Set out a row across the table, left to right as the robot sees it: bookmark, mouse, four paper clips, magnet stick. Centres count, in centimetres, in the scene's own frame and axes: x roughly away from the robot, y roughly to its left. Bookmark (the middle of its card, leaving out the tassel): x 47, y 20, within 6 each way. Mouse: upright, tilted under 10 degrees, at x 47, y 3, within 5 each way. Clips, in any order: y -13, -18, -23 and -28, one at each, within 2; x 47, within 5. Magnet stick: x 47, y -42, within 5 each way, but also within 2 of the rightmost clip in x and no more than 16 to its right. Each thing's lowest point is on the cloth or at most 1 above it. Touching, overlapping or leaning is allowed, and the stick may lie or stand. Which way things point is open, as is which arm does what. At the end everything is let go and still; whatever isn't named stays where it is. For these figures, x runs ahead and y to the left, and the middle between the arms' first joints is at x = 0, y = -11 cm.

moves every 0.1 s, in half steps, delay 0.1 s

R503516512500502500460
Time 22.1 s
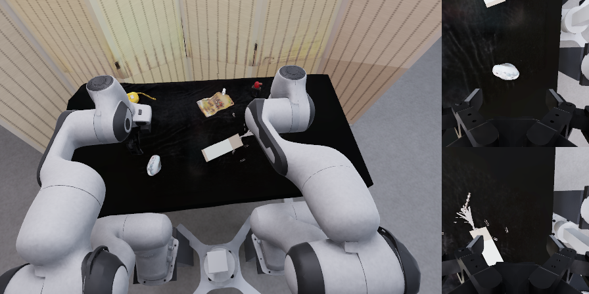C563 R545710369499600499507499400085e554624251 L421708360502600500507500400085e429624242

R503532526502504499460
R507568552500508500460
R511604570497514499464
R517638589495520499480
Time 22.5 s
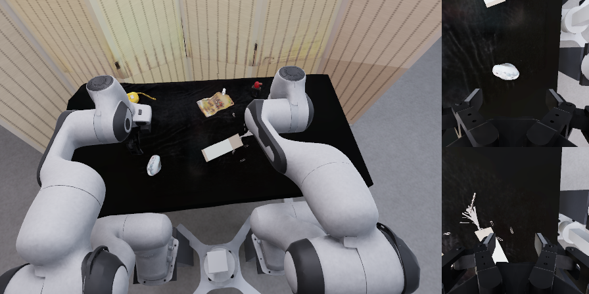C563 R544714374499600504504504400045e554622258 L421708360502600500507500400085e429624242

R520656602493524500489
R522664610490526499500
R520664613490528499500
R518658619490528499500
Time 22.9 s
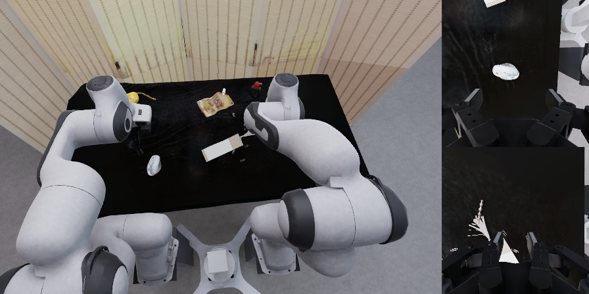C563 R547732386499600504494504400034e552617277 L421708360502600500507500400085e429624242

R517654622493526500500
R517642613493524500500
R516632604495520499500
R514610589495516499500
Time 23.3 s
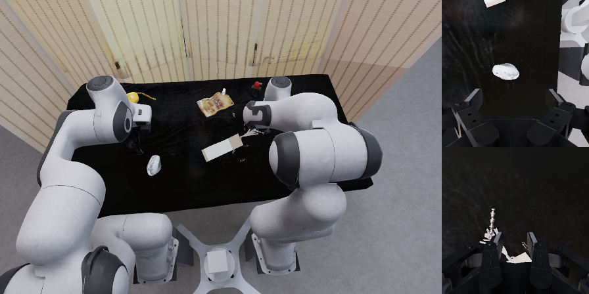C563 R549756403499600501481501402034e551620309 L421708360502600500507500400085e429624242

R512592576497514499500
R511568558497510499500
R510552545499508498500
R507532528
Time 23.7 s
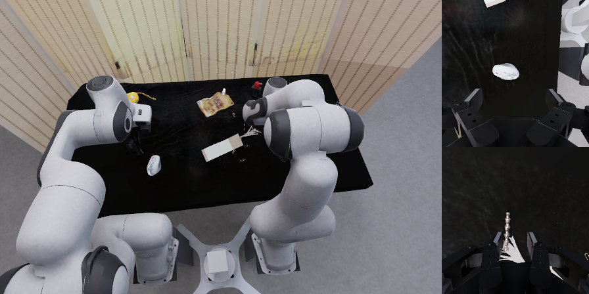C563 R550766412500600500476500403034e551625324 L421708360502600500507500400085e429624242

R506518518
R503512510
R504508507
R505510504
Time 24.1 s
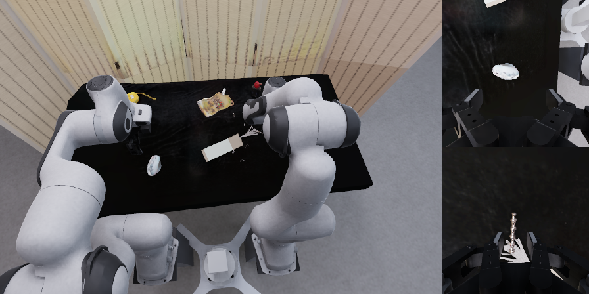C563 R550768414500600501475500403034e551627328 L421708360502600500507500400085e429624242

R504510502
R504510502
R504510502
R505506504
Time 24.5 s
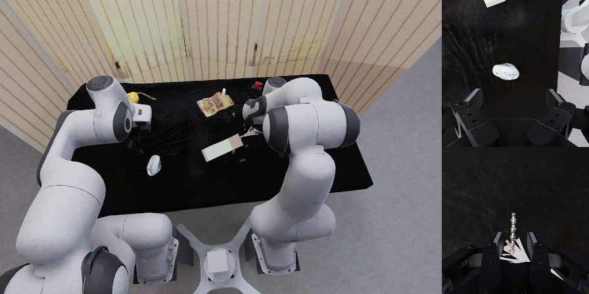C563 R550769414500600500474500403034e551628328 L421708360502600500507500400085e429624242

R504504502
hold
hold
hold
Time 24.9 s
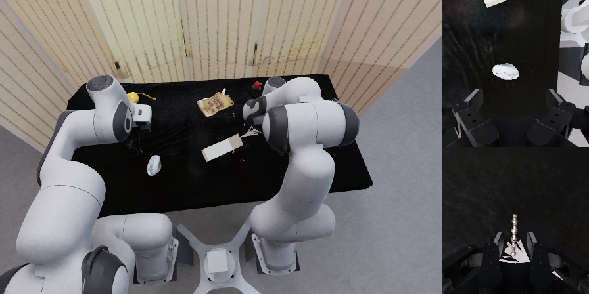C563 R551770415500600500474500403034e551628329 L421708360502600500507500400085e429624242

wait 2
R494516501500502500500
R490534503500506500500
R489556504498508501500
R486574504498506501500
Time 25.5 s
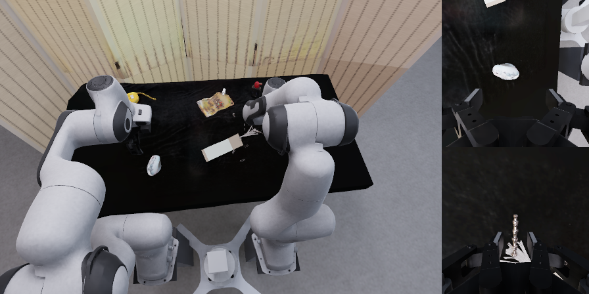C563 R551771415500600500472501404034e551629330 L421708360502600500507500400085e429624242

R487570505
R485558506
R487540505
R487524505
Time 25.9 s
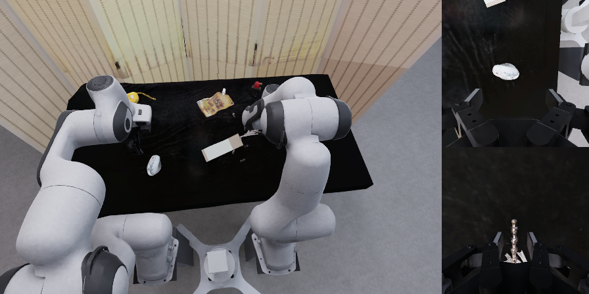C563 R551781415501600500470500404034e551633337 L421708360502600500507500400085e429624242

R487510505
R487506505
R487506505
R487506505
R489506504
R487506505
R488506503
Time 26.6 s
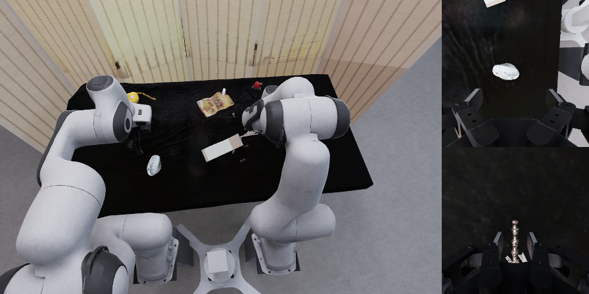C563 R551782415501600500470500405034e551634338 L421708360502600500507500400085e429624242

R488506503
R490506499
R490506499
R492506498
R492506498
R492506498
R492506498
R492506498
R492506498
R492506498
R492506498
R492506498
R492502498501502502466
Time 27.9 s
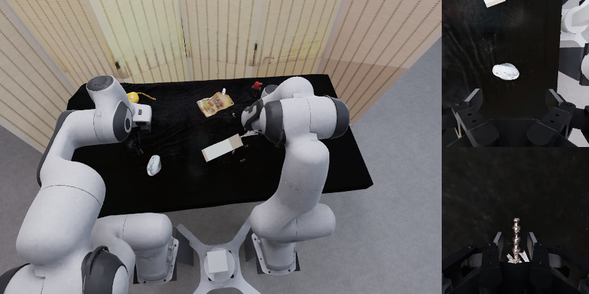C563 R550782416500600500471500404034e550635338 L421708360502600500507500400085e429624242

R492498498501502502466
R492498498501502502466
R498494497498502501480
R504494495498502501490
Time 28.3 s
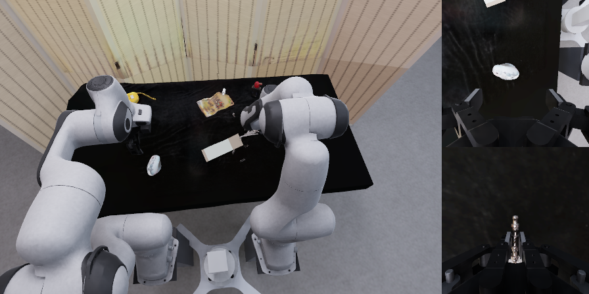C563 R549782416500600500471500404010e550635338 L421708360502600500507500400085e429624242

R504494495498502501490
R504494495498502501490
R504494495
R504494495
R504494495
R504494495
R504494495
R504494495
R504494495
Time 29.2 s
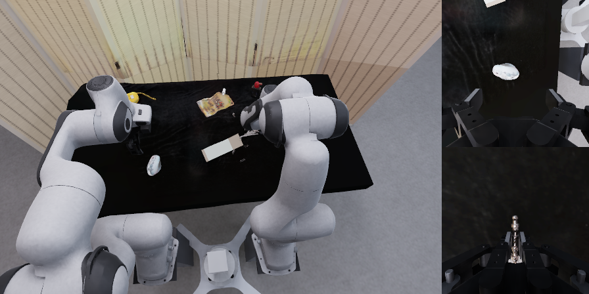C563 R549782416500600500470500405010e550635338 L421708360502600500507500400085e429624242

R504494495
R504494495
R503494498
R505474493500496500490
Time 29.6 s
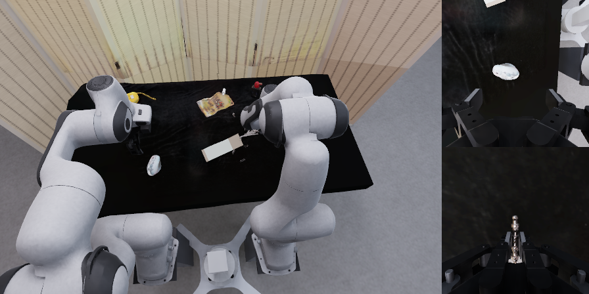C563 R549782416500600499470500405010e550634338 L421708360502600500507500400085e429624242

R507452489
R514450473503456501490
R521454456503420501490
R522478450503430501490
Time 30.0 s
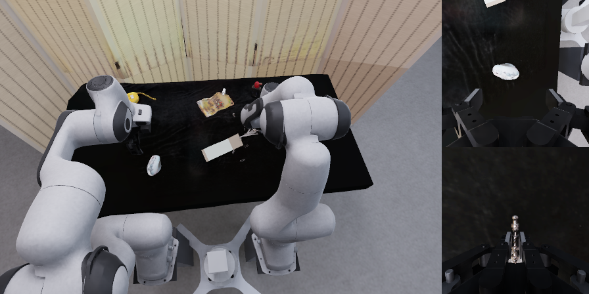C563 R549779415499600499480499402010e551633336 L421708360502600500507500400085e429624242

R524502449502456499490
R517512465502476496490
R510516481505486497490
R505512493507490496490
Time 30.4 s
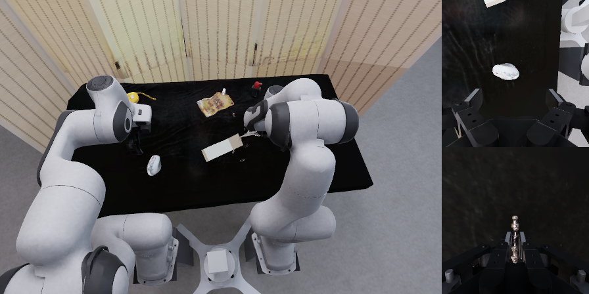C563 R551778409498600497500497400010e553631333 L421708360502600500507500400085e429624242

R505512497507490496490
R507510500505492497490
R507510500505492497490
R506508503505492497490
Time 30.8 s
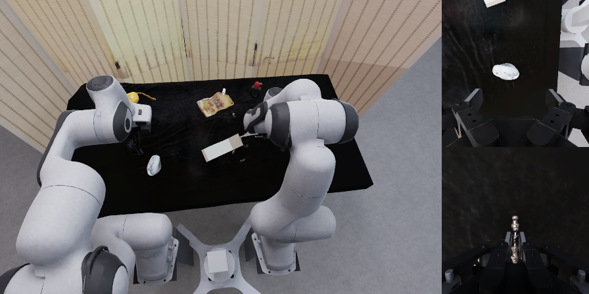C563 R551779408499600498501498400010e553631333 L421708360502600500507500400085e429624242

R506508503505492497490
R506506503505492497490
R506506503505492497490
R507506500503494498490
R506504499
R506502499
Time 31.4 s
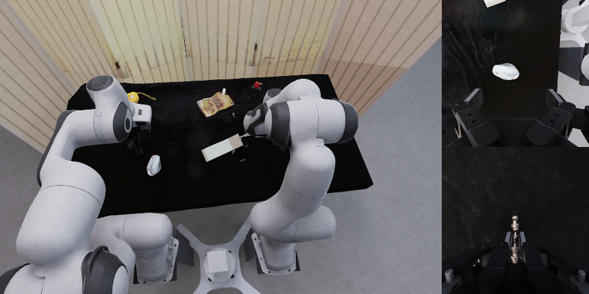C563 R551780408500600499504499400010e553631333 L421708360502600500507500400085e429624242

R504500500
hold
hold
hold
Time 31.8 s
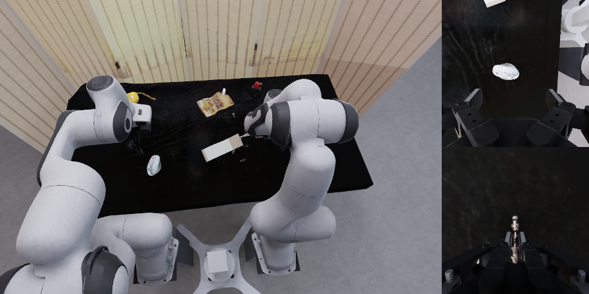C563 R552780408500600500505500400010e553631334 L421708360502600500507500400085e429624242

hold
R498498501500500500518 L518514508
R498498501500500500518 L535530517500496500500
R498476501500500500518 L575562533500492500500
R498456501500500500509 L610594547497486499500
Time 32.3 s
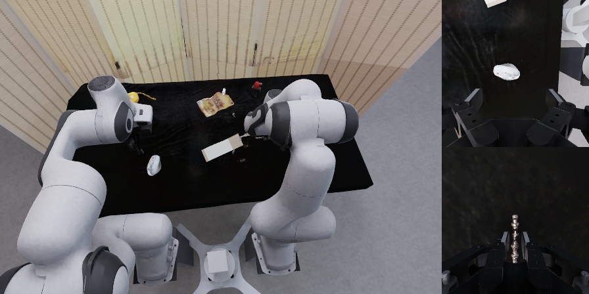C563 R552780408500600500505500400023e553631333 L422709361501600502508501400085e429624243

R500408500 L638622559495482499500
R498364497 L649636566495478499500
R499328494 L654642570495474499500
R497308490 L653642573494474497500
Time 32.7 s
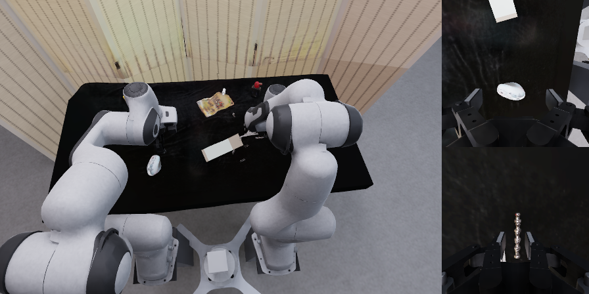C563 R552771409501600500505500400028e553627327 L440723369500600503516503401085e430620255

R503316482 L653638573493472495500
R509336476 L655634576493472495500
R525368463 L657632580493472495500
R538392455499502505500 L656634581494474497500
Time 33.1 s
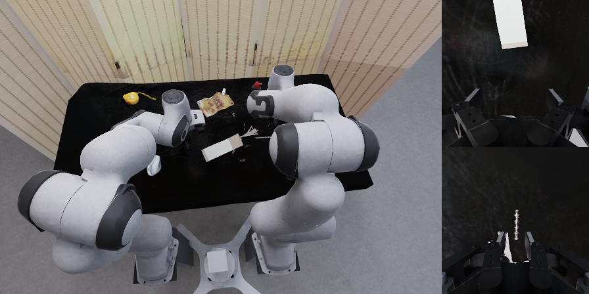C563 R555745409503600501506501400028e552619309 L462742378499600503529503404085e434617280

R556422442497502506500 L649630578494476497500
R569442432498502508500 L640626574494478497500
R569464428498504508500 L619610565495482499500
R562478427500504507500 L600594557497486499500
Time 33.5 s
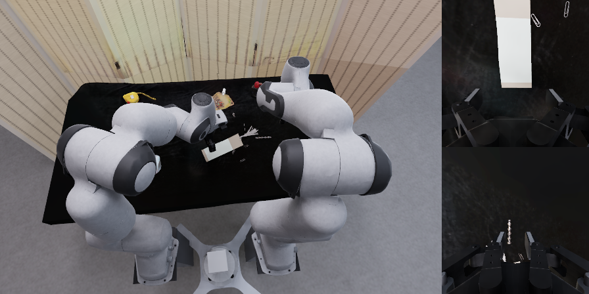C563 R565733403503600500506500400028e552617297 L483759387500600501540501408085e437623306

R543486438500502507500 L574572547497490499500
R525490448500502507500 L553554539500492500500
R507490464499500505500 L530532529
R495490475 L517518520
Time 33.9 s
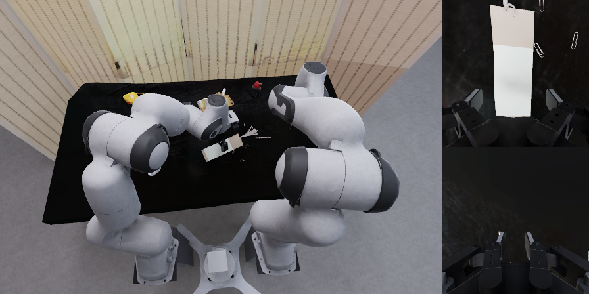C563 R575732396502600500505500400028e553616291 L494769392501600499545499410085e441630321

R488490484 L508510514
R488490486 L503508510
R488490486 L502510508
R489490488 L503510505
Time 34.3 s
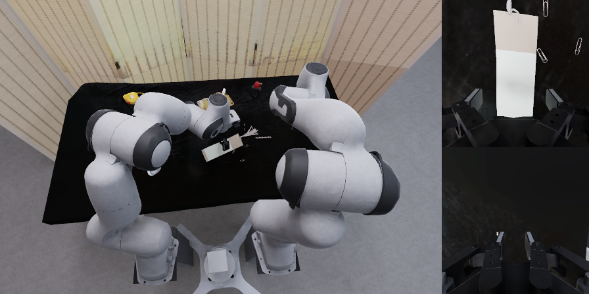C563 R575732395502600500505500400028e553616290 L495769394500600500545499411085e442631322

R488492491 L505510504
R490496494 L505508504
R492500498 L504506502
R496502500
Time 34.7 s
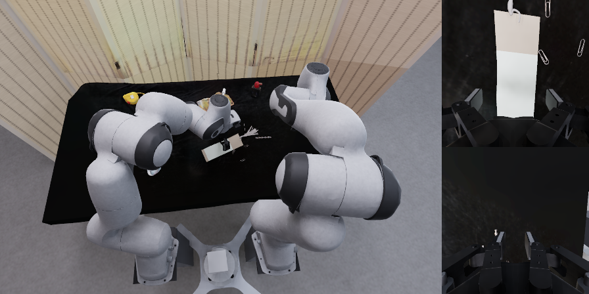C563 R574730393501600500505500400028e553616288 L495771394500600500546500411085e442632323

R499502503
R500502504
R502502503 L499496498
R502502503
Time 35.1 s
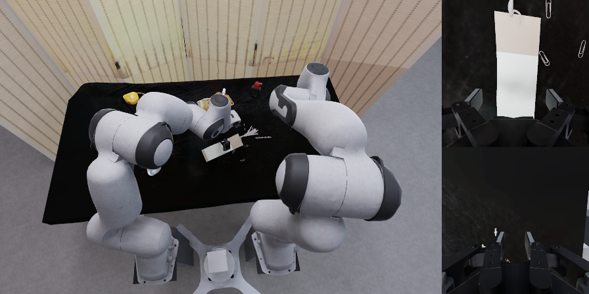C563 R574731393500600500505500400028e553616287 L496771394500600500546500411085e442632324

R500502504
R500502504
R500502504
R500502504
R502502503
R502502503 L503518498
R502502503 L507540496
R502502503 L509560495
R502502503 L509578495
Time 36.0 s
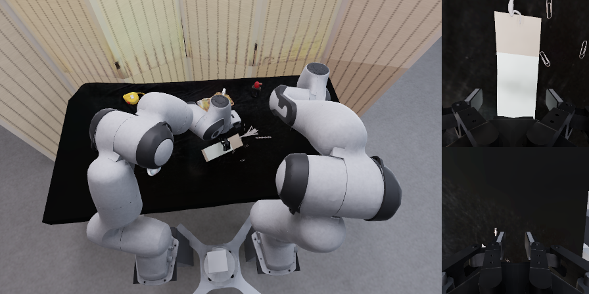C563 R574731393500600500505500400028e553616287 L496772394500600501546501411085e443633324

R502502503 L507572496
R502502503 L504558500
R502502503 L505540504
R500500504 L505524509
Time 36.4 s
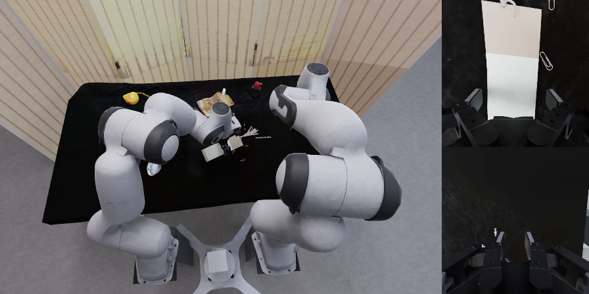C563 R574731393500600500505500400028e553616287 L496782393500600500546500411085e445637329

R500500504 L503514510
R500498504 L503508510
L504508507
L503508505
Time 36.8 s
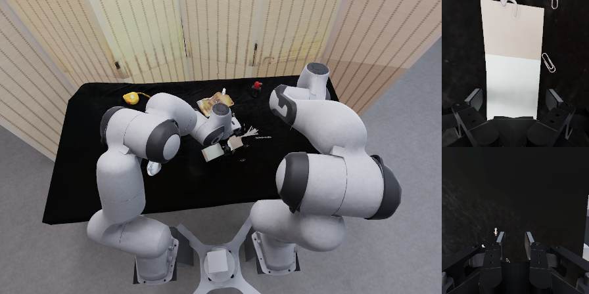C563 R574731393500600500505500400028e553616288 L497783393500600500546500411085e445638330

L503508505
L503508505
L502508503
L501506502
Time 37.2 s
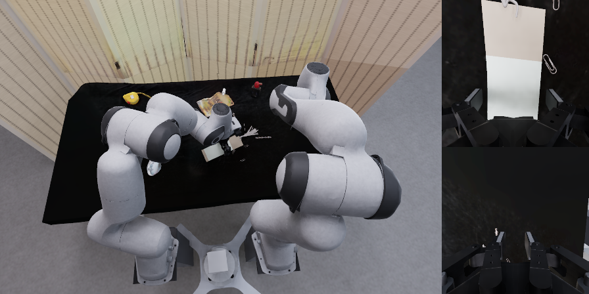C563 R574731393500600500505500400028e553616288 L497783393500600500546500411085e446639330

hold
hold
hold
hold
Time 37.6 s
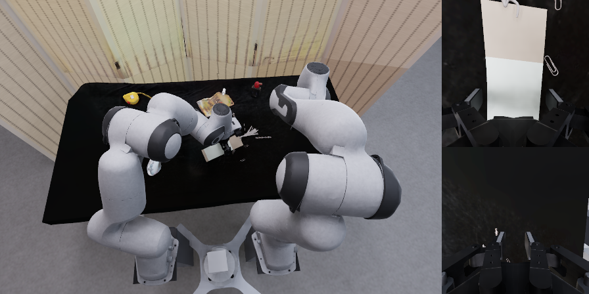C563 R574731393500600500505500400028e553616288 L497784394500600500546500411085e446639331

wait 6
L500496500500502500460
L500496500500502500460
L500496500500502500460
L498496492498502501460
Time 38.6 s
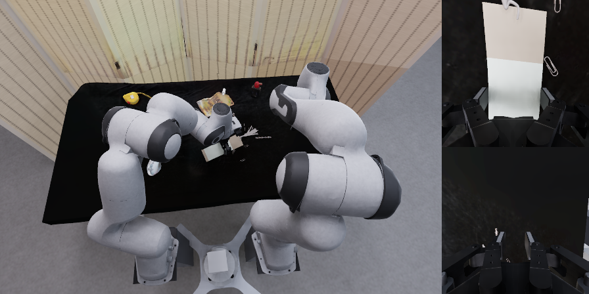C563 R574731393500600500505500400028e553616288 L497783394500600501546501411068e446639330

L495500487497500499460
L495500487497500499460
L495500487497500499460e498502504
L496500489e498504504
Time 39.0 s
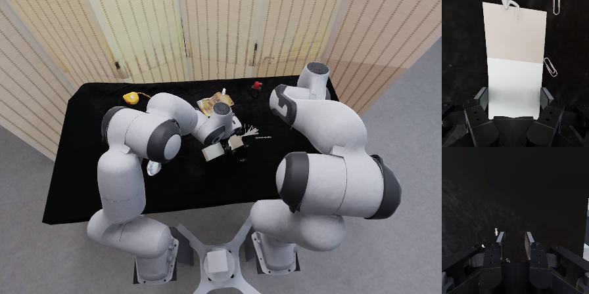C563 R574731394500600500505500400028e553616288 L497783394500600501545501411068e446639330

L496500489e498502504
L496500489
L496500489
L496500489
L496498493
L497496495
L497496499
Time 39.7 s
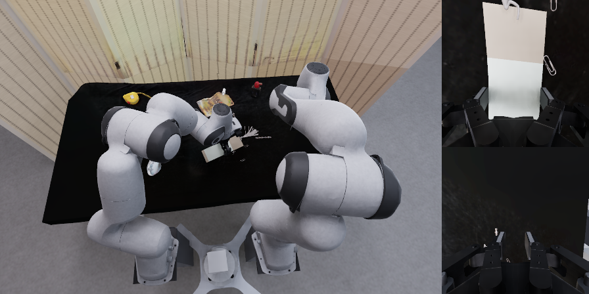C563 R574731394500600500505500400028e553616288 L497783393500600500545500411068e446639330

L497496499e502504503
L497496499
L499496498
L499496498e504504502
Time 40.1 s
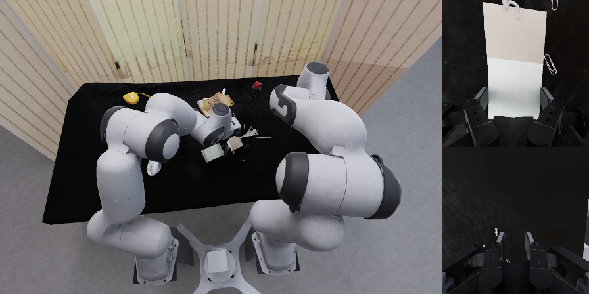C563 R574731394500600500505500400028e553616288 L497783393500600500546500411068e445639330

Le504504502
Le505504504
Le505506504
L496476500
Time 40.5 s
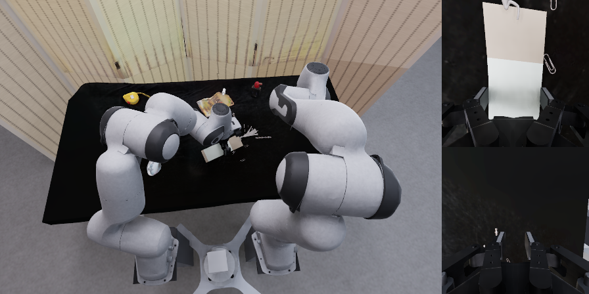C563 R574731394500600500505500400028e553616288 L497783393500600500546500411068e445638330

L493454500
L465432499
L435418496498500501490
L386428495499496503490
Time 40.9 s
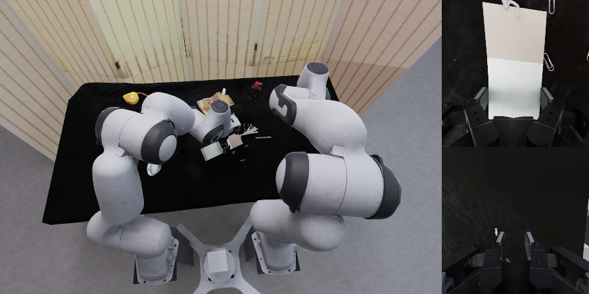C563 R574731394500600500505500400028e553616288 L495777394501600501546500411068e443635327

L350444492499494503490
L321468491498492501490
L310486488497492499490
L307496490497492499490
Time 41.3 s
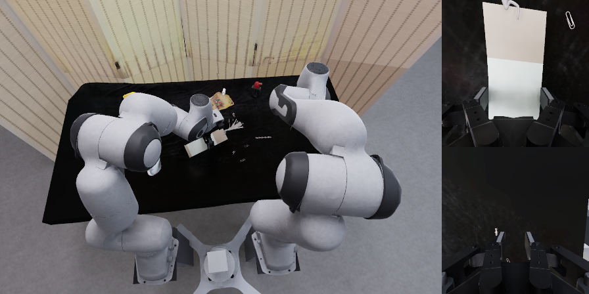C563 R574731394500600500505500400028e553616288 L473769394500600500549500413067e435628318

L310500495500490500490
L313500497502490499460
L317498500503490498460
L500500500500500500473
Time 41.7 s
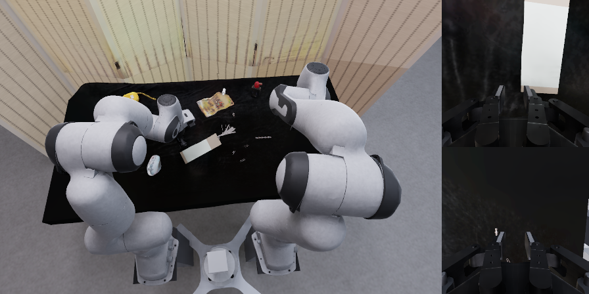C563 R574731394500600500505500400028e553616288 L442769393499600499554499416020e427625313

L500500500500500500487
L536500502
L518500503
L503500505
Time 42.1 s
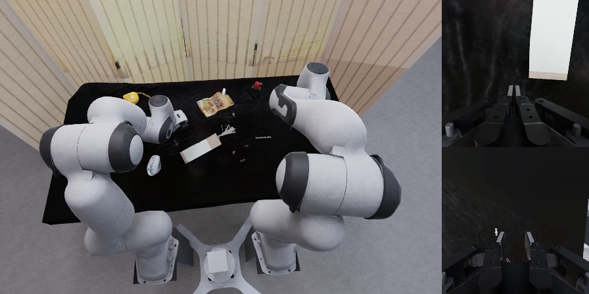C563 R574731394500600500505500400028e553616288 L438769392499600499553499415002e426624312

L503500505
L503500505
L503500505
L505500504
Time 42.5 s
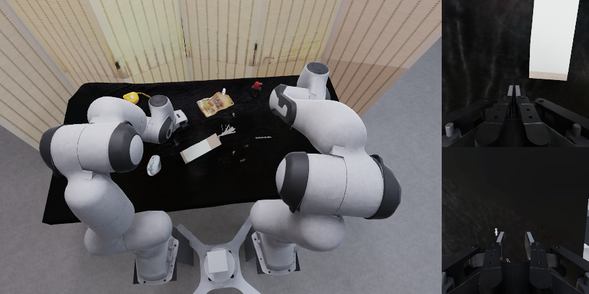C563 R574731394500600500505500400028e553616288 L438769392499600499554499416002e426624312

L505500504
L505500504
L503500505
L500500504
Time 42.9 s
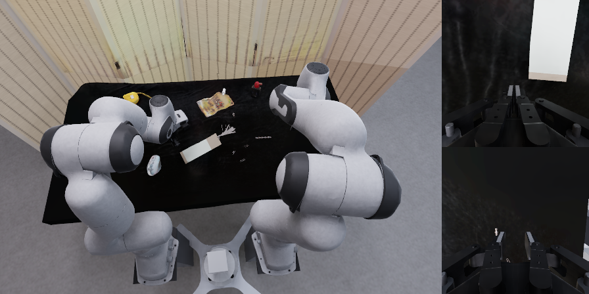C563 R574731394500600500505500400028e553616288 L438769392499600499555500416002e426624312

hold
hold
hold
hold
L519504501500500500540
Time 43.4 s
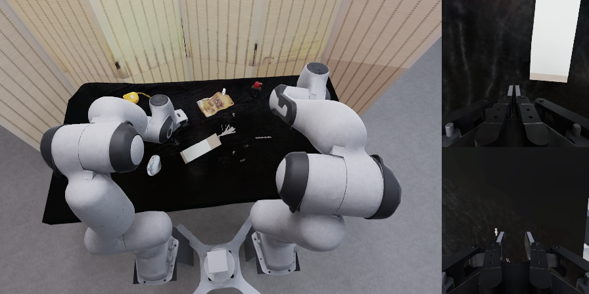C563 R574731393500600500505500400028e553616288 L438769393499600499555500416002e426624312

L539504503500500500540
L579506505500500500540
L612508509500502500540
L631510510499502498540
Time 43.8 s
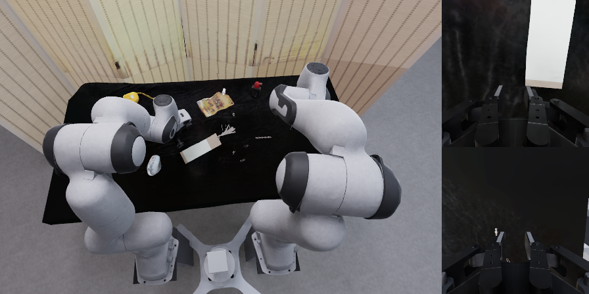C563 R574731393500600500505500400028e553616288 L444768393499600500555500417035e428624313

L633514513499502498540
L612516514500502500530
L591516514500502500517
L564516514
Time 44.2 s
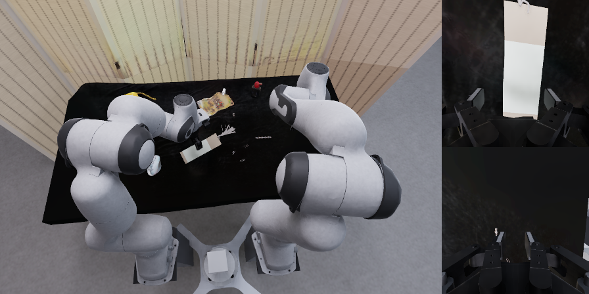C563 R574731393500600500505500400028e553616288 L464768393501600500555500417083e433626315

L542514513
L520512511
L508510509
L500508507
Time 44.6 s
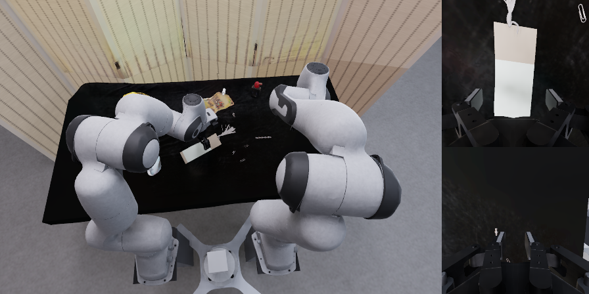C563 R574731393500600500505500400028e553616288 L471769394501600500555499417085e435627317

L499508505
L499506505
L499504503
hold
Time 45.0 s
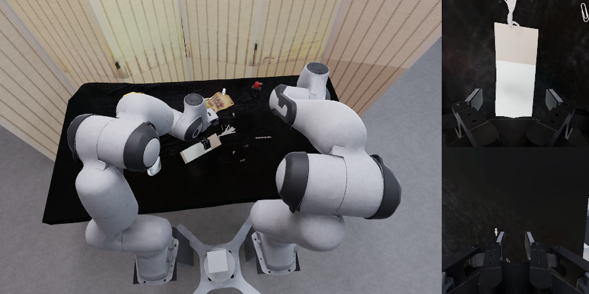C563 R574731393500600500505500400028e553616288 L472770395500600500554500416085e435628318

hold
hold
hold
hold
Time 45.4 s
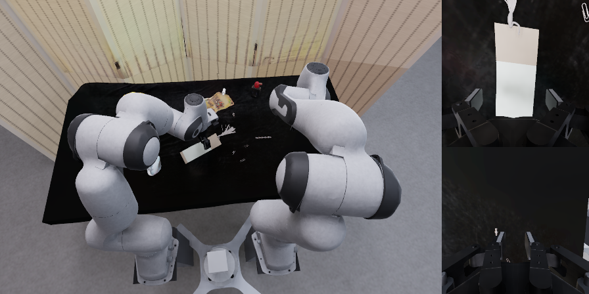C563 R574731393500600500505500400028e553616288 L471770395500600500554500416085e435628319

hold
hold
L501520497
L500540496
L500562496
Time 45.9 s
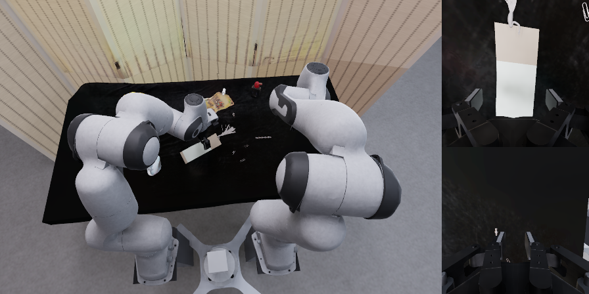C563 R574731393500600500505500400028e553616288 L471771395500600500554500416085e435629320

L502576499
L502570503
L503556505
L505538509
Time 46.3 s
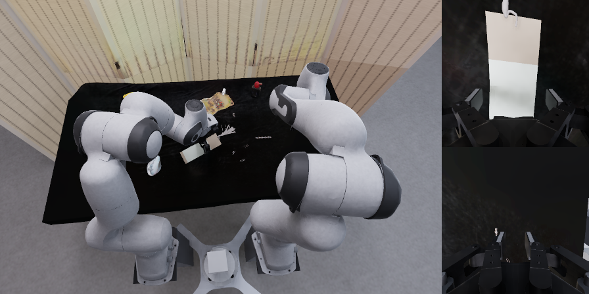C563 R574731393500600500505500400028e553616288 L471780393500600498554499416085e435632325

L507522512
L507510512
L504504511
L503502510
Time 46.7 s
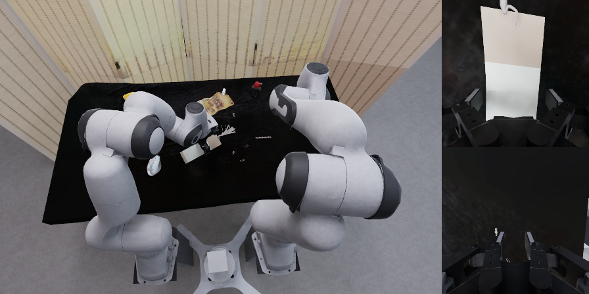C563 R574731393500600500505500400028e553616288 L471783393500600498554498416085e435635328

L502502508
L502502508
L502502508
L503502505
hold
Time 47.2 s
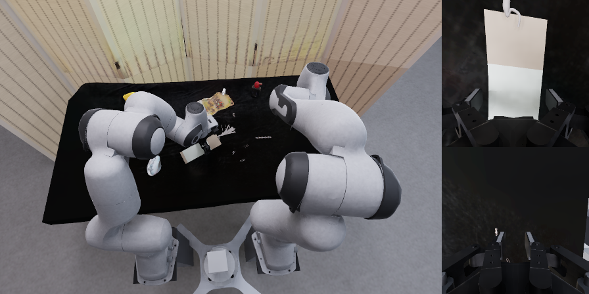C563 R574731393500600500505500400028e553616288 L471783394500600499554499416085e436635328

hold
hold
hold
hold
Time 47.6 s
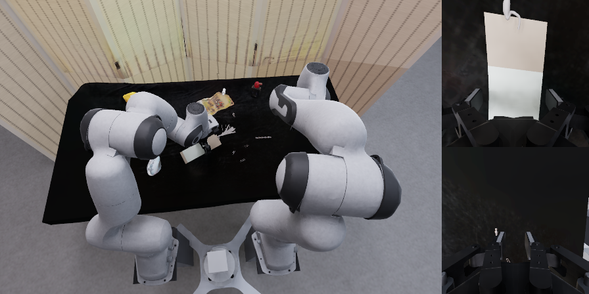C563 R574731393500600500505500400028e553616288 L472784395500600500554500416085e436635328

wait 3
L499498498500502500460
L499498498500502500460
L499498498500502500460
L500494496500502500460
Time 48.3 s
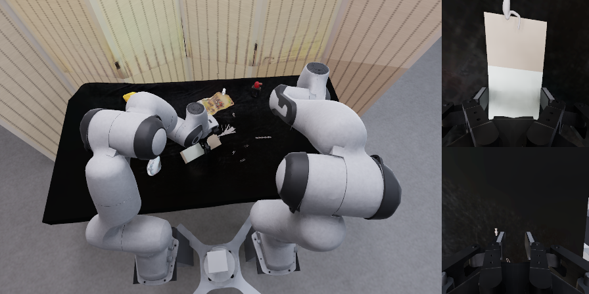C563 R574731393500600500505500400028e553616288 L472783395500600500554500416068e436635328

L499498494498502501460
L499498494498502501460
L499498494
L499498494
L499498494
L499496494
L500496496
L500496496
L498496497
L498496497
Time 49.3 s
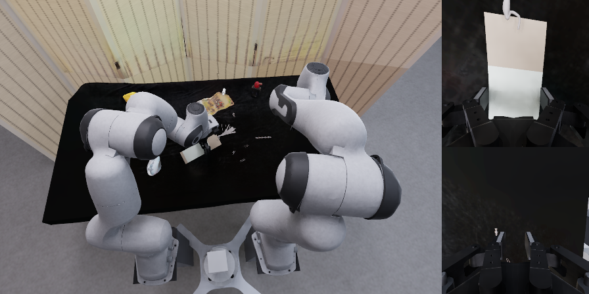C563 R574731393500600500505500400028e553616288 L472783394500600500554500416068e436634327

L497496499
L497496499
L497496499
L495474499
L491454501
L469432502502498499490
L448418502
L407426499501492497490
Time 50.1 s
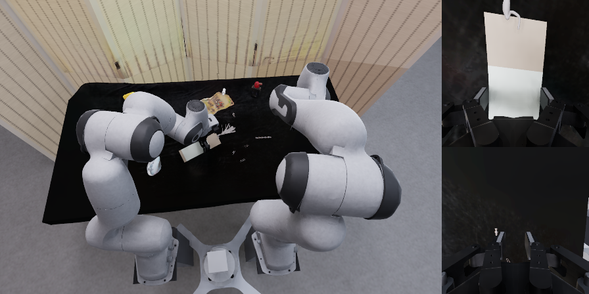C563 R574731393500600500505500400028e553616288 L470778395498600500553501415068e435632324

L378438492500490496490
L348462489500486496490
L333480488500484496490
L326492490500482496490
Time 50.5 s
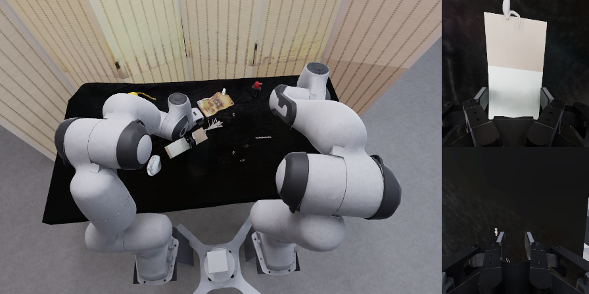C563 R574731393500600500505500400028e553616288 L451770395498600499556501417068e429626316

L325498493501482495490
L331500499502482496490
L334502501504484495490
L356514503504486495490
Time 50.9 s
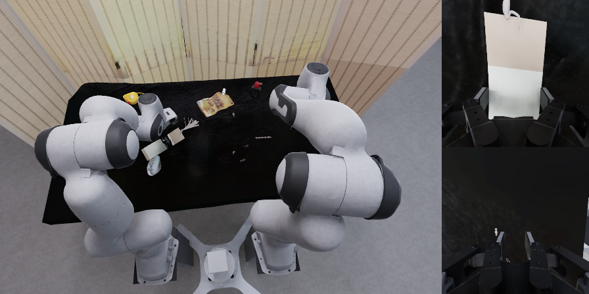C563 R574731393500600500505500400028e553616288 L423769394498600498562499422068e422625313

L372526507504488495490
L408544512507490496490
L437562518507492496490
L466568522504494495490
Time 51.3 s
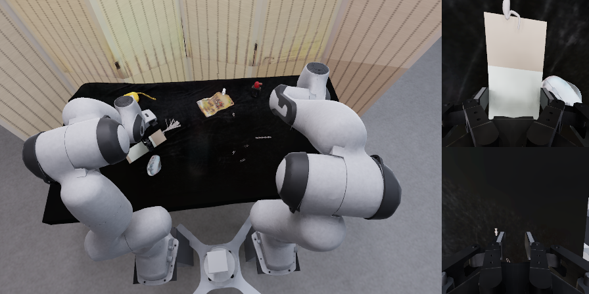C563 R574731393500600500505500400028e553616288 L401772392498600498566500425068e416626314

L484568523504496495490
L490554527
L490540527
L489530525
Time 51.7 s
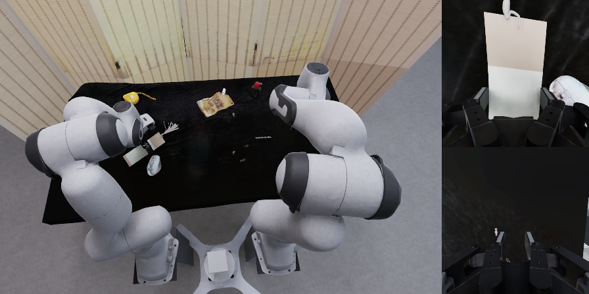C563 R574731393500600500505500400028e553616288 L401778391499600498567499426068e414629319

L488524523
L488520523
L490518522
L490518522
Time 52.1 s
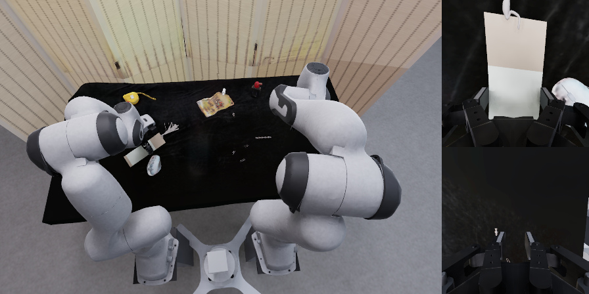C563 R574731393500600500505500400028e553616288 L400780392500600498567498426068e413630320

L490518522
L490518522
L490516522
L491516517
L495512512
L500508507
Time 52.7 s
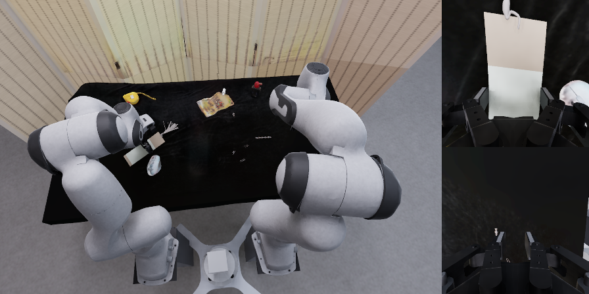C563 R574731393500600500505500400028e553616288 L399781394500600500567500426068e412631322

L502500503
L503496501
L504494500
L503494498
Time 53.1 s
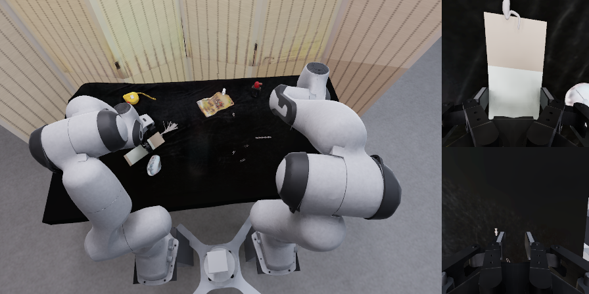C563 R574731393500600500505500400028e553616288 L399783395500600500567500426068e412632323

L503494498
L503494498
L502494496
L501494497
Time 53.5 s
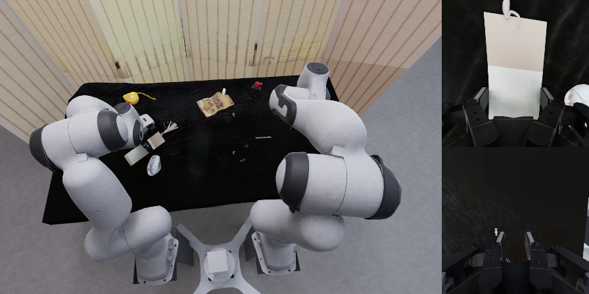C563 R574731393500600500505500400028e553616288 L399783395500600500568500426068e412632323

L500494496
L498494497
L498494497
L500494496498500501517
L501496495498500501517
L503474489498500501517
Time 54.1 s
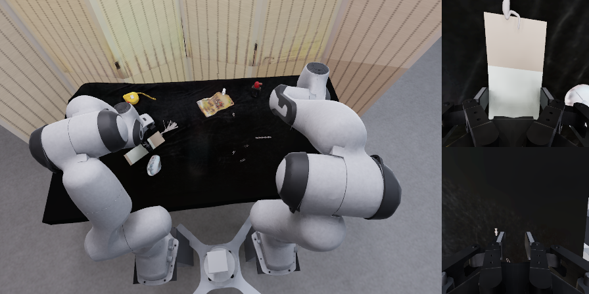C563 R574731393500600500505500400028e553616288 L399782395500600500568500426070e412632323

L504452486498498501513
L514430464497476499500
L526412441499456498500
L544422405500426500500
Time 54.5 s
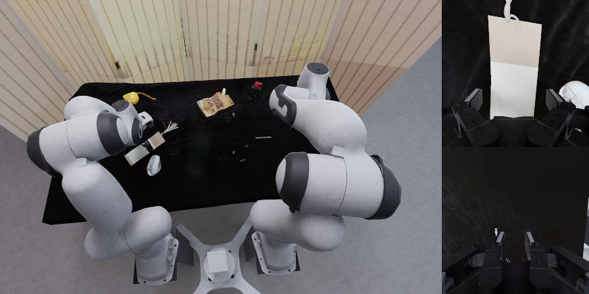C563 R574731393500600500505500400028e553616288 L399776394500600500571500430085e414629318

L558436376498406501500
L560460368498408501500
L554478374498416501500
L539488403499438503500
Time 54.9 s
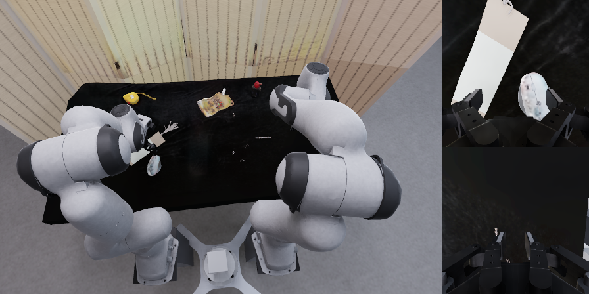C563 R574731393500600500505500400028e553616288 L407768379501600499594499465085e421621303

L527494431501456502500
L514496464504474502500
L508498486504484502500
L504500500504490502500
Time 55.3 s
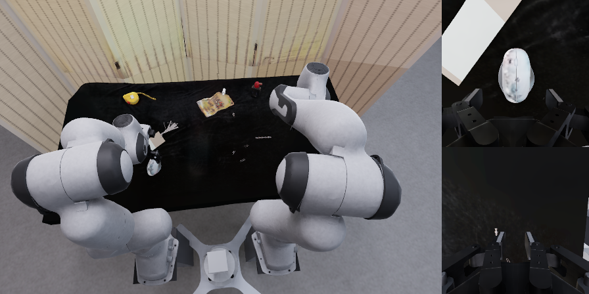C563 R574731393500600500505500400028e553616288 L411766368501600498599499484085e424618294

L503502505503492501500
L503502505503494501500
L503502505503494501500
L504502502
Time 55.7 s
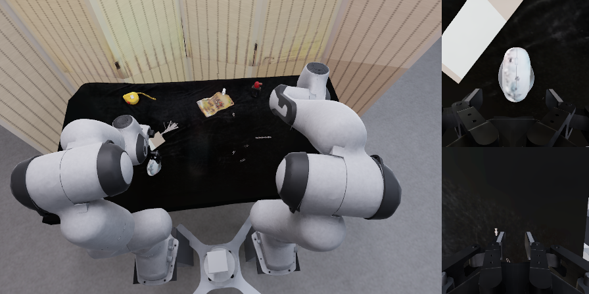C563 R574731393500600500505500400028e553616288 L411766368500600499599500487085e425618293

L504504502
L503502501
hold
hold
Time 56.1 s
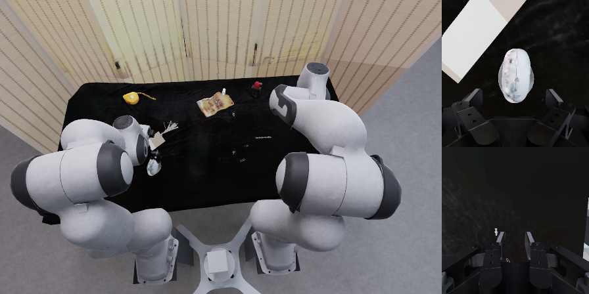C563 R574731393500600500505500400028e553616288 L411766368500600500599500489085e425618293

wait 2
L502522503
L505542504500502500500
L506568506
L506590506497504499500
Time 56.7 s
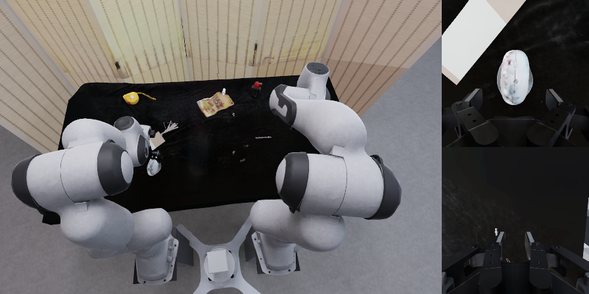C563 R574731393500600500505500400028e553616288 L412768368500600502599500488085e424618295

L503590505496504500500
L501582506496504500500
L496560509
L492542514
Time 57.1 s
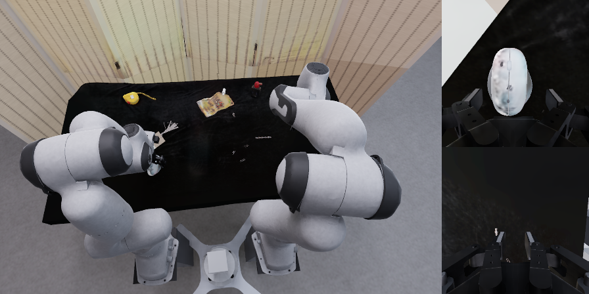C563 R574731393500600500505500400028e553616288 L414779367500600501599500488085e421622306

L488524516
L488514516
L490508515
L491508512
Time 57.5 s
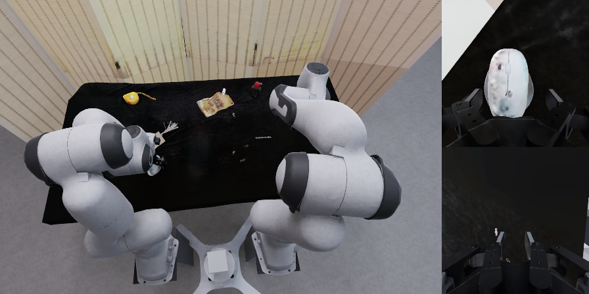C563 R574731393500600500505500400028e553616288 L414782367501600501599499488085e420624310

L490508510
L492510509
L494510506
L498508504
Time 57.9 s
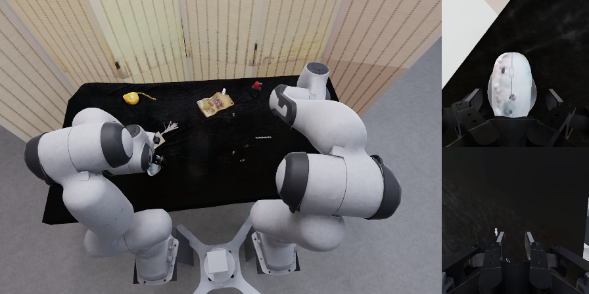C563 R574731393500600500505500400028e553616288 L413782369500600501599500487085e420624311

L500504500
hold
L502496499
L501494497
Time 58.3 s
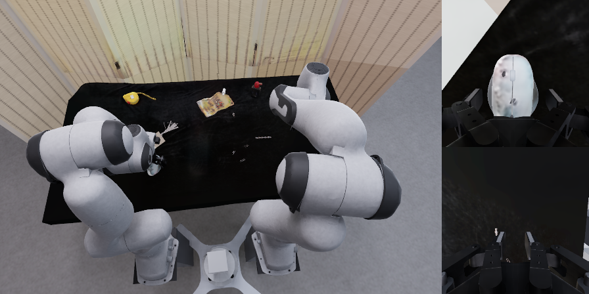C563 R574731393500600500505500400028e553616288 L412783369500600500599500486085e419625313

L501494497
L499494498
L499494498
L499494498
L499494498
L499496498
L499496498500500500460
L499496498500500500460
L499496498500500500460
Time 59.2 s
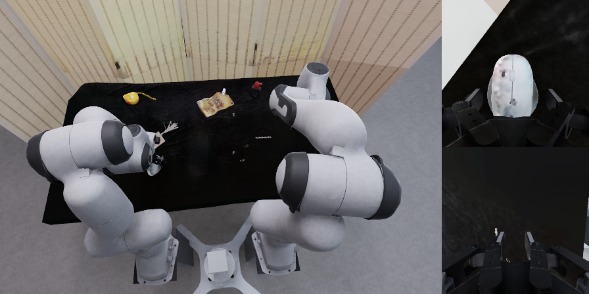C563 R574731393500600500505500400028e553616288 L413783369500600500599500486076e419625313

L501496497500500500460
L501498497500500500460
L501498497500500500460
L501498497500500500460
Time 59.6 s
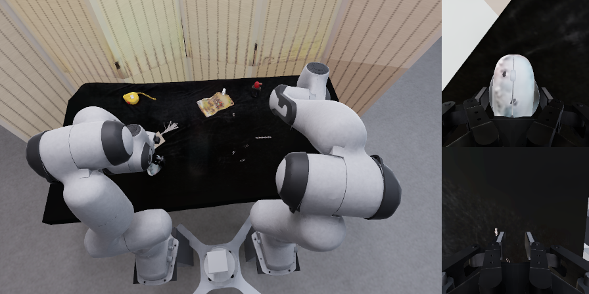C563 R574731393500600500505500400028e553616288 L412783369500600500599500487066e419625313

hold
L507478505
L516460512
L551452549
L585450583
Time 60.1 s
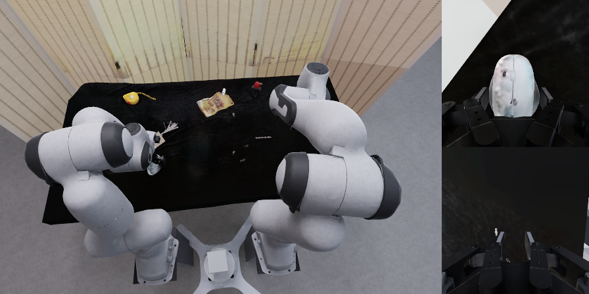C563 R574731393500600500505500400028e553616288 L413781370500600499599500486066e420624311

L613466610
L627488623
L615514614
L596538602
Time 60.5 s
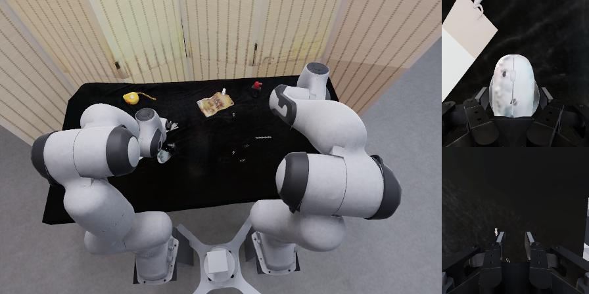C563 R574731393500600500505500400028e553616288 L428772383499600501599501486066e425623309

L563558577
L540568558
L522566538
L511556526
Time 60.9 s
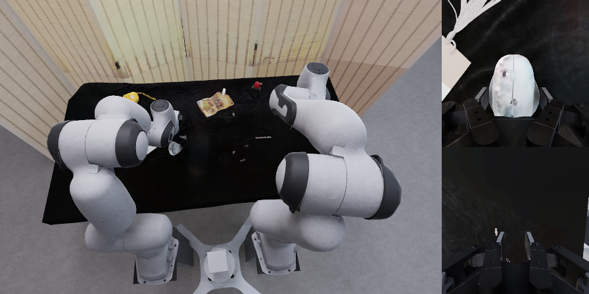C563 R574731393500600500505500400028e553616288 L439775393499600501599501486066e428626317

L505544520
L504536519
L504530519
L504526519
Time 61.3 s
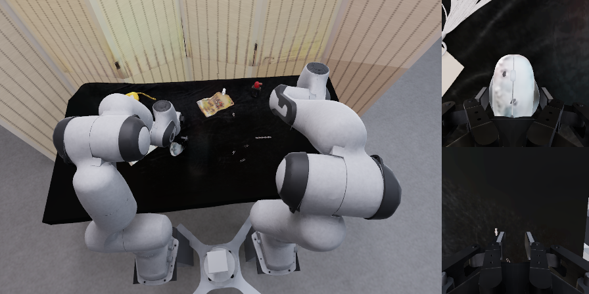C563 R574731393500600500505500400028e553616288 L439779393500600499599500487066e427629321

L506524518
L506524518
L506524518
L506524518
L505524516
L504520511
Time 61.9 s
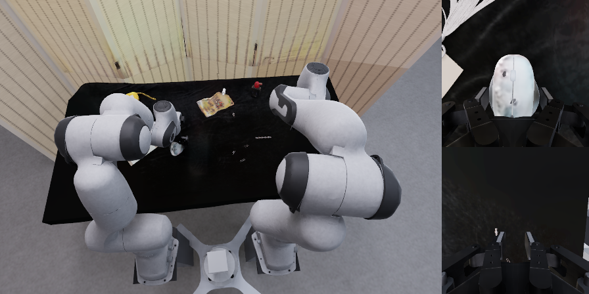C563 R574731393500600500505500400028e553616288 L439780395500600500599500487066e428630322

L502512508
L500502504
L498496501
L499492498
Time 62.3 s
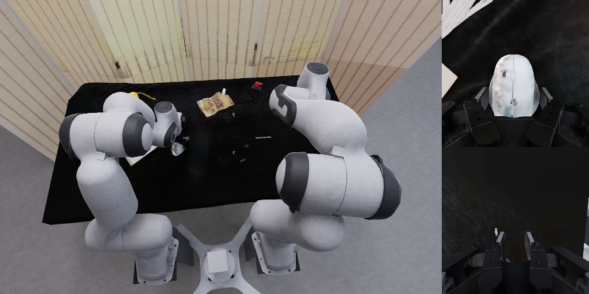C563 R574731393500600500505500400028e553616288 L440783396500600500599500487066e428632325

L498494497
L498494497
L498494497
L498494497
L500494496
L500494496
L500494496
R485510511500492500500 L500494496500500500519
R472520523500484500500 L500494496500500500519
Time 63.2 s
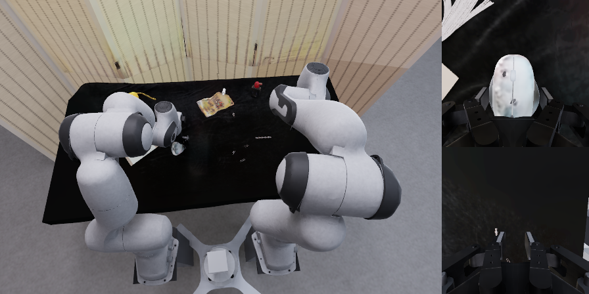C563 R574731393500600500505500400028e553616288 L440783396500600500599500487066e428632325

R442542548500462500500 L499474494498500501519
R417564572498442501500 L499454494498500501513
R392588593497418502500 L499410491
R379600610495402503500 L501372490
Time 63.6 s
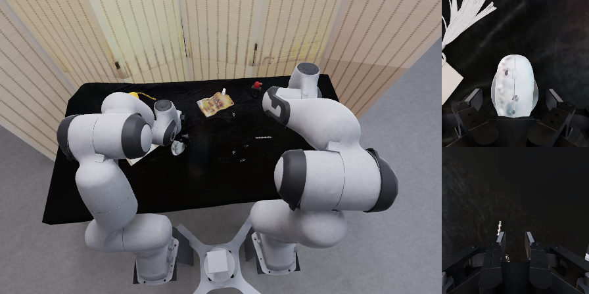C563 R566734398501600502525502403028e552617293 L439779397499600501599501487085e428630322

R376604621495390503500 L505342488
R378604624494384501500 L505326485
R381602625494382501500 L498334476
R384600623494382501500 L489350469499504494500
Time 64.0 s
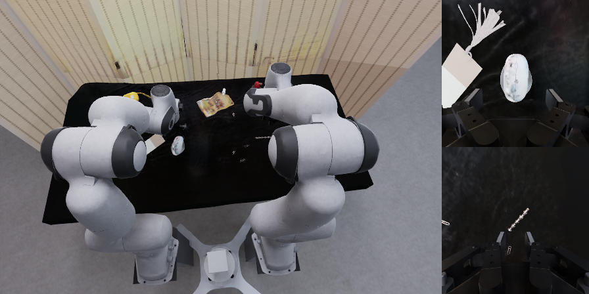C563 R547746412501600502574501432028e551620311 L440757398497600501599503488085e429622307

R387600624496384500500 L474380455498504492500
R387600624497384499500 L464404442498504492500
R393596618497398499500 L450434425496504493500
R399592609497410499500 L437452412496504493500
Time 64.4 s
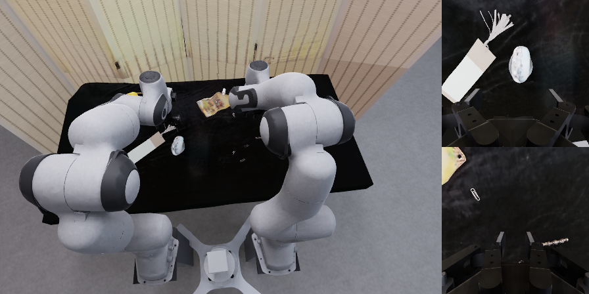C563 R530758427499600501599501487028e549629330 L435736393497600501599503488085e429617288

R415582596496430498500 L437472412498504492500
R429572581496446498500 L441486414498504492500
R448558562496462498500 L457496430499504491500
R463546547496472498500 L472500444499504494500
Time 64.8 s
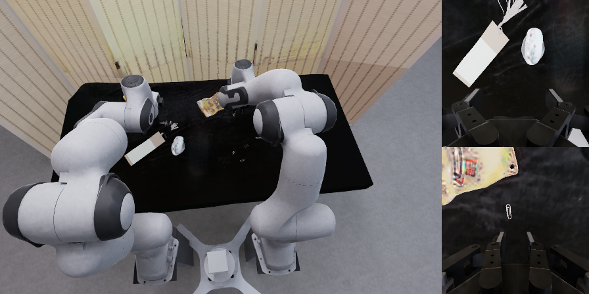C563 R517768439499600502597501522028e546640343 L425731381497600500599503488085e429616274

R480532533495482496500 L489502465499504494500
R490522519495490496500 L499502482499504494500
R495518512495494496500 L502502492499506494500
R498516508495494496500 L502502496499506494500
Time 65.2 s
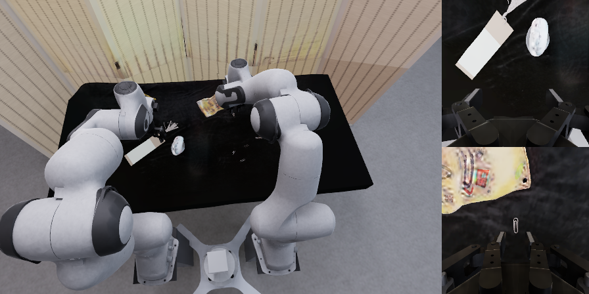C563 R513771443498600502595501530028e545644348 L422731376497600500599503489085e429617268

R497518506495496496500 L503502498499506494500
R496518505495496496500 L503502498499504494500
R497518506 L503502498499504494500
R499514505
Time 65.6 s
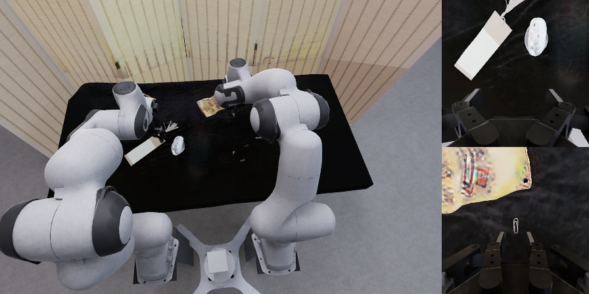C563 R513771443499600500595501531028e545645348 L422731376498600500599502488085e429617268

R501510506
R505502504
R505498501
R503494498
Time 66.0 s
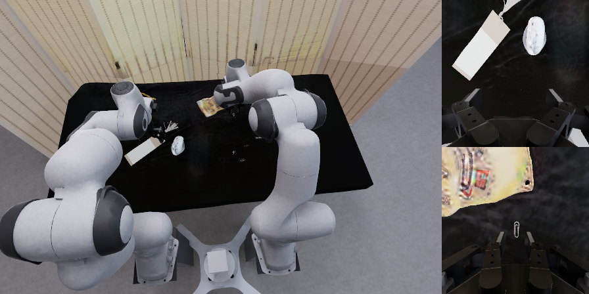C563 R513773444500600500595500532028e544647350 L422731376500600500599500486085e429617268

R501494497
R500496496
R500496496
R501496495
R501496495
R502496496
R502496496
R502512496
R502530496
R502542496
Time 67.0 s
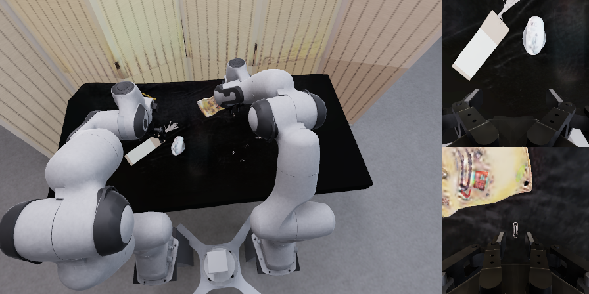C563 R513773445500600500595500532028e544647350 L422731376500600500599500486085e430617268

R501550497
R497548502
R496542505
R495534507
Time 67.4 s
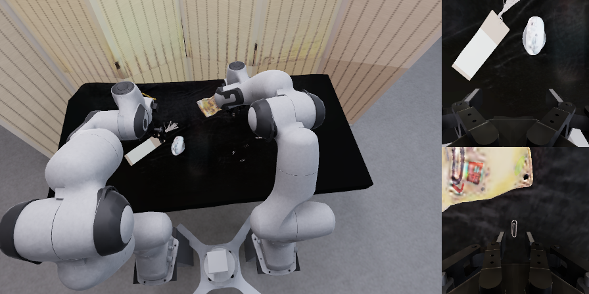C563 R514778443501600498595500532028e544649351 L422731376500600500599500486085e430617268

R494528510
R494524510
R494524510
R494522510
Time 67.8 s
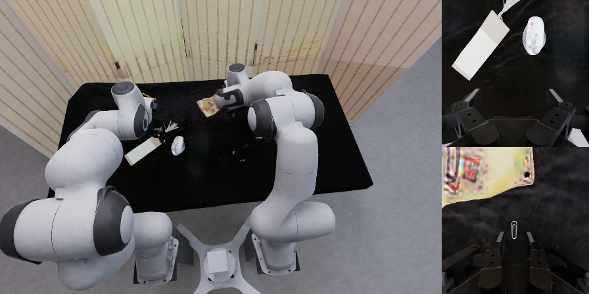C563 R514780443501600498595500532028e544650352 L422731376500600500599500486085e430617268

R493520511
R493520511
R493518511
R494516510
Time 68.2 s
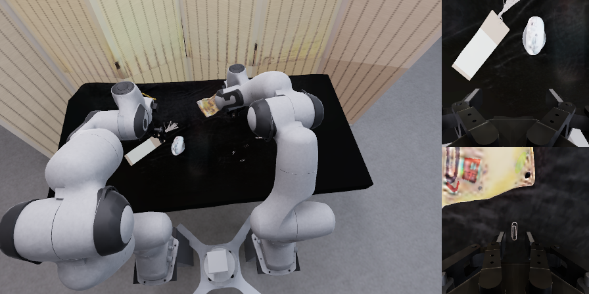C563 R514781443501600499595500532028e544650352 L422731376500600500599500486085e430617268

R497512506
R499506505
R500500500500500500500
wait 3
R500500500500500500472
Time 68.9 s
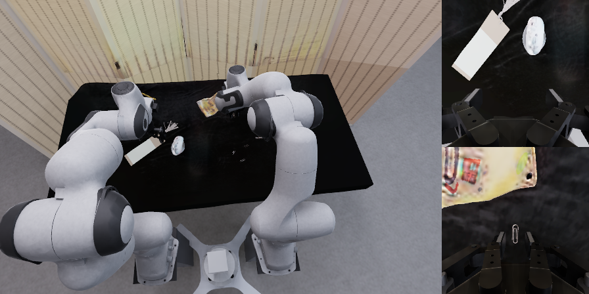C563 R514782443500600499595500533028e544651353 L422731376500600500599500486085e430617268

R500500500500500500472
R500500500500500500472
R506498499500502500487
R509498499500502500493
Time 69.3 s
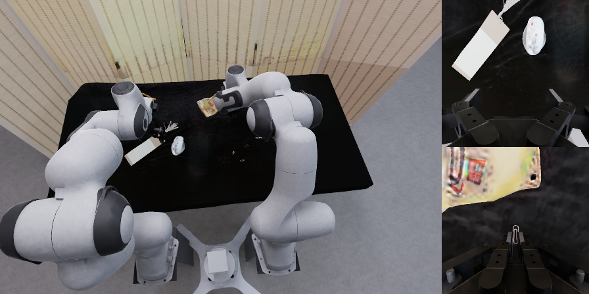C563 R512782443500600499594500533007e543651353 L422731376500600500599500486085e430617268

R509498499500502500493
R509498499500502500493
R509498499
R509498499
R509498499
R509498499
R506500499
R503500498
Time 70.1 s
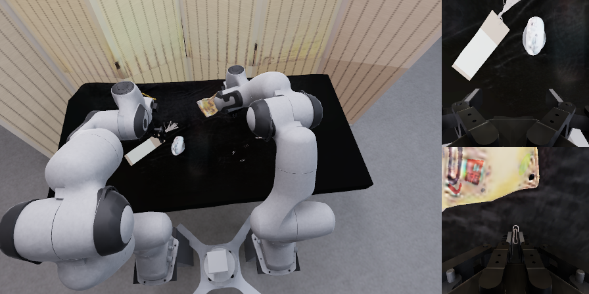C563 R513782443500600500594500533007e543651353 L422731376500600500599500486085e430617268

hold
hold
hold
hold
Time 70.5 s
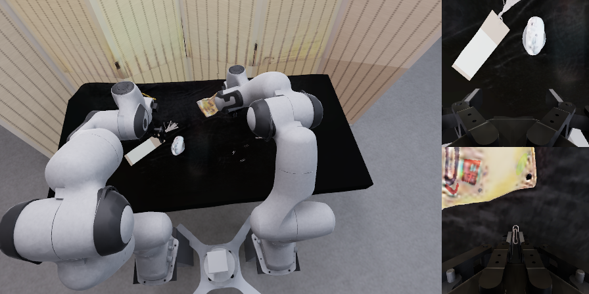C563 R514782444500600500595500532007e544651353 L422731376500600500599500486085e430617268

R495500496
R495500496
R495500496
R492480491
R487462485
R464450454
R442440425
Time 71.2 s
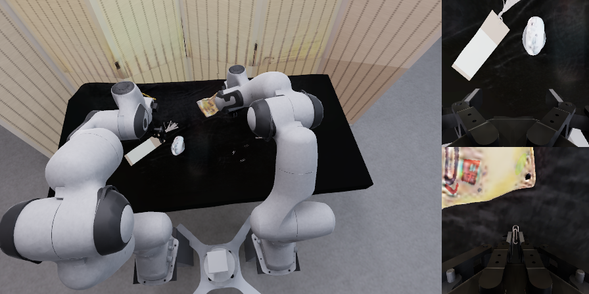C563 R513781443500600500595500532007e544649352 L422731376500600500599500486085e430617268

R415446385
R400456359
R395468346
R395478343
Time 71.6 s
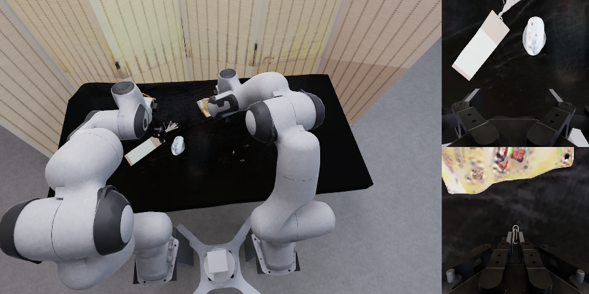C563 R501776429499600499595501532007e541642345 L422731376500600500599500486085e430617268

R409486359
R423492376
R441500402
R454508425
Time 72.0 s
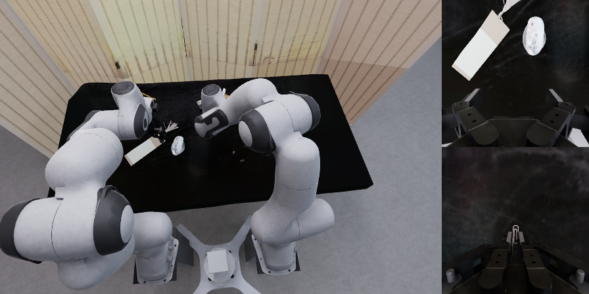C563 R485776408500600498595501533007e535636337 L422731376500600500599500486085e430617268

R472512452
R481514472
R490512487
R495510499
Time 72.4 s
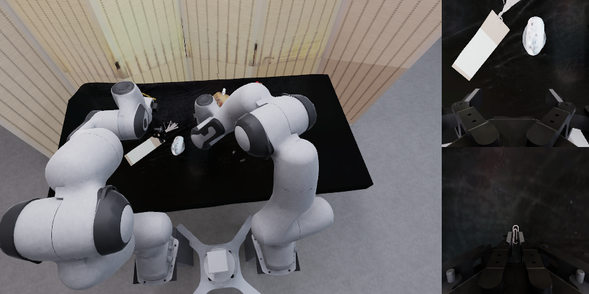C563 R480778399500600499595501533007e533635335 L422731376500600500599500486085e430617268

R495510503
R494512506
R494510506
R494510506
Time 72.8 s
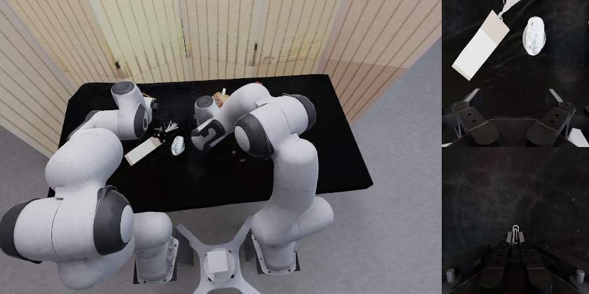C563 R480779398500600499595501533007e532635335 L422731376500600500599500486085e430617268

R494508506
R494506506
R494504506
R494504506
R494504506
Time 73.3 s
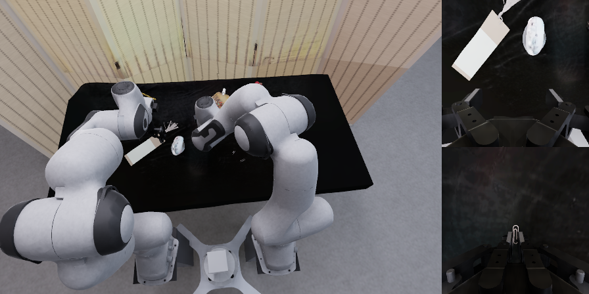C563 R481780398500600499595500532007e532635335 L422731376500600500599500486085e430617268

R494504506
R494502506
R497500506
R498500508
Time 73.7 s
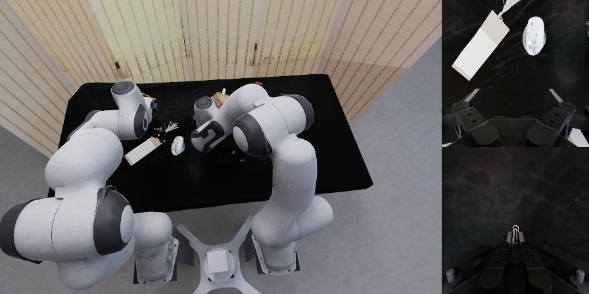C563 R480780398500600500595500532007e531636335 L422731376500600500599500486085e430617268

R499500505
hold
hold
hold
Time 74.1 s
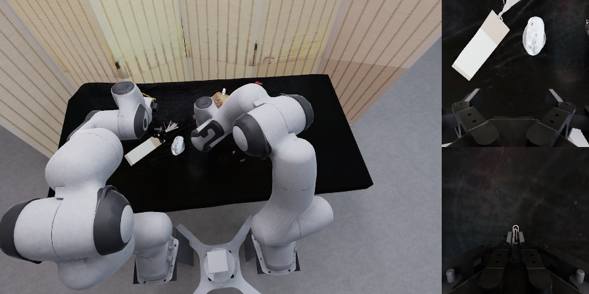C563 R480780399500600500595500532007e531636336 L422731376500600500599500486085e430617268

hold
R502498499500500500523
R502498499500500500523
R510478494500500500523
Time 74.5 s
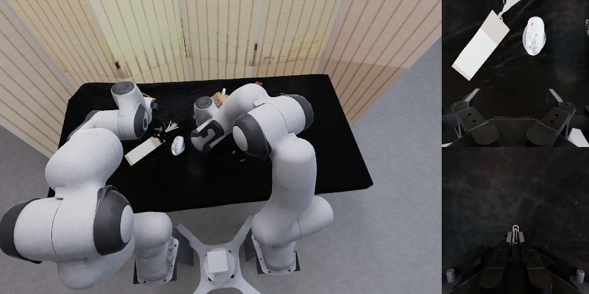C563 R480781399500600500595500532017e531636336 L422731376500600500599500486085e430617268

R518460492500500500513
R558450476500532500500
R597442460498566501500
R627450440498598501500
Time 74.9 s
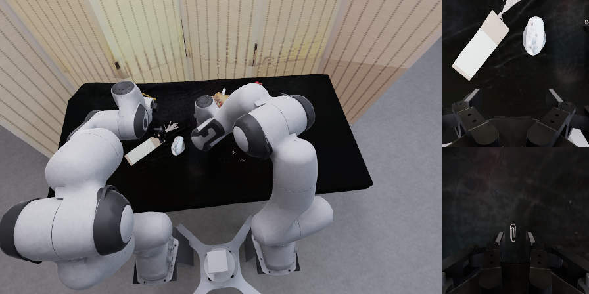C563 R482778400500600500597500525030e532634334 L422731376500600500599500486085e430617268

R643458428500616500500
R632468428501610502500
R617476430502600503500
R587480443502574503500
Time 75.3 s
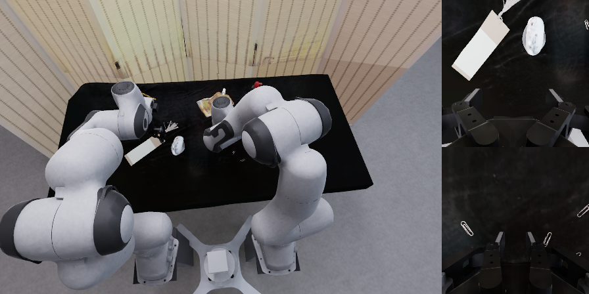C563 R501775394502600499596498471030e537628326 L422731376500600500599500486085e430617268

R565482453502552503500
R538484466502530503500
R521486476503518505500
R512486481503510505500
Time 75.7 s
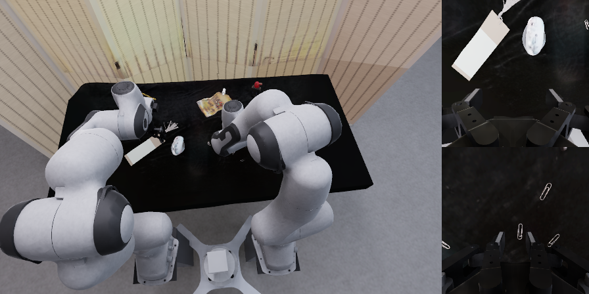C563 R510774389502600499585498448030e540625321 L422731376500600500599500486085e430617268

R509488483503506505500
R510488485502506503500
R510488485502506503500
R508488486
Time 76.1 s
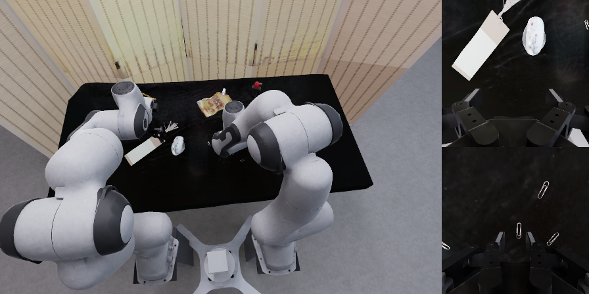C563 R510774388501600499584499446030e540624320 L422731376500600500599500486085e430617268

R506488490
R503492494
R499496498
hold
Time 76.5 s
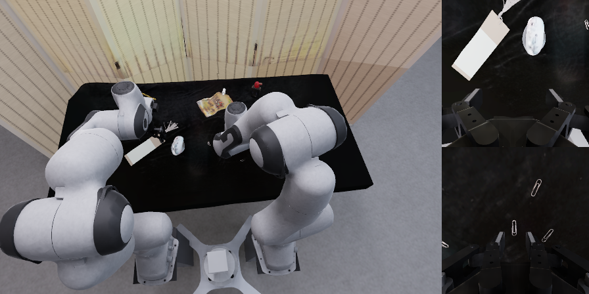C563 R511772387500600500583500444030e541623318 L422731376500600500599500486085e430617268

R497504502
R497506502
R497506502
R499506503
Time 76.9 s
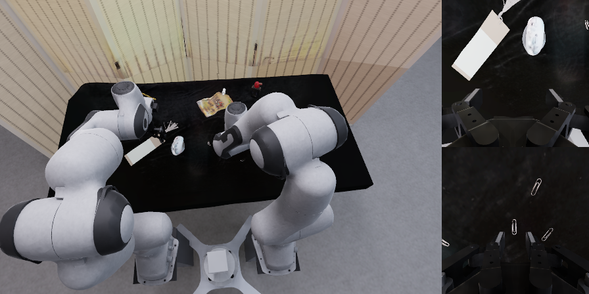C563 R511772386500600500583500444030e541623317 L422731376500600500599500486085e430617268

R499506503
R499506503
R499506503
R497506502
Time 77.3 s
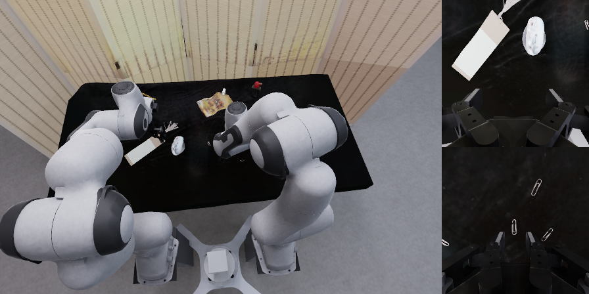C563 R511772386500600500583500445030e541623317 L422731376500600500599500486085e430617268

R497506502
R498504504
R498502504
R499500505
R499500505
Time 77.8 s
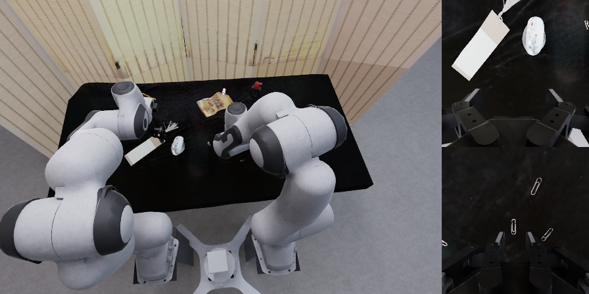C563 R511773386500600500583500445030e541623318 L422731376500600500599500486085e430617268

R499516505500502500500
R499532505500506500500
R500544504500506500500
R502550503500508500500
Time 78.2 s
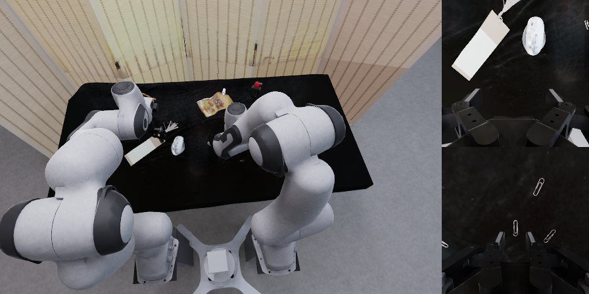C563 R510774387499600500583501445030e540624320 L422731376500600500599500486085e430617268

R505542504499506498500
R505532504499506498500
R503520505
R503510505
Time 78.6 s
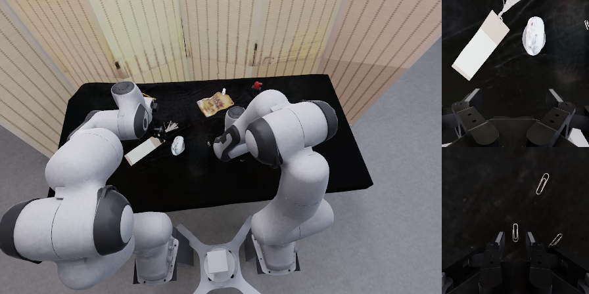C563 R510781387499600499582501443030e539627326 L422731376500600500599500486085e430617268

R505506504
R505506504
R506504503
R506504503
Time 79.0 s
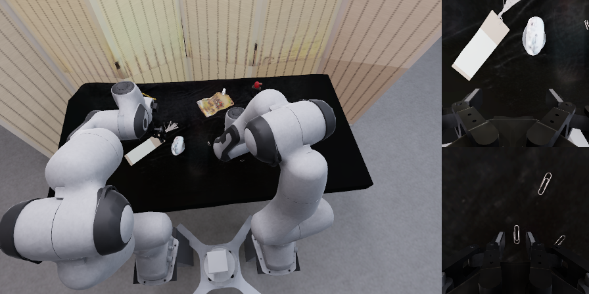C563 R510782387498600499582501443030e539628327 L422731376500600500599500486085e430617268

R506504503
R506504503
R506504503
R506504503
R505504501
R505504501
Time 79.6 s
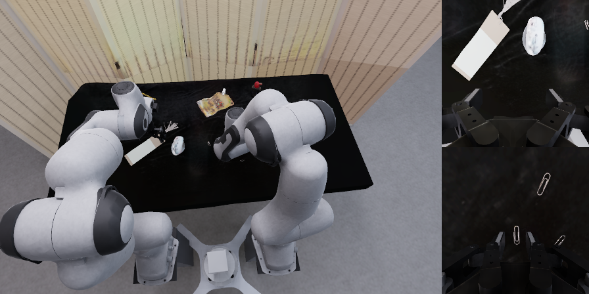C563 R510782387499600499581501442030e539628327 L422731376500600500599500486085e430617268

R505504501
R505504501
R505504501
R505504501
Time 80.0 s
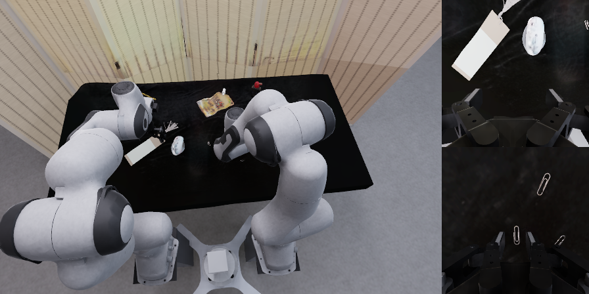C563 R510782387499600500581500442030e538628327 L422731376500600500599500486085e430617268

R505504501
R505506501502500499470
R505508501502500499470
R505508501500500500470
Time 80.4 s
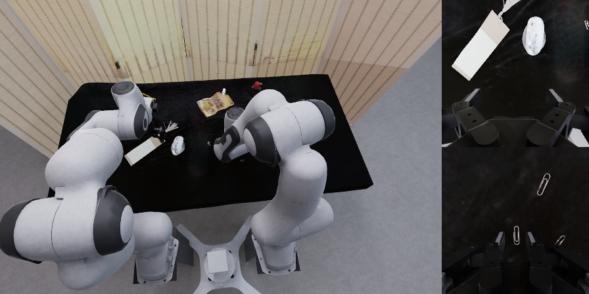C563 R511782387500600500581500441016e538628327 L422731376500600500599500486085e430617268

R504502495500498500484e498504508
R500504493500498500493
R499504491499498498493e497504506
R499504491497498499493
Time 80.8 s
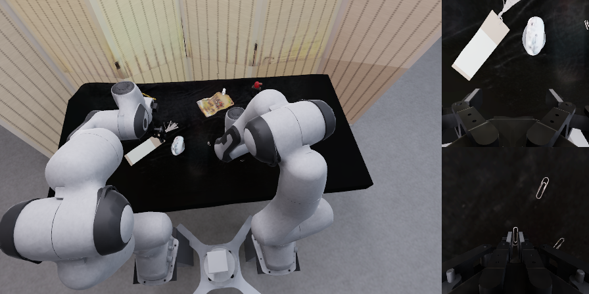C563 R511782388500600501581501442007e538628327 L422731376500600500599500486085e430617268

R499504491
R499504491
R499504491
R499504491
R499504491
R499504491
R499504491
R499504491
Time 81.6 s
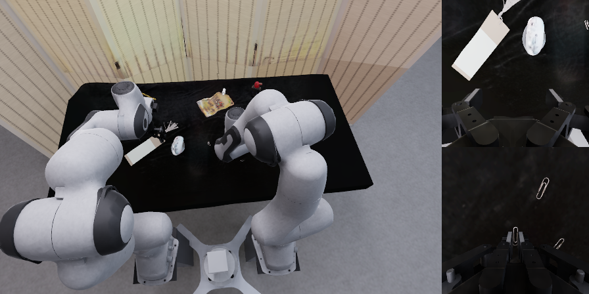C563 R511782388500600501581500442007e538628327 L422731376500600500599500486085e430617268

R494482494
R488460500
R453450527
R422442557
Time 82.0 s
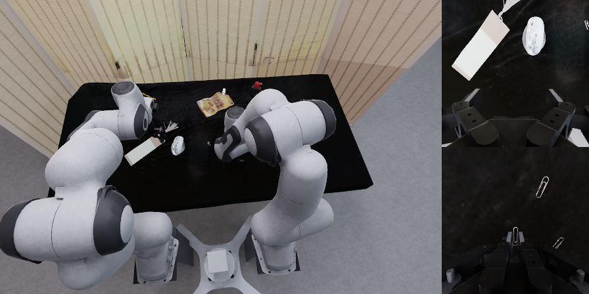C563 R511782387501600499582499442007e538628327 L422731376500600500599500486085e430617268

R402450578
R397466585
R415494568
R432514551
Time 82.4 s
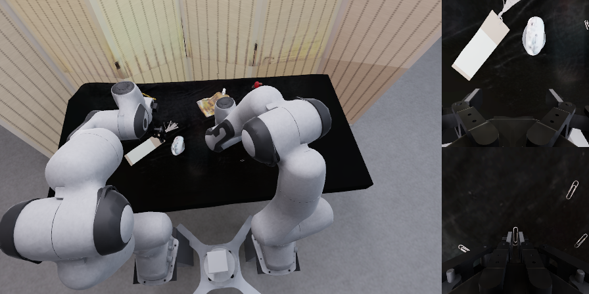C563 R499776396500600499582499443007e536629328 L422731376500600500599500486085e430617268

R457518534
R475512524
R483498519
R500500500500500500493
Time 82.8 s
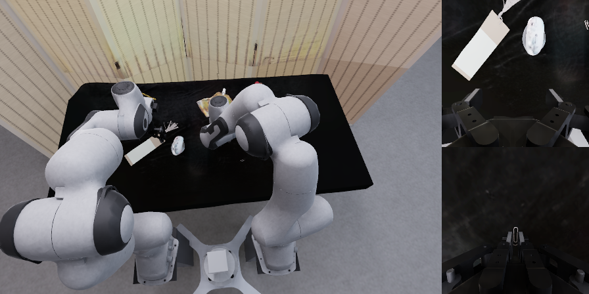C563 R494782399500600497582498443007e533634334 L422731376500600500599500486085e430617268

hold
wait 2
R500500500501500502523
R500500500502500503523
R506480494502500503523
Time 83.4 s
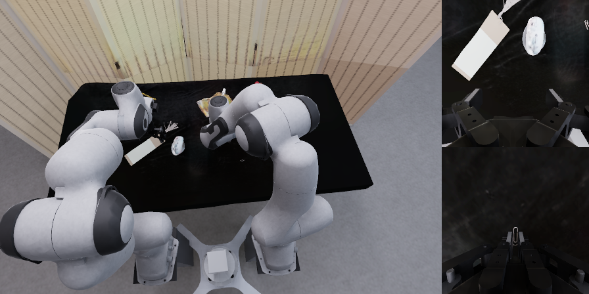C563 R494782399500600497582498443012e533634334 L422731376500600500599500486085e430617268

R509458492502500503513
R543442463504520502500
R576428435505540501500
R605428407507564500500
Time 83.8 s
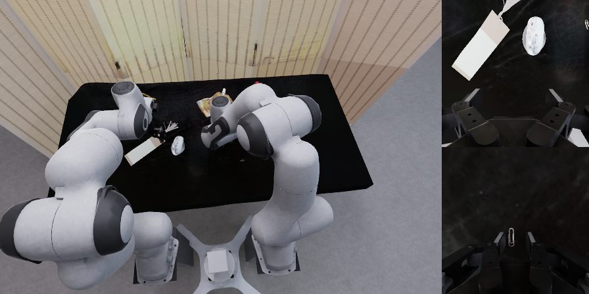C563 R497782397500600496579497439030e535633333 L422731376500600500599500486085e430617268

R621432390509578499500
R610440395509572499500
R595448405510562501500
R567454431511544503500
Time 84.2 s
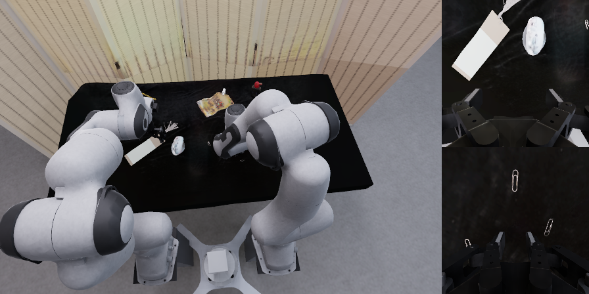C563 R514778384501600495554495416030e540626322 L422731376500600500599500486085e430617268

R546458452511532503500
R524462474509520504500
R510464490509512504500
R502466499509508504500
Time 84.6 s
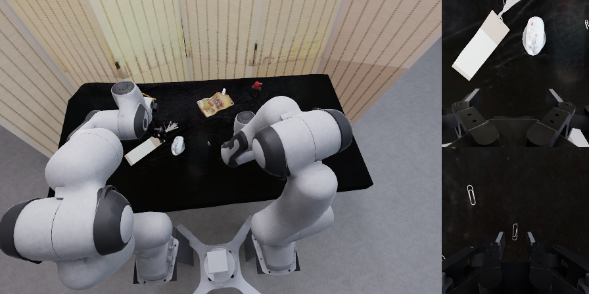C563 R521777376502600496541496409030e543622316 L422731376500600500599500486085e430617268

R498468501507506505500
R498468501507506505500
R498468501506506503500
R498468501506502503500
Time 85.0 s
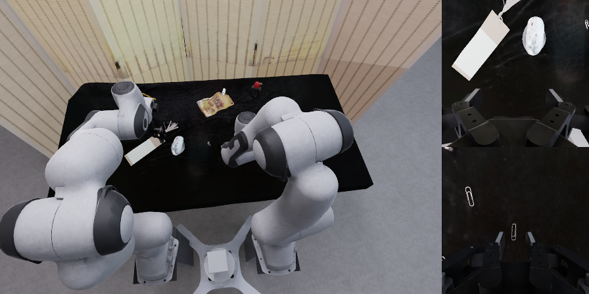C563 R522776376501600497539497408030e543622314 L422731376500600500599500486085e430617268

R498472501506502503500
R498480501
R496490500
R496498500
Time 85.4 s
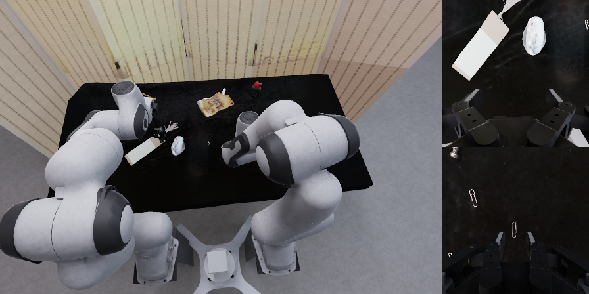C563 R522772376500600500537500407030e544620310 L422731376500600500599500486085e430617268

R497504502
R498506504
R500508504
R500508504
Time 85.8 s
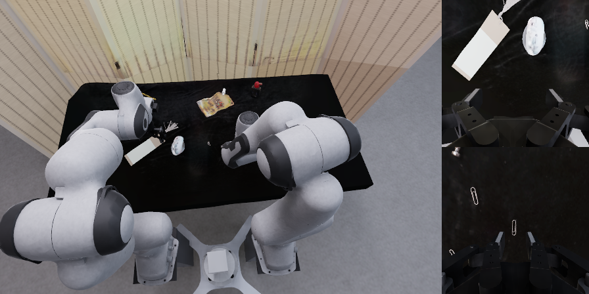C563 R521772375499600500538500408030e544620309 L422731376500600500599500486085e430617268

R500508504
R499508503
R498508504
R498506504
R498506504
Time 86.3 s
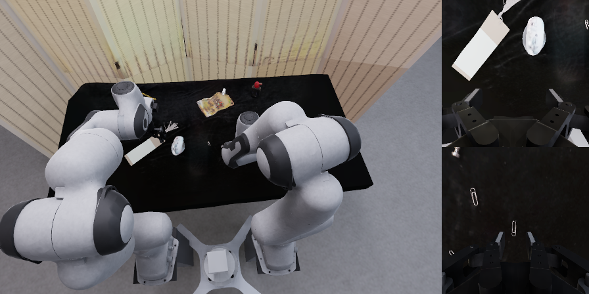C563 R522772375499600500538500408030e544620309 L422731376500600500599500486085e430617268

R498502504
R499500505
R499498505
R499498503
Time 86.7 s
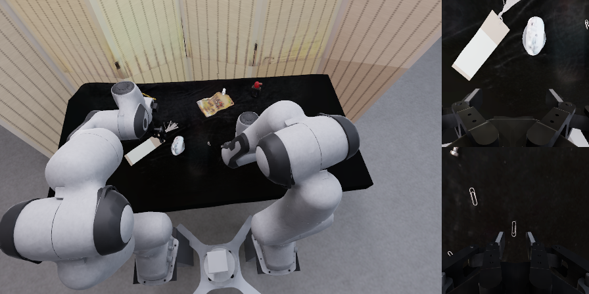C563 R522773376499600500538500408030e544620310 L422731376500600500599500486085e430617268

hold
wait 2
R499516498
R498532501
R498542501
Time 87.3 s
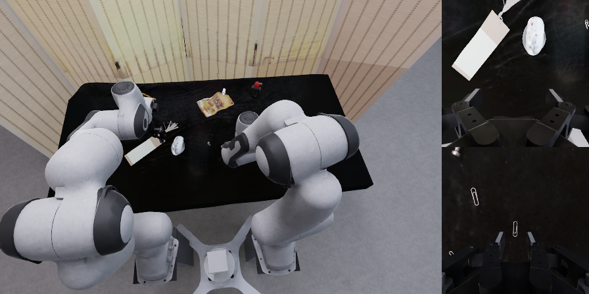C563 R521774376499600500538500408030e543621312 L422731376500600500599500486085e430617268

R498548504
R498542504
R499532505
R499520505
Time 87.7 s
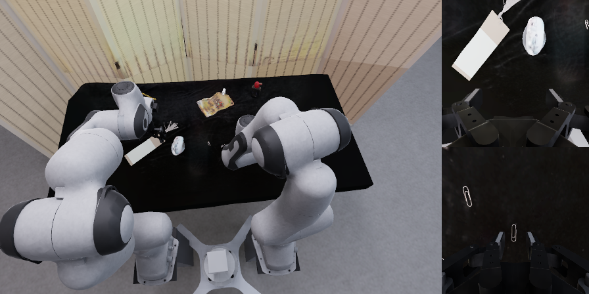C563 R521779375499600499538499407030e542623317 L422731376500600500599500486085e430617268

R499512505
R499508505
R499508505
R498506504
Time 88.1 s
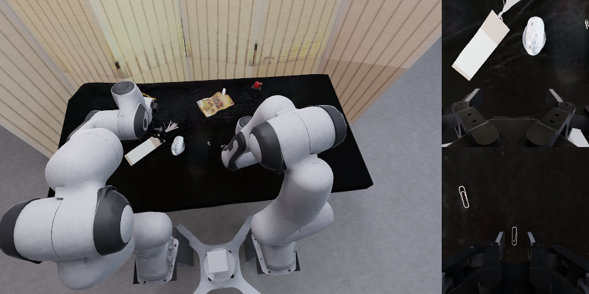C563 R521782376499600499538499407030e541624320 L422731376500600500599500486085e430617268

R498504504
R498502504
R498502504
R498502504
R498502504
hold
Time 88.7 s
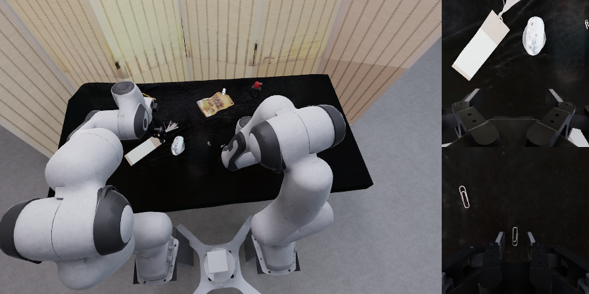C563 R521782376499600500538500408030e541624321 L422731376500600500599500486085e430617268

hold
hold
hold
hold
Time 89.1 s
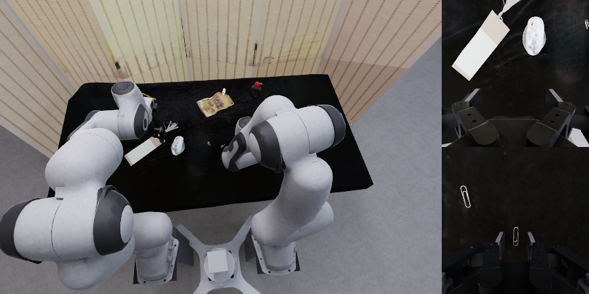C563 R521782376500600500538500408030e541624321 L422731376500600500599500486085e430617268

R500502500500500500470
R500502500500500500470
R500502500500500500470
R501498497499500498484
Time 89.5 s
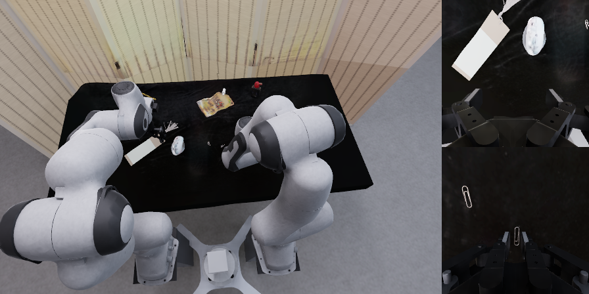C563 R521782376500600500538500408007e541624321 L422731376500600500599500486085e430617268

R500500500500500500493
R500500500500500500493
R500500500500500500493
hold
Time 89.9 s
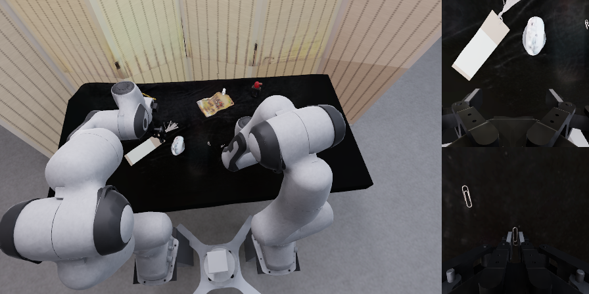C563 R521782376500600500538500408007e541624321 L422731376500600500599500486085e430617268

R497480506
R492462514
R469452550
R448444581
R434452601
R427468609
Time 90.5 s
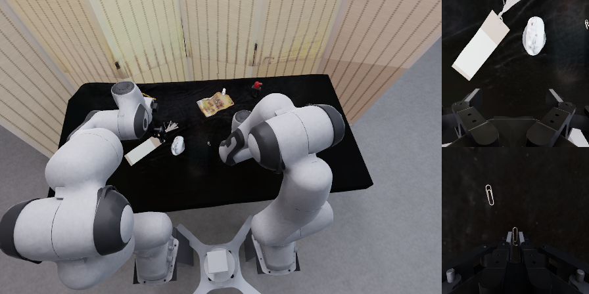C563 R517778385500600502538502408007e540625321 L422731376500600500599500486085e430617268

R435494595
R445518580493500500493
R464530553493500500493
R475532533493500500493
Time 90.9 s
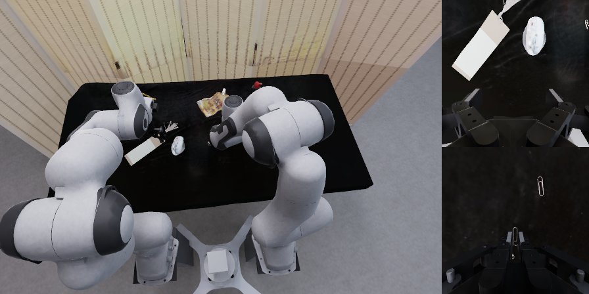C563 R507776400499600503538503408007e537628327 L422731376500600500599500486085e430617268

R486522515
R491510505
R493498500
R496492498
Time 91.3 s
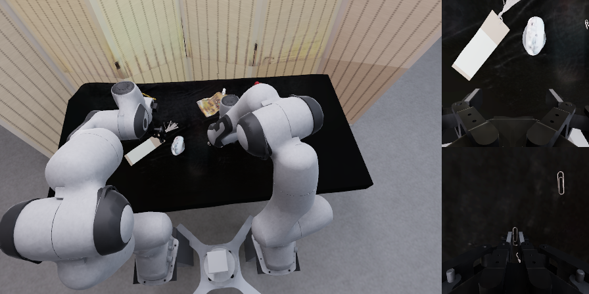C563 R505782403500600500538501408007e534633333 L422731376500600500599500486085e430617268

R495492496
R495492496
R495492496
R495492496
R495492496
R495492496
R495492496
R498492497
R503492498
R507492500
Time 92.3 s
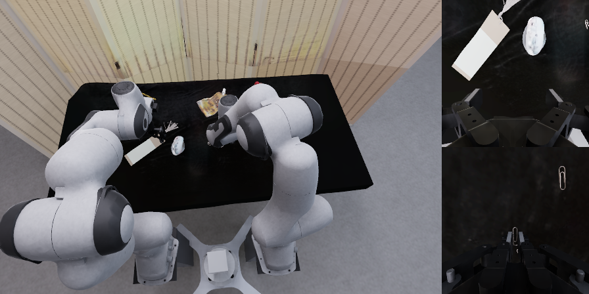C563 R503782403499600500538500408007e534633333 L422731376500600500599500486085e430617268

R507492500
R507494500
R503494498
R501494497
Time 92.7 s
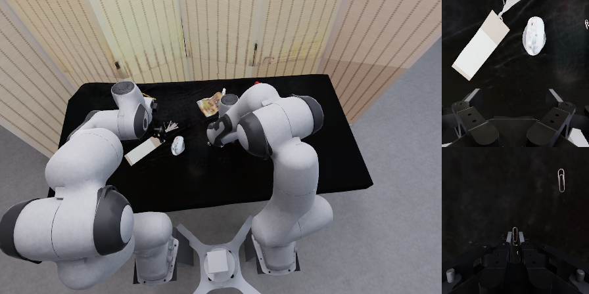C563 R505782403499600499538500407007e535633333 L422731376500600500599500486085e430617268

R501494497
R501494497
R501496497
R502498496
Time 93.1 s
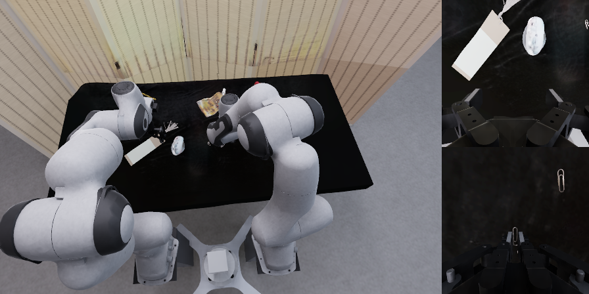C563 R504781403499600500538500407007e535633333 L422731376500600500599500486085e430617268

R502500496
R502502496
R502502496
R502502496
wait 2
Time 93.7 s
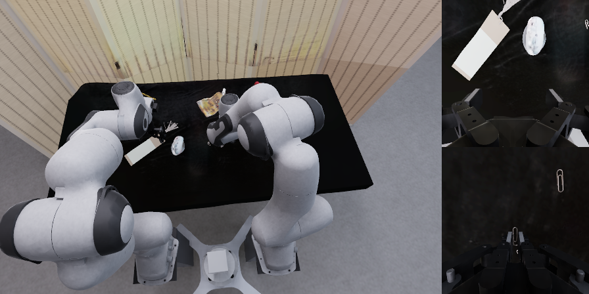C563 R504781403499600499538500407007e535633333 L422731376500600500599500486085e430617268

hold
hold
hold
R500498500502500499523
R500498500502500499523
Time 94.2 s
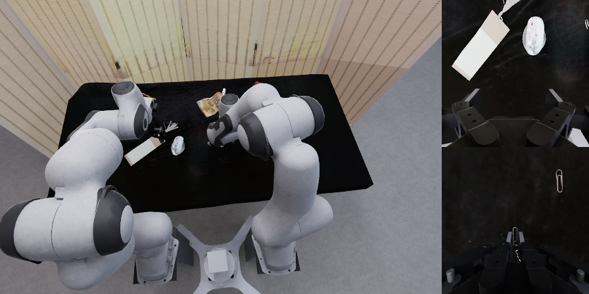C563 R505781403499600499538499408007e535633333 L422731376500600500599500486085e430617268

R511480498502500499523
R519462496502500499513
R559454486502492499500
R599452475499484498500
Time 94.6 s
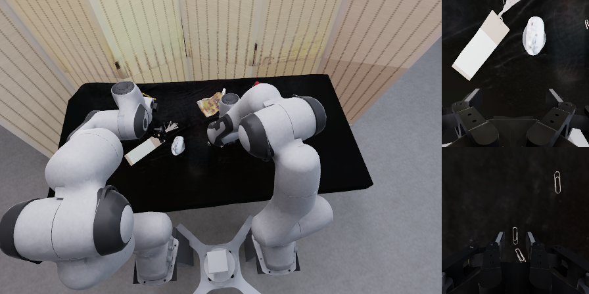C563 R505779403499600500539501408030e536631331 L422731376500600500599500486085e430617268

R620462467499480498500
R621474465497480499500
R593486469497486499500
R562494476498490501500
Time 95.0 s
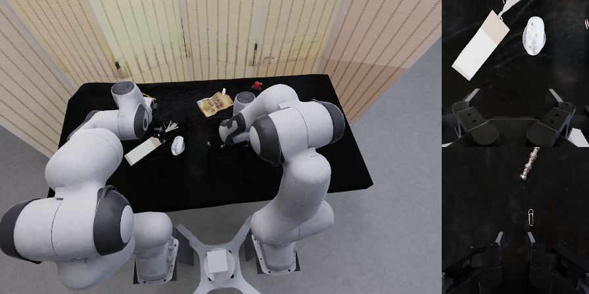C563 R522773399500600500548500412030e542626325 L422731376500600500599500486085e430617268

R529498486
R508500493
hold
R495502503
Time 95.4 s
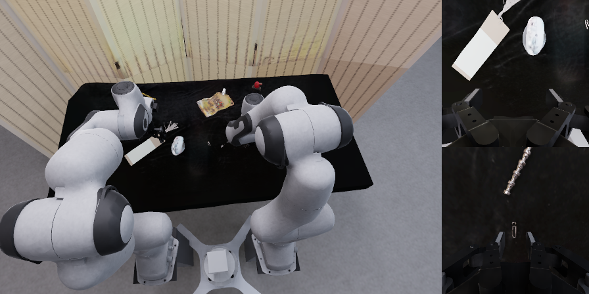C563 R529773396501600499551499414030e545625322 L422731376500600500599500486085e430617268

R496500505
R494500506
R495502503
R495502503
R497502502
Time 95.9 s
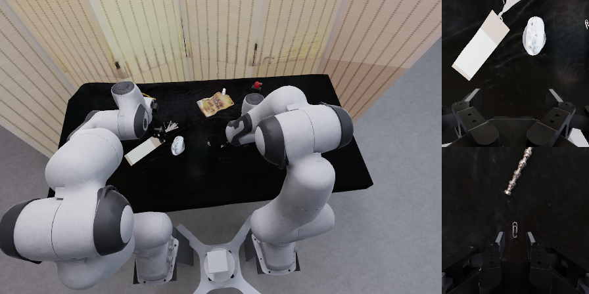C563 R528773397500600500551500414030e545625322 L422731376500600500599500486085e430617268

R496502500
R496502500
R496502500
hold
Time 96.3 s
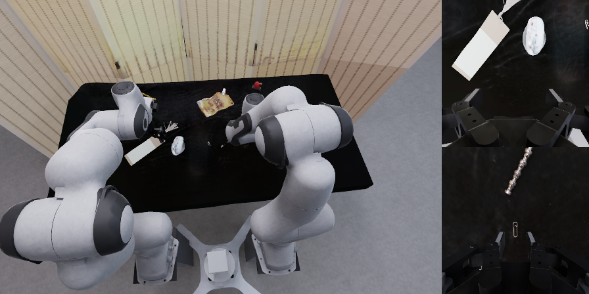C563 R528773397500600500551500414030e545625322 L422731376500600500599500486085e430617268

hold
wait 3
R500518500500498500500
R500534500500494500500
R499546498500494500500
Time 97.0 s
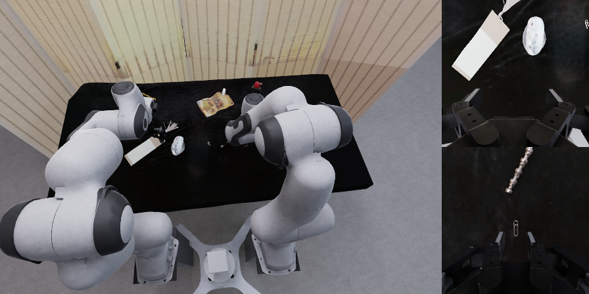C563 R528773397499600500551500414030e545625323 L422731376500600500599500486085e430617268

R499554498
R500548500
R501538502
R500526504
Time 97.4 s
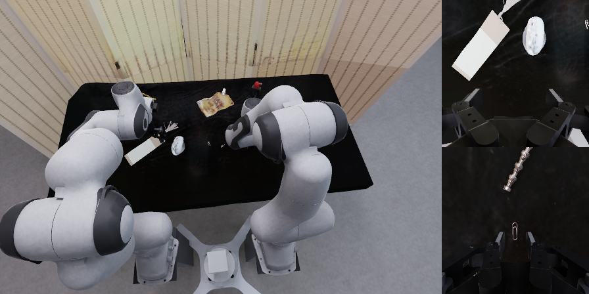C563 R527779396499600500552501415030e544627327 L422731376500600500599500486085e430617268

R500518507
R501514509
R502514511
R502514511
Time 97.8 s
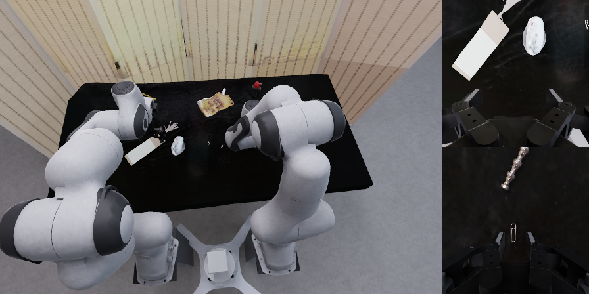C563 R527781395499600500553500415030e544628328 L422731376500600500599500486085e430617268

R502512511
R502510511
R502510511
R502508511
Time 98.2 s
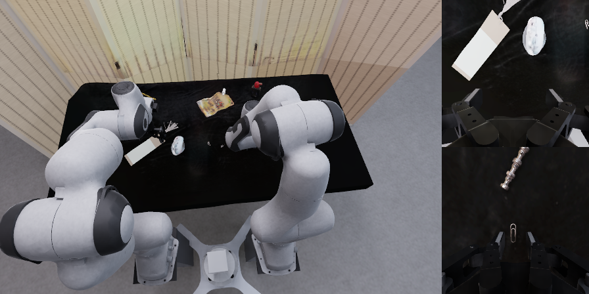C563 R527782395499600500553500415030e544629329 L422731376500600500599500486085e430617268

R502508511
R502508511
R502506508
R501504506
R500504504
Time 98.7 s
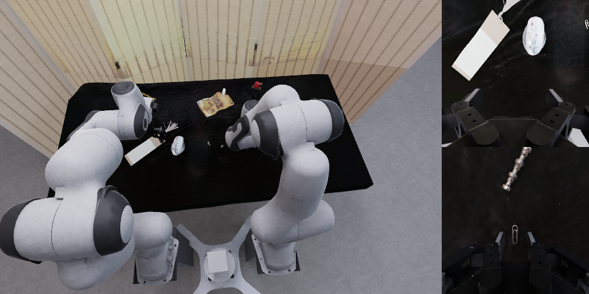C563 R527782396499600500553500415030e543629330 L422731376500600500599500486085e430617268

R501504506
R501504506
R503504505
R503504505
R503504505
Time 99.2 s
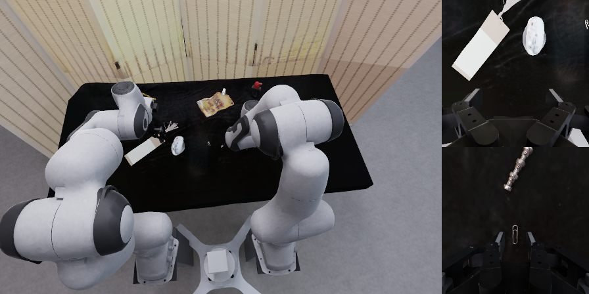C563 R527782396499600500554500416030e543629330 L422731376500600500599500486085e430617268

R503504505
R503504505
R503504505
R503504505499500498470
R503506505499500498470
R503506505499500498470
R502502499500500500484
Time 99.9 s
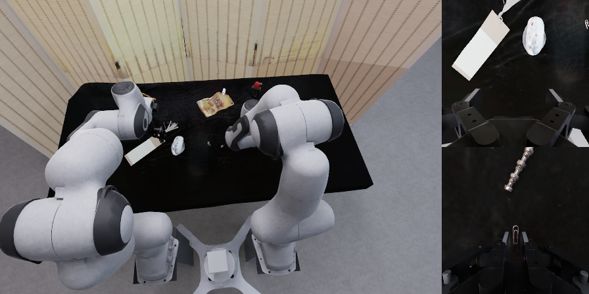C563 R527782397500600500554500416007e543629330 L422731376500600500599500486085e430617268

R501500495500500500493
R501500495500500500493
R501500495500500500493
R501500495
R501500495
R501500495
R501500495
R501500495
R501500495
R501500495
R501500495
R500482496
R496464498
R477454511
R455444526
R441454534
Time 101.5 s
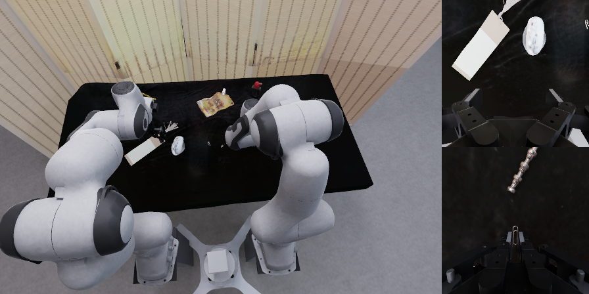C563 R526780398500600500555501416007e543629329 L422731376500600500599500486085e430617268

R435470535
R448488526
R465506516
R480514509496506498493
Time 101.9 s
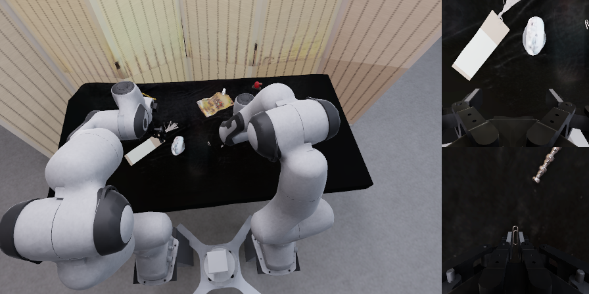C563 R519778402499600502556502417007e541629329 L422731376500600500599500486085e430617268

R488514507496506498493
R491508508497506499493
R492502509
R492496509
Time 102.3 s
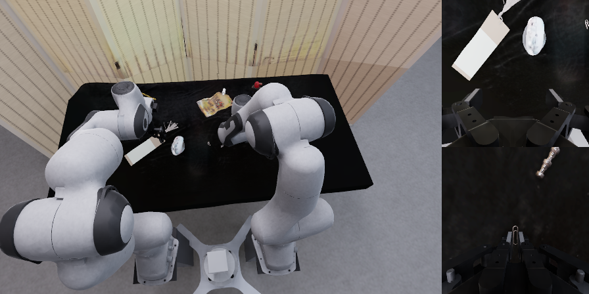C563 R518781402500600500555500417007e540631332 L422731376500600500599500486085e430617268

R492492509
R492490509
R492490509
R491492508
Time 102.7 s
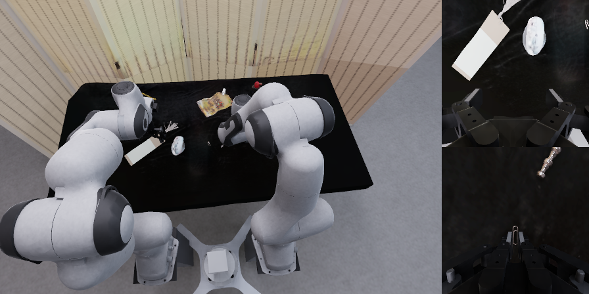C563 R518781403500600500554500416007e540631332 L422731376500600500599500486085e430617268

R493494504
R495496499
R495498496
R497498495
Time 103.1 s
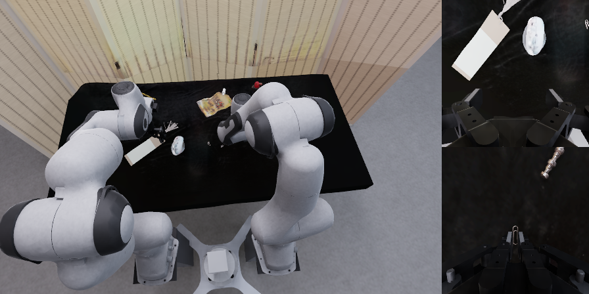C563 R517780404500600501553501415007e540631332 L422731376500600500599500486085e430617268

R500498496
hold
hold
R502498499500500500540
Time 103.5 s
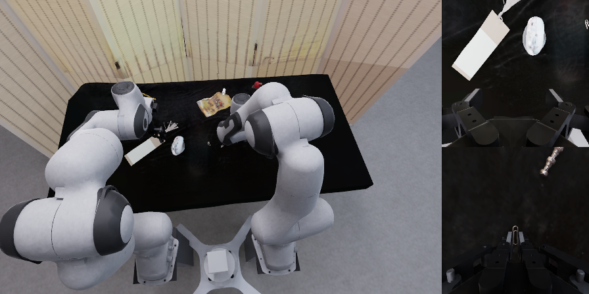C563 R517781403500600500553500415007e540631332 L422731376500600500599500486085e430617268

R502496499500500500540
R502476499500500500540
R502456499500500500540
R502412499500500500540
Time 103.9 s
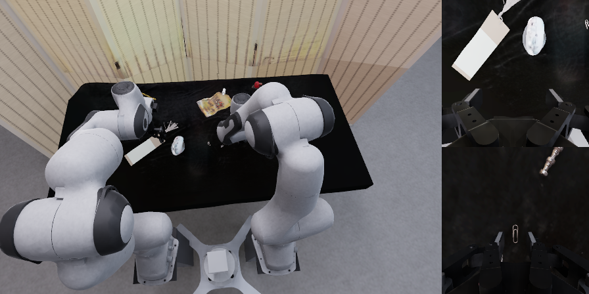C563 R517780403500600499553499415038e540631331 L422731376500600500599500486085e430617268

R502372499501500502540
R501340495503500501528
R503324489504500502515
R510334473
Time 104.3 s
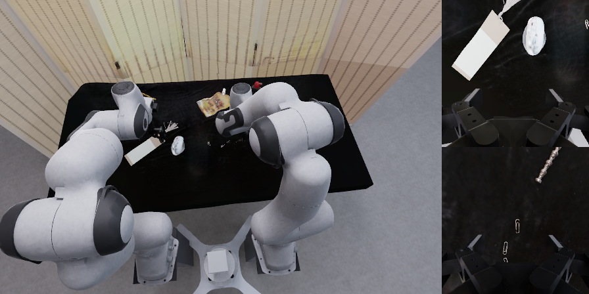C563 R517764405502600499554498416084e542625322 L422731376500600500599500486085e430617268

R516354460
R527388438
R535418422
R543450410499498505500
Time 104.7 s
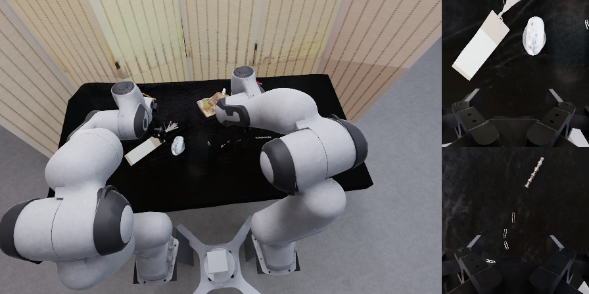C563 R519741402503600500553499415085e546618304 L422731376500600500599500486085e430617268

R545470407499498505500
R539486420500498507500
R531496434500498507500
R520500454501496509500
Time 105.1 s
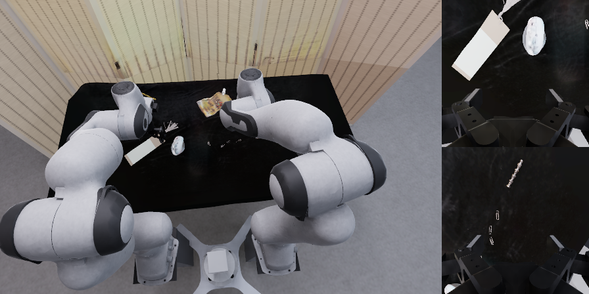C563 R525736392503600499552498415085e549616291 L422731376500600500599500486085e430617268

R512502470501496506500
R505502481501496506500
R504502486501498506500
R503502489501498506500
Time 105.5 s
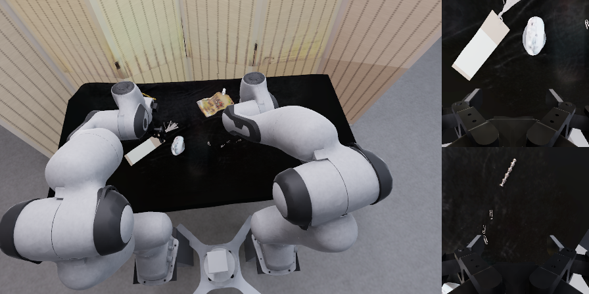C563 R526736388503600499553498415085e550616287 L422731376500600500599500486085e430617268

R503502489501498506500
R504500491501498506500
R503498494
hold
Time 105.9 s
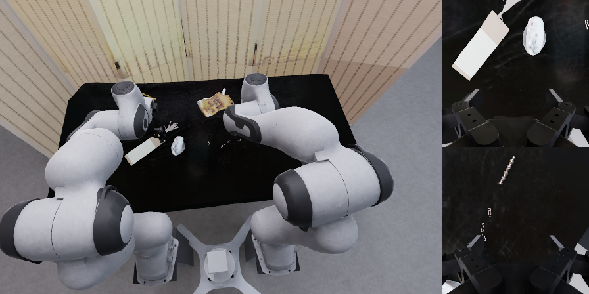C563 R527736387501600499553498416085e551616286 L422731376500600500599500486085e430617268

hold
hold
hold
R499502503
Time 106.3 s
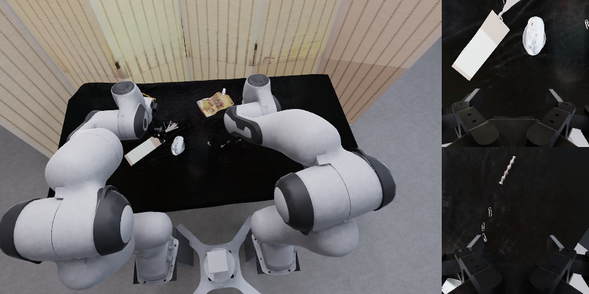C563 R527736387500600500554500416085e551616285 L422731376500600500599500486085e430617268

R499502503
R499502503
R499502503
R498502504
R498502504
R485518506500498500460
R474534511500494500460
R446568518500488500460
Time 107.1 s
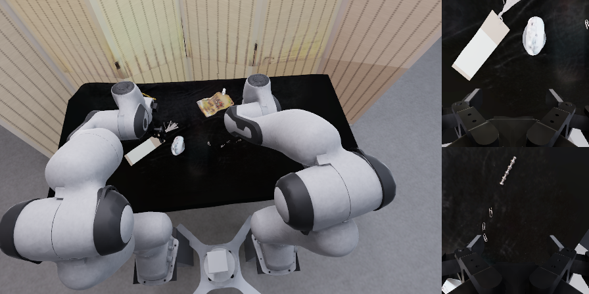C563 R527736387500600501554501416077e551616286 L422731376500600500599500486085e430617268

R421600523497482499460
R399628529496474500476
R388644535495470499485
R391638540495470499500
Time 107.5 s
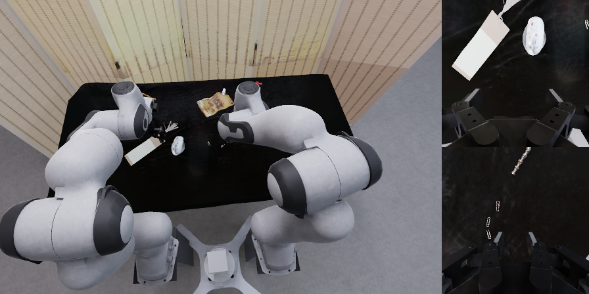C563 R518747389499600502561502421031e547617296 L422731376500600500599500486085e430617268

R397628546495472499500
R414606543496476498500
R427588542498480497500
R446564534500484496500
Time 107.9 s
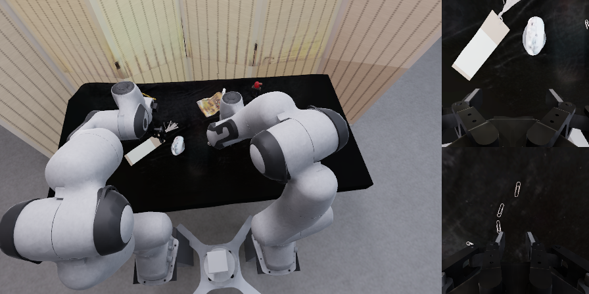C563 R504765393498600500571501429030e540622316 L422731376500600500599500486085e430617268

R456548528500488496500
R470528520501492497500
R479514515
R485508511
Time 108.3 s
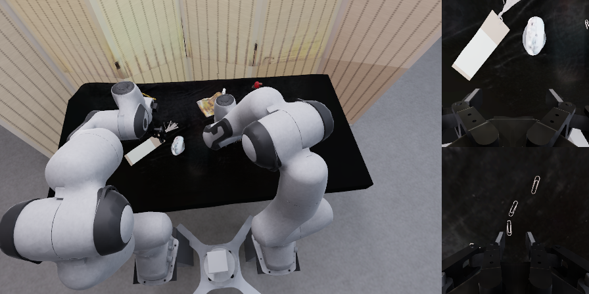C563 R499772395498600500574501433030e537627324 L422731376500600500599500486085e430617268

R487504510
R488506507
R488506507
R488506507
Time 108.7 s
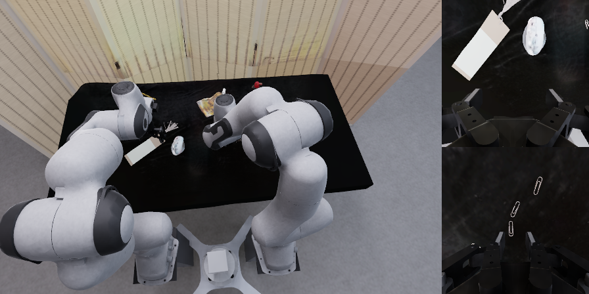C563 R499772396499600500575501434030e536627324 L422731376500600500599500486085e430617268

R490506503
R494506501
R497504499
hold
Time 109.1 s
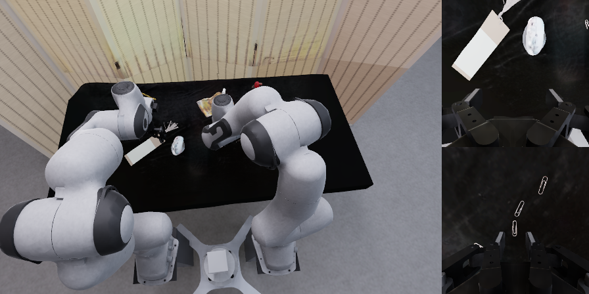C563 R497773397499600500576501434030e536628325 L422731376500600500599500486085e430617268

hold
R502496499
R502496499
R502496499
R503498498
R503498498
R503498498
R503498498
R500512500
R501528502
R499540503
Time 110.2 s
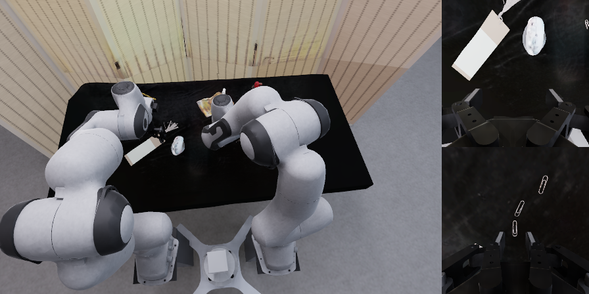C563 R497773397500600500575500434030e536628326 L422731376500600500599500486085e430617268

R498550504
R498546508
R497538511
R498530513
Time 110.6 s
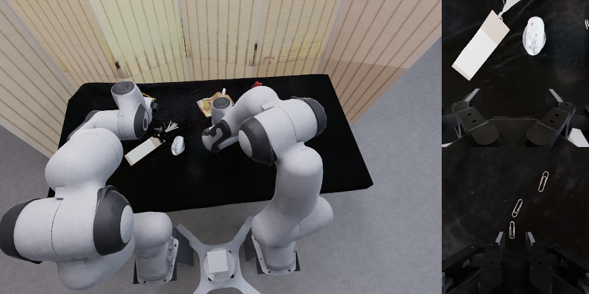C563 R497778395500600499575499434030e535630329 L422731376500600500599500486085e430617268

R498522513
R497518511
R497518511
R496516509
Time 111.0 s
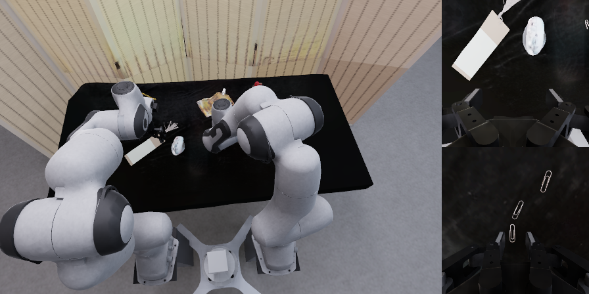C563 R497781396500600499575499434030e534631331 L422731376500600500599500486085e430617268

R496514509
R497512511
R499510510
R499510510
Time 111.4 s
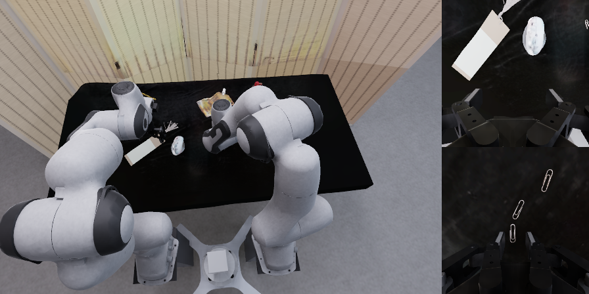C563 R497781396500600499575499434030e534632331 L422731376500600500599500486085e430617268

R500510507
R499508505
R499504503
hold
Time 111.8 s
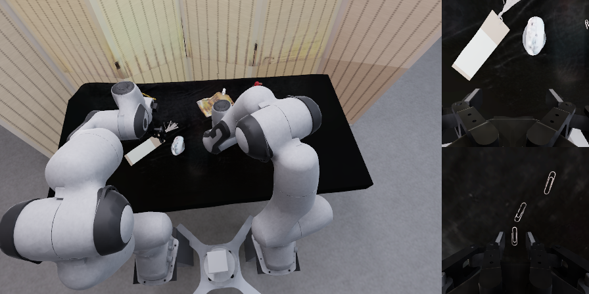C563 R497782397500600500575500434030e533632332 L422731376500600500599500486085e430617268

hold
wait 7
R499504503500500500470
R499504503500500500470
R499504503500500500470
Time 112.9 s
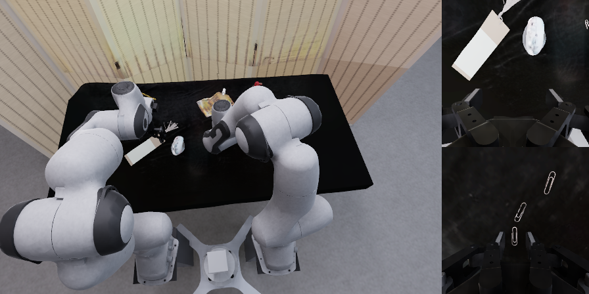C563 R497782397500600500575500434023e533632332 L422731376500600500599500486085e430617268

R499500498500500500484
R501500497500500500493
R501500497500500500493
R499480498500502500493
R497458502
R483454515500522500493
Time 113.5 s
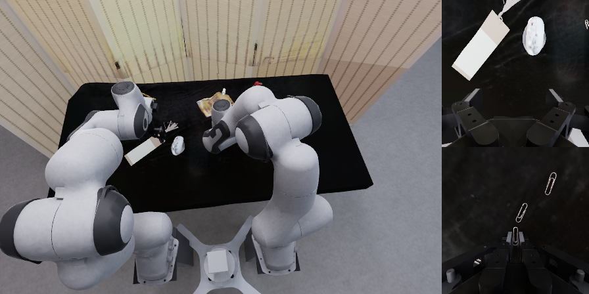C563 R497781397500600500575500434007e533632332 L422731376500600500599500486085e430617268

R472452523497540499493
R473470518497534499493
R478492510496522500493
R488506500496510500493
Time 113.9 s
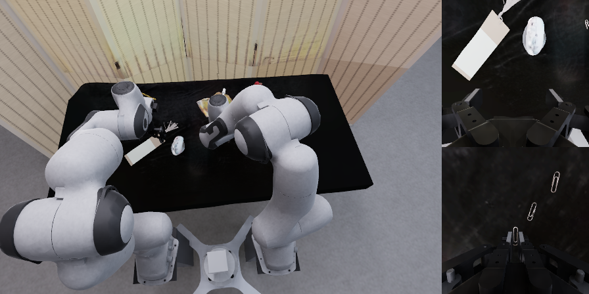C563 R493777402500600502565501424007e532632331 L422731376500600500599500486085e430617268

R496516493496506500493
R500516493496504500493
R500512496
R498506497
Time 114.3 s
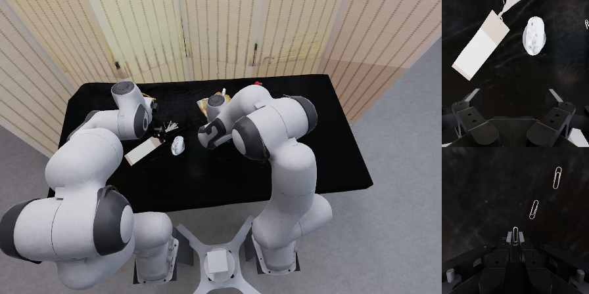C563 R493780401501600501563500422007e531633332 L422731376500600500599500486085e430617268

R497500499
R496496500
R495496499
R496496498
R496496498
R498496497
R498496497
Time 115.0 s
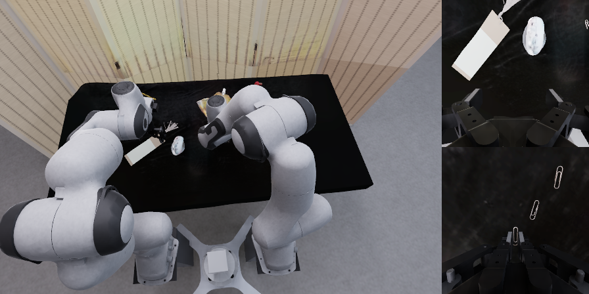C563 R493780402501600501563500422007e531634333 L422731376500600500599500486085e430617268

R499496498
R499496498
hold
hold
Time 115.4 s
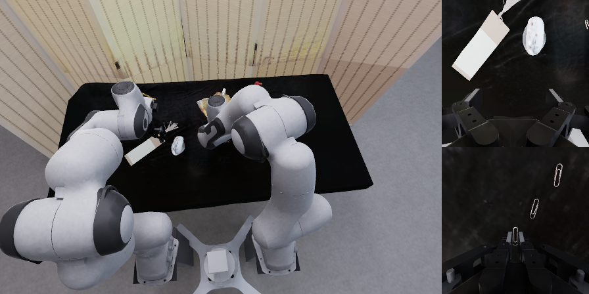C563 R492780402500600500562500421007e531634333 L422731376500600500599500486085e430617268

hold
hold
hold
R502496499500498500540
R502496499500500500540
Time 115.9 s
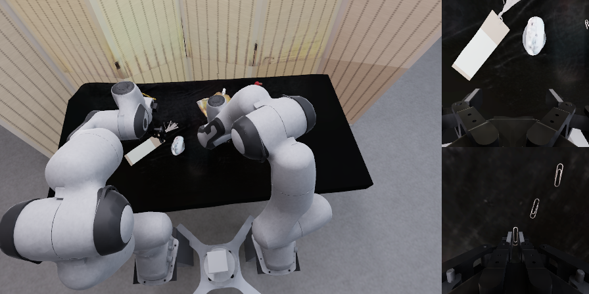C563 R492780402500600500562500422007e531634333 L422731376500600500599500486085e430617268

R502476499500500500540
R502456499500500500540
R502412496498500501540
R503376494497500499540
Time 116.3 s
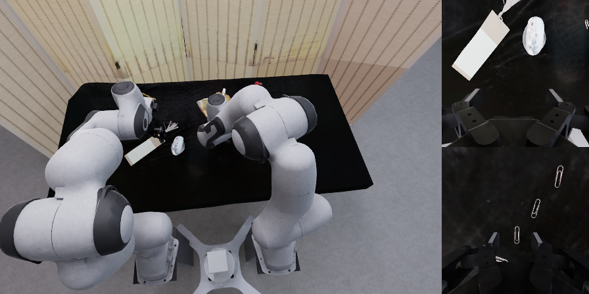C563 R492778402500600501562501422051e532632331 L422731376500600500599500486085e430617268

R504346491497500499528
R506330487500500500515
R514342473
R525362463
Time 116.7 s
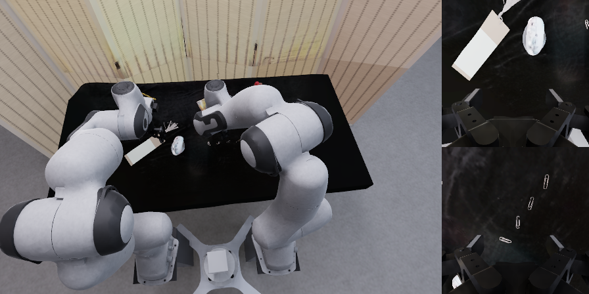C563 R491756403500600500562500422085e536625319 L422731376500600500599500486085e430617268

R536396442
R547424426
R555454415
R558474413
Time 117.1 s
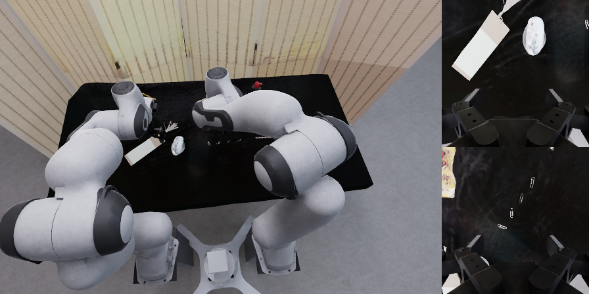C563 R494738397499600500563501422085e542619304 L422731376500600500599500486085e430617268

R554490425
R547498438
R534502459
R525504476
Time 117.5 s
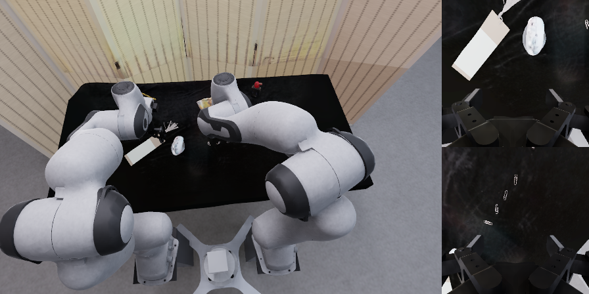C563 R499735387499600500563501422085e547617294 L422731376500600500599500486085e430617268

R518504487
R514504492
R515504494
R513504495
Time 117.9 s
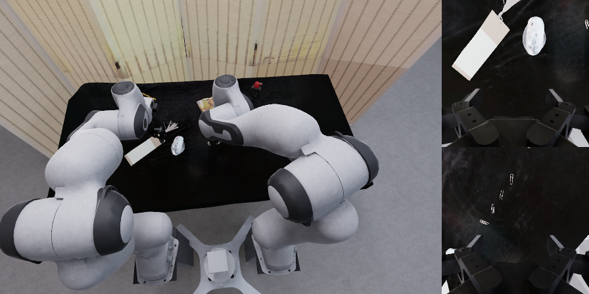C563 R500735385499600500563500422085e547616292 L422731376500600500599500486085e430617268

R509502495
R503500498
hold
hold
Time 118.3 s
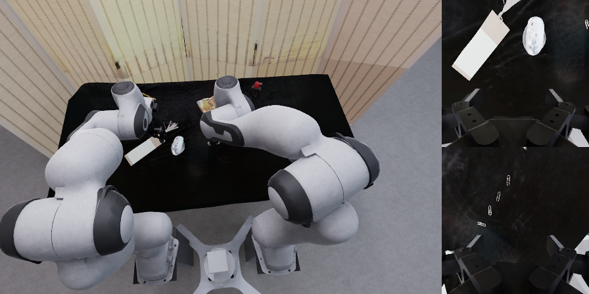C563 R502736385500600499562500422085e547616291 L422731376500600500599500486085e430617268

hold
hold
hold
hold
hold
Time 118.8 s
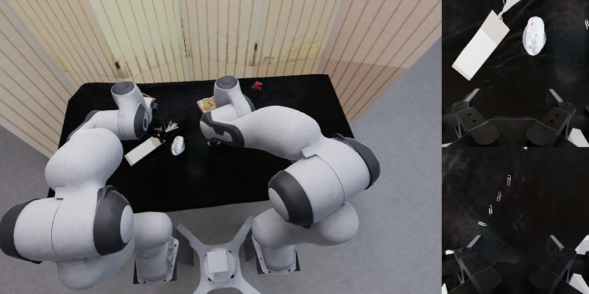C563 R502736385500600500562500422085e548616290 L422731376500600500599500486085e430617268

hold
hold
hold
hold
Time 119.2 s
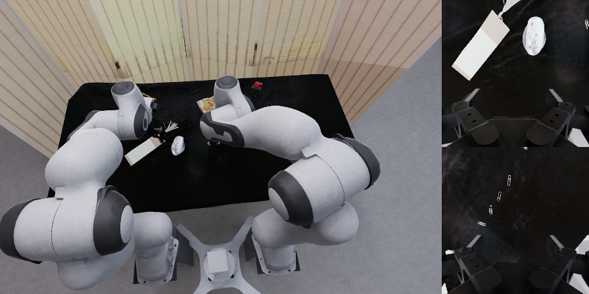C563 R502736385500600500562500422085e548616290 L422731376500600500599500486085e430617268

hold
hold
hold
hold
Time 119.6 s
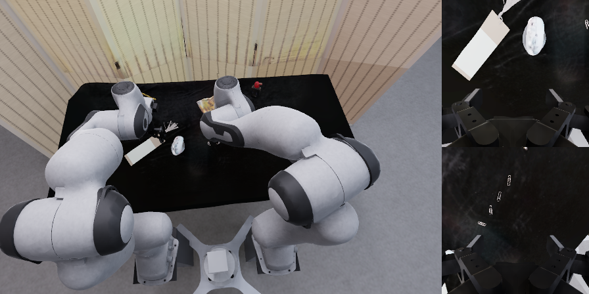C563 R502736385500600500562500422085e548616290 L422731376500600500599500486085e430617268

hold
hold
hold
hold
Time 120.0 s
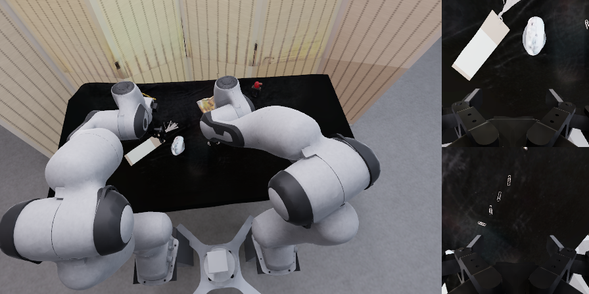C563 R502736385500600500562500422085e548616290 L422731376500600500599500486085e430617268

done
